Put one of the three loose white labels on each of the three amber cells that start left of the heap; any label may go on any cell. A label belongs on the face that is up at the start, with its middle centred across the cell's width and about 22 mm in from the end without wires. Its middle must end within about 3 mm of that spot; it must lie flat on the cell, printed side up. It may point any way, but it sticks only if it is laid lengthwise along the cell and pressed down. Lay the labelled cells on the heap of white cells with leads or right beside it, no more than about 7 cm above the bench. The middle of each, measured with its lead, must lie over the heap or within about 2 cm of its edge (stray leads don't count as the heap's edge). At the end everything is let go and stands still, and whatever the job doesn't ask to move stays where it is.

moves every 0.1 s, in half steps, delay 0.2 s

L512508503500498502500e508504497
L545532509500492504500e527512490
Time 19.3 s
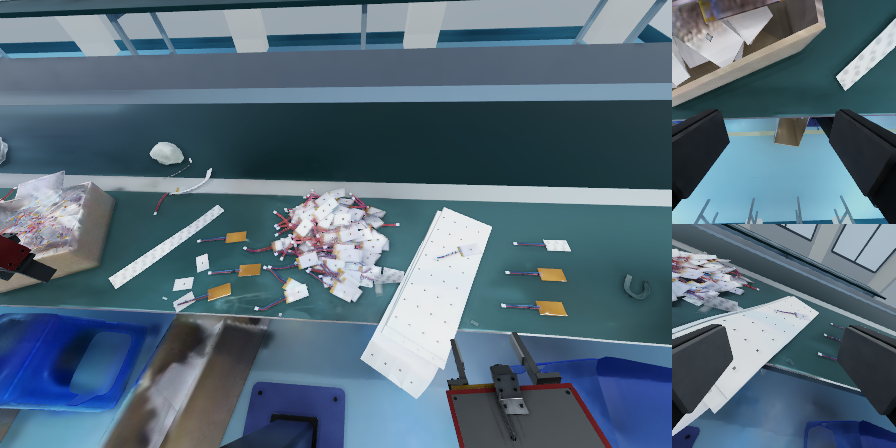C557 R555613264506536593595468506078e545580131 L339614297501600498600499493078e334592253

L585558514504488506500e551520481
L623572516509486509500e572526469
L653574510515486509500e586522464
L675562506522490505500e591520456
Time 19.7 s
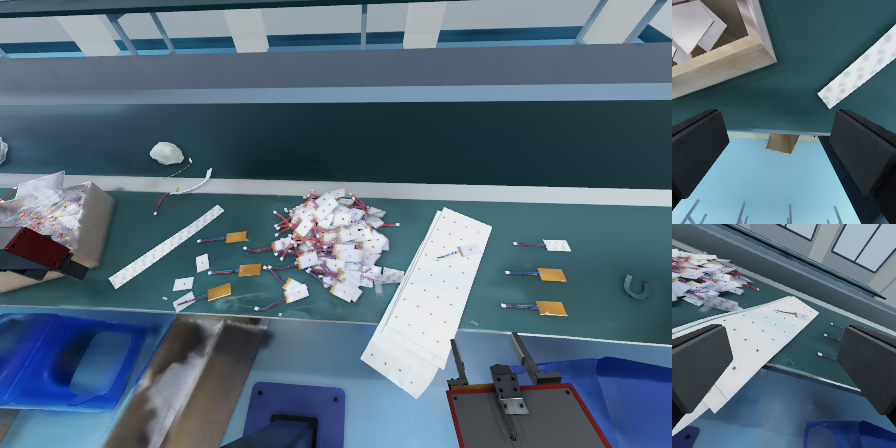C557 R555613264506536593595468506078e545580131 L352623300497600501600503501078e341595250

L678540500526494500500e589512456
L668518499530498494500e579504459
L636500495525500490500e560500466
L588496492516500493500e539498479
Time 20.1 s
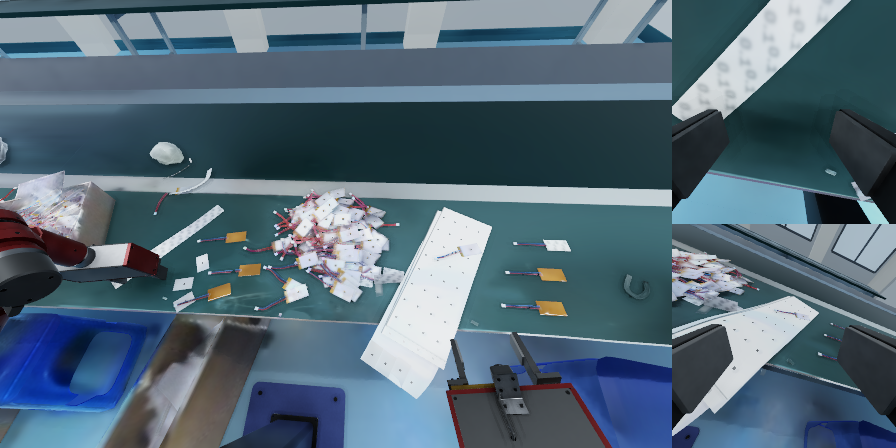C557 R555613264506536593595468506078e545580131 L388634303493598520599504511078e358598242

L534498494e516498493
L506500498
hold
hold
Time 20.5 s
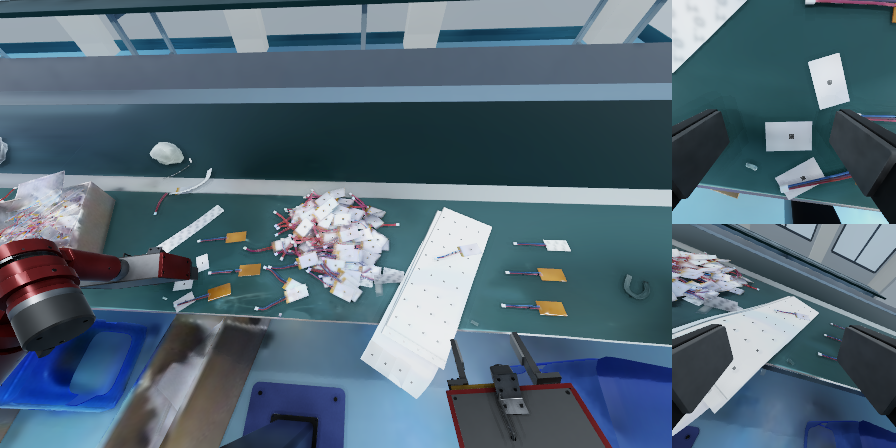C557 R555613264506536593595468506078e545580131 L403633302497595530599499511078e366598238

hold
L504502498500500500475
L506504496500498500475
L506504496500498500490
L506502496
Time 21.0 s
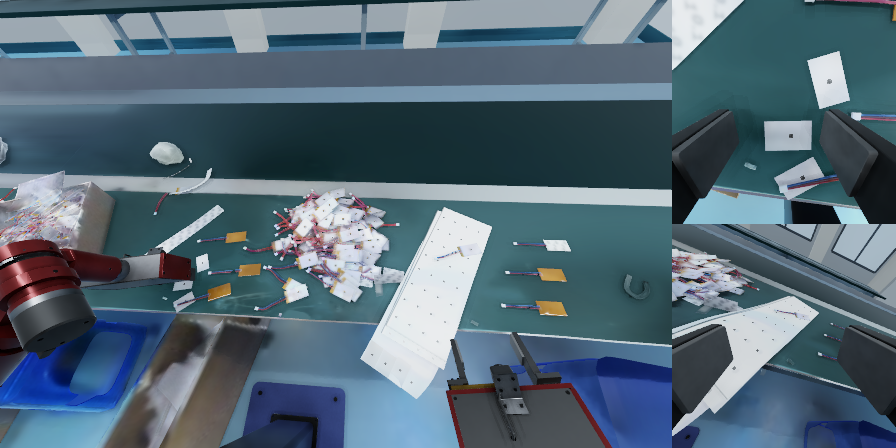C557 R555613264506536593595468506078e545580131 L403634302497595530599500511059e366598238

L506502496
L506502498
L506502498
L504502498500498500500
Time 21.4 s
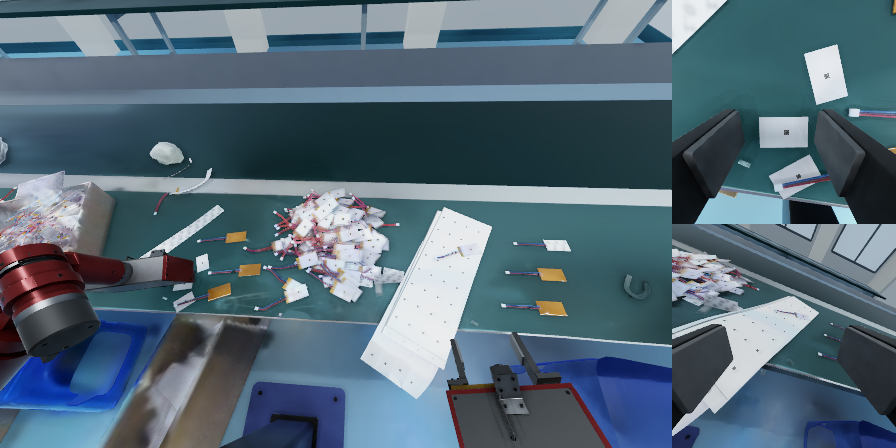C557 R555613264506536593595468506078e545580131 L404634301497595530599500512054e366599237

L502504498
L502504500
L500504500
L500504500
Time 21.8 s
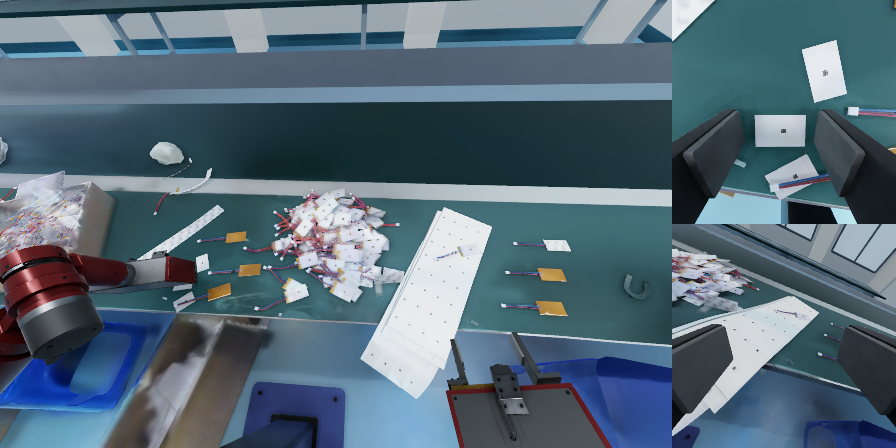C557 R555613264506536593595468506078e545580131 L405635301497595530599500513054e367599237

L500504500
L500504500
L500506500
L500506500
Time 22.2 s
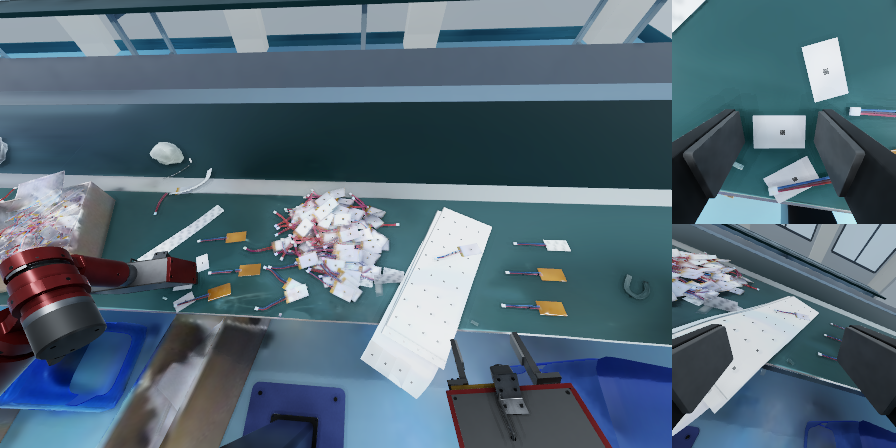C557 R555613264506536593595468506078e545580131 L405636301497595530599500513054e367599236

L498504500
hold
hold
hold
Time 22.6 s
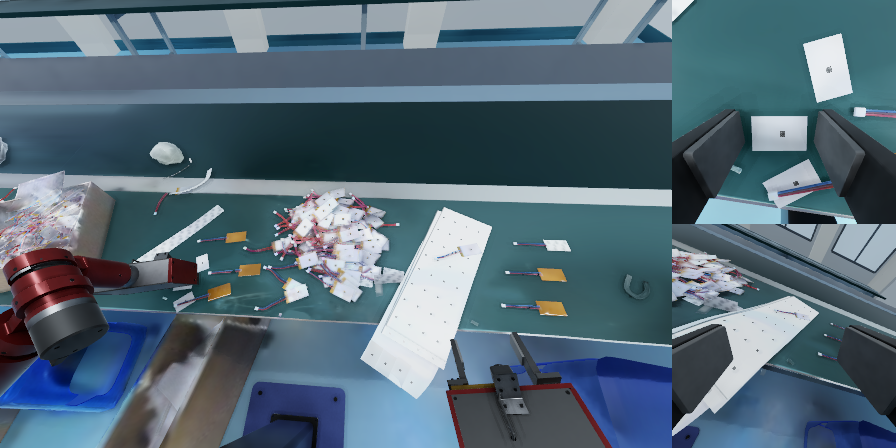C557 R555613264506536593595468506078e545580131 L405637301497595530599500513054e366599236

hold
hold
L500500500500500500484
L500500500500500500484
L500500500500500500495
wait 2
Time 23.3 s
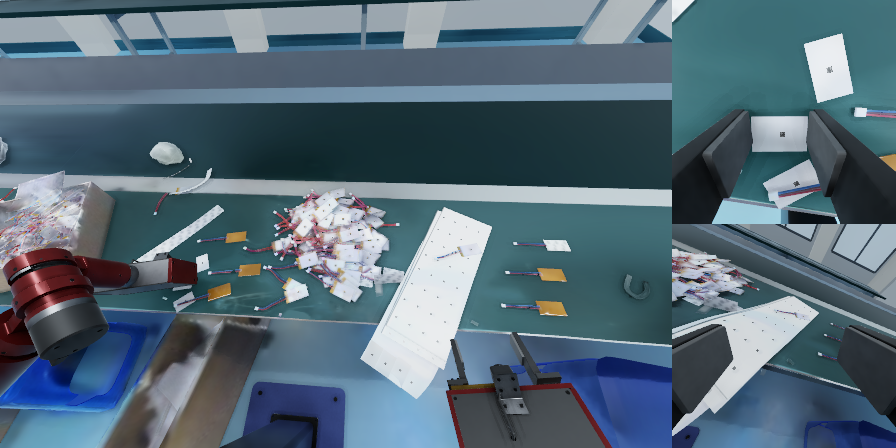C557 R555613264506536593595468506078e545580131 L405637301497595530599500513041e366599236

hold
L500502500
L500504500
L500492500
L500480500
L508486501
L514496501
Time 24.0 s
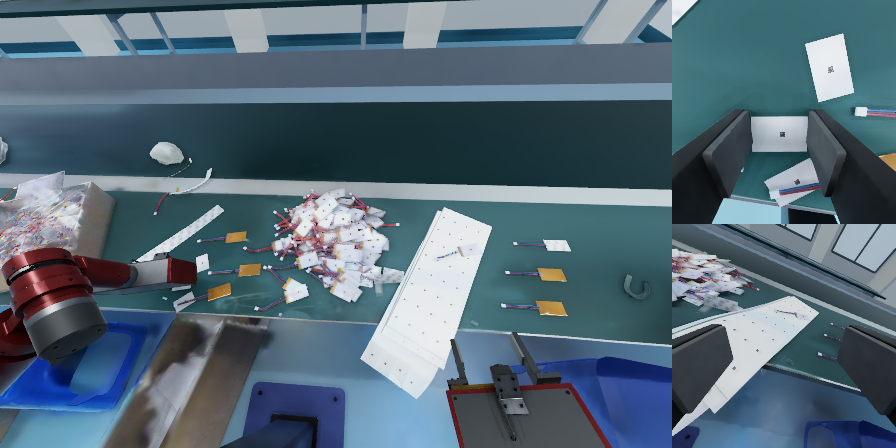C557 R555613264506536593595468506078e545580131 L405636301496596529599500513041e367599236

L514498501500498500500
L512498503
L512500503500498500500
L514500501
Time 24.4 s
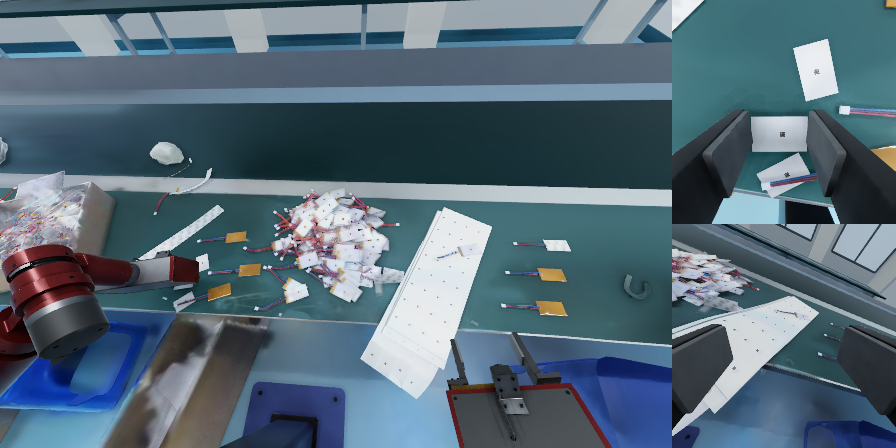C557 R555613264506536593595468506078e545580131 L407635301496596529599500513041e369598237

L514498501500496500500
L514498501e501494512
L514498503e499494514
L510498505
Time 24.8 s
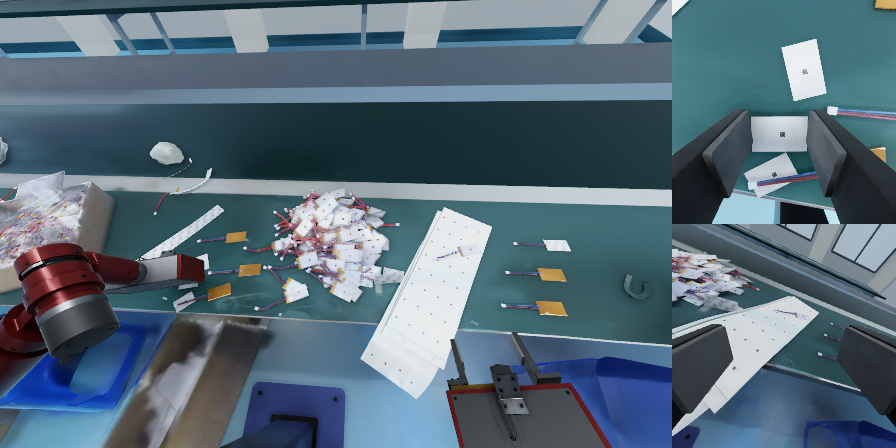C557 R555613264506536593595468506078e545580131 L410635301496596529599500516041e371596238

L508500501500498500500
L508496501
L512492501500498500500
L514490501
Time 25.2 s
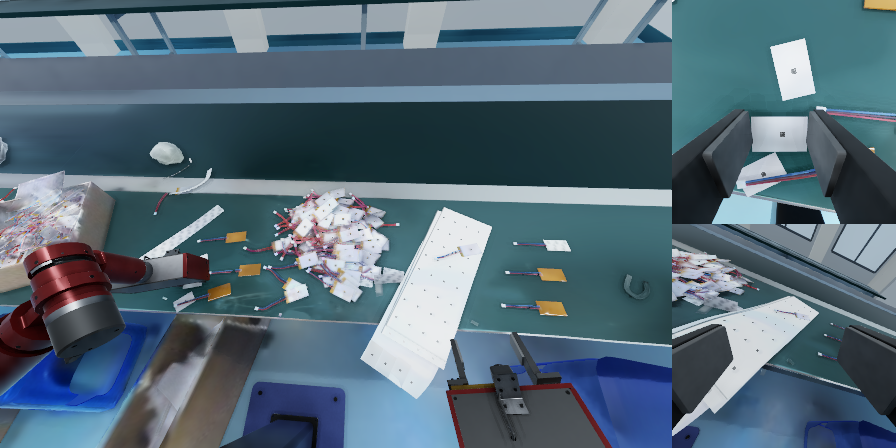C557 R555613264506536593595468506078e545580131 L412634301495596529599500516041e371595239

L514490501502498500500
L514488503
L514488501500498500500e503488516
L508492501e497492514
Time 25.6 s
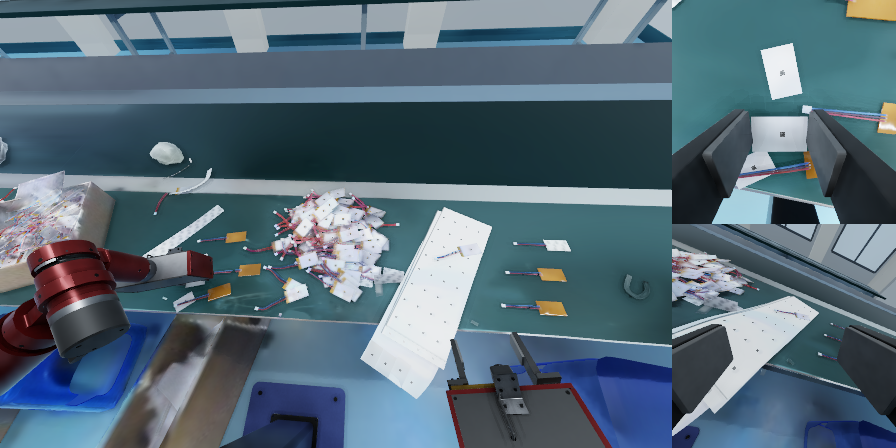C557 R555613264506536593595468506078e545580131 L414633302494595529598500518041e373594240

L500496504
hold
hold
L510502493500498500500e504498500
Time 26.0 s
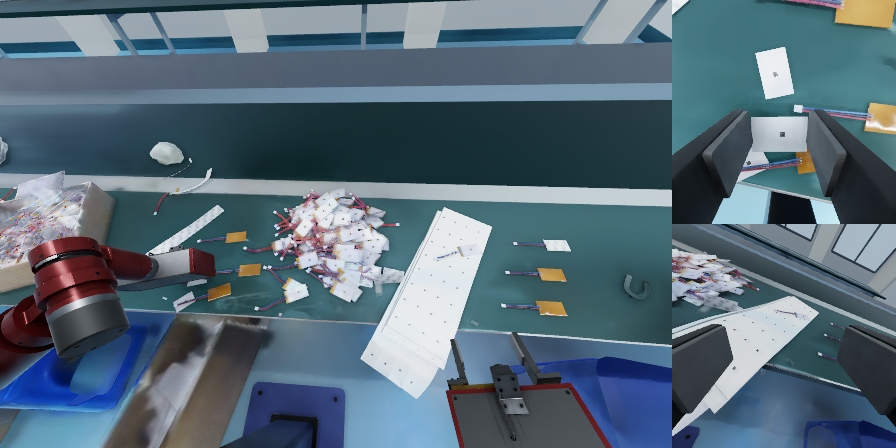C557 R555613264506536593595468506078e545580131 L416631302494595529598500519041e374592242

L533504478500494498500e514492499
L556504464498490498500e526486498
L563506456498490500500e532480500
L555502460502490502500e528482500
L534500474502494502500e518488499
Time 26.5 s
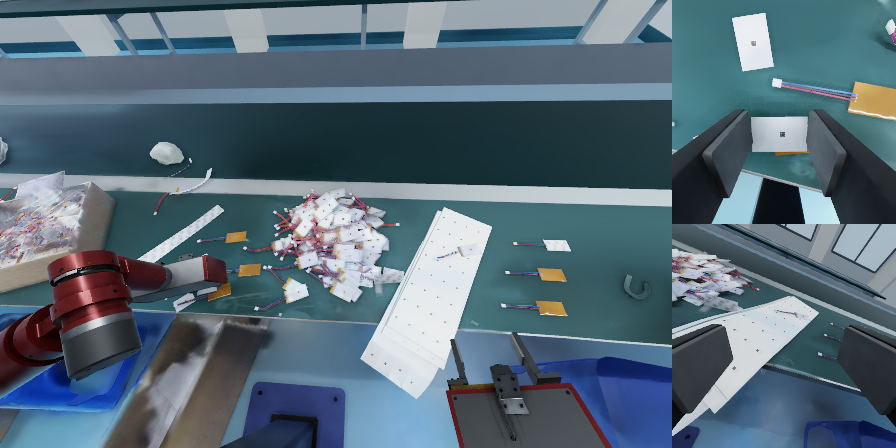C557 R555613264506536593595468506078e545580131 L424633296493596528597500525042e377591242

L513498491e508496499
L504500498
hold
hold
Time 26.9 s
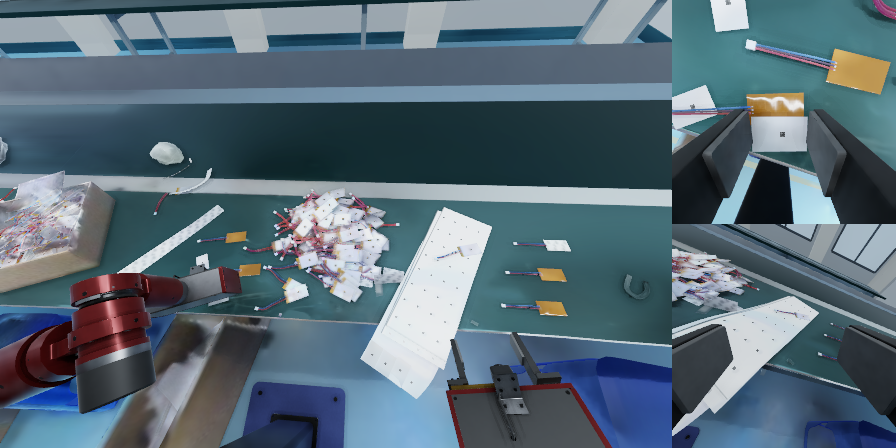C557 R555613264506536593595468506078e545580131 L430633292491595528596500528042e381588242

hold
L497500508500498500500
L495500516500496500500
L493500520
L493500520
L495506512
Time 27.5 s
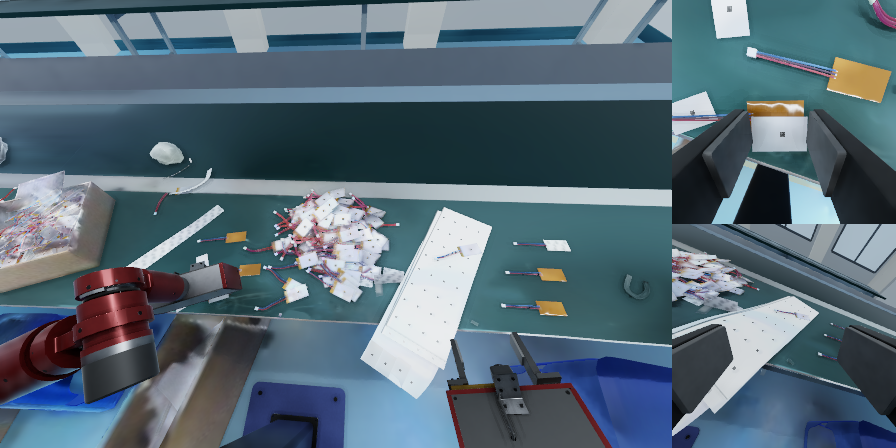C557 R555613264506536593595468506078e545580131 L429633294491596528595500530042e381588243

L498510504
L498510502
L498510500
L500510500
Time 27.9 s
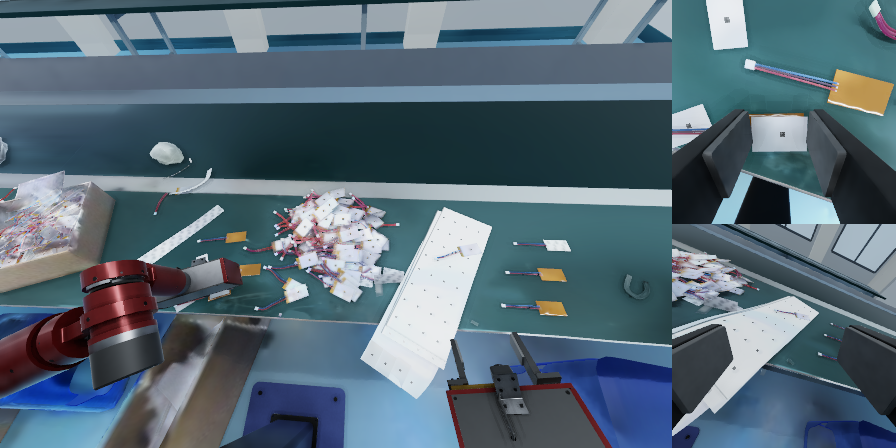C557 R555613264506536593595468506078e545580131 L429634296491595528595500530042e380587244

L500510500
L498508500e503504488
L498506500e505504488
L502504496
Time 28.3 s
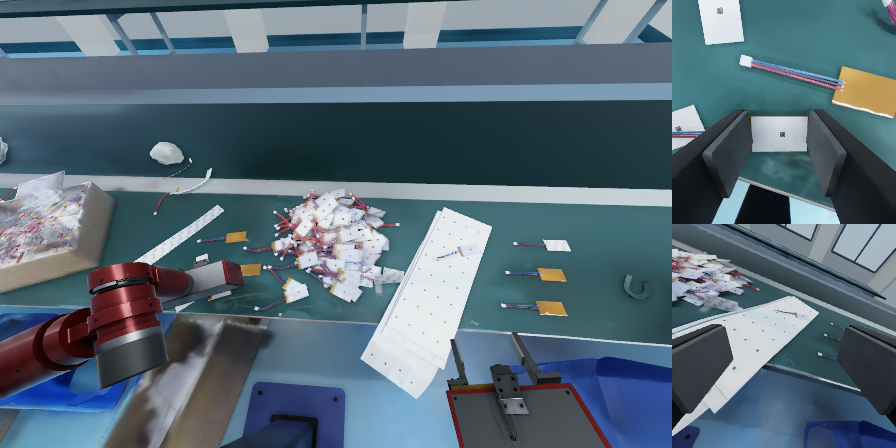C557 R555613264506536593595468506078e545580131 L429636296491595528595500530042e380588243

L500504498
L500492498
L500478498
L502472500
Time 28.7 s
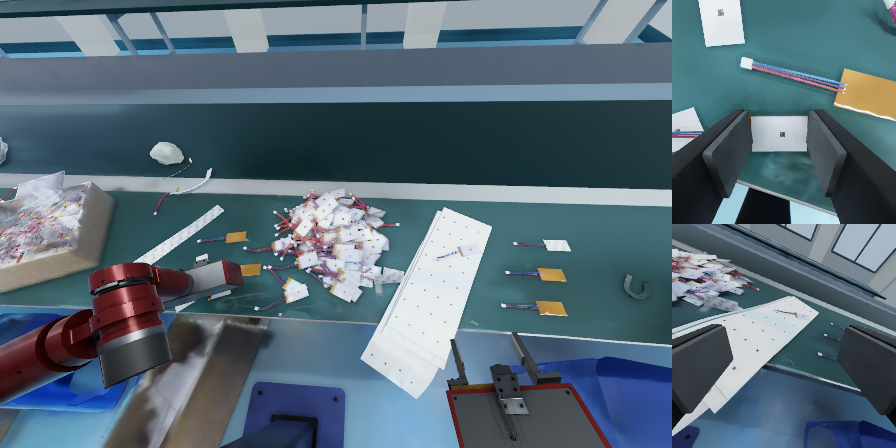C557 R555613264506536593595468506078e545580131 L428636296491595529595500530042e380588242

L502476500
L504488502
L508498503
L508500505
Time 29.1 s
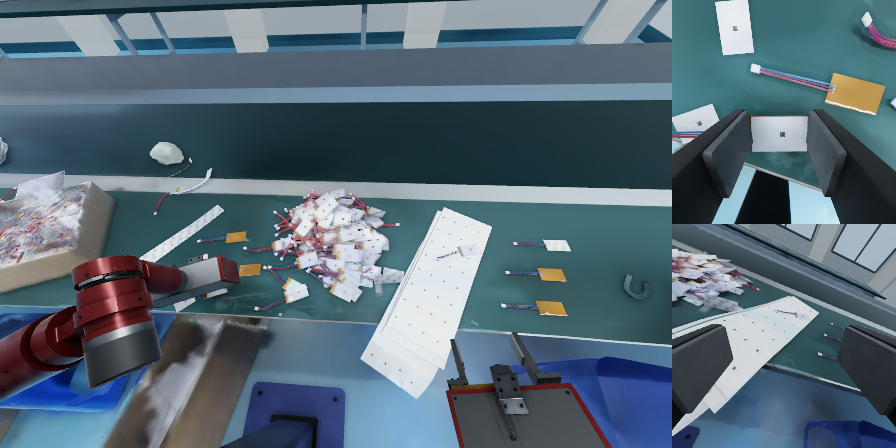C557 R555613264506536593595468506078e545580131 L428632296491596528595500530042e382587243

L506498506
L506498504
Re500500500 L504500502e495494512
L506500502
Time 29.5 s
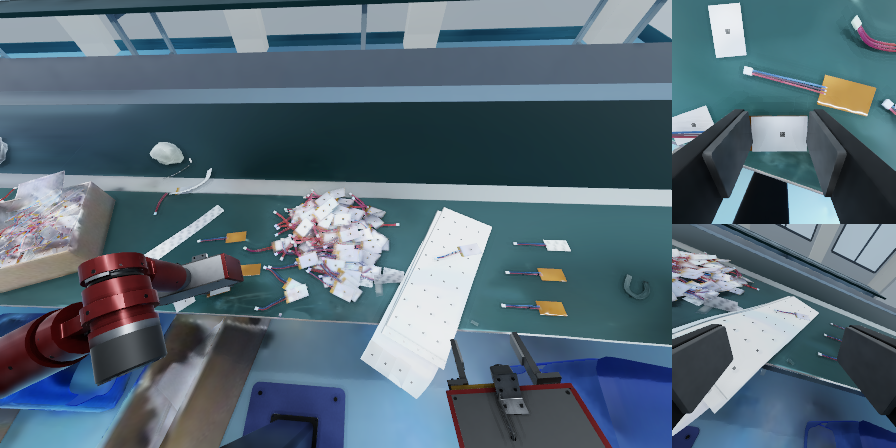C557 R555613264506536593595468506078e545580131 L430631297491595528595500530042e382586243

L505498508
L506498506
Re500500500 L504500502e499496508
L506500502
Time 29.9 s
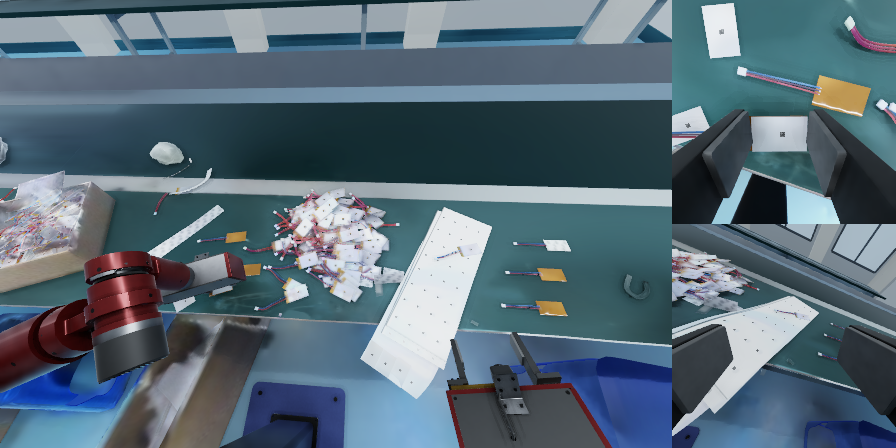C557 R555613264506536593595468506078e545580131 L431631297491595528595500530042e382584245

L506500506
L506498504
L506498504
L508496505
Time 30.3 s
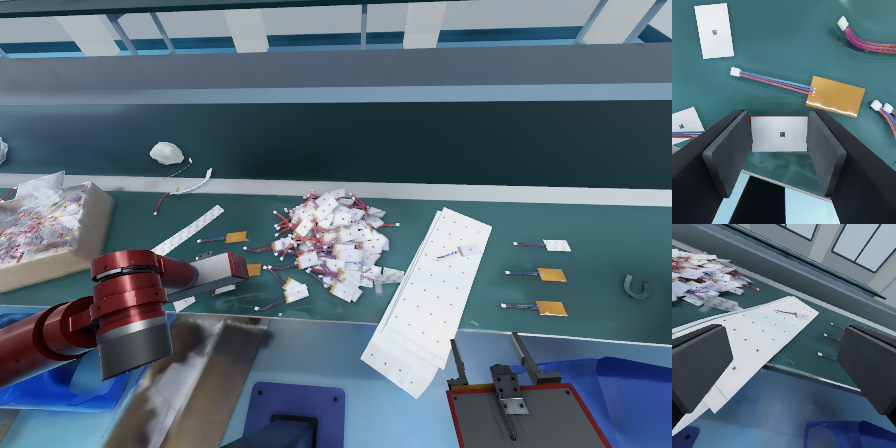C557 R555613264506536593595468506078e545580131 L433632298491595528595500530042e383583246

L508492503
L508490503
L508490503
L508488505
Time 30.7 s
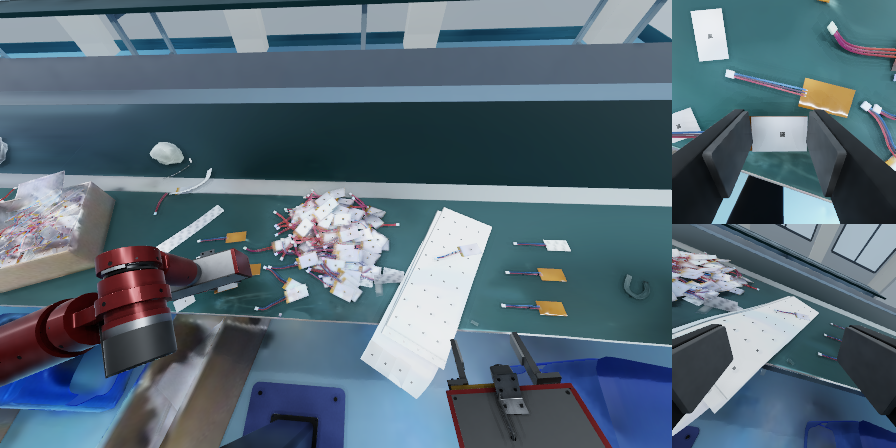C557 R555613264506536593595468506078e545580131 L434631299491595528595500530042e384581247

L508488505
L504492502
hold
hold
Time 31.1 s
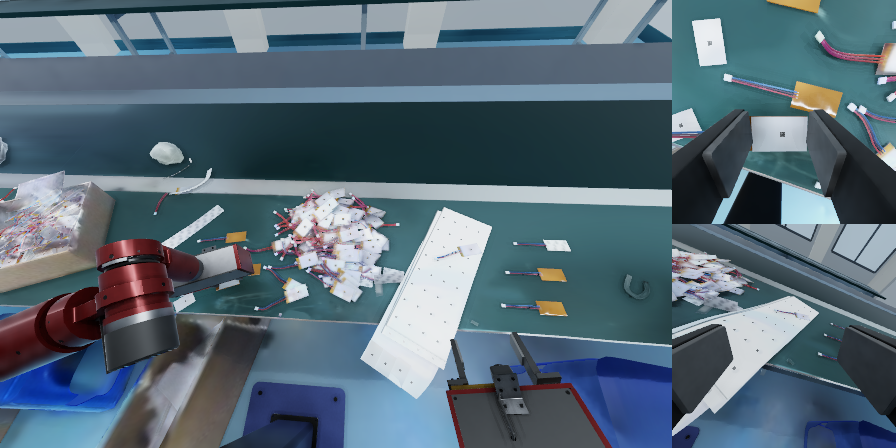C557 R555613264506536593595468506078e545580131 L436628299491595528595500530042e386579248

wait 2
L503500512500514500500
L505500522500528500500
L501500516500518500500
L503500514502516500500
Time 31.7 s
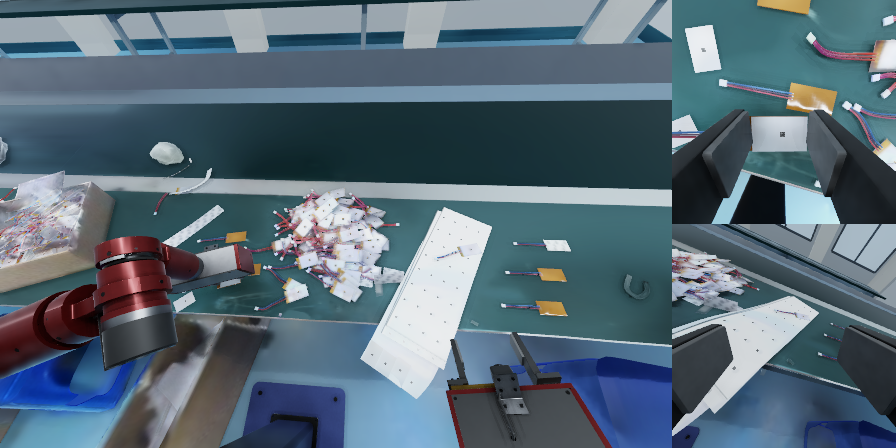C557 R555613264506536593595468506078e545580131 L436628301493596529598500522042e385579249

L509498517502522500500
L507498518500522500500
L503498510500512500500
L505498510502510500500
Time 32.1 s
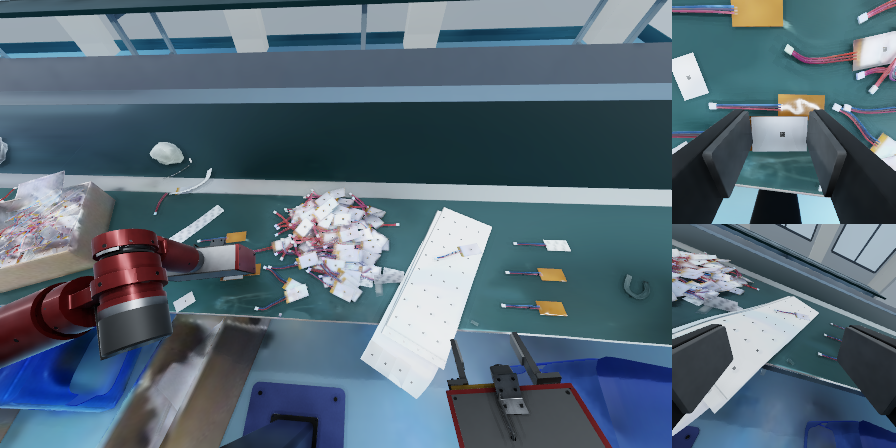C557 R555613264506536593595468506078e545580131 L438628304498595530600500507042e383579251

L509498509502514500500
L507498510502514500500
L507498510502512500500
L507498510502512500500
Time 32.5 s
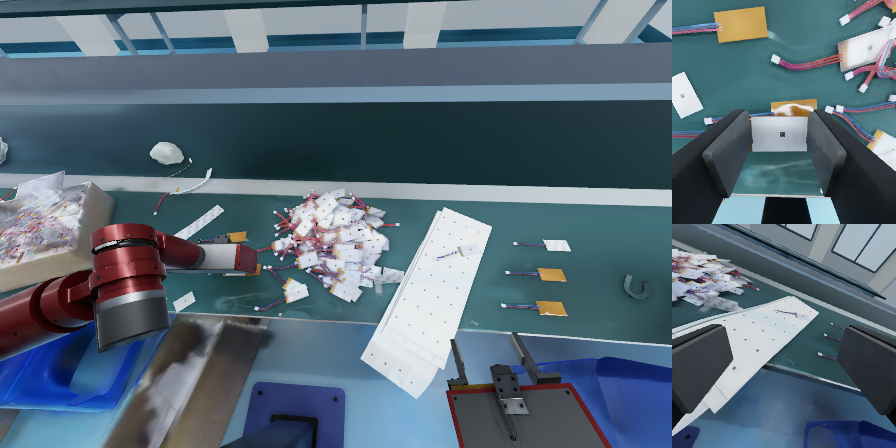C557 R555613264506536593595468506078e545580131 L439628306501595531600500497042e382578253

L507498508502510500500
L504498506500506500500
L504498506500506502500
L506498506502506500500
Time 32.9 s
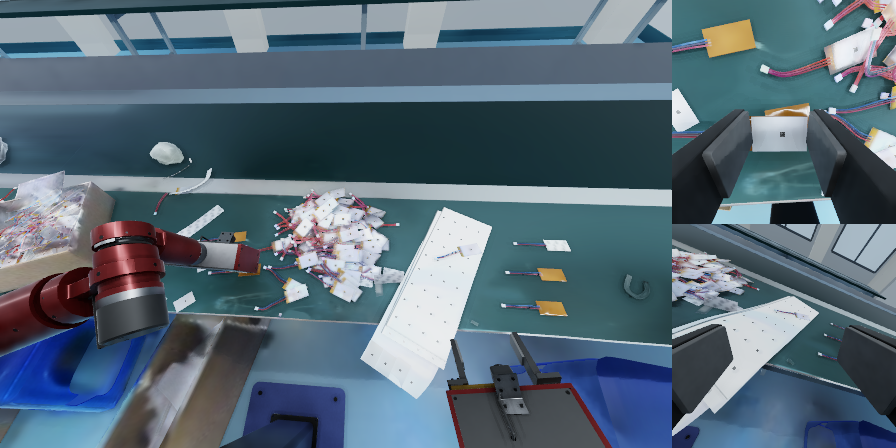C557 R555613264506536593595468506078e545580131 L441628308504595531599499489042e381578254

L506498504502506500500e504504494
L504498504502506500500
L506498502500506500500
L502500502
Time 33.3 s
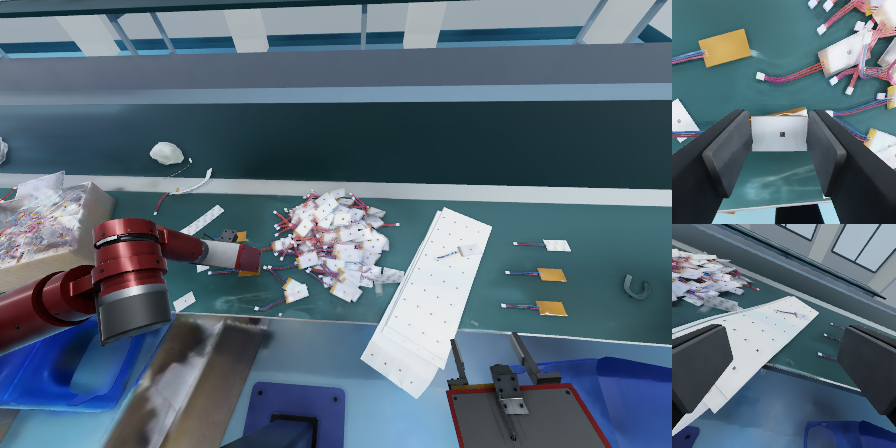C557 R555613264506536593595468506078e545580131 L442627309505594532599500484042e382577254

L504498504502504500500
L504498504
L502498504500504500500
L504498504500506500500
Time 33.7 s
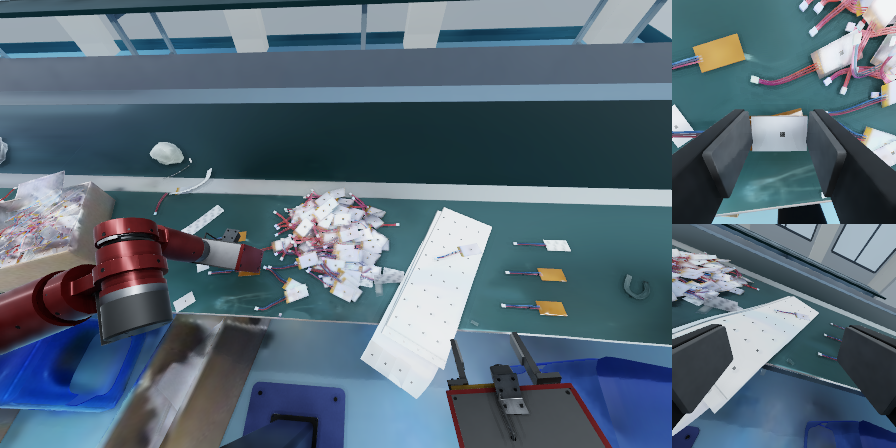C557 R555613264506536593595468506078e545580131 L443627309506594533598500481042e382577254

L504498504
L502500504502504500500
L504498504
L502500502500504500500
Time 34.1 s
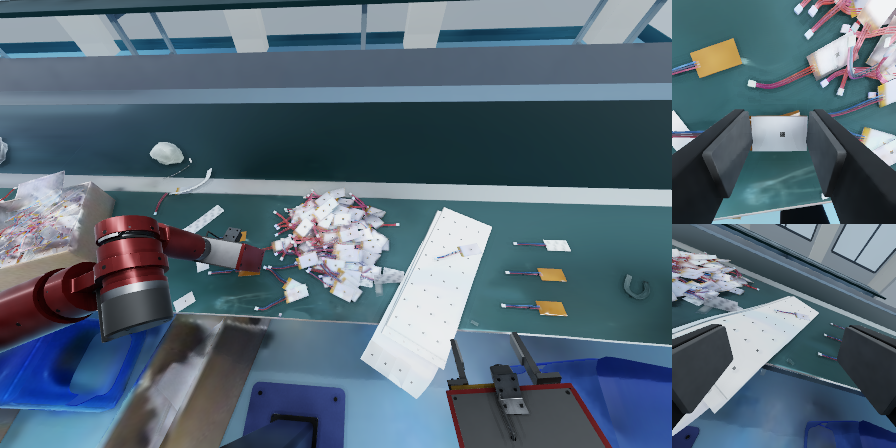C557 R555613264506536593595468506078e545580131 L444627310507594533598500478042e382576254

L502498502
hold
hold
hold
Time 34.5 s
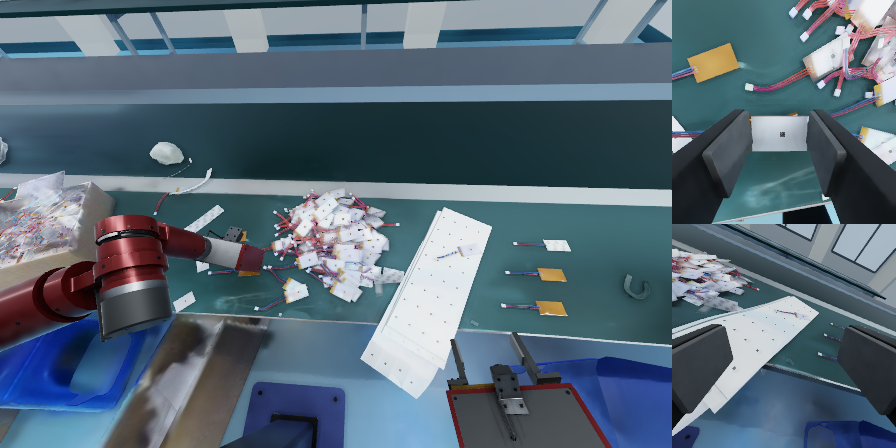C557 R555613264506536593595468506078e545580131 L444627310508594533597500476042e382576254

hold
L506500502502504498500e498502500
L524504506506514496500e498502500
L543512509510524495500e500500498
L557514512516534493500e502500498
L569512511520540493500e500502498
L577514507522544493500e502500500
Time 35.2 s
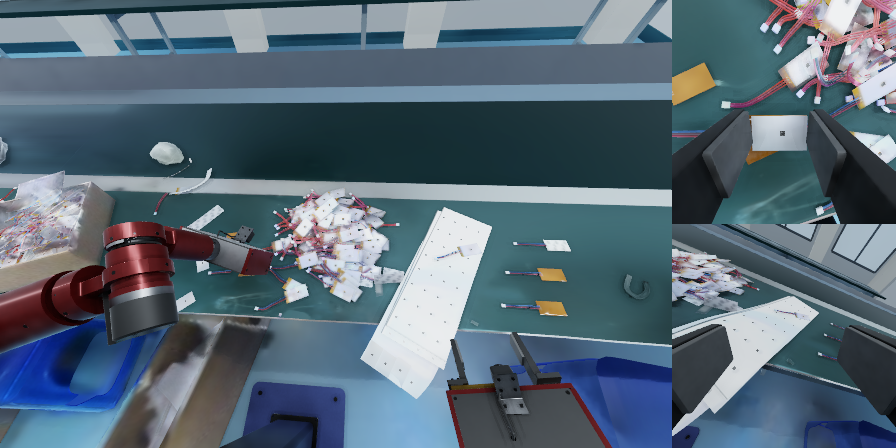C557 R555613264506536593595468506078e545580131 L452628312517591537592498462042e382576254

L576510503522546493500e502500500
L574508499522546493500e500502498
L568506493522542493500e500502498
L555504490520536493500e498504498
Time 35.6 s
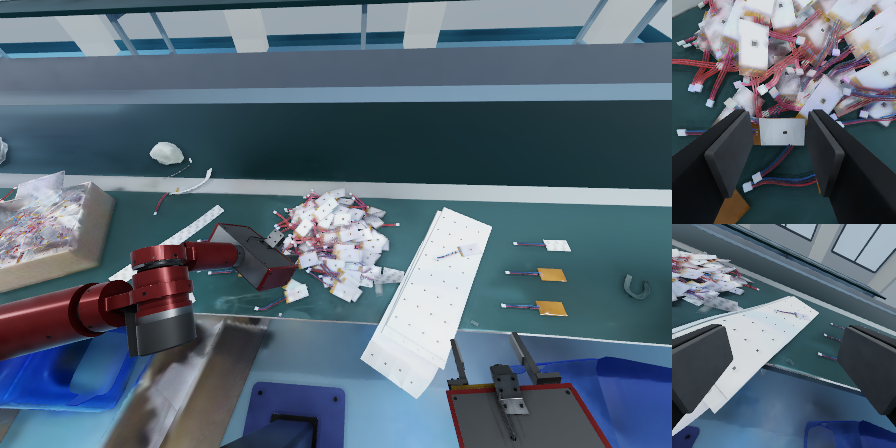C557 R555613264506536593595468506078e545580131 L469630314537583542574502432040e382576254

L538504491516526495500e498502498
L522504495510514497500e500500500
L506504498e502500500
hold
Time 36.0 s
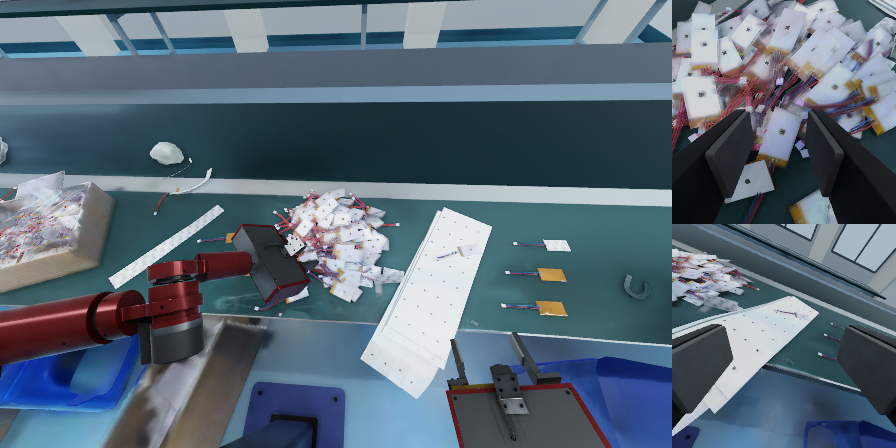C557 R555613264506536593595468506078e545580131 L480630312551575542556508418040e382577254

hold
hold
hold
L500500500500500500521
L500500500500500500521
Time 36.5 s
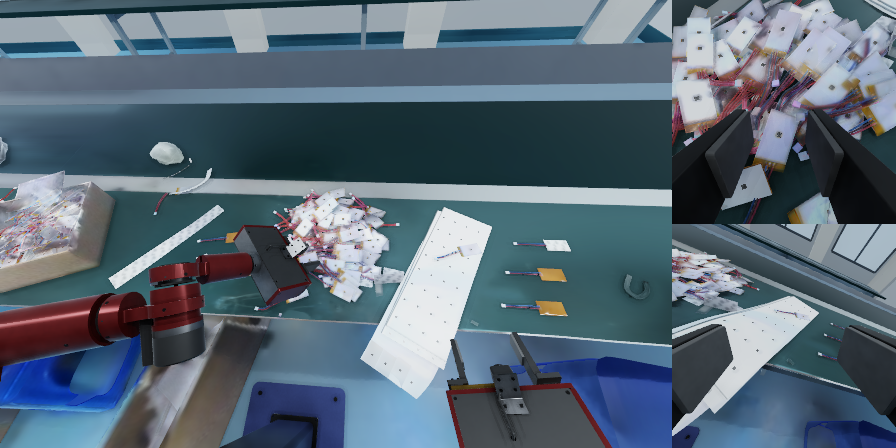C557 R555613264506536593595468506078e545580131 L480630312552574542555509417040e382577254

L500500500500500500506
hold
hold
hold
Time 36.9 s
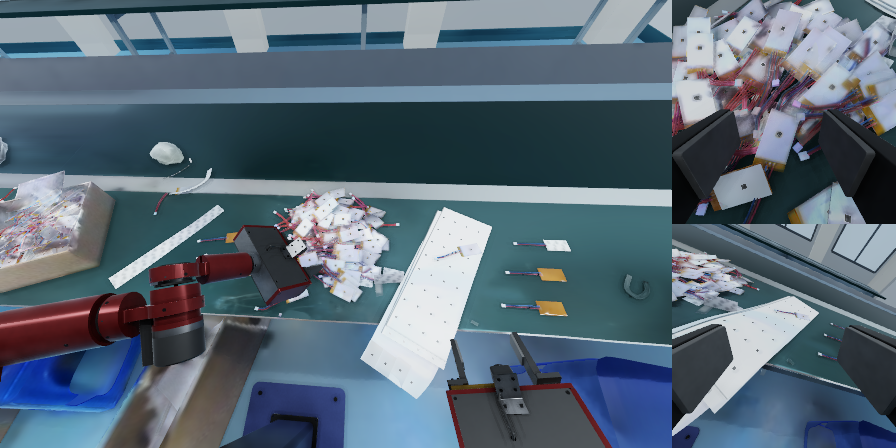C557 R555613264506536593595468506078e545580131 L480631312552574542555509417061e381578254

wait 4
L488498505496492498500e498506496
L457496515490470495500e487528485
L432498525487452491500e478544473
L437500520491460491500e482538475
L472502506496484496500e491518489
L496504500
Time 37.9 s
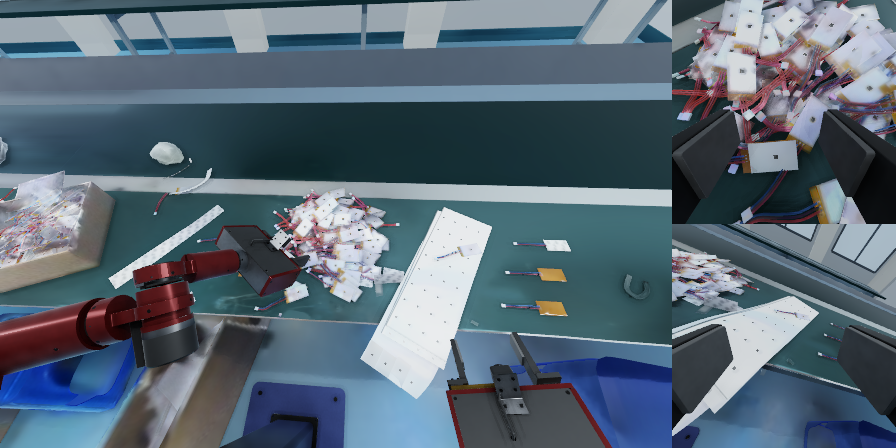C557 R555613264506536593595468506078e545580131 L470629316544575549574502432061e379582251

hold
hold
hold
L500502500500500496500
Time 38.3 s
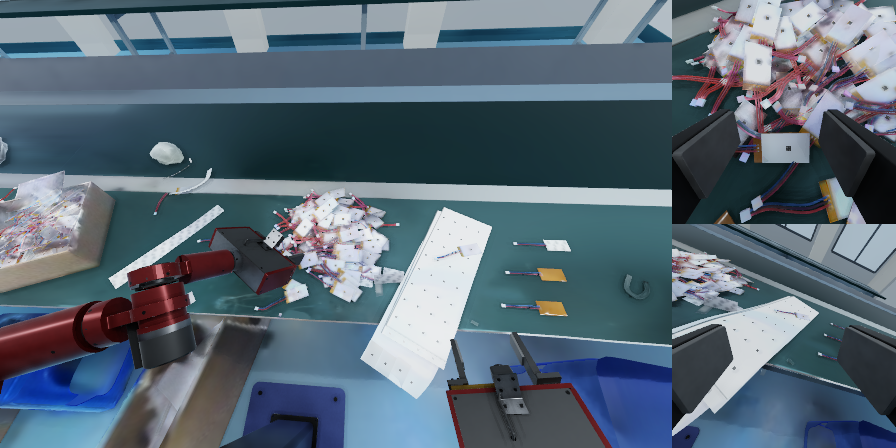C557 R555613264506536593595468506078e545580131 L468630316542575550576500435061e378584249

L502504500498500496500
L500508500496498496500
L502502502e509508481
L500504502498500496500e509510479
L504506498496500494500
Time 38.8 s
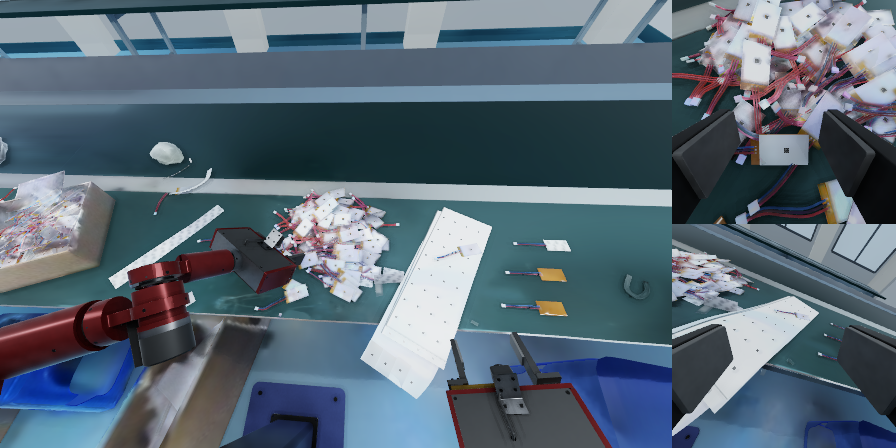C557 R555613264506536593595468506078e545580131 L468631317544575549577498436061e378585249

L502506500
L500504500498500498500
L500502500
L500502500
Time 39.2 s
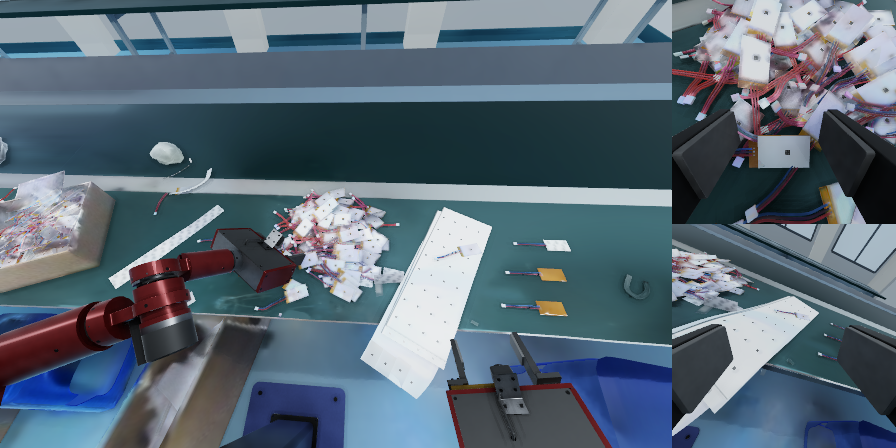C557 R555613264506536593595468506078e545580131 L468632316545575548576495436061e379586247

L500504500
L500506500
L500506500
L500506500
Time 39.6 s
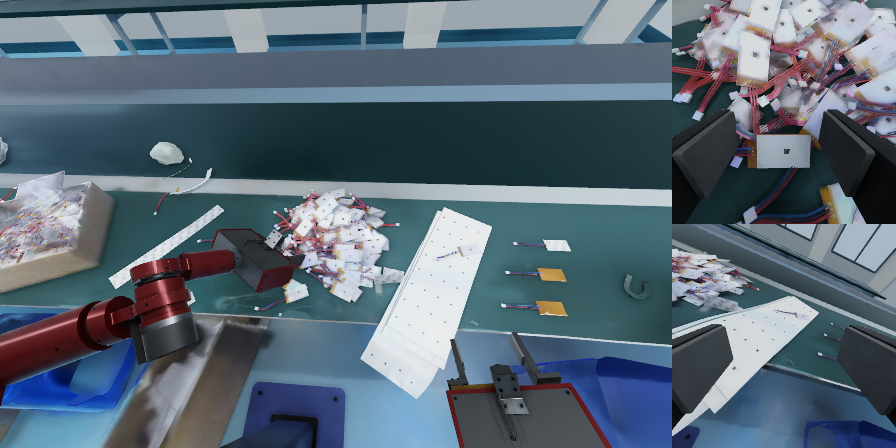C557 R555613264506536593595468506078e545580131 L468632316546575548576494436061e379586247

hold
hold
hold
hold
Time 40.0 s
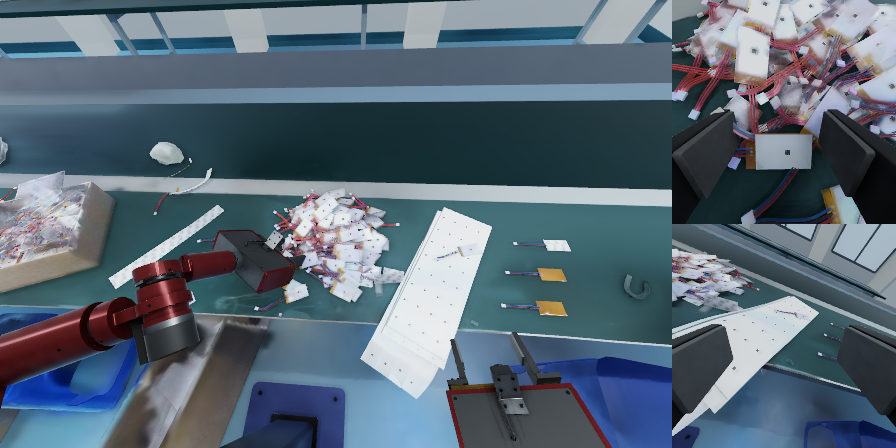C557 R555613264506536593595468506078e545580131 L468633316546575548576494436061e379586247

hold
hold
L500500500500500500485
L500500500500500500485
L500500500500500500494
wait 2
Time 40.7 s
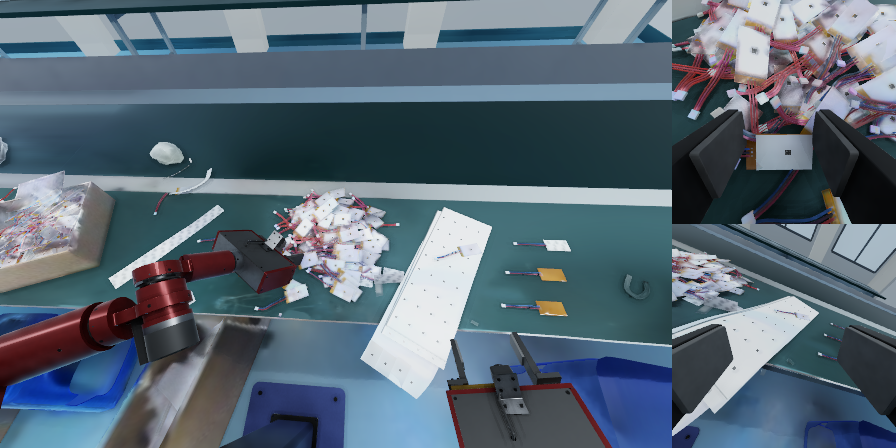C557 R555613264506536593595468506078e545580131 L468633316546575548576494436050e379586247

hold
L500492500500500500506
L500486500
L500478502
L502474502
L502484500
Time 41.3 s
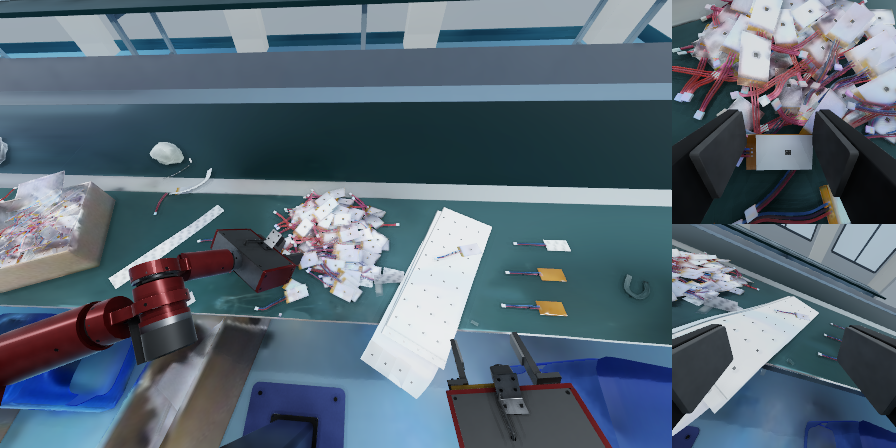C557 R555613264506536593595468506078e545580131 L468631316546575547577494436050e379586247

L502494500
hold
hold
L512500497502508500500e498496506
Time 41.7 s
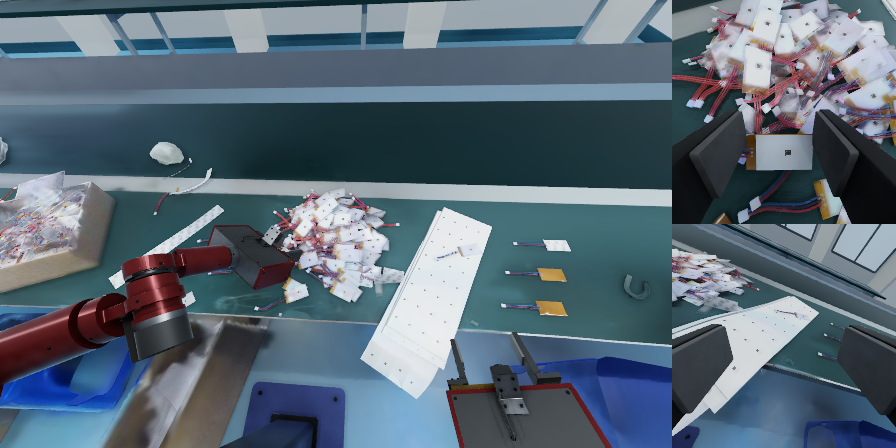C557 R555613264506536593595468506078e545580131 L468629317546575548577494436050e379585248

L538500491506524498500e497486518
L555500488512536497500e496476532
L555500490514538497500e495468538
L540502499512532499500e496468534
L520500505510520499500e498478524
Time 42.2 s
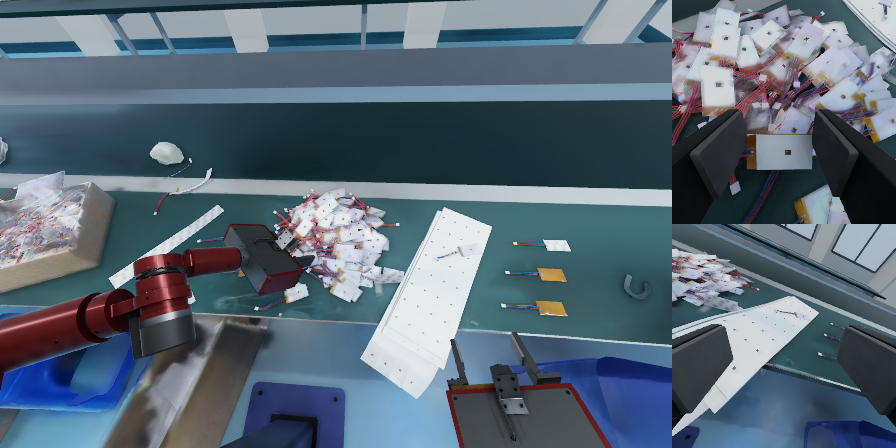C557 R555613264506536593595468506078e545580131 L478629314557571541562496421050e378582251

L504498506504506500500e497492510
hold
hold
hold
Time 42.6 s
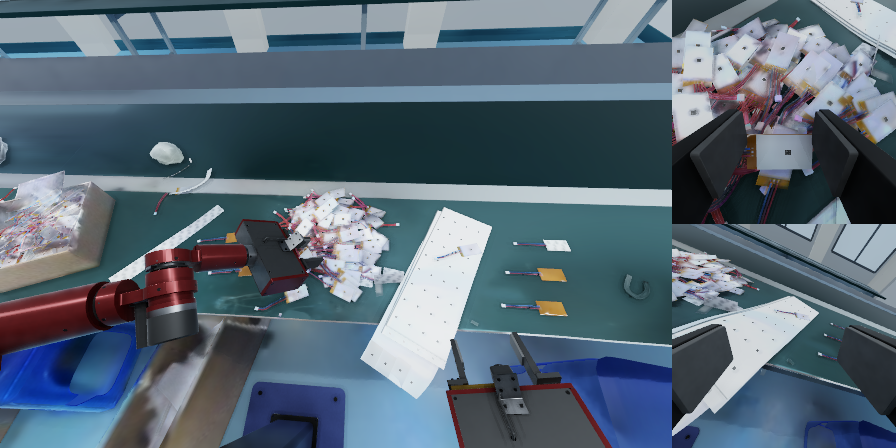C557 R555613264506536593595468506078e545580131 L482629314562569537552500415049e378578256

hold
L500500500500500500514
L500500500500500500509
hold
hold
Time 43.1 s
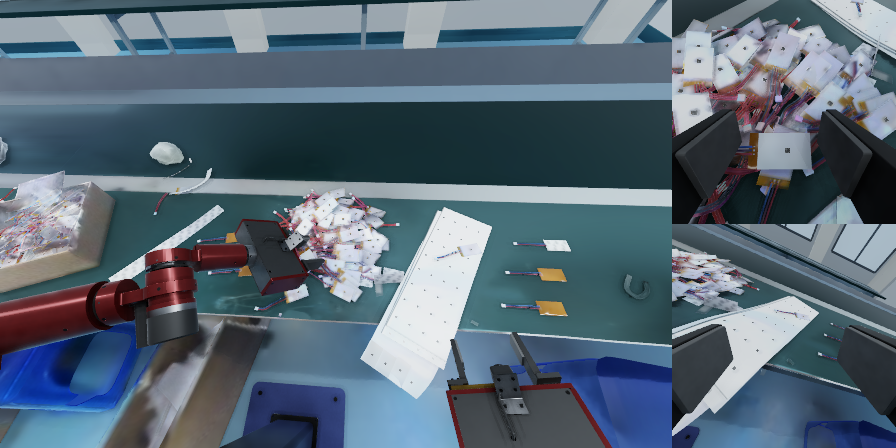C557 R555613264506536593595468506078e545580131 L482629314562569537552500415059e378578256

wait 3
L500488500
L500476500
L500472500
L500472500e513510481
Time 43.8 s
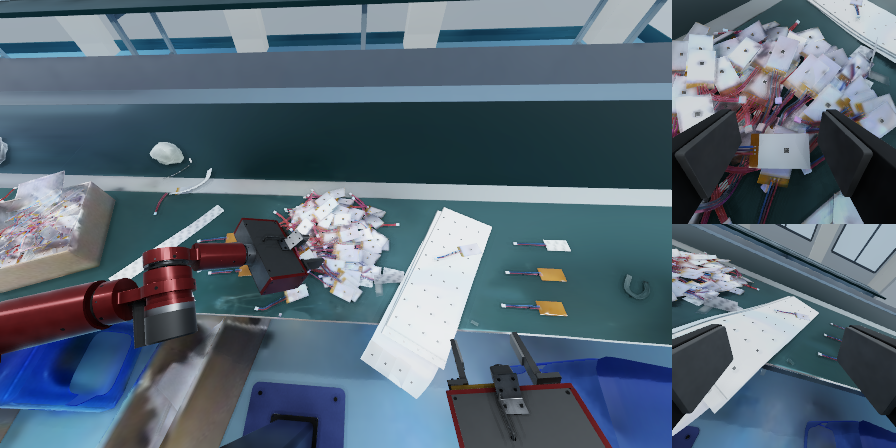C557 R555613264506536593595468506078e545580131 L482627314562569537552499415059e378578256

L502472500e516512475
L506482496
L502492500
hold
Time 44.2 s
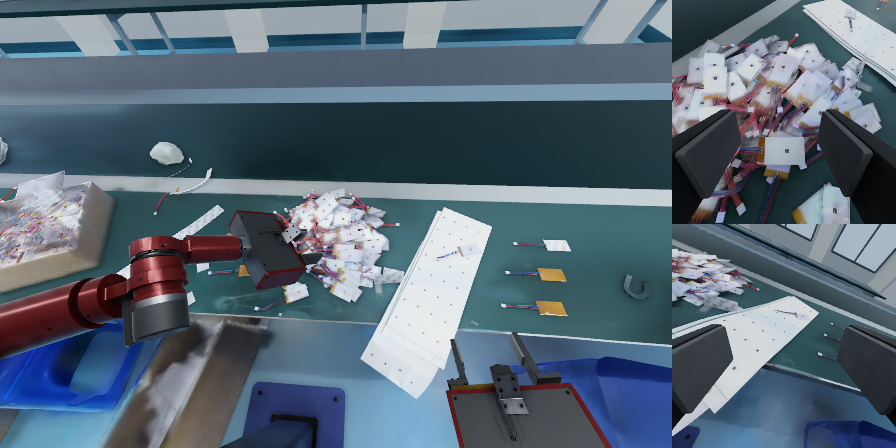C557 R555613264506536593595468506078e545580131 L482622314562569537552500415059e379579254

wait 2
L494502500498498500500e498502500
L480508505492490503500e498504500
L459518511484478505500e496504498
L441524514480468507500e494508498
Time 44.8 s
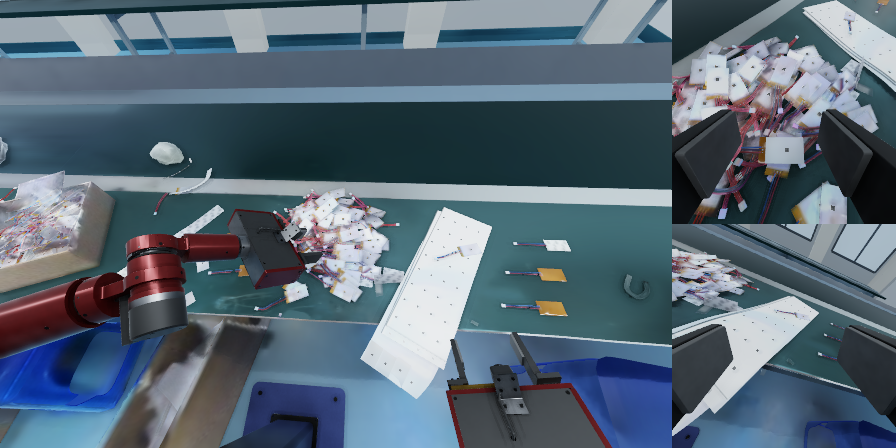C557 R555613264506536593595468506078e545580131 L481621315561570538554499416059e379579254

L425528517477458510500e492508499
L409530518473450510500e492508499
L395528515471442510500e490512497
L386526510473438510500e490512495
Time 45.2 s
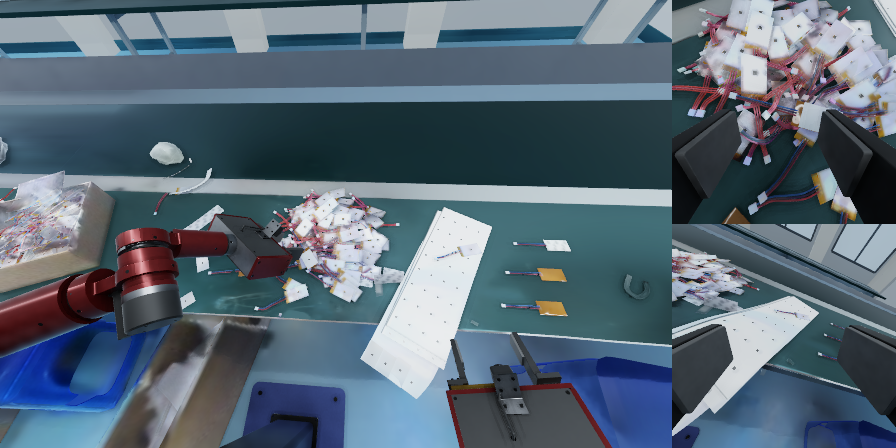C557 R555613264506536593595468506078e545580131 L466627318545580540575490435059e378580253

L382522504477436512500e488512495
L380518498479432511500e488512497
L381512492481434511500e488510497
L393508487485440509500e490510495
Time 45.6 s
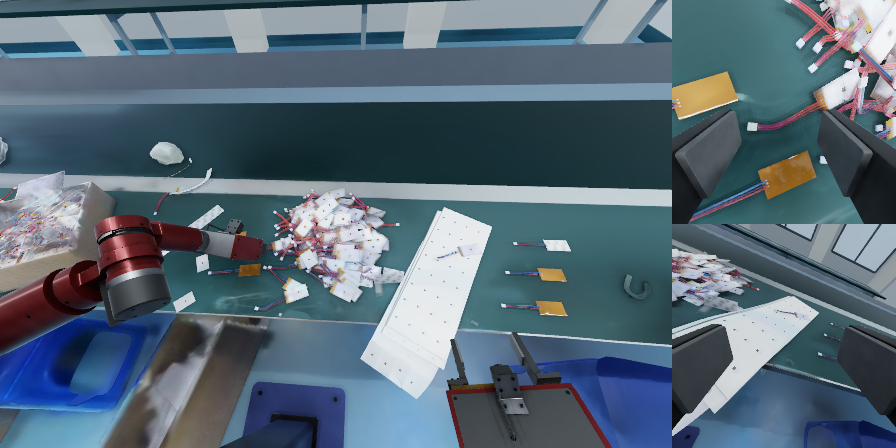C557 R555613264506536593595468506078e545580131 L440632319518591538598489481059e376583253

L403504485489444509500e492510495
L423502485491454509500e494506496
L445500488494468506500e496504498
L469498492498482504500e496504498
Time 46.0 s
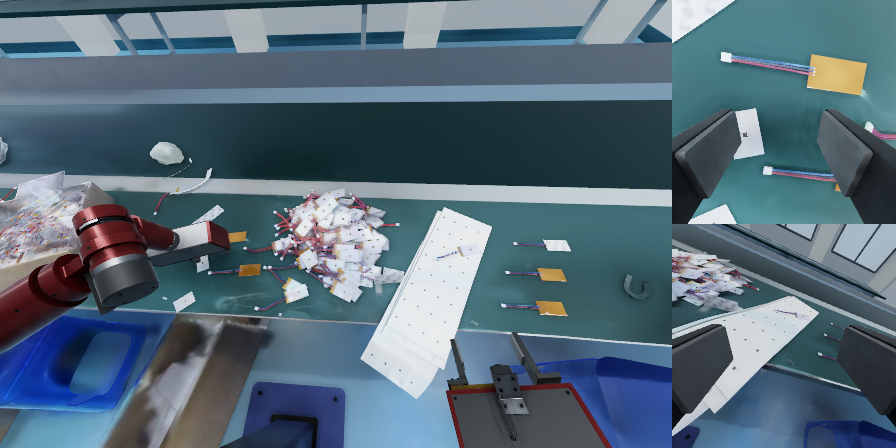C557 R555613264506536593595468506078e545580131 L418633316495595530596497527059e374585252

L488500497498494502500e498502500
hold
hold
hold
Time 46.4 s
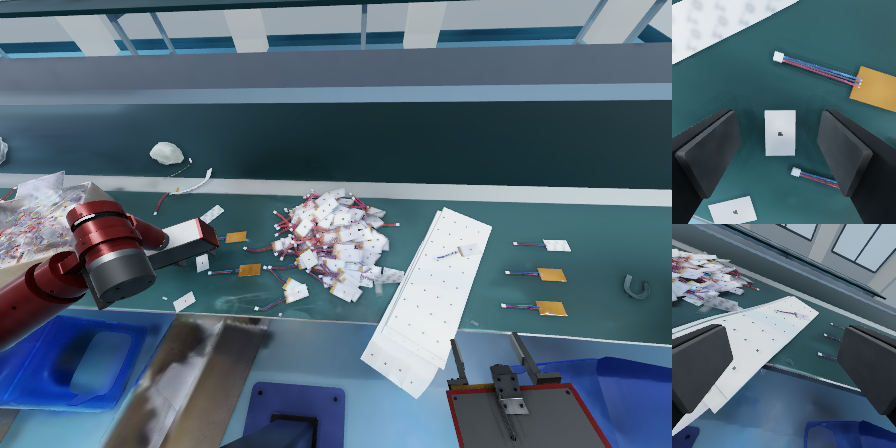C557 R555613264506536593595468506078e545580131 L412633315488596527592500538059e373585252

hold
L500504500500500500479
L500506500500500500479
L500506500500498500492
L500506500
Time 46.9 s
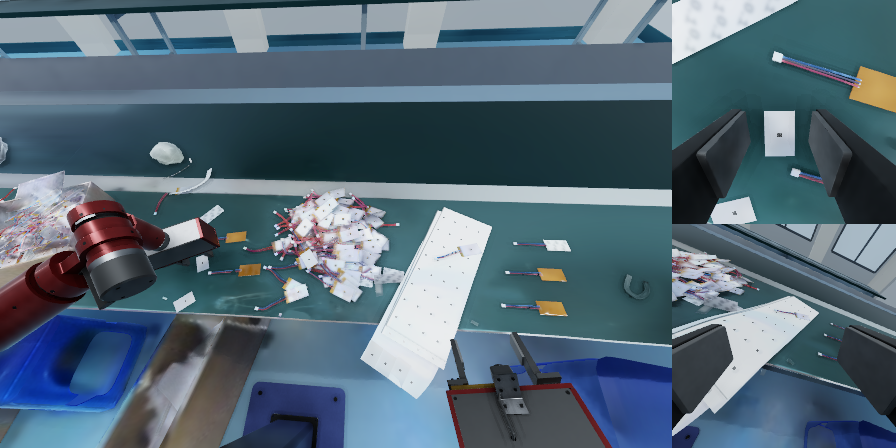C557 R555613264506536593595468506078e545580131 L412633315489596527592500538043e373585252

L500504500e485500511
L498504500e483500513
L496504504
L500506500
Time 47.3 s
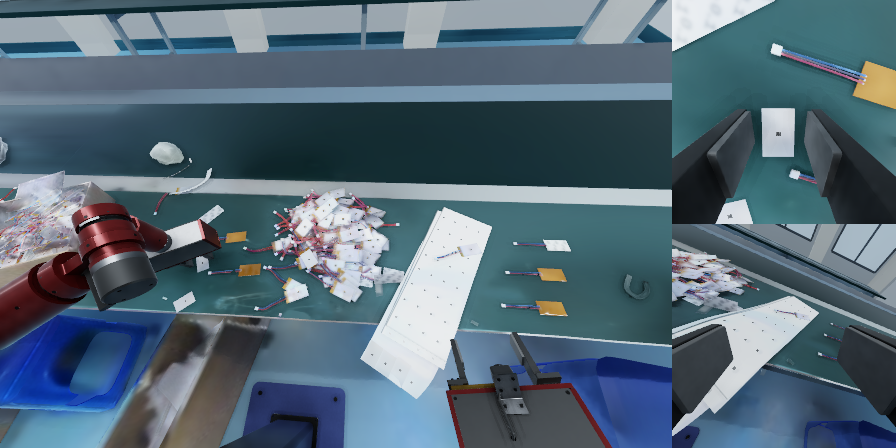C557 R555613264506536593595468506078e545580131 L412635315489596527592500539039e372585253

L500504500
L498504500
L498506500
L500506500
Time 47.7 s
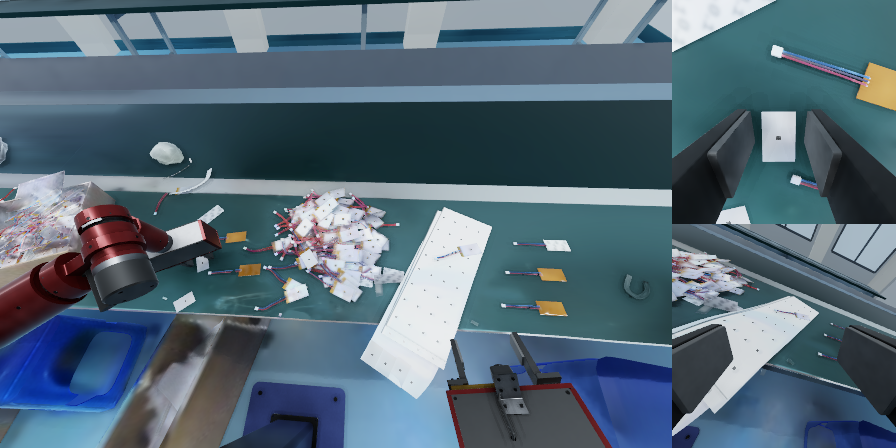C557 R555613264506536593595468506078e545580131 L412635315488596527592500539038e371585253

L500506498e488500507
L500502498e488500507
L496500504
hold
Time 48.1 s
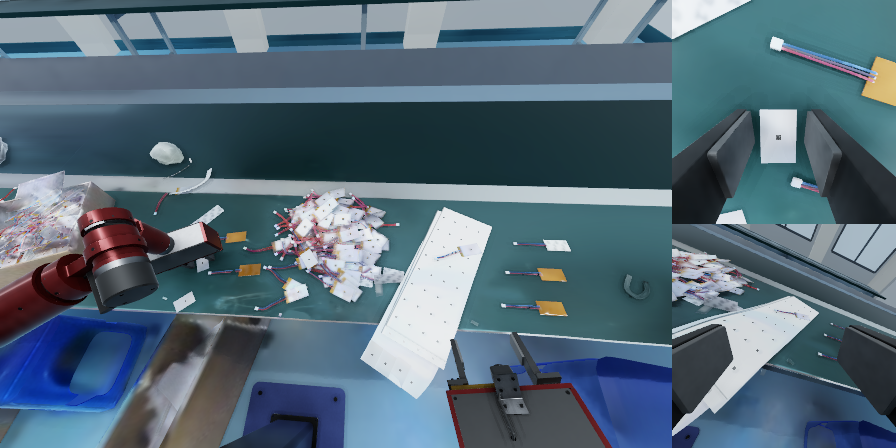C557 R555613264506536593595468506078e545580131 L412637315488596527592500539038e370585254

hold
hold
hold
L500500500500500500483
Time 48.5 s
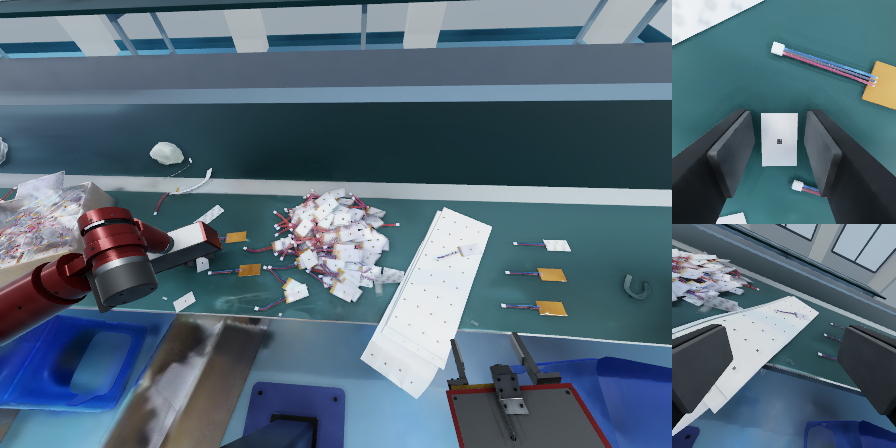C557 R555613264506536593595468506078e545580131 L412637315488596527592500539038e370585254

L500500500500500500483
L500500500500500500494
hold
hold
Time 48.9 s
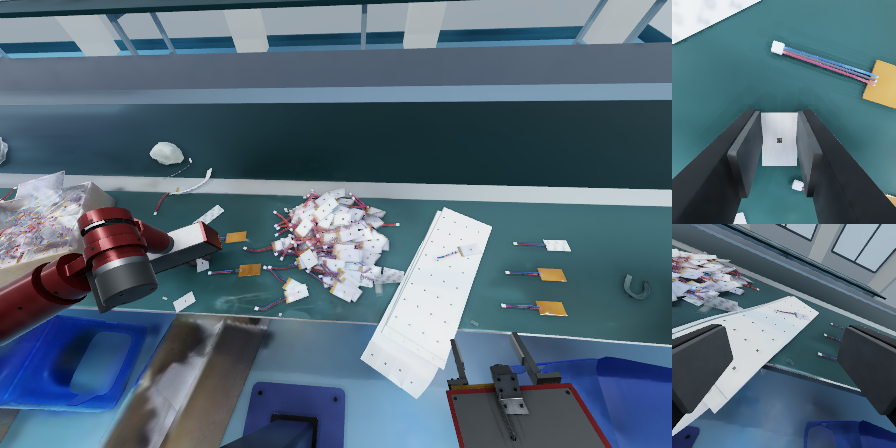C557 R555613264506536593595468506078e545580131 L412637315488596527592500539025e370585254

hold
L500500500500500500507
L500502500
L500490500
L500478500
L502480500
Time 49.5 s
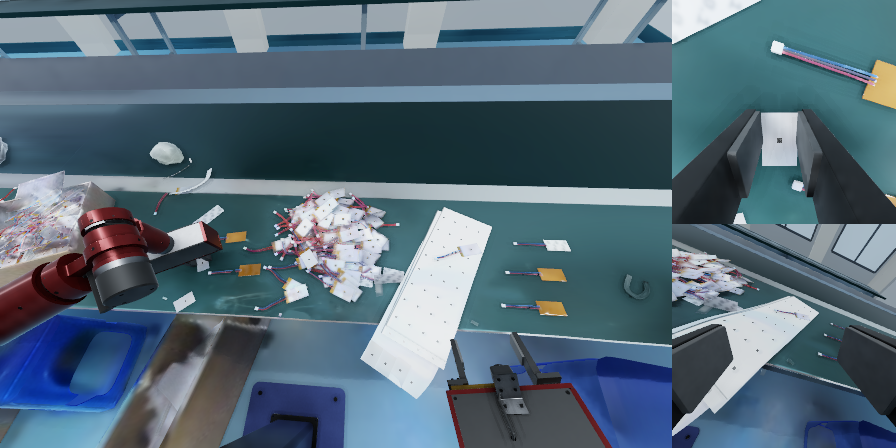C557 R555613264506536593595468506078e545580131 L411636315488596527592500539026e370585254

L502490500
hold
hold
hold
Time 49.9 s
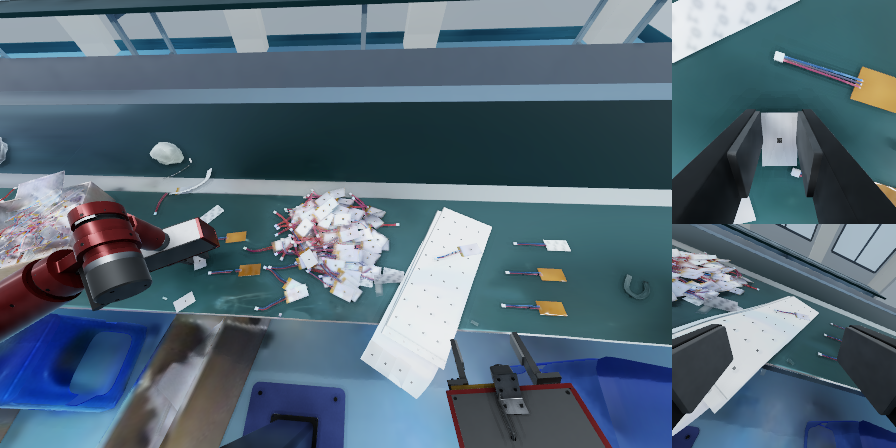C557 R555613264506536593595468506078e545580131 L411633315488596527592500539026e370584255

L502500500500502500500e498502500
L504502500500508500500e496500502
L508502501498516500500e496498504
L514502501496522500500e498496506
L520500501496528500500e497492508
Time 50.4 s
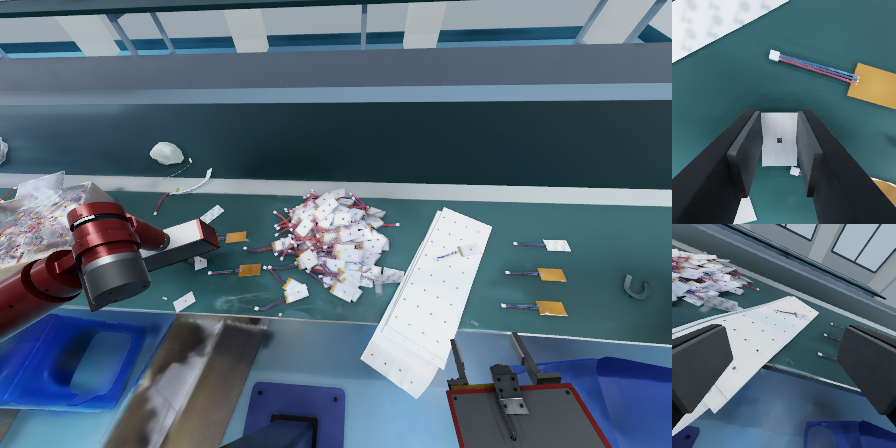C557 R555613264506536593595468506078e545580131 L412633315490596527594500534026e370584255

L522500501496534500500e495492510
L524502500494538502500e495490512
L526502498494542502500e495488514
L528498498496548500500e493490515
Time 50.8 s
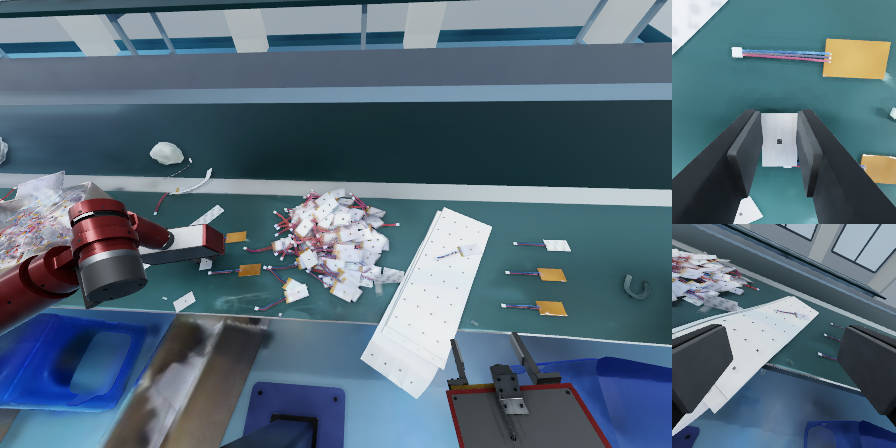C557 R555613264506536593595468506078e545580131 L417634315496597525599502511025e369583257

L528500496496550500500e491488515
L530500494496550500500e493486517
L530500494496554500500e493484517
L530498494498554498500e493484517
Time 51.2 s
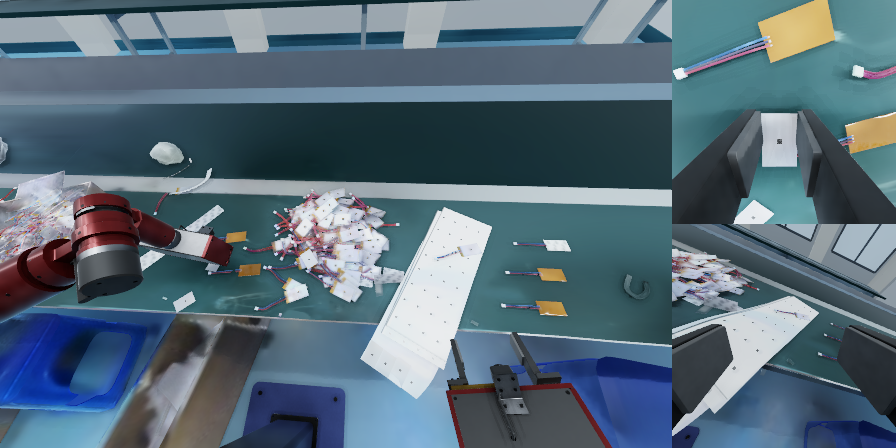C557 R555613264506536593595468506078e545580131 L424634314504598522597502474025e368580260

L528498494498554498500e491484517
L526498492498554498500e493482517
L525496490500552498500e491484517
L523496490502550498500e491484517
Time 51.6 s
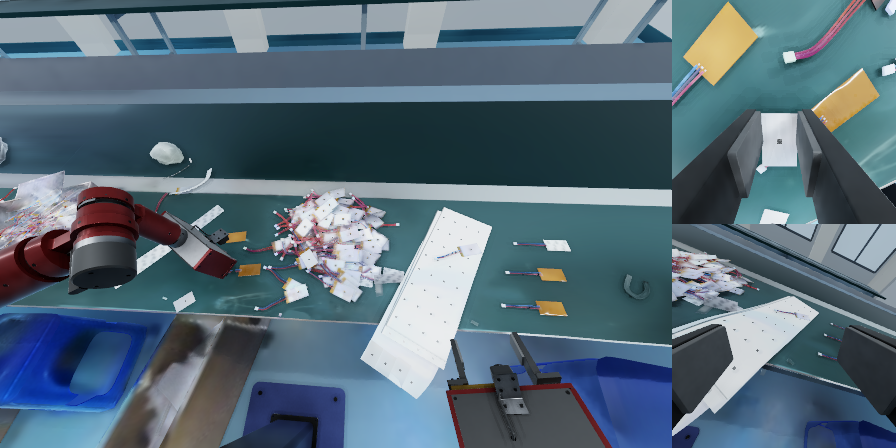C557 R555613264506536593595468506078e545580131 L430634312514598515577499436025e366577264

L522496493502546496500e491484515
L520496493502544496500e491486513
L518494493502542496500e493486513
L516494493504538496500e491488513
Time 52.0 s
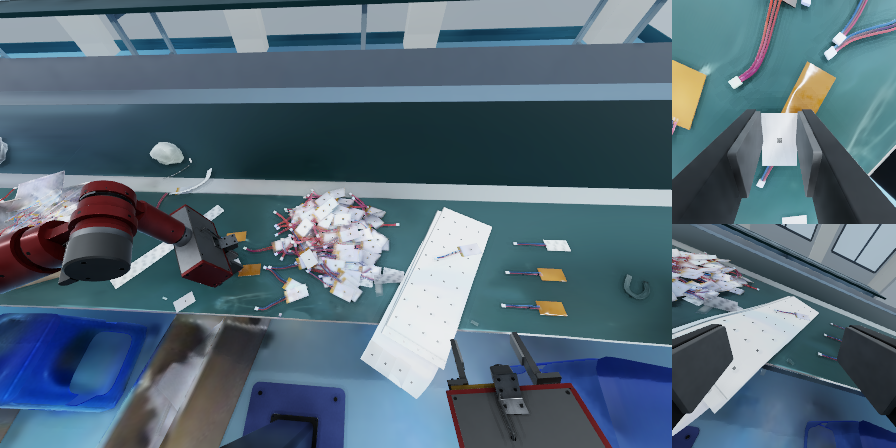C557 R555613264506536593595468506078e545580131 L436633309521597509547498412025e365573267

L512494493504534496500e491488511
L510496493502530496500e493490509
L510496495502524496500e494492506
L506496498502518496500e494494506
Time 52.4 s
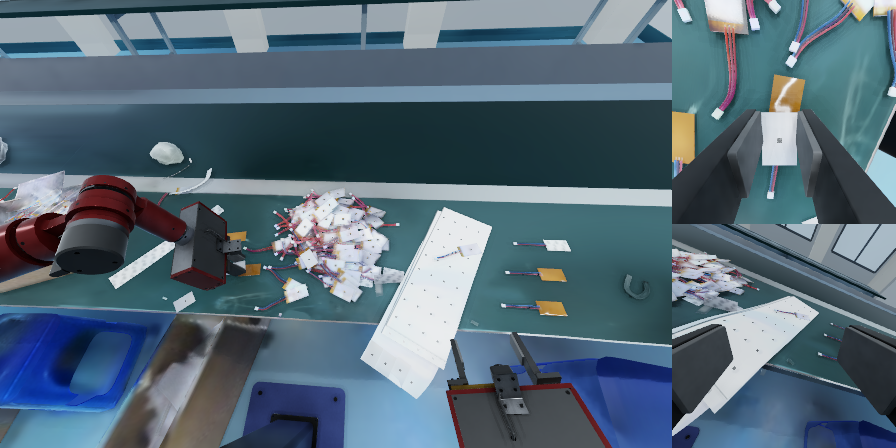C557 R555613264506536593595468506078e545580131 L440632308527596504520499402025e364570269

L504498498502514498500e494496504
L502500500502508500500e498496502
Le498500502
hold
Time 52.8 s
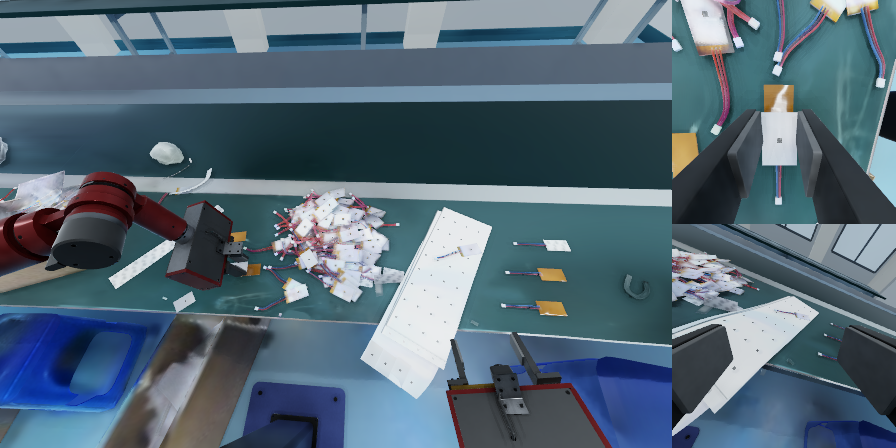C557 R555613264506536593595468506078e545580131 L441631307529596502507500400025e363569270

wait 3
L504500500
L506502500
L508502499e517516483
L508502501e523522478
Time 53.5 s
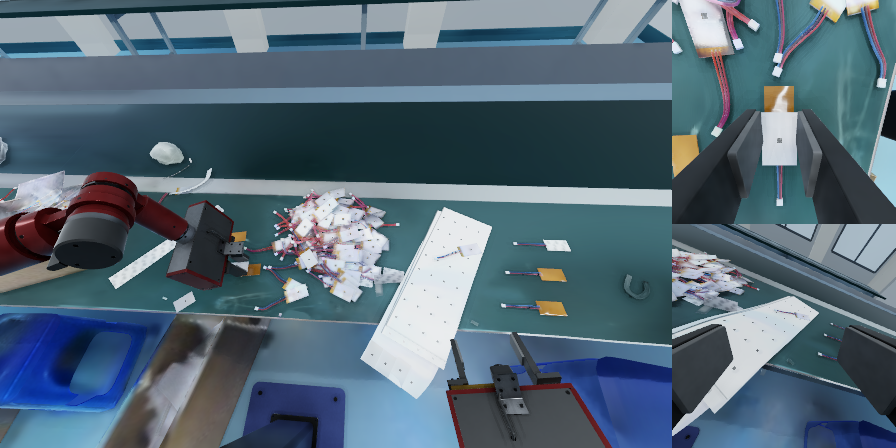C557 R555613264506536593595468506078e545580131 L441631307529596502507500400025e364569270

L512502495498498498500
L510502497
L508502499
L508500499e517510485
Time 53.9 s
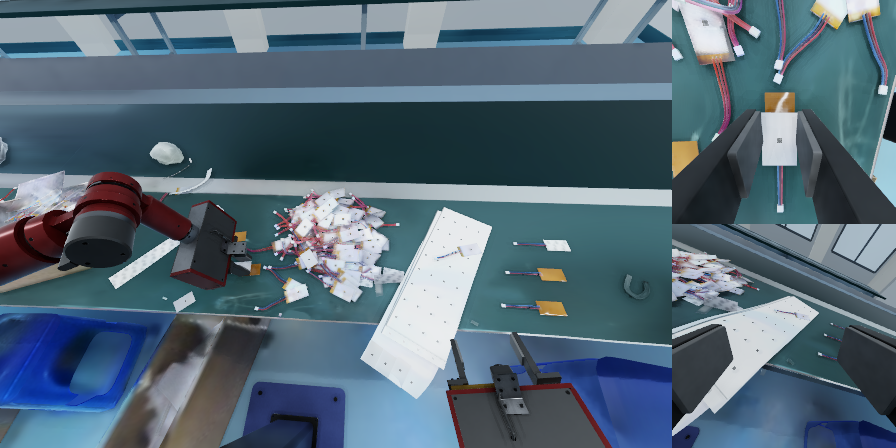C557 R555613264506536593595468506078e545580131 L443632307529596502507500400025e367571267

L508500501e519512483
L512504495
L508504499
L508502499
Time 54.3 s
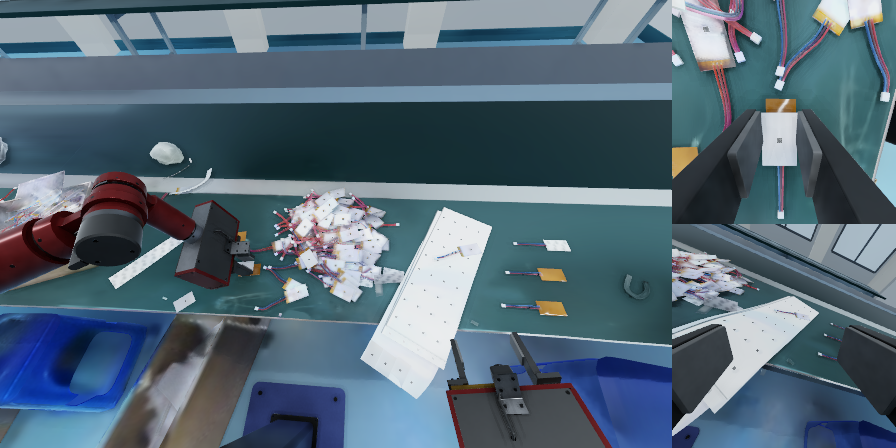C557 R555613264506536593595468506078e545580131 L444632307529596502507500400025e370572265

L508502501
L508502501
L506506500
L504510500
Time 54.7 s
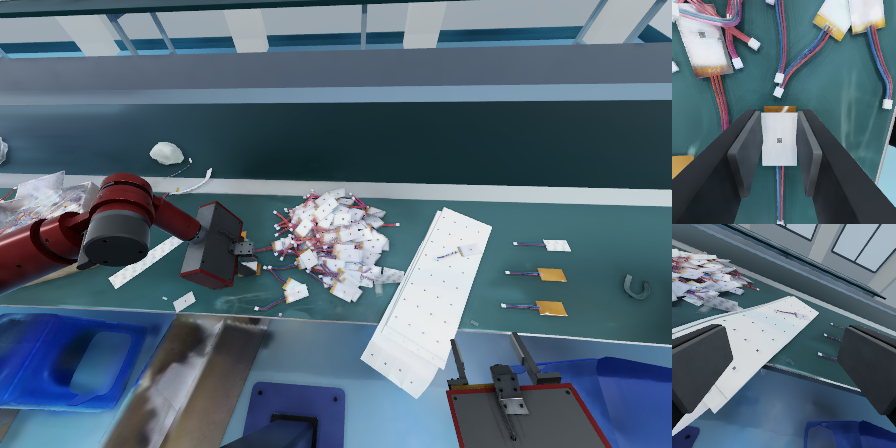C557 R555613264506536593595468506078e545580131 L446633308529596502507500400025e372571265

L502510500
L500510500
L500510498e503510492
L500508498e505510490
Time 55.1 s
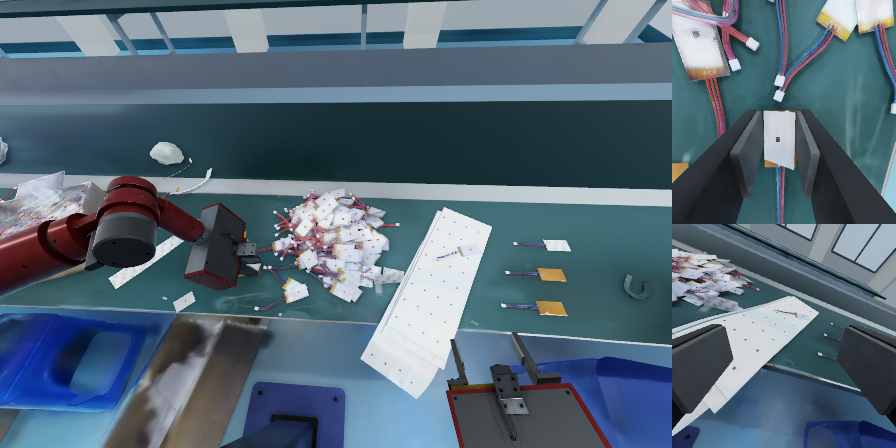C557 R555613264506536593595468506078e545580131 L447635308529596502507500400024e373571265

L502508498
L502508498
L500506498
L500504498
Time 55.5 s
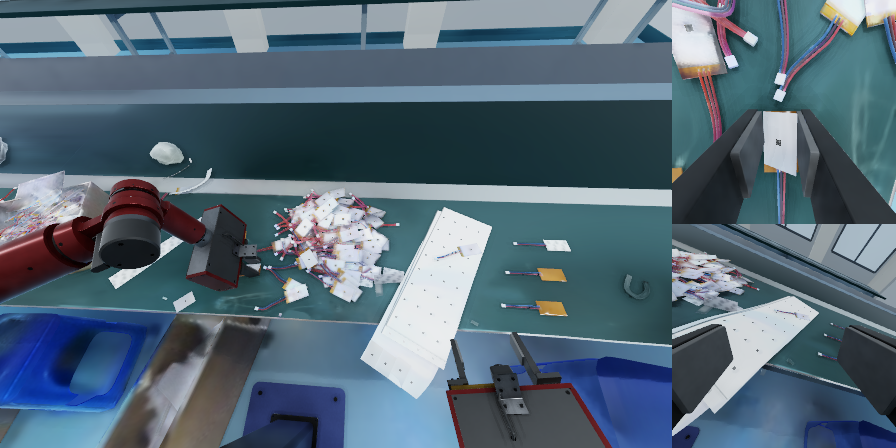C557 R555613264506536593595468506078e545580131 L447636308529596502507500400023e374571263

L500498498
L500492498
L500482498
L500474500
L500478502
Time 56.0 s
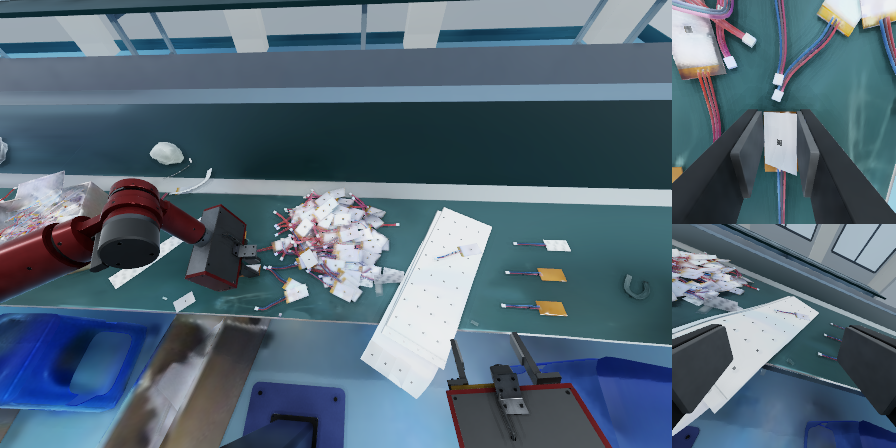C557 R555613264506536593595468506078e545580131 L447635307529596502507500400023e374571264

L500490502
hold
hold
hold
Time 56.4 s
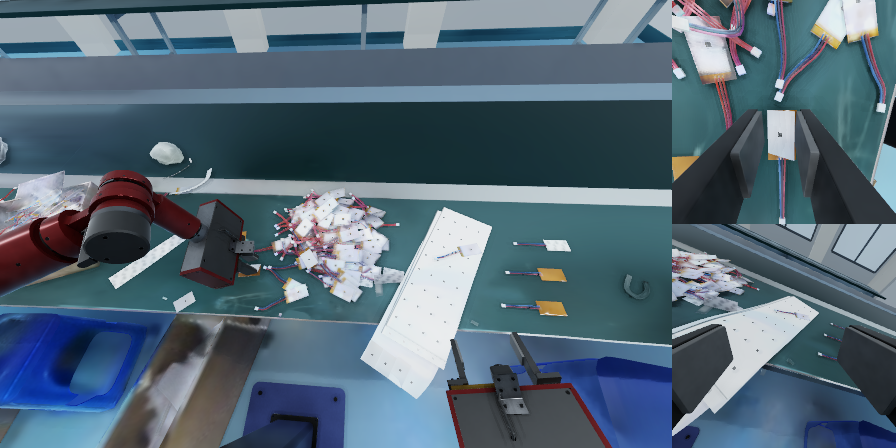C557 R555613264506536593595468506078e545580131 L447632308529596502507500400023e374571264

L500496498
L500492496
L502494496
hold
hold
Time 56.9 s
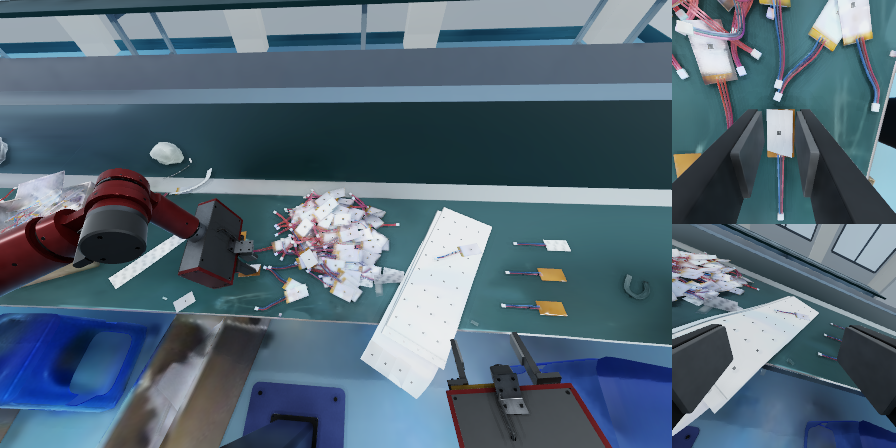C557 R555613264506536593595468506078e545580131 L447630307529596502507500400023e373571264

hold
L500506502500498500490
L500510506
L500512502
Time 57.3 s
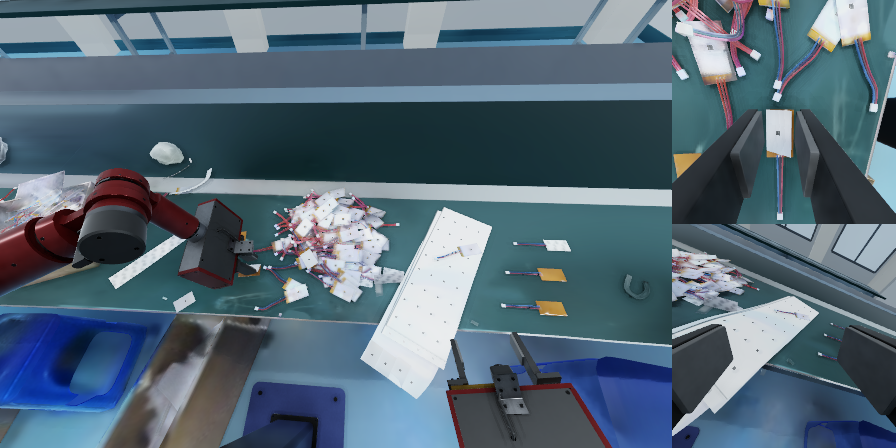C557 R555613264506536593595468506078e545580131 L447631307529596502507500400020e373571264

L500512500
L500508498
L500506498
L500508498
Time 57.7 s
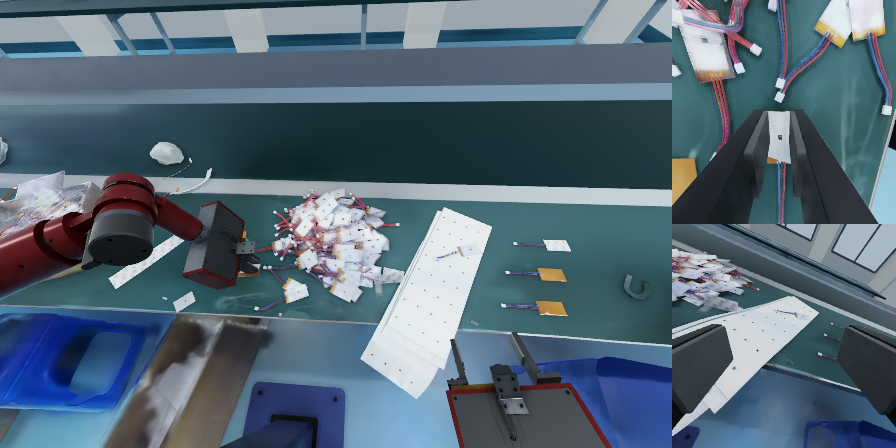C557 R555613264506536593595468506078e545580131 L447633308529596502508500400015e374571264

L500508498
L500508500
L500508500
L500506498
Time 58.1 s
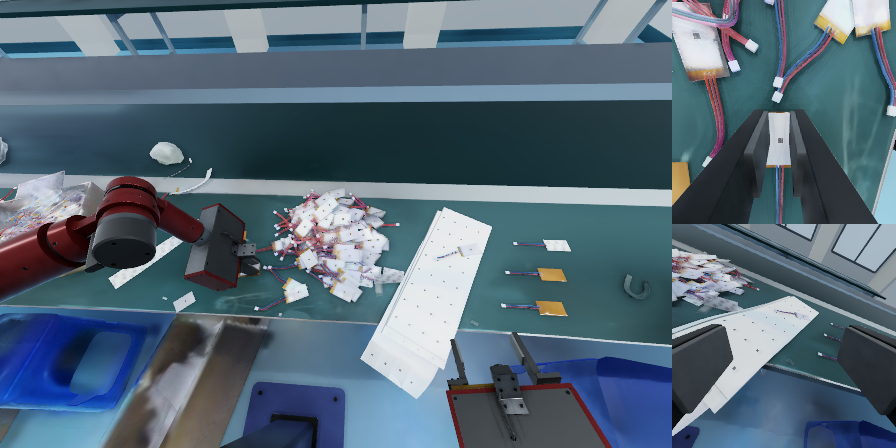C557 R555613264506536593595468506078e545580131 L447634307529596502508500400015e374572263

L500504498
L500506500
L500504500
L500502500
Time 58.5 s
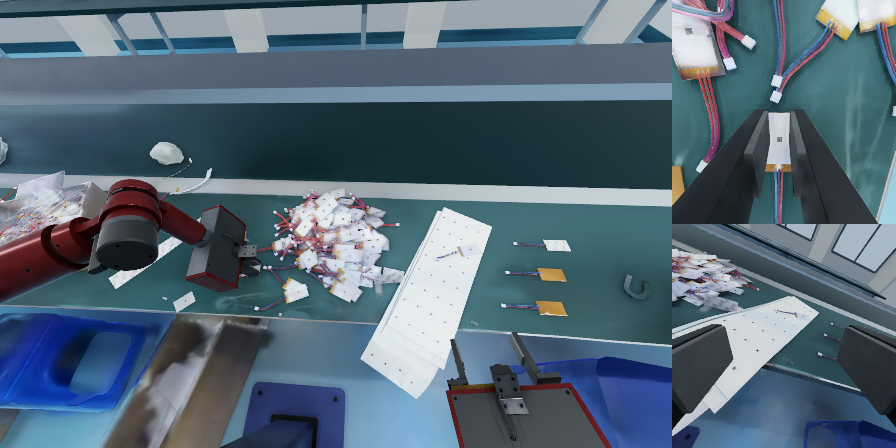C557 R555613264506536593595468506078e545580131 L447636307529596502508500400015e374572263

L500504500
hold
hold
L500492500
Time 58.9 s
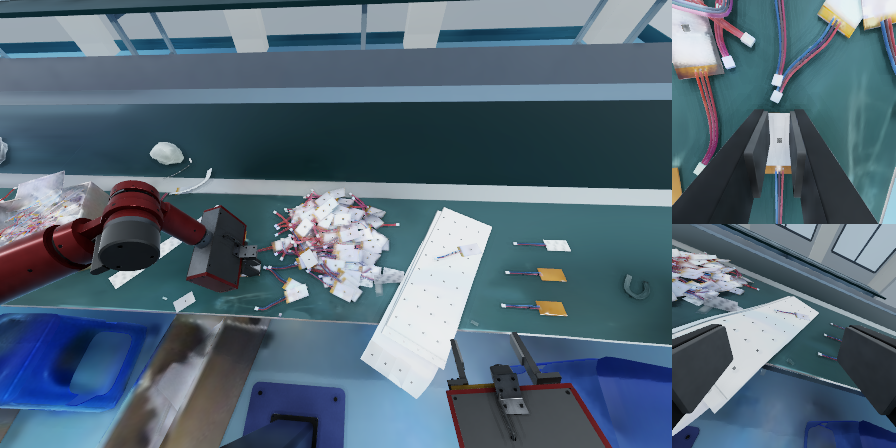C557 R555613264506536593595468506078e545580131 L447636307529596502508500400015e374572263

L500482500
L500488500
hold
hold
hold
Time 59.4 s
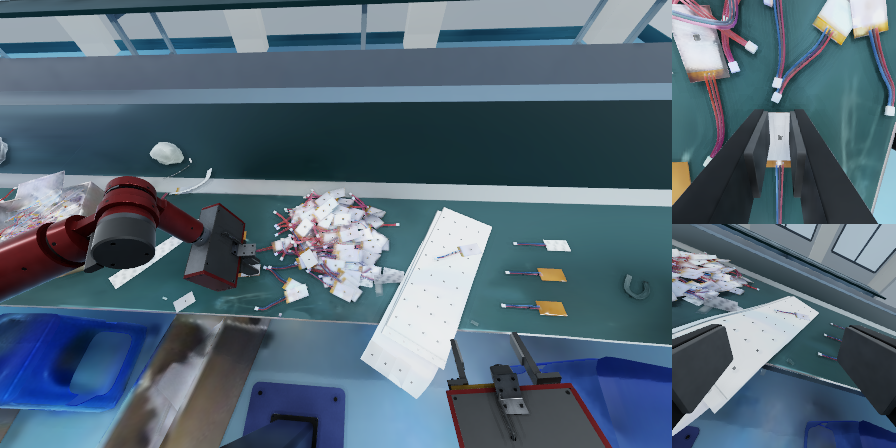C557 R555613264506536593595468506078e545580131 L447634307529596502508500400015e374572263

L498500500500500500525
L500500500500500500525
L500500500500500500510
hold
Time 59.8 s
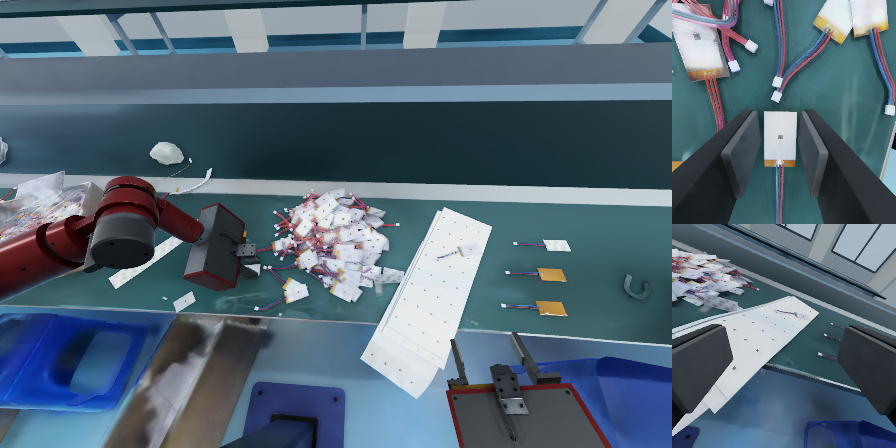C557 R555613264506536593595468506078e545580131 L447634307529596502508500400035e373572263

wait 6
L500502500
L500504500
L500506500
L500506500
L500506500500502500500
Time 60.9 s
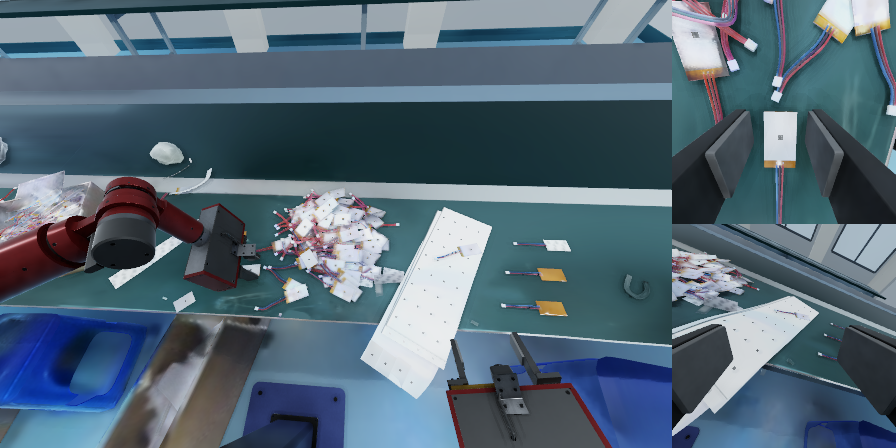C557 R555613264506536593595468506078e545580131 L447634307529596502508500400040e373572263

L500506500
L500504500
L502504498
L502504498
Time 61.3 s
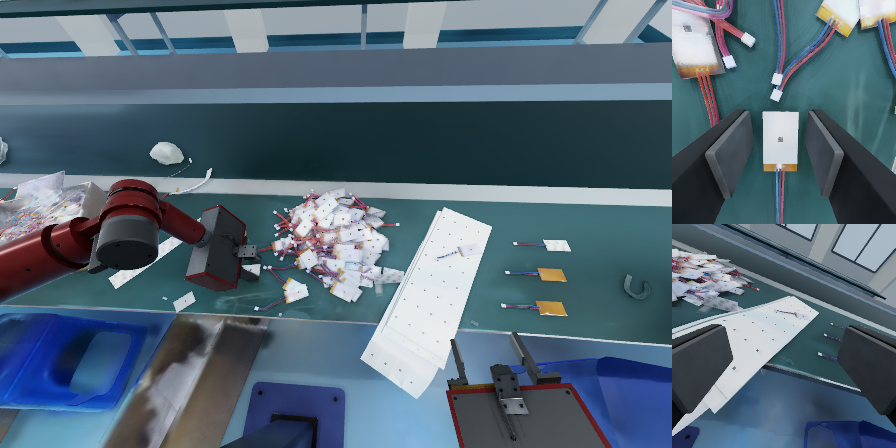C557 R555613264506536593595468506078e545580131 L447636307529596502507500400040e374572263

L500504500500502500500
hold
hold
hold
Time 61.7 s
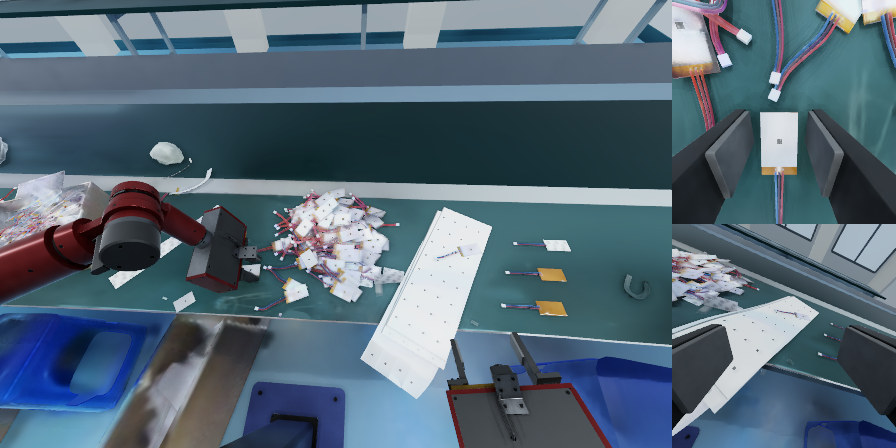C557 R555613264506536593595468506078e545580131 L447636307529596502507500400040e374572263

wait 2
L500500500500500500482
L500502500500500500482
L500502500500500500494
hold
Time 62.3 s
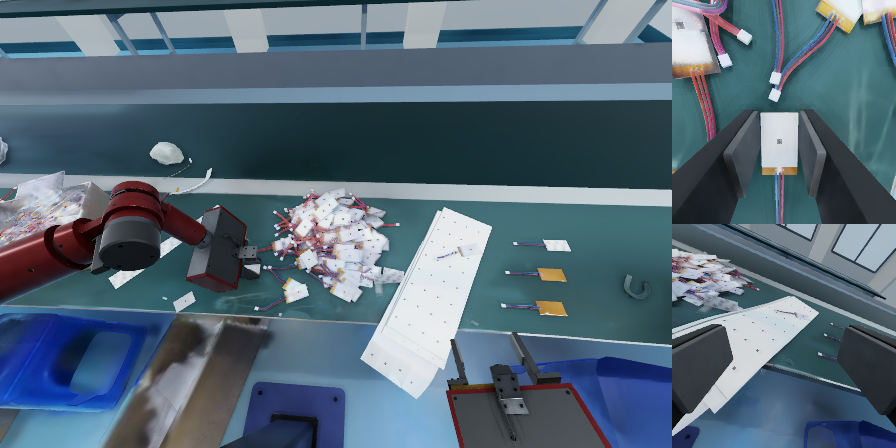C557 R555613264506536593595468506078e545580131 L447636307529596502507500400027e374572263

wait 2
L500488500500500500506
L500476500
L500472500
L500472500
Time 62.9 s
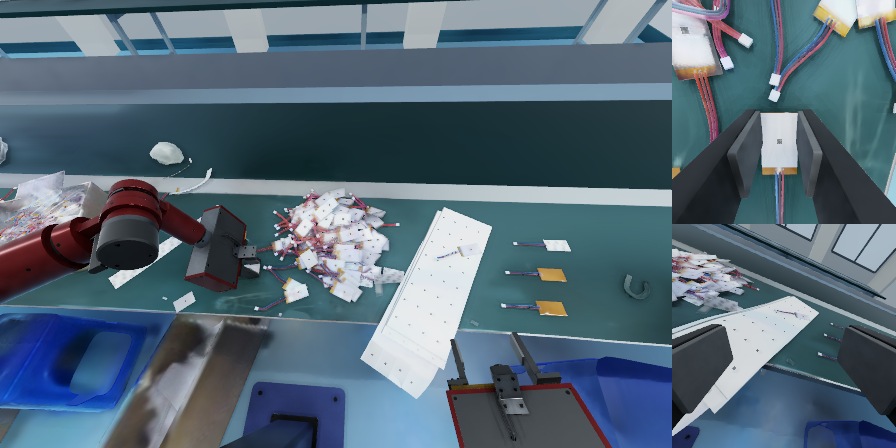C557 R555613264506536593595468506078e545580131 L447635307529596502506500400025e374572263

L500480502
L500492502
hold
hold
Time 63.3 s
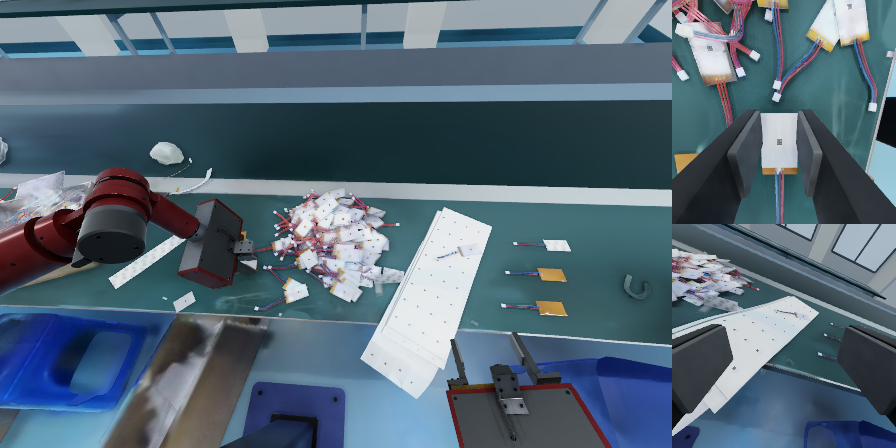C557 R555613264506536593595468506078e545580131 L447630307529596502506500400025e374571264

hold
L510502501502502498500e502500500
L536502504505504492500e508496497
L565500506511508483500e514492497
L587498506517512479500e520490495
L597496508520512477500e526486492
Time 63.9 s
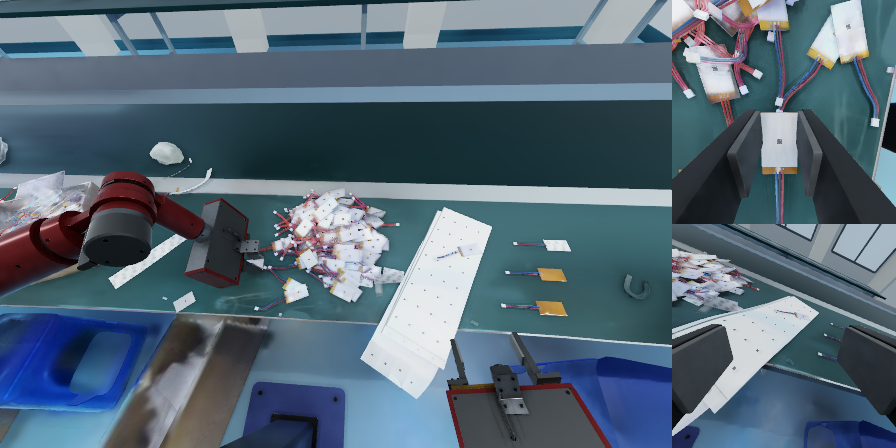C557 R555613264506536593595468506078e545580131 L453630308535594504504503400025e375570264

L601488505520512475500e526486492
L594484504520512475500e526484492
L578480503518512477500e522486493
L558484502515508483500e518490493
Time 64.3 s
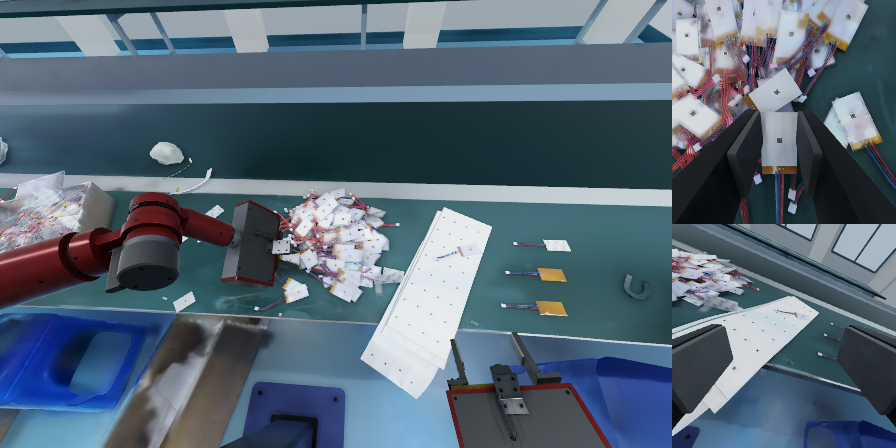C557 R555613264506536593595468506078e545580131 L474628310553584514498518402025e380567263

L534488502509504491500e512492495
L512496499e506496498
hold
hold
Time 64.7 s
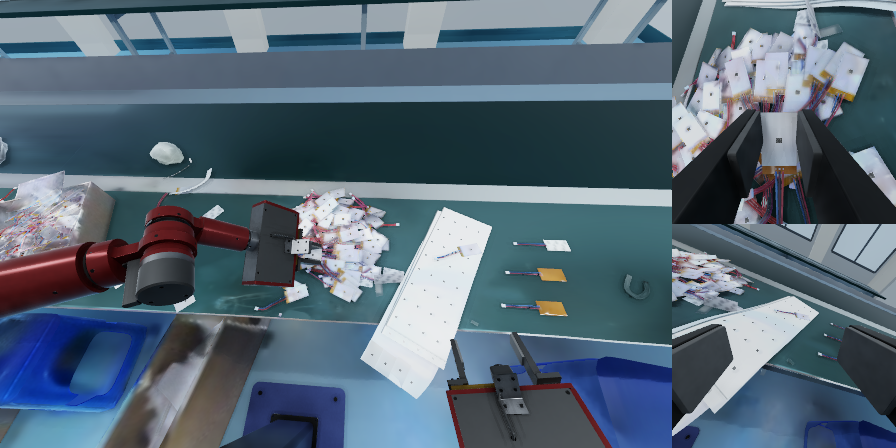C557 R555613264506536593595468506078e545580131 L485625310562576519495527404025e383565261

hold
hold
L500500500500500500527
L500500500500500500527
L500500500500500500513
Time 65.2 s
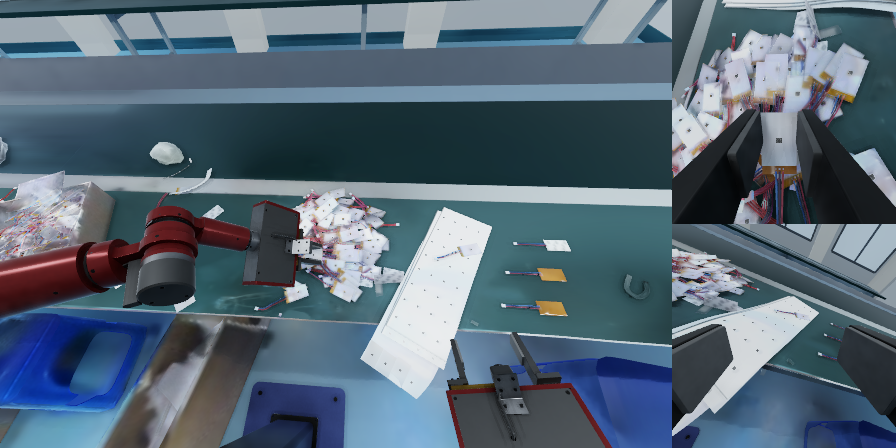C557 R555613264506536593595468506078e545580131 L485625310562576519495528404033e383565261

hold
hold
hold
L500488500
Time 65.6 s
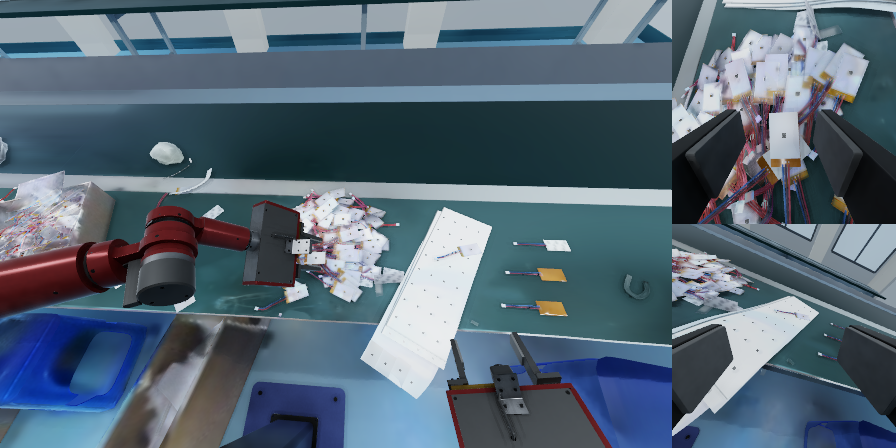C557 R555613264506536593595468506078e545580131 L485625310562576519495528404052e383565261

L500476500
L500472502
L500472502e503510490
L500472502e505512488
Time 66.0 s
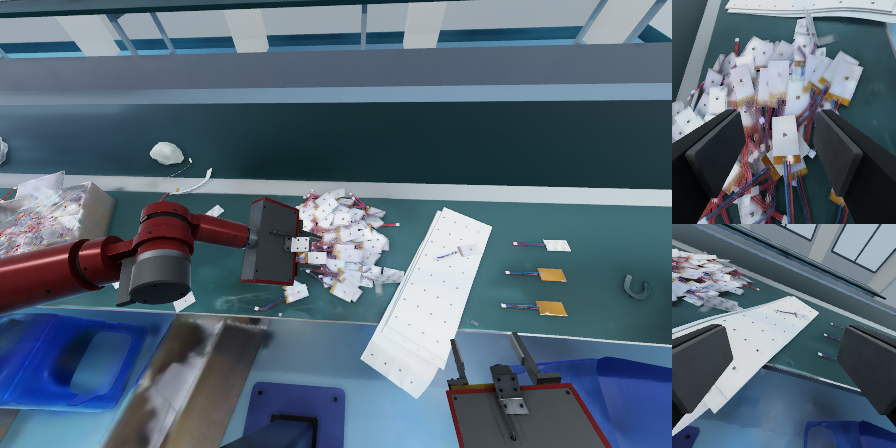C557 R555613264506536593595468506078e545580131 L485622310562576519495528404052e383565262

L504472496
L502474498
L500486500
hold
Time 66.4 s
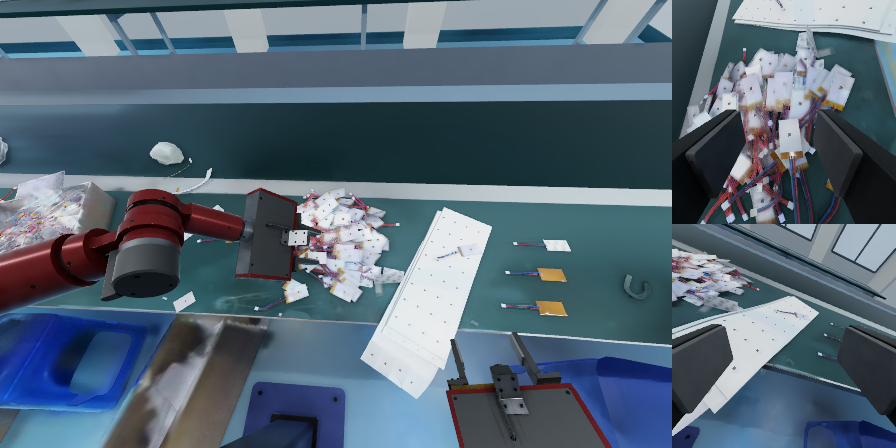C557 R555613264506536593595468506078e545580131 L485616310562576519495528404052e383565261

hold
hold
L492506501500502500500e494504502
L472518500498506506500e484510507
L442536498495512514500e473514510
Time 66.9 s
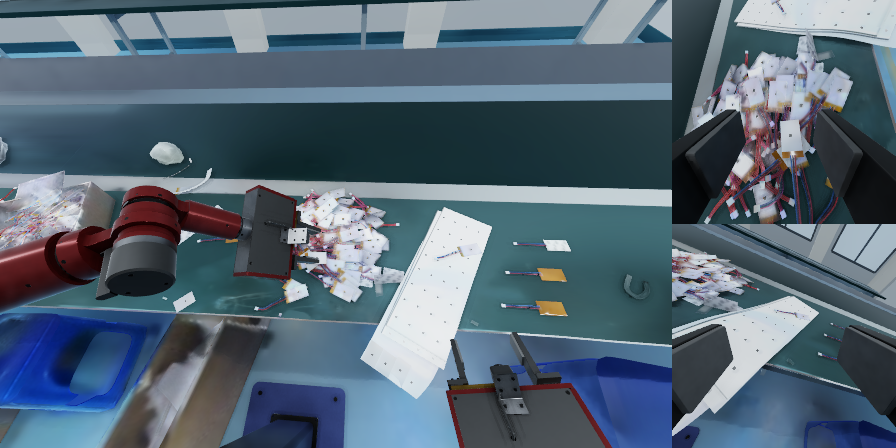C557 R555613264506536593595468506078e545580131 L485615310563576519495528404052e383566261

L419546493493518517500e459522515
L399552487493522518500e445528518
L382554480491528521500e435528518
L370548473489536519500e431526519
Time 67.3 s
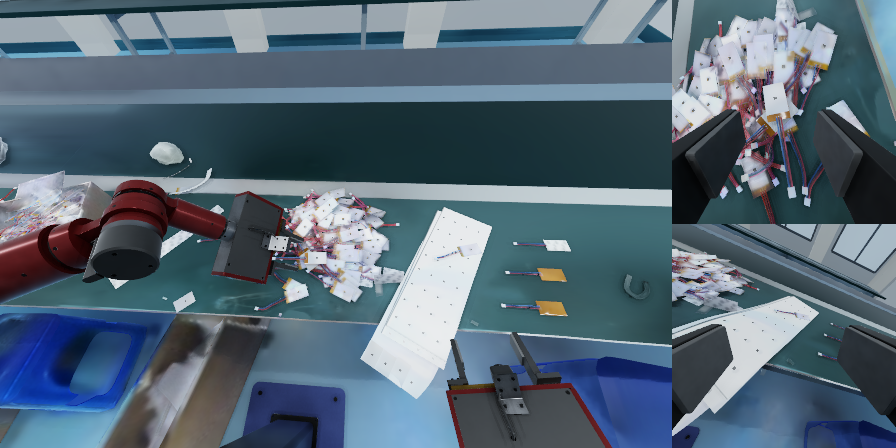C557 R555613264506536593595468506078e545580131 L471623308556583508481523405053e376569264

L363538465487540517500e425524515
L361528457487542515500e423522513
L365514455489544509500e422520509
L375504458488542505500e426514507
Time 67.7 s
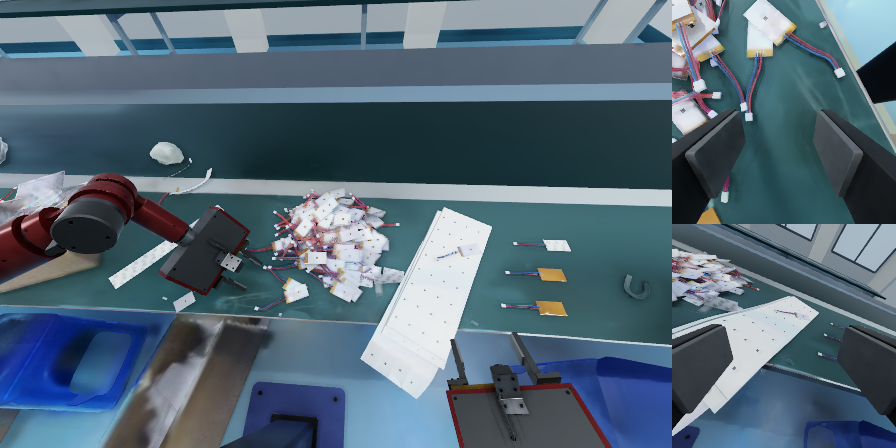C557 R555613264506536593595468506078e545580131 L443632300543589486451510413053e361574267

L389498459490538503500e436508504
L408494466492534501500e446506502
L430496475494526500500e462502501
L459496487496512500500e478502499
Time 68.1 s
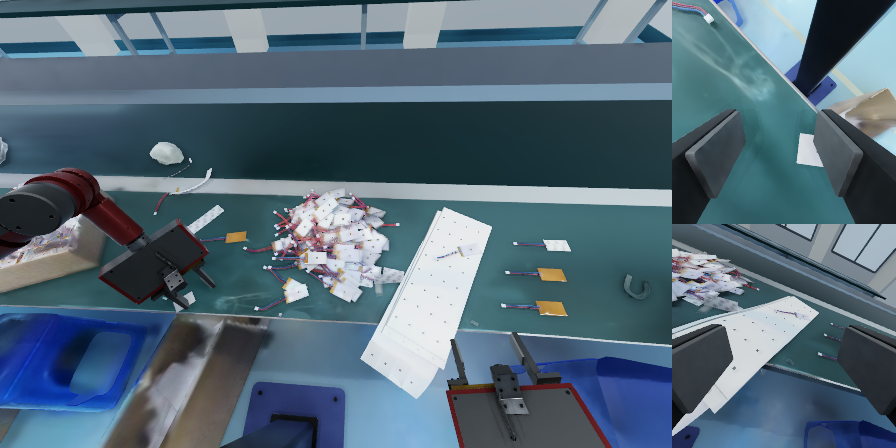C557 R555613264506536593595468506078e545580131 L418632290532589466426502433053e347577269

L484498495e490500501
hold
hold
hold
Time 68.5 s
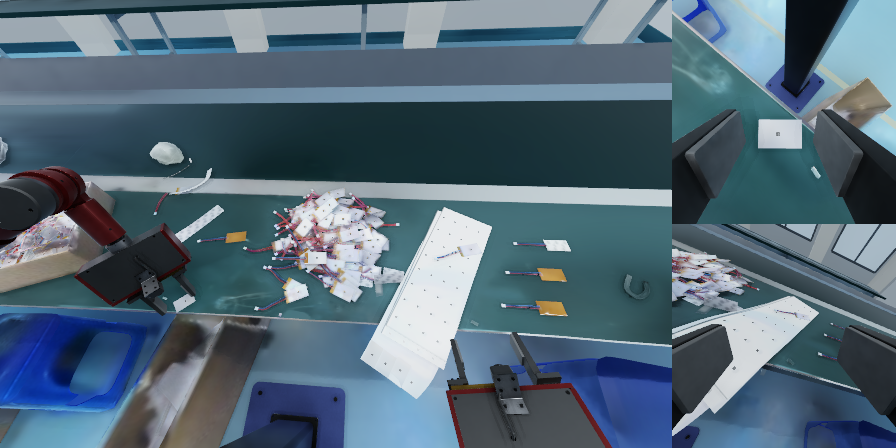C557 R555613264506536593595468506078e545580131 L410631287529588461420500440053e342578269

hold
L500504500
L500508502
L498508500
L500506500
L500508500
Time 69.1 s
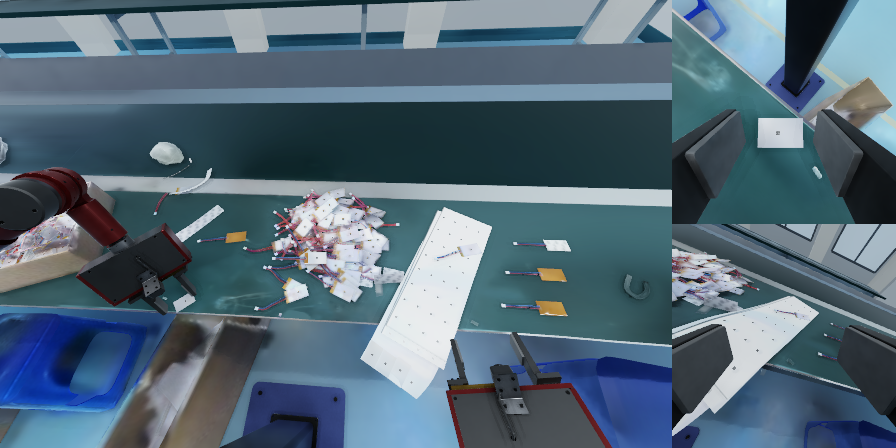C557 R555613264506536593595468506078e545580131 L410632288529588461420500440053e342578269

L500506500
L500506500500502500500
L500506500
L500504500
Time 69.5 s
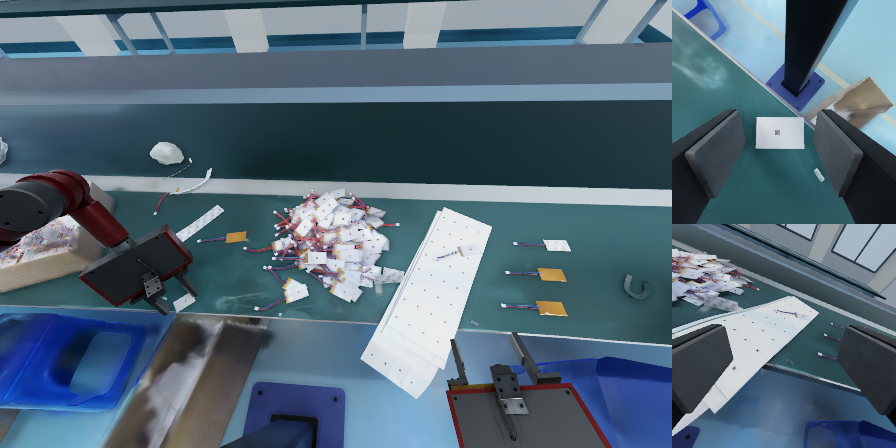C557 R555613264506536593595468506078e545580131 L410634288529588461420500440053e342578268

L500504500
L500504498
L500504498
L500506500
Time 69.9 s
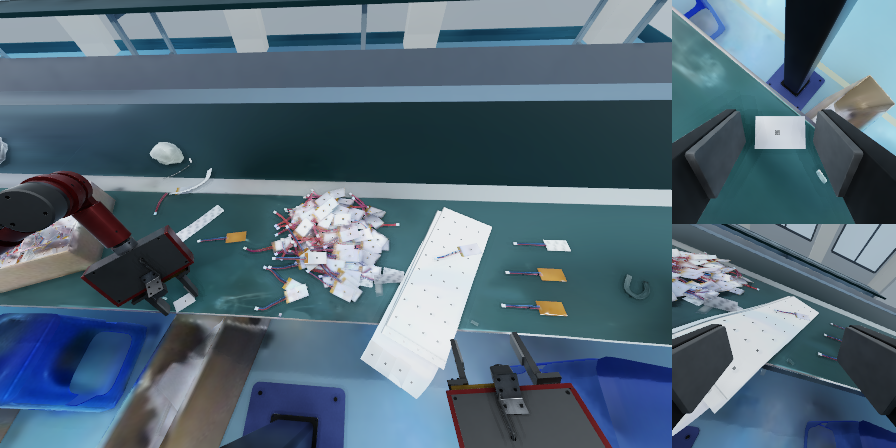C557 R555613264506536593595468506078e545580131 L410634288529588461420500441053e342578268

L500506500
L500506500
L500506500
hold
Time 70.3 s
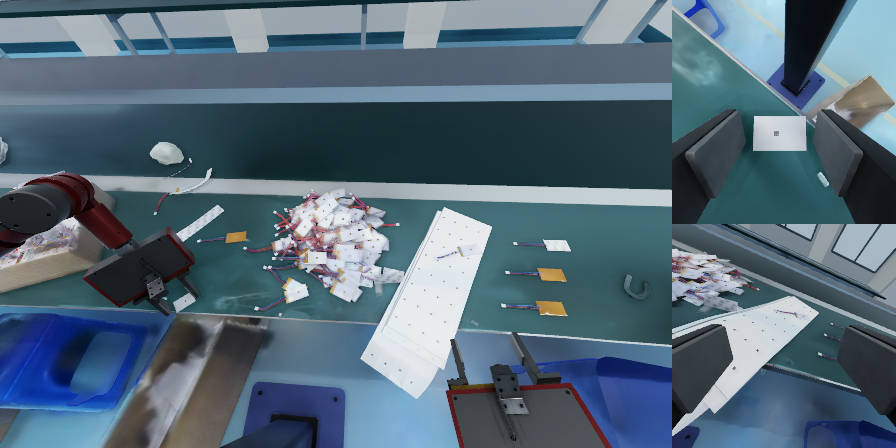C557 R555613264506536593595468506078e545580131 L410635288529588461420500440053e342578268

hold
hold
hold
L500500500500502500485
L500500500500502500485
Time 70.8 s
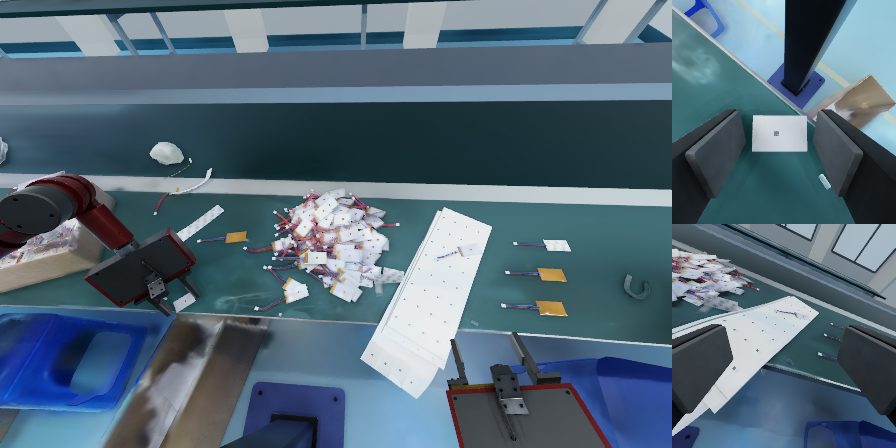C557 R555613264506536593595468506078e545580131 L410636288529588461420500441053e342578268

L500500500500500500494
L500498500
L498496500
hold
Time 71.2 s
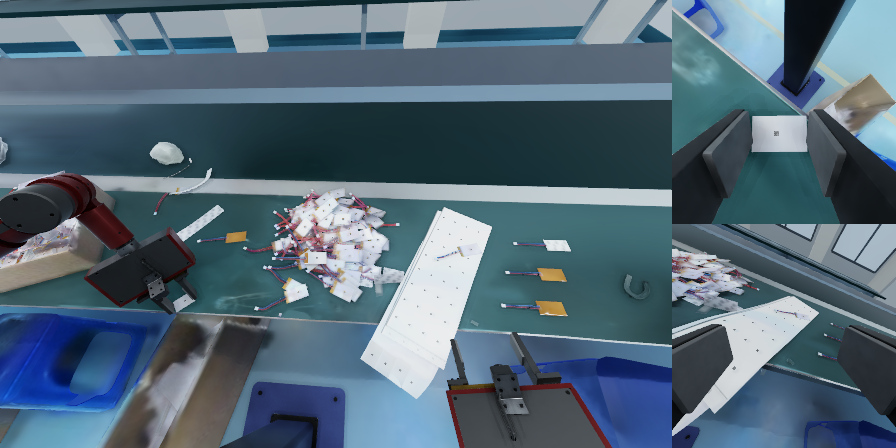C557 R555613264506536593595468506078e545580131 L410636288528588461419500441041e343578268

L500500500500500500507
L500502500
L500490500
L500476500
L500472502
L500472502
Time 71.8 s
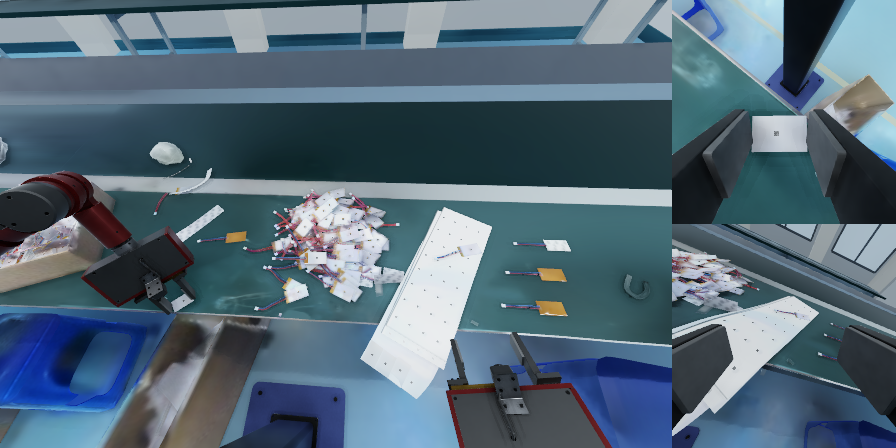C557 R555613264506536593595468506078e545580131 L410634288528588461419500441041e342578269

L500472502
L500472502
L500474502
L500474500
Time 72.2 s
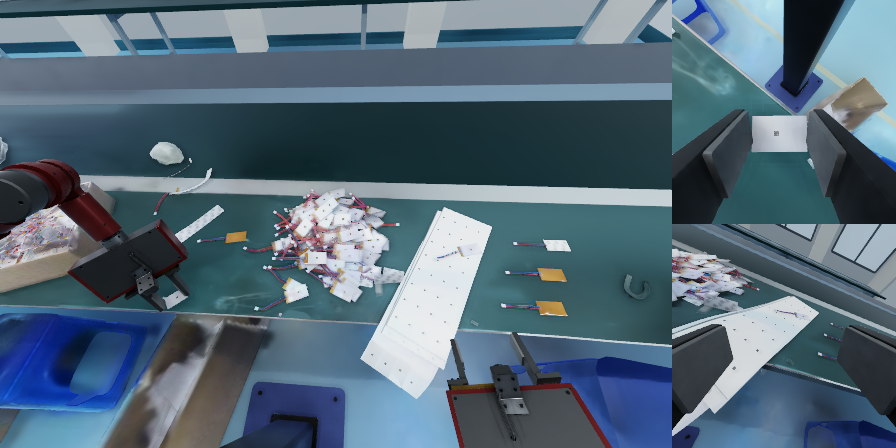C557 R555613264506536593595468506078e545580131 L410628288528588461419500441041e342576270

L502480504
L505490510
L507492510
L507490508
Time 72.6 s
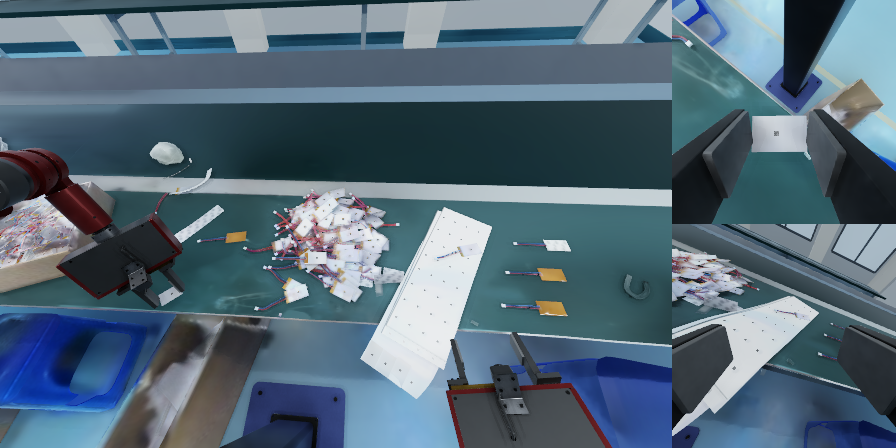C557 R555613264506536593595468506078e545580131 L410623288528588461419500441041e342574271

L505488508
L505488508
L504492506
L502498502
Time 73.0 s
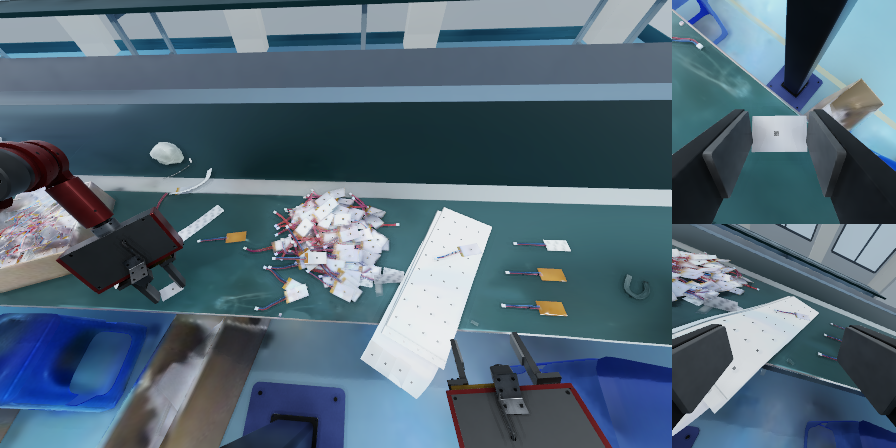C557 R555613264506536593595468506078e545580131 L411621290528588461419500441041e344572272

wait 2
Le500502500
L500502502500496502500e500502500
L502506504500492504500e502502498
L502508506501488508500e506502498
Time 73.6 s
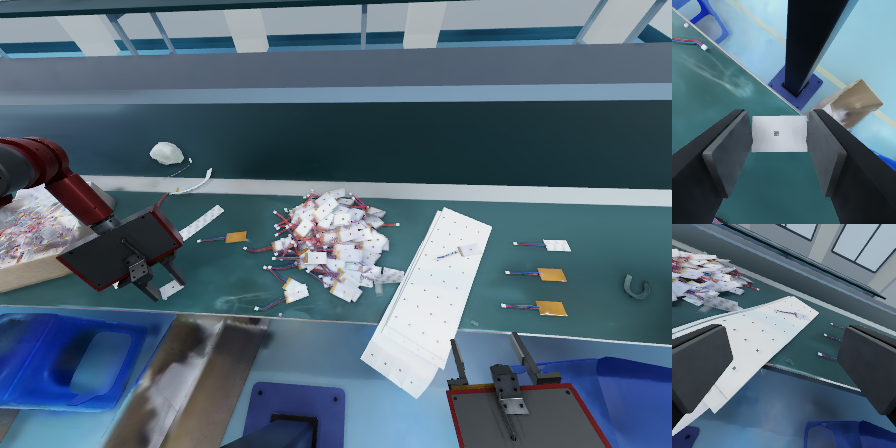C557 R555613264506536593595468506078e545580131 L411621291528588461420500441041e344572272

L503510508501484510500e508502497
L505512510501480510500e510502497
L505512510499476512500e512502497
L505514512499474514500e516502497
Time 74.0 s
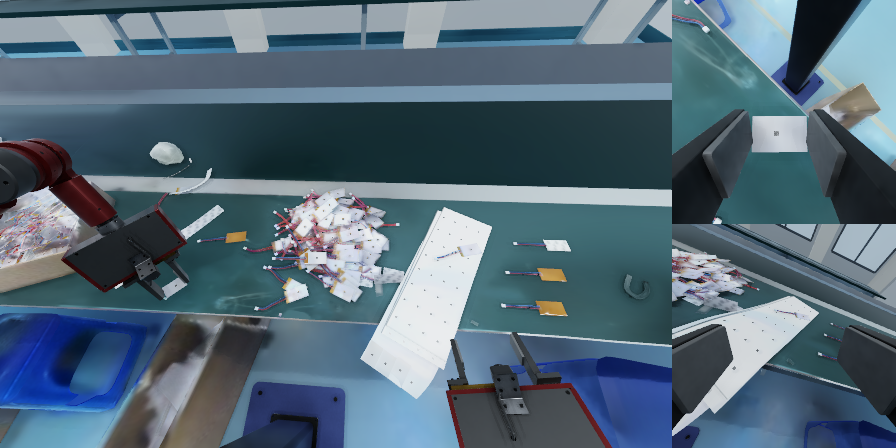C557 R555613264506536593595468506078e545580131 L412622292527590465426495433041e346572272

L507516514501472516500e518502497
L507516516501468516500e518502497
L507516518503466516500e518504495
L509516517503464518500e520504495
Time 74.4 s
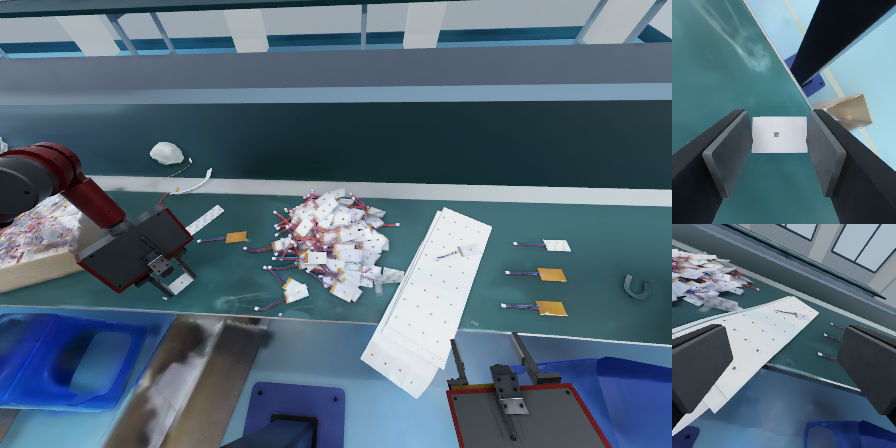C557 R555613264506536593595468506078e545580131 L413626295524592470443488419041e348573271

L509516517503462518500e520502495
L509514519505460516500e520504495
L509514519505458516500e520506493
L509514521505456514500e522504493
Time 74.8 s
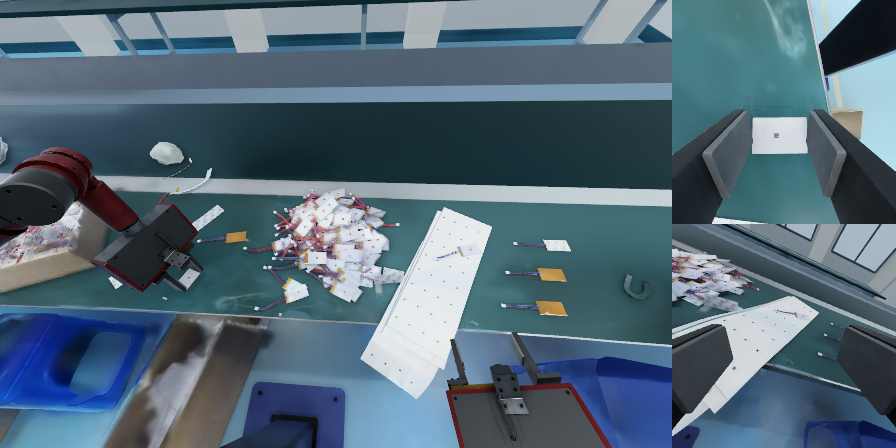C557 R555613264506536593595468506078e545580131 L414629300518596479471485406041e353573270

L511510521507454514500e520504493
L511510521509452513500e522504493
L512508523511454511500e521504491
L512506523511454509500e521504491
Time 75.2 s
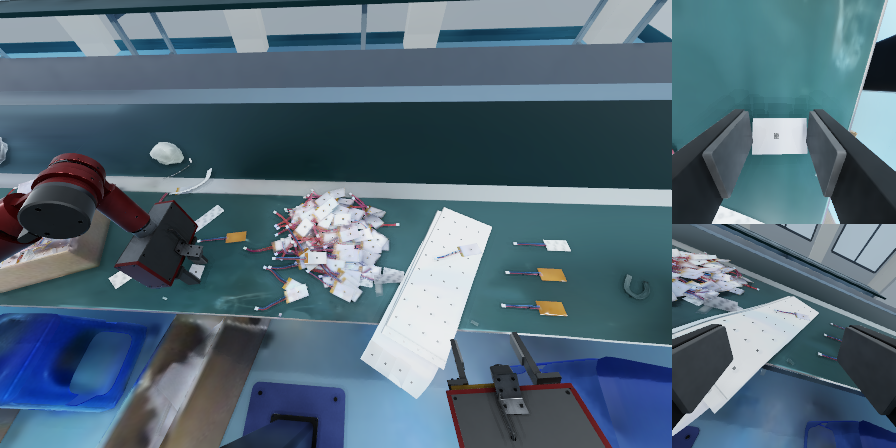C557 R555613264506536593595468506078e545580131 L416632305513599489507488401041e357574269

L512504523511452507500e523502490
L514502523513452507500e523502490
L513500521512452505500e523502490
L513498521514454503500e521502491
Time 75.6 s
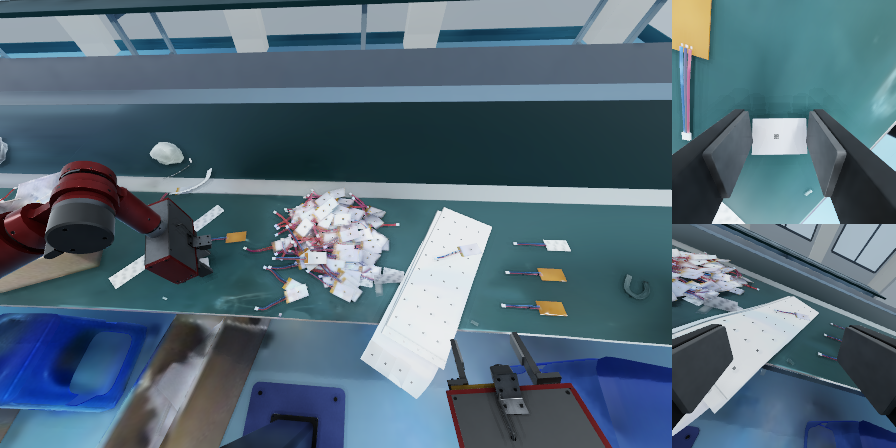C557 R555613264506536593595468506078e545580131 L418633310508600502543498410041e362574267

L516496523516454501500e521502491
L516494523516454499500e521500491
L515492521514456497500e521500491
L515490519514458495500e521498491
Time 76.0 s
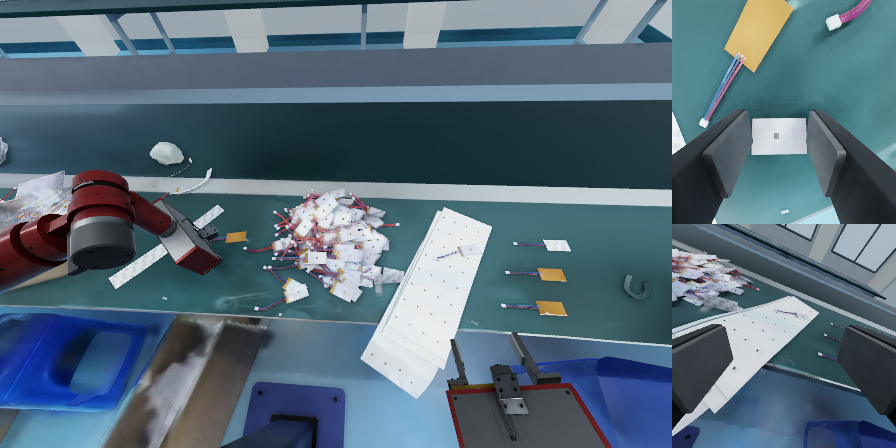C557 R555613264506536593595468506078e545580131 L421632316502599515573509432041e367575265

L515488519516460495500e519500491
L515488519516462495500e519498491
L517486517516464493500e519498491
L517484515515466491500e515500491
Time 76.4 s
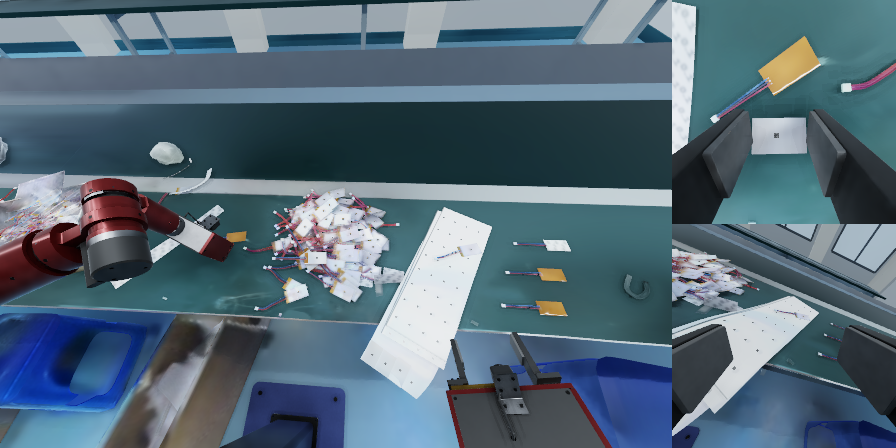C557 R555613264506536593595468506078e545580131 L424630321499596527591512460041e371574263

L515484513513468491500e515500491
L513486513513472491500e516498493
L515486511513474491500e512498493
L513486511511476491500e514498493
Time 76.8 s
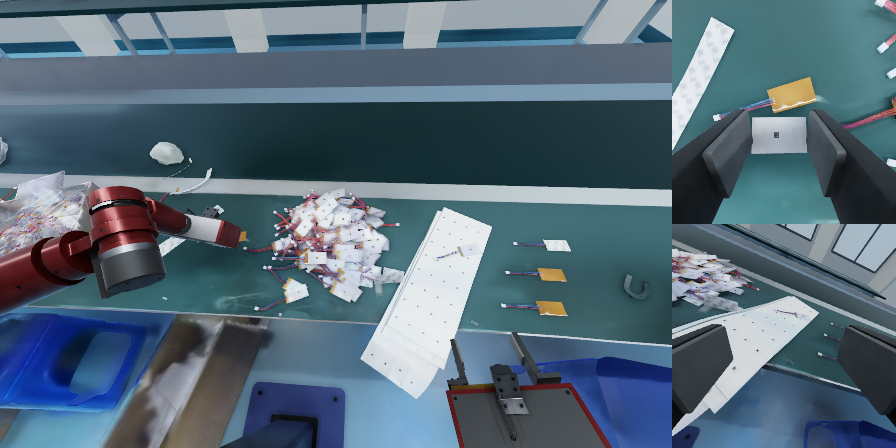C557 R555613264506536593595468506078e545580131 L427627324496593537598510486041e374574261

L511486509509480491500e512498493
L511488507510482493500e510498495
L509490507508484493500e508498495
L506490506506488494500e506500498
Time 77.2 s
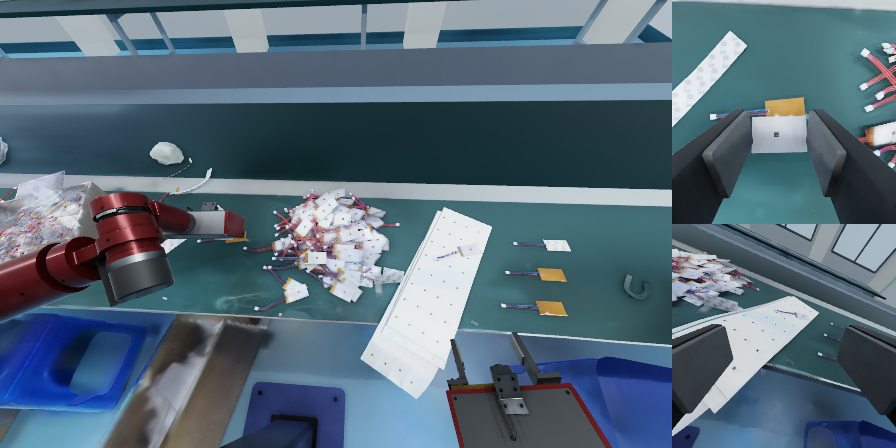C557 R555613264506536593595468506078e545580131 L429624326495590544600504503041e377574260

L504494504506492496500e502500498
L504498502e502500498
Le502500500
hold
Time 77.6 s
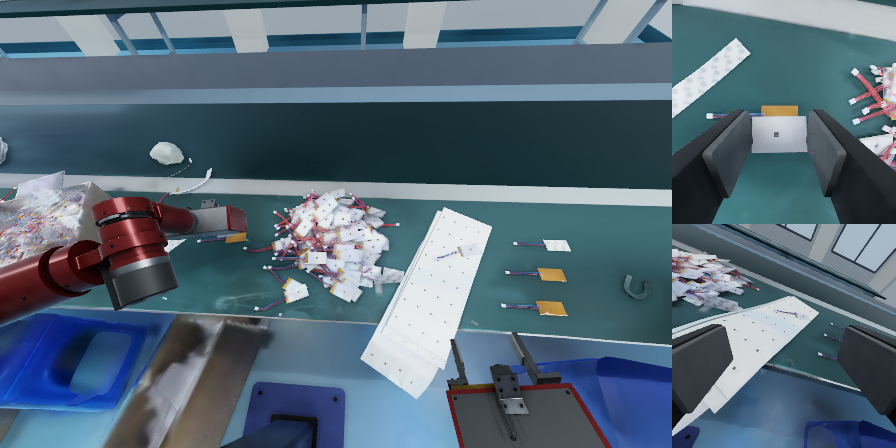C557 R555613264506536593595468506078e545580131 L430622328495588548599500510041e378573260

hold
hold
hold
L500510504
L499520510
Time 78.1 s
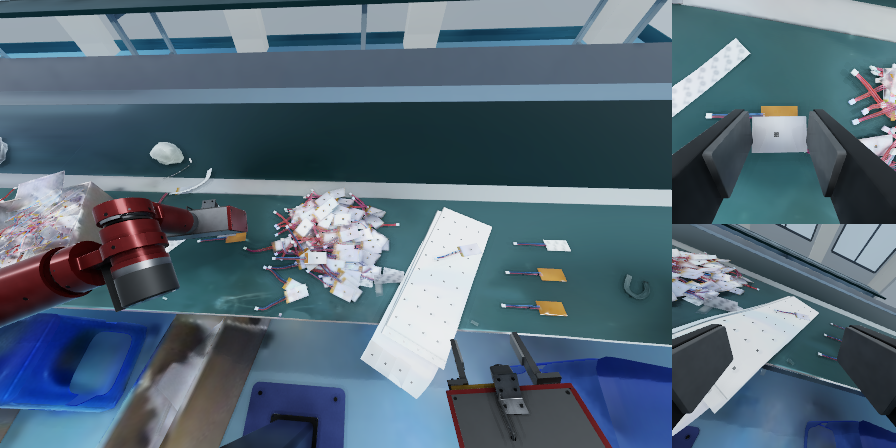C557 R555613264506536593595468506078e545580131 L431622328495588548599500511041e378573259

L499524512
L499516508
L498516506
L499524508
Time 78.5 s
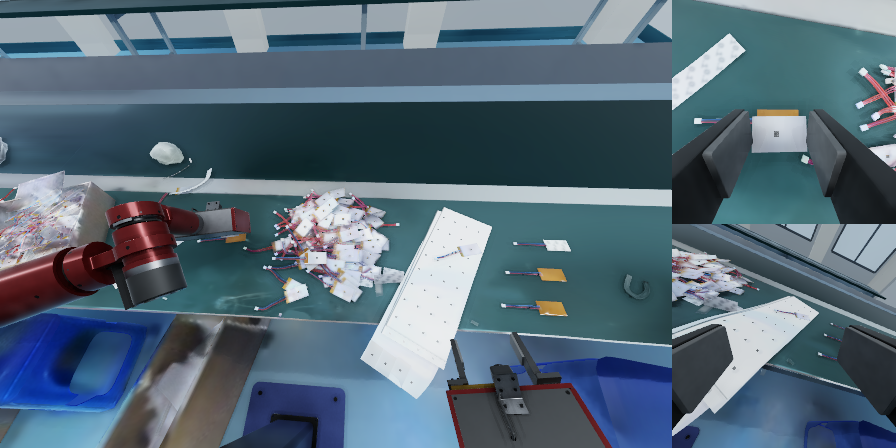C557 R555613264506536593595468506078e545580131 L431626329495588548599500511041e378573260

L499526508500502500500e505506492
L499526508e507504491
L500520502
L500512502
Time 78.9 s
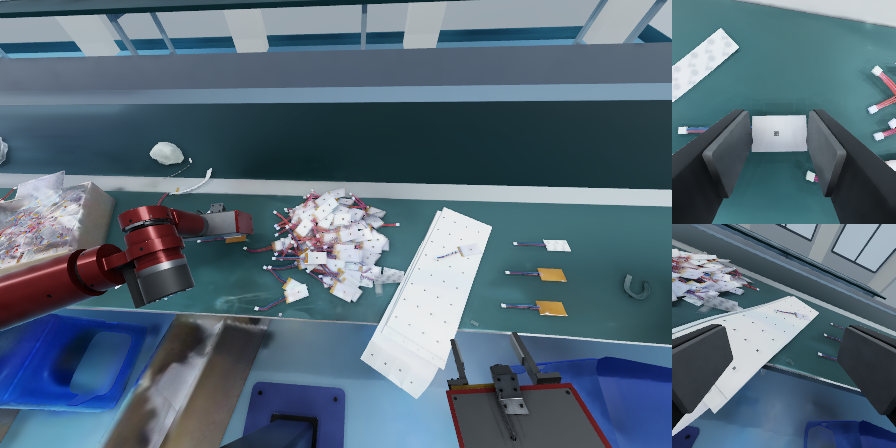C557 R555613264506536593595468506078e545580131 L430631331495587548600500510041e378574259

L500510502
L500508500
L500510500
L500510500
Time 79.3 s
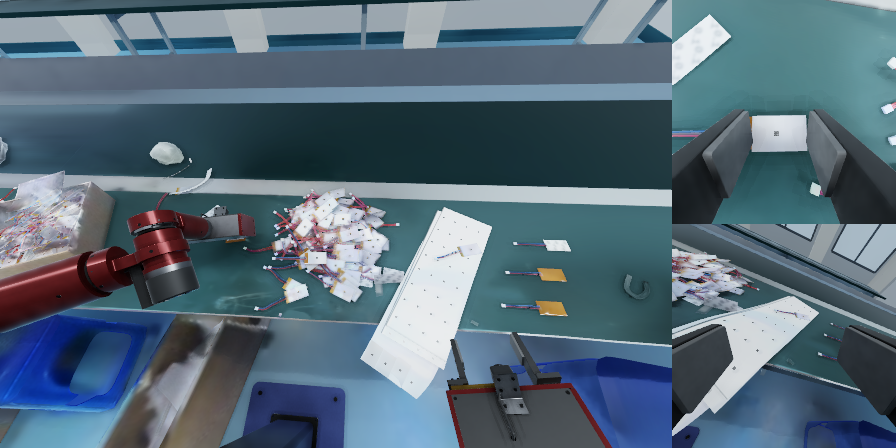C557 R555613264506536593595468506078e545580131 L430634332495588548600500510041e379574258

L500508500
L500508500
L500506500
L500504498
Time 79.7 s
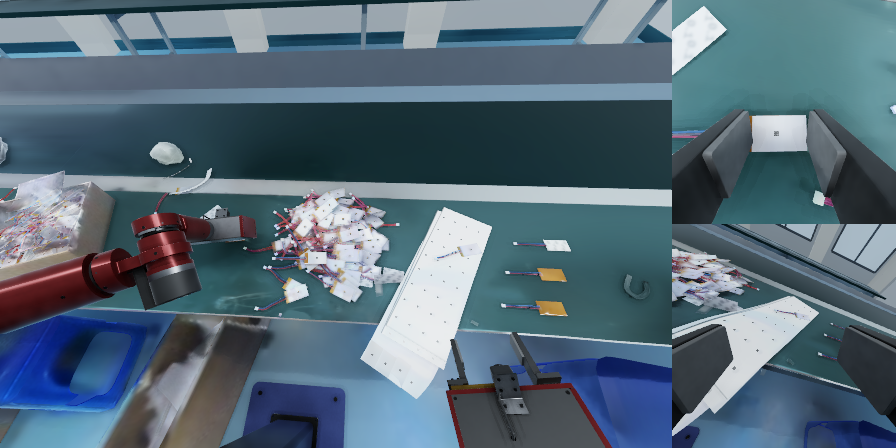C557 R555613264506536593595468506078e545580131 L430635332495588548600500510041e379574258

hold
L500496498
L500490498
L500482500
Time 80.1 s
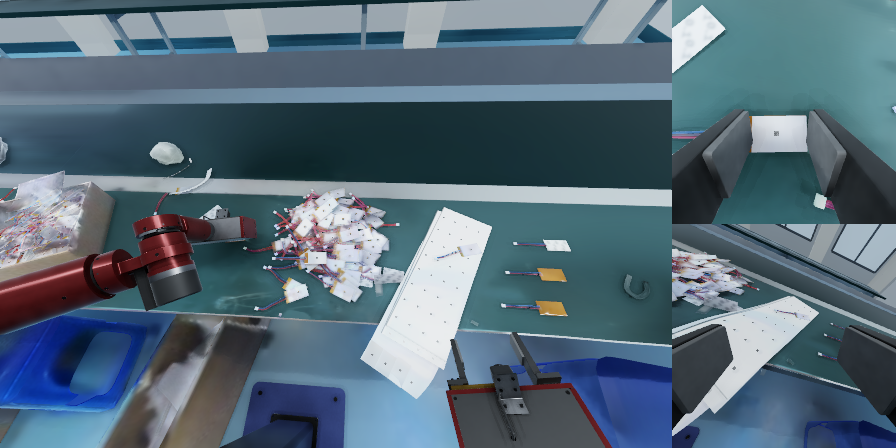C557 R555613264506536593595468506078e545580131 L430636332495588548600500510041e379574258

L500474502
L500472502
L500472500
L500472500
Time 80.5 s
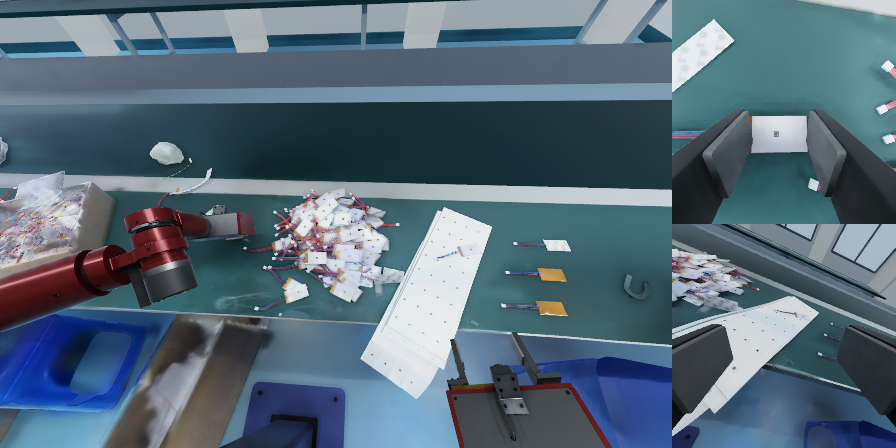C557 R555613264506536593595468506078e545580131 L430631332495588548599500510041e379573259

L500472502
L500482502
L502494500
hold
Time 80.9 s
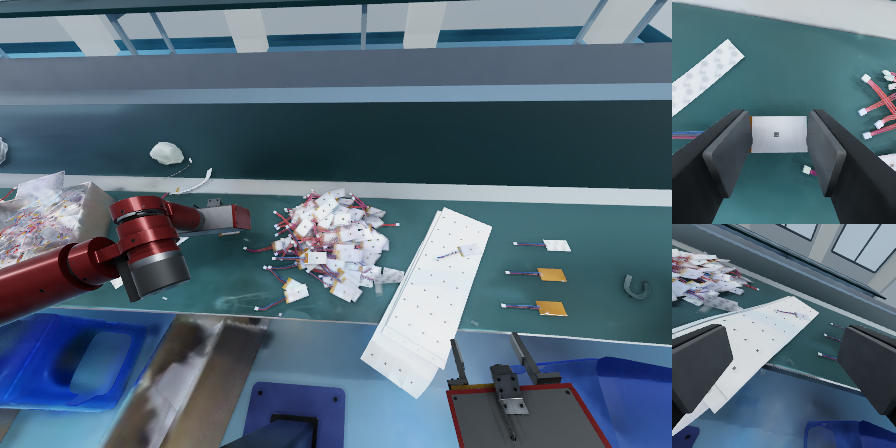C557 R555613264506536593595468506078e545580131 L430626332495588548599500510041e379572259

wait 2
L506500502500502500500e500498500
L524504506504512498500e502500500
L549506513510522493500e500504498
L565510512513530491500e500504498
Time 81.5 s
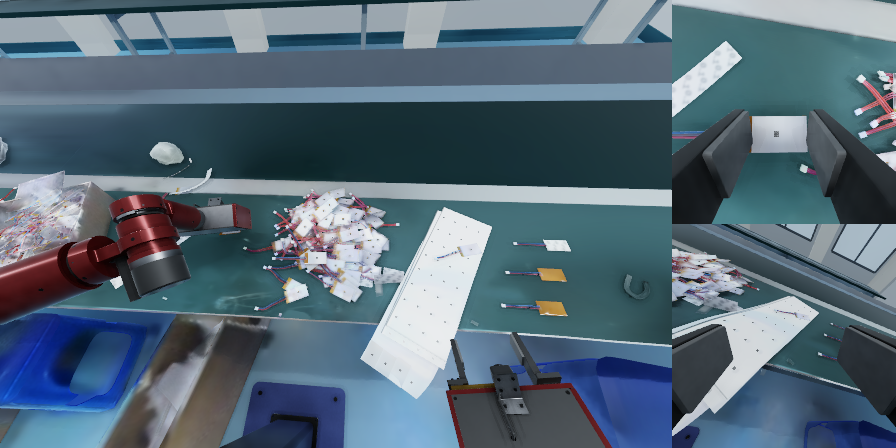C557 R555613264506536593595468506078e545580131 L432626332497587549600499508041e379572259

L581512507515538491500e500504496
L590514502515542491500e504502496
L594510494517544491500e504502496
L595506484519544491500e502506496
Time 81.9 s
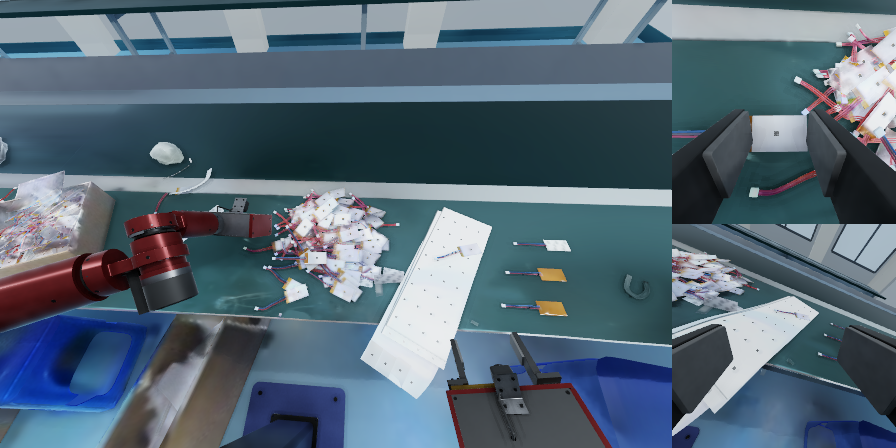C557 R555613264506536593595468506078e545580131 L449627334517581556598492481041e379573259

L587506476517544491500e502506494
L576506471516540493500e502506496
L562506472512532493500e504502496
L546504475510524495500e502502498
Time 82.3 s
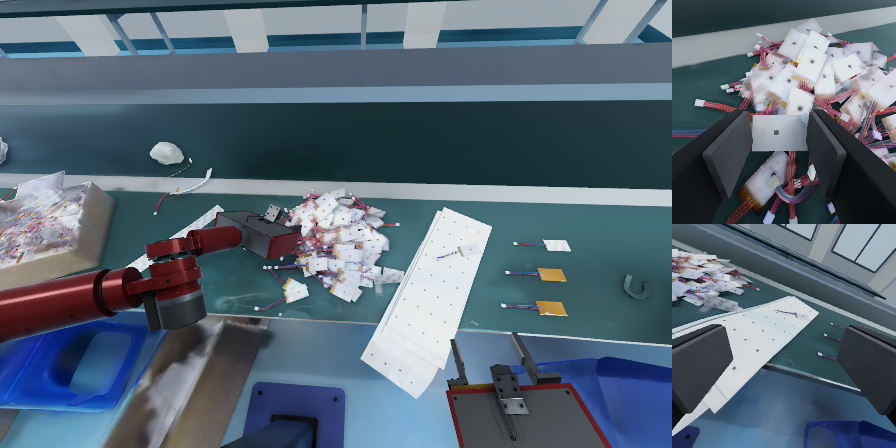C557 R555613264506536593595468506078e545580131 L469628331543571556585490448041e380574258

L527502484506514498500e500502498
L508502493502506498500e500502500
L502500498
hold
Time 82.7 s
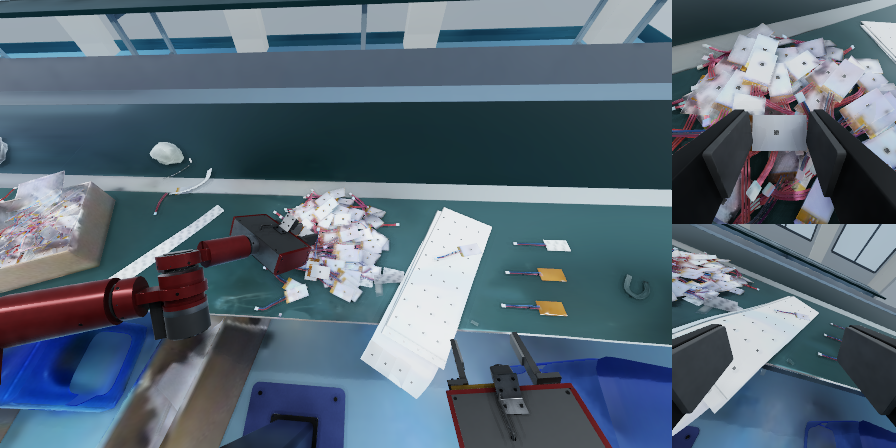C557 R555613264506536593595468506078e545580131 L478629326554565553575491435041e380574257

hold
hold
L500500500500500500514
L500500500500500500510
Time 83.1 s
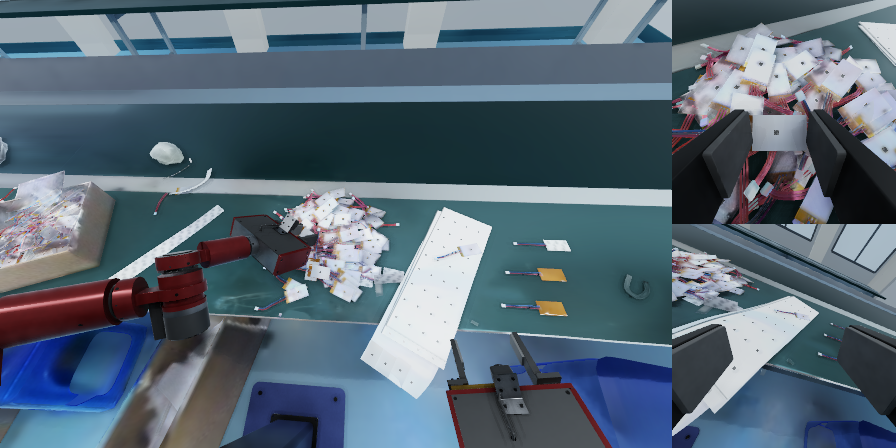C557 R555613264506536593595468506078e545580131 L478629326554565553575490435041e380575258

hold
hold
hold
hold
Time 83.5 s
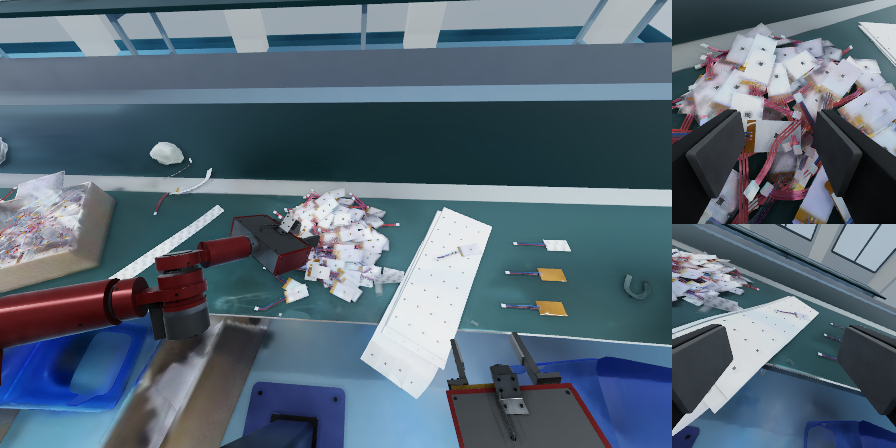C557 R555613264506536593595468506078e545580131 L478629326554565553575490435052e380574258

L500488500
L500476500
L500480502
L494482498e503520482
L489478493e498530474
L491480485
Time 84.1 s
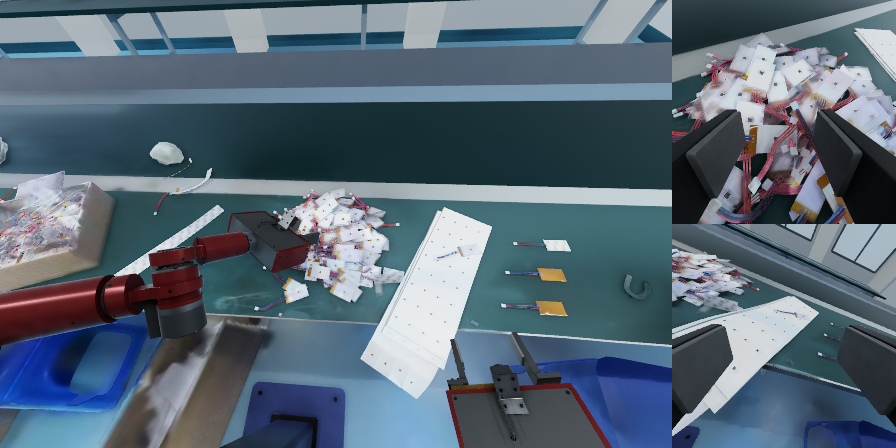C557 R555613264506536593595468506078e545580131 L478625326554565553575491435052e379575258

L489480489
L489480491
L489478491e504522476
L491486493e512520471
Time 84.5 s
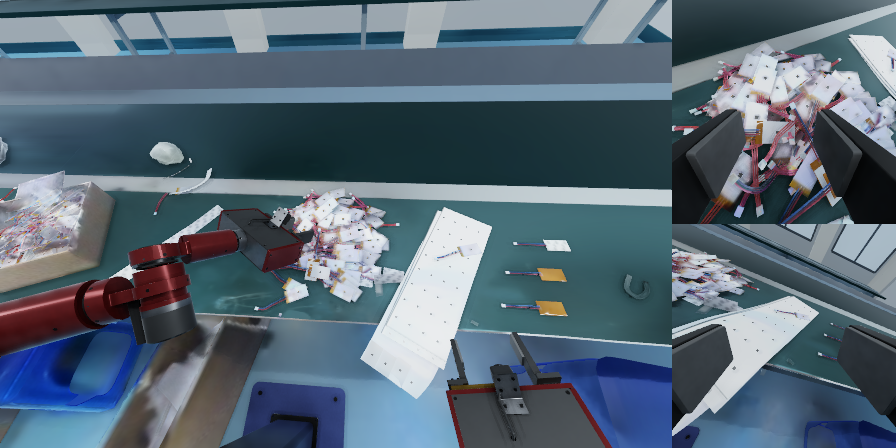C557 R555613264506536593595468506078e545580131 L476620324554565553575490435052e378579255

L501500492
hold
hold
hold
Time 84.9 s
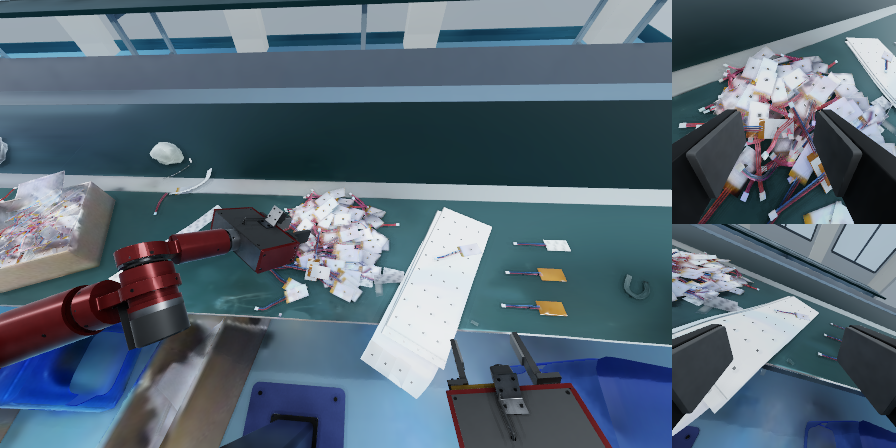C557 R555613264506536593595468506078e545580131 L474617323554565553575490435052e378582252

Le500498500
L498502498500504504500e500498500
L498506496503508508500e500498502
L500508496503512508500e500498502
L497512492503518512500e498500502
L497514490505520514500e498500502
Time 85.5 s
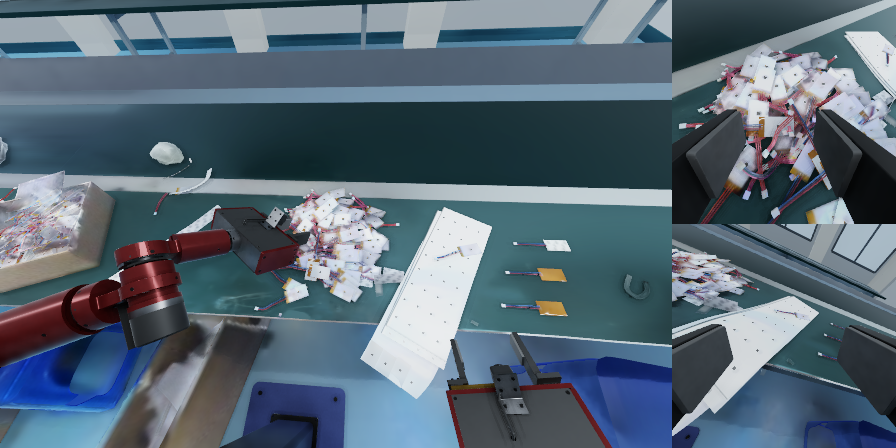C557 R555613264506536593595468506078e545580131 L474618322554567551573494432052e378582252

L497514488507522514500e498500502
L497516486507526516500e496500502
L497516484507528516500e498498504
L497514482507530516500e498498504
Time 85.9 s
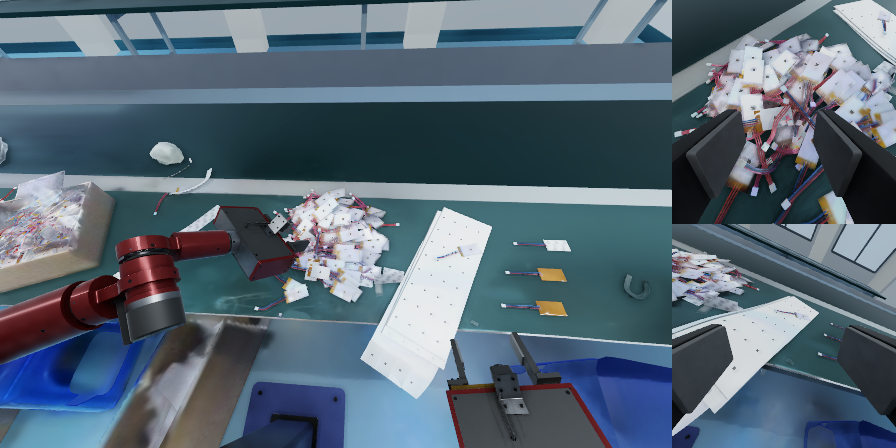C557 R555613264506536593595468506078e545580131 L474621320555570545561504421052e378582252

L497516480507532516500e498498504
L499514480507534514500e498498504
L501512480509536511500e498498504
L501510478509534509500e496498504
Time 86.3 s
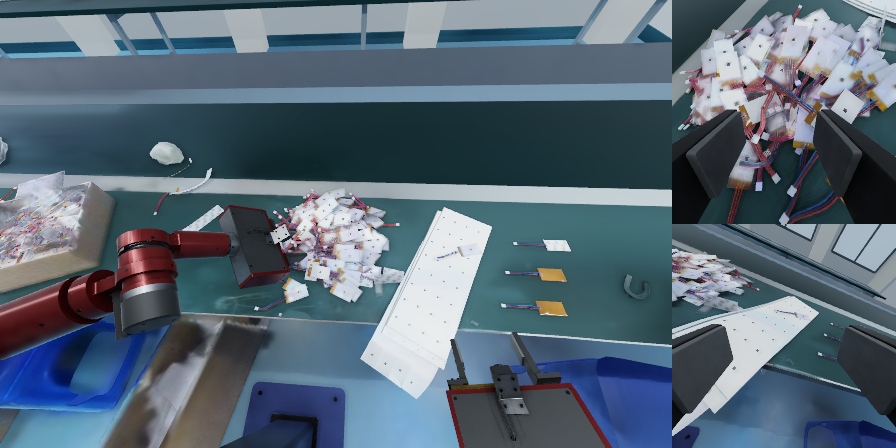C557 R555613264506536593595468506078e545580131 L473625316556574536539514409052e378581253

L501510478509534509500e496498504
L501508478509534509500e498496504
L501504478509532507500e498498504
L503502480508530503500e498498502
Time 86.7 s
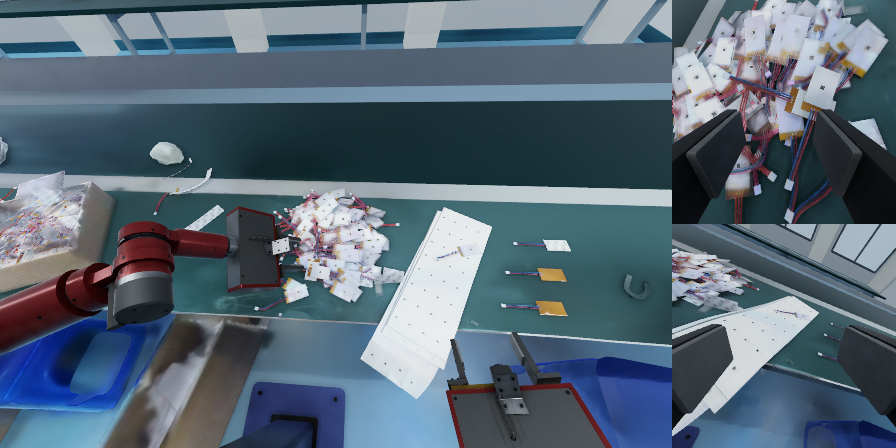C557 R555613264506536593595468506078e545580131 L474627311559577526513523403052e377581254

L503504482508528503500e498500502
L501502484508526503500e498498502
L501500486506522502500e498498502
L501500488506518500500e498500502
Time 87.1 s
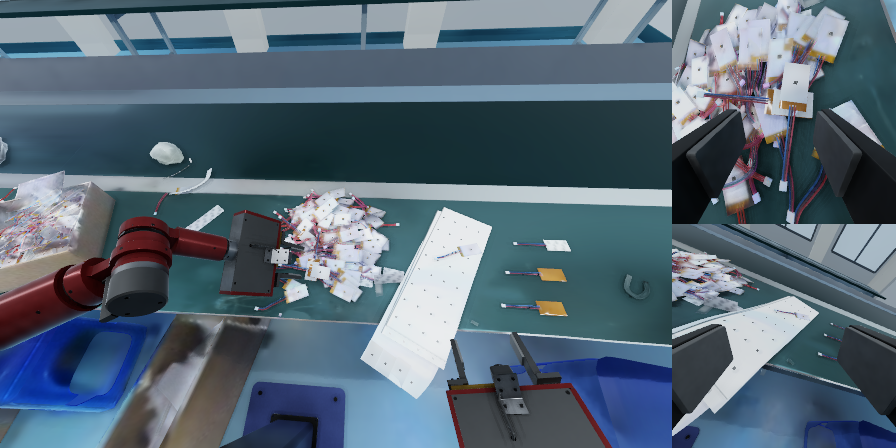C557 R555613264506536593595468506078e545580131 L474628306561577517490529405052e377581254

L501500490504514500500e498500502
L500502494502508502500e500498502
Le500498500
hold
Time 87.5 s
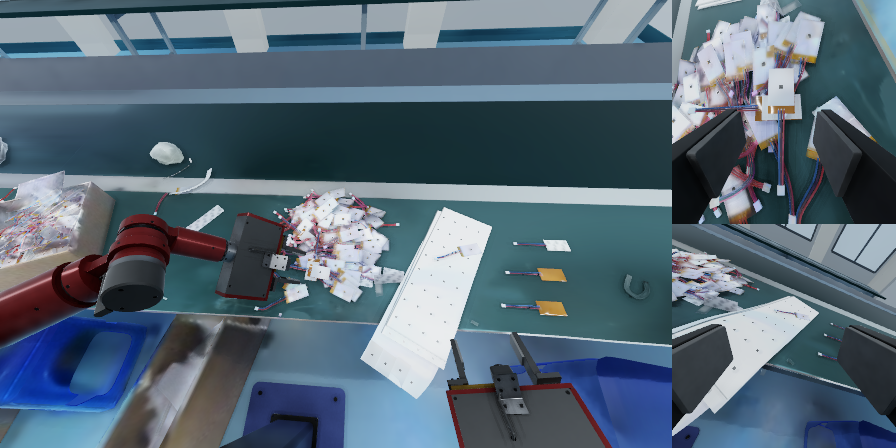C557 R555613264506536593595468506078e545580131 L475628304563577513480532408052e376581254

hold
hold
hold
L502504500500500500465
L502508502500500500465
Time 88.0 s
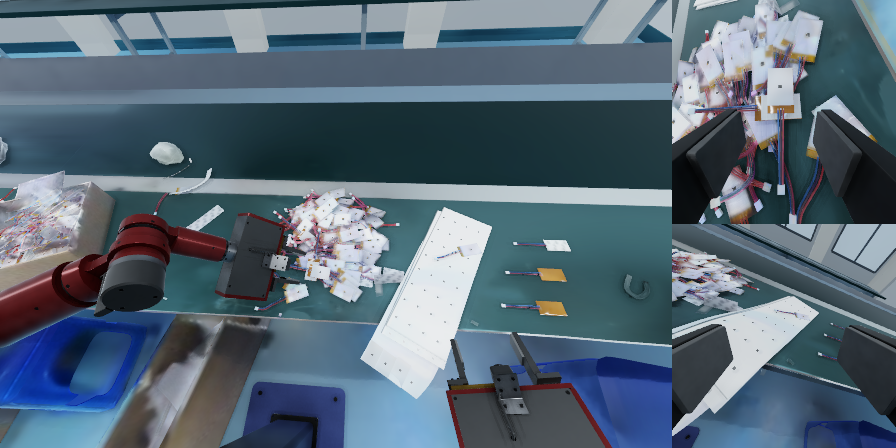C557 R555613264506536593595468506078e545580131 L475628304562577513479533408052e377580255

L500508502500500500481
L500508502500500500495
L500506502
L500504502
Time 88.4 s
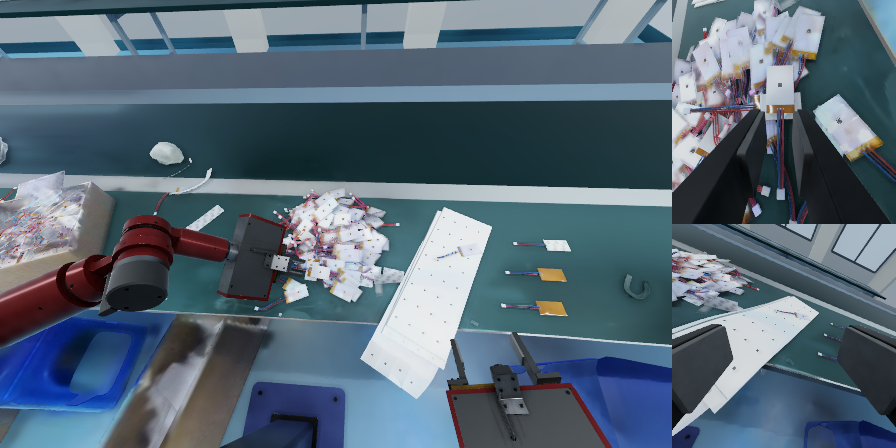C557 R555613264506536593595468506078e545580131 L475630305562577513479533408019e377580254

L500506502
L500506500
L500504500
L500504502e495496508
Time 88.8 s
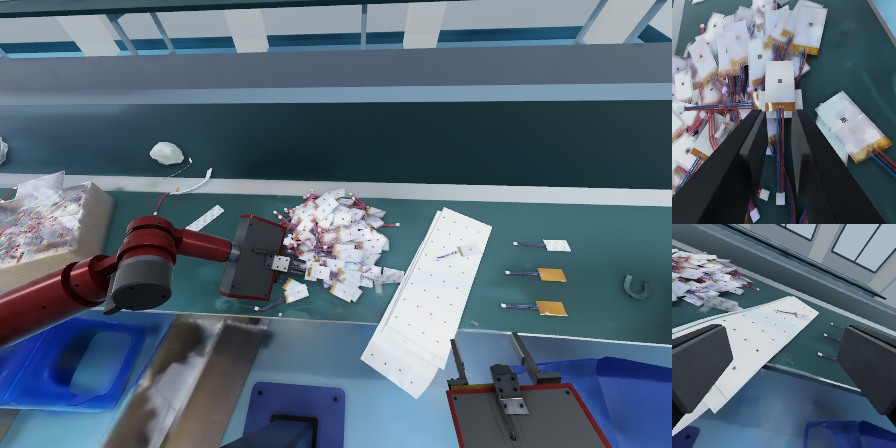C557 R555613264506536593595468506078e545580131 L475631305562577513479533408018e377580255

L500504502e495496508
L498506502
L500506500
L500504500
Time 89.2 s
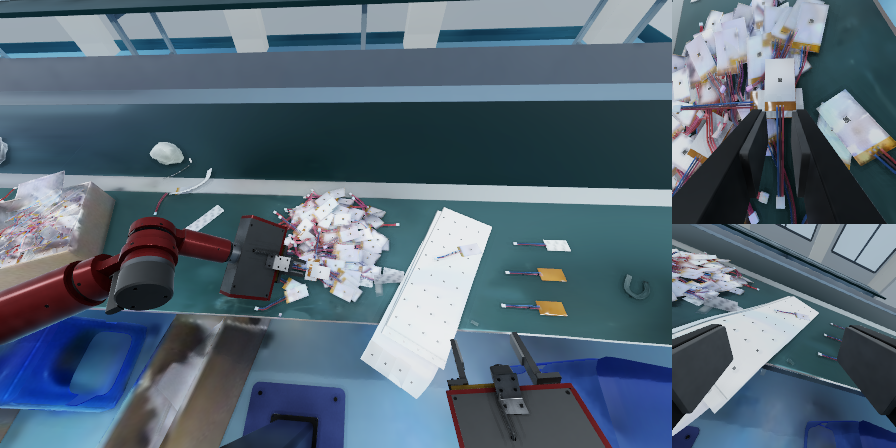C557 R555613264506536593595468506078e545580131 L475632305562577513479532408018e376579256

L500504502
L502504502
L502504500
hold
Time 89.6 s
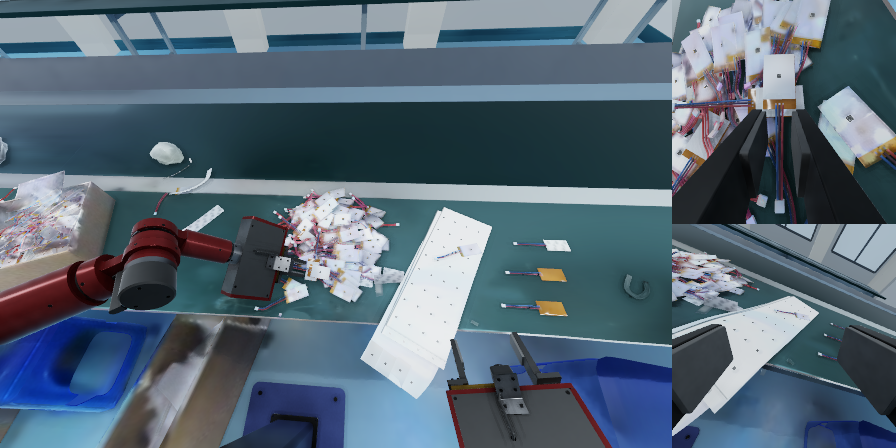C557 R555613264506536593595468506078e545580131 L475633306562577513479532408018e377579256

L500502500
L500504502
hold
hold
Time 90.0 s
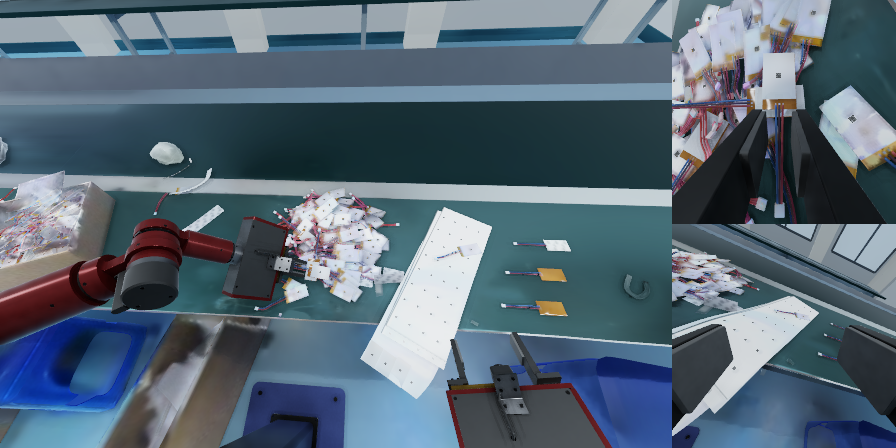C557 R555613264506536593595468506078e545580131 L475634306562577513479532408018e377579256

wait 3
L500500500500500500495
L500500500500500500495
L500500500500500500494
L500500500500500500495
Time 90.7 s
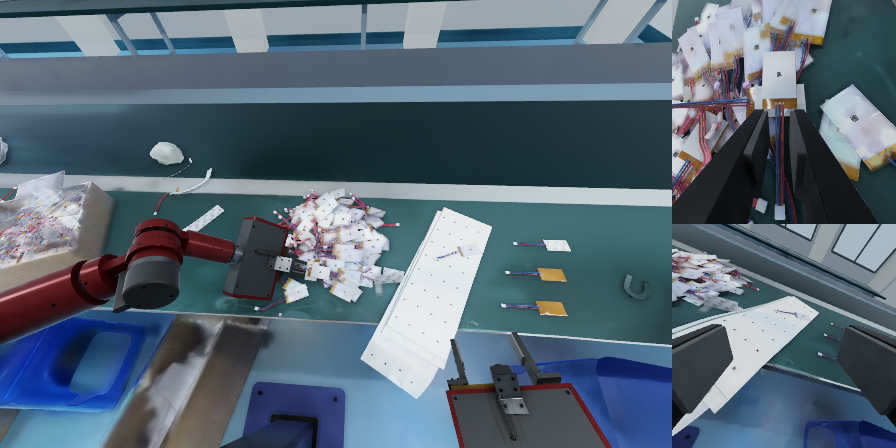C557 R555613264506536593595468506078e545580131 L475634306562577513479533408014e377579256

L500500500500500500495
L500500500500500500495
hold
hold
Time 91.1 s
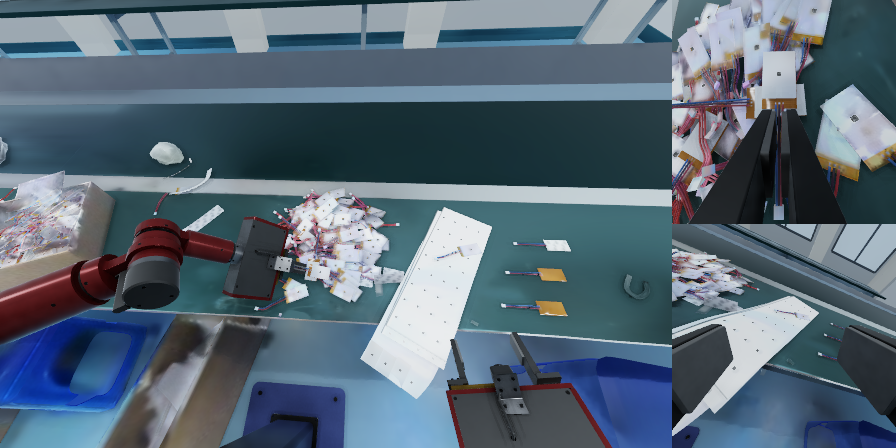C557 R555613264506536593595468506078e545580131 L475634306562577513479533408004e377579256

hold
L500496498500500500507
L498490496
L498492504
L499496512
L501494512
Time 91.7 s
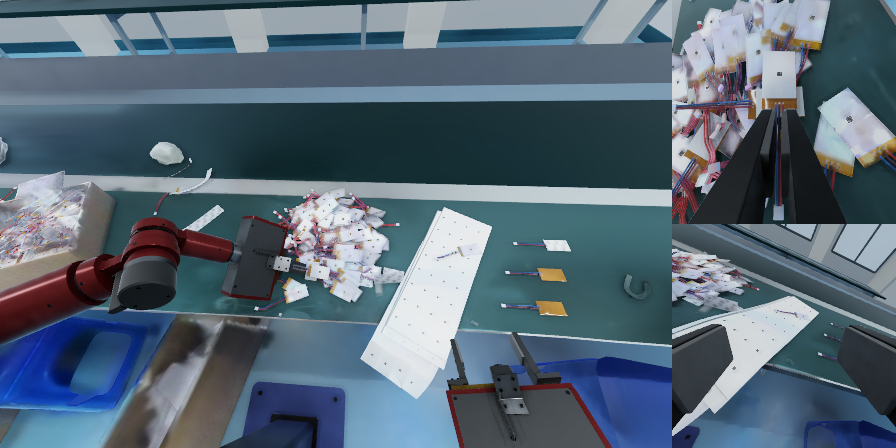C557 R555613264506536593595468506078e545580131 L475632306562577513479532408004e377579256

L501494512
L501494510
L501496508
L501498508
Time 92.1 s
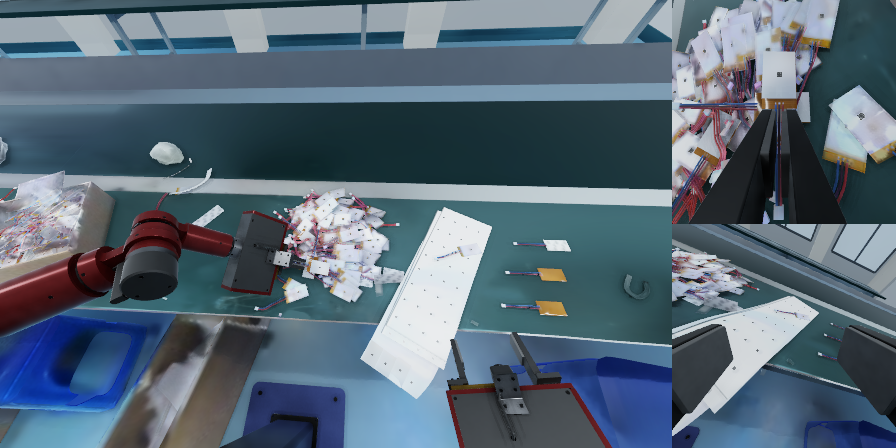C557 R555613264506536593595468506078e545580131 L475631308562577513479532408004e377577257

L499498508
L499496508
L501498508
L500498506e497488512
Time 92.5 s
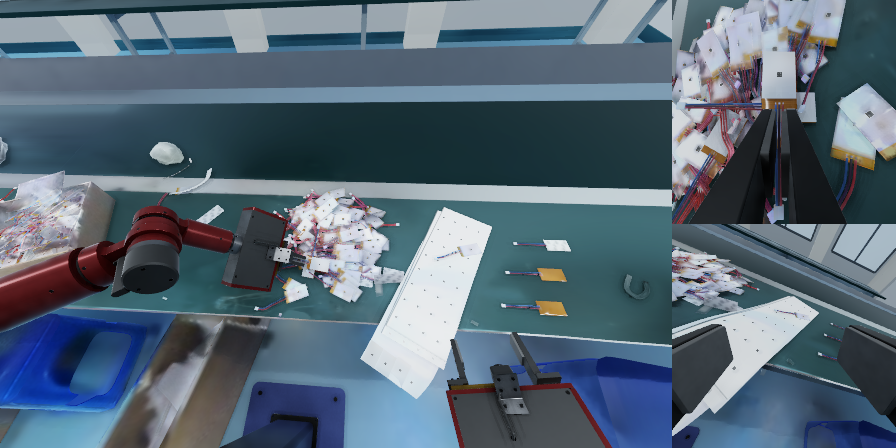C557 R555613264506536593595468506078e545580131 L475631310562577513479532408004e378575258

L500498506e495490512
L497500508
L500498504
L500500504
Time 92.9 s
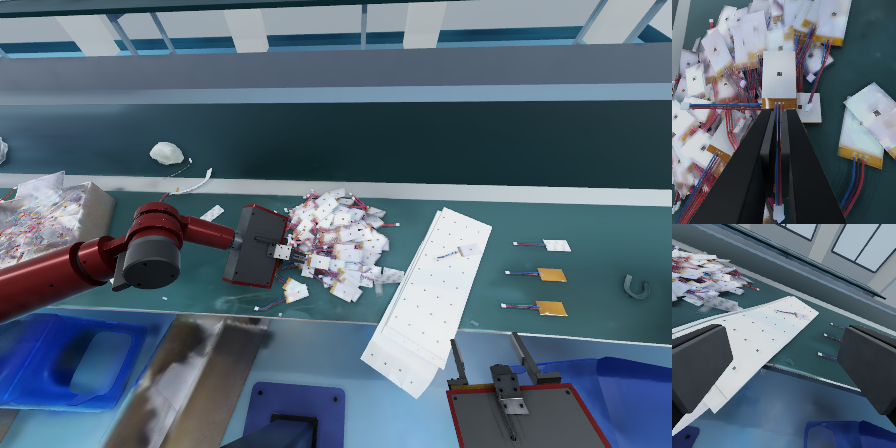C557 R555613264506536593595468506078e545580131 L475631311562577513479532408004e378573260

L500500504
L500498506
L500498506
L500498504
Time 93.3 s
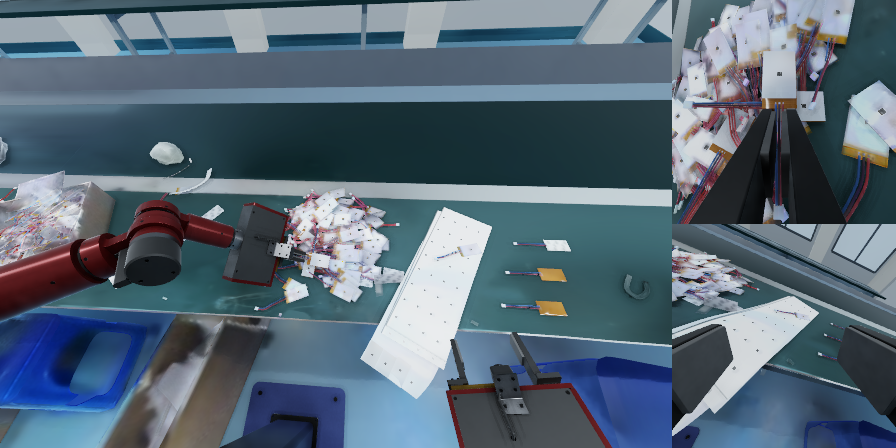C557 R555613264506536593595468506078e545580131 L475630312562577513479532408004e378572260

L500500502
L500504502
L500504502
hold
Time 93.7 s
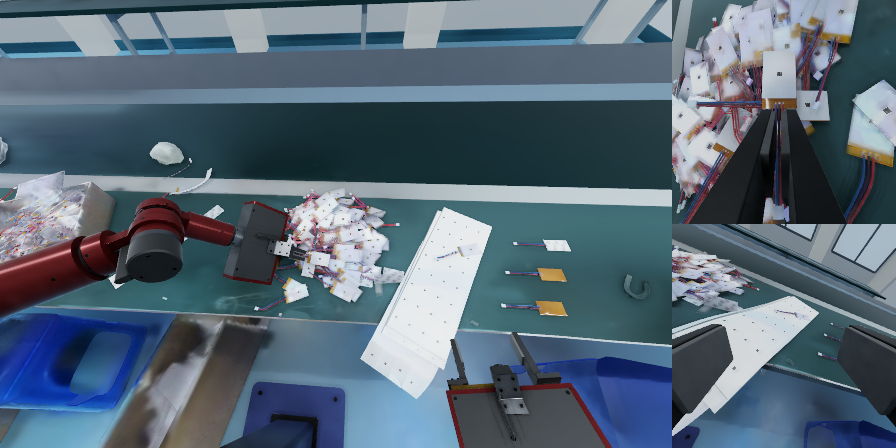C557 R555613264506536593595468506078e545580131 L475630313562577513479533408004e378571261

hold
hold
hold
L500500500500500500529
L500500500500500500529
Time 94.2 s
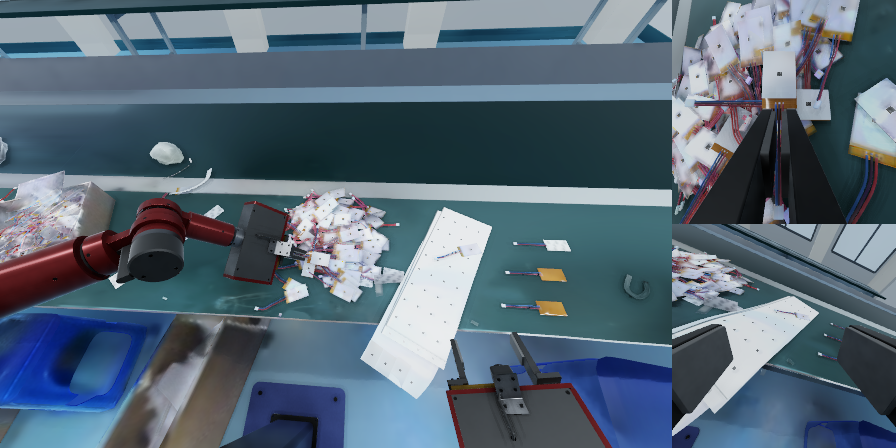C557 R555613264506536593595468506078e545580131 L475631313562577513479532408004e379571261

L500500500500500500514
hold
hold
hold
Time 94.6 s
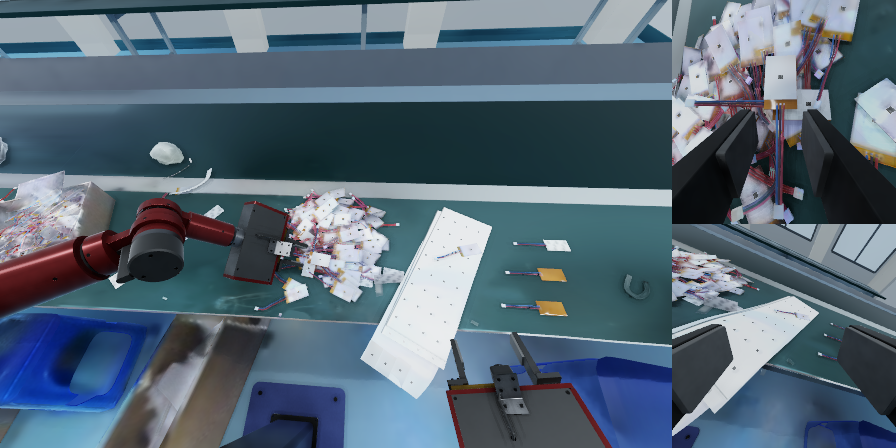C557 R555613264506536593595468506078e545580131 L475631313562577513479532408033e379571261

L500488500
L500476500
L500474500
L500478502
L496478498
L492476495
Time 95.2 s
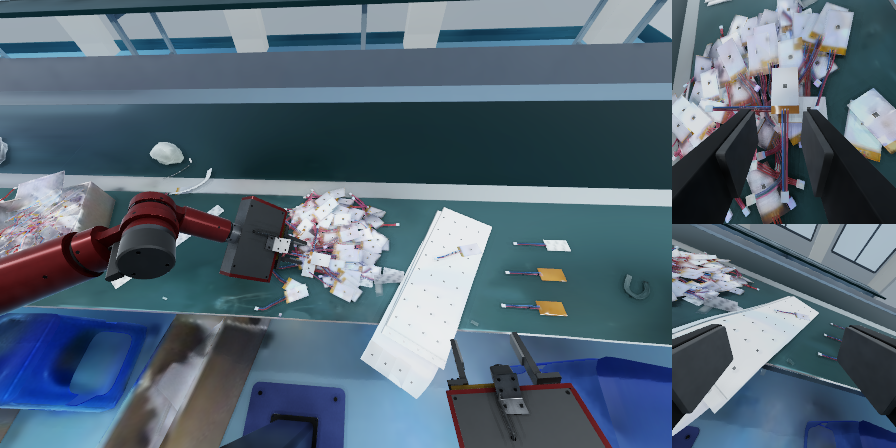C557 R555613264506536593595468506078e545580131 L475626313562577513479532408033e378571261

L489478493
L489478493
L489478493
L489478493
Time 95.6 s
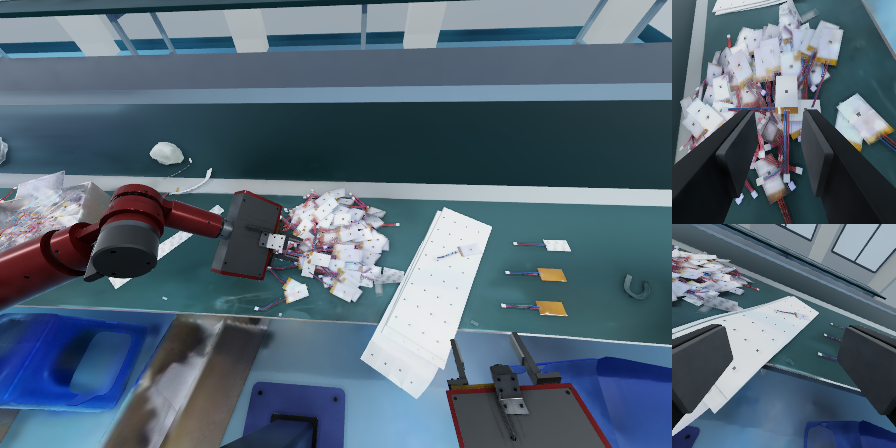C557 R555613264506536593595468506078e545580131 L474621311562577513479533408033e376572262

L489476493
L492482495
L496494498
hold
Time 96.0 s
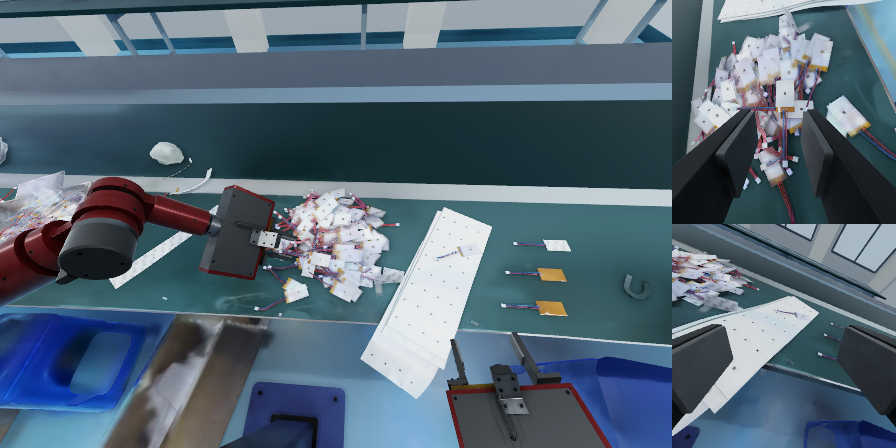C557 R555613264506536593595468506078e545580131 L472616310562577513479533408033e373574262

hold
hold
hold
hold
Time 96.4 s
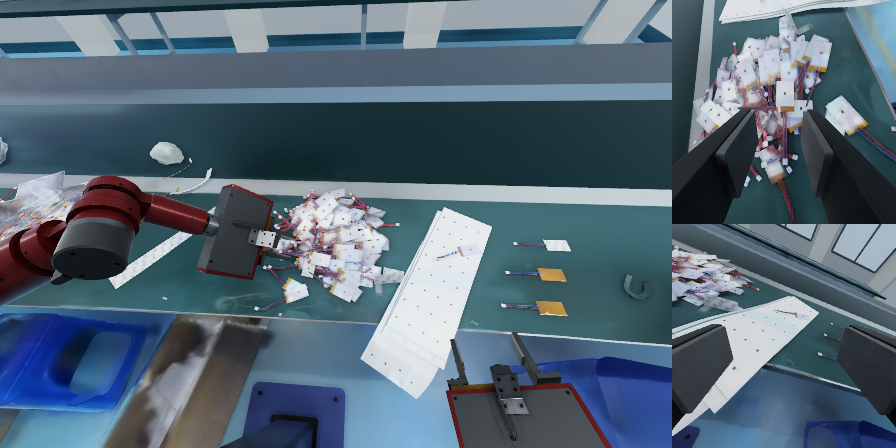C557 R555613264506536593595468506078e545580131 L471615310562577513479533408033e373574262

hold
hold
hold
hold
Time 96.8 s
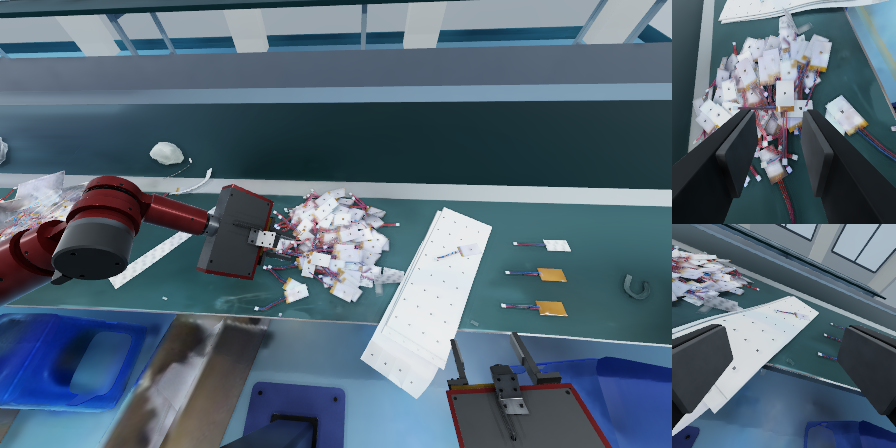C557 R555613264506536593595468506078e545580131 L471615310562577513479533408033e373574262

hold
hold
hold
hold
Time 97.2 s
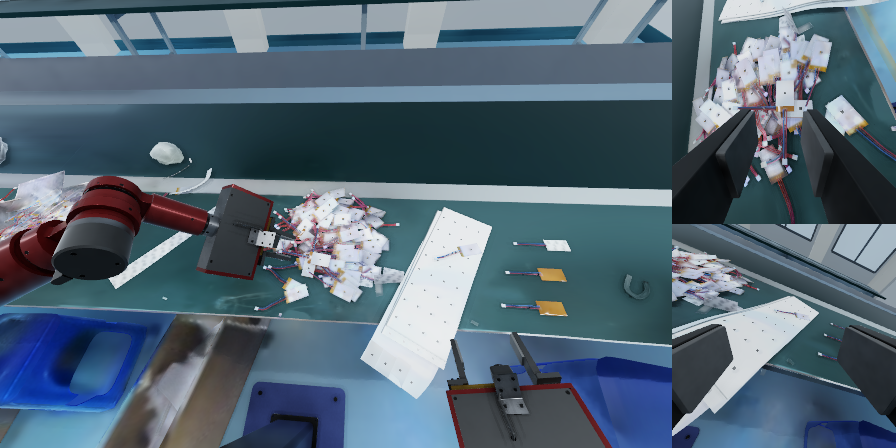C557 R555613264506536593595468506078e545580131 L471615310562577513479533408033e373574262

done
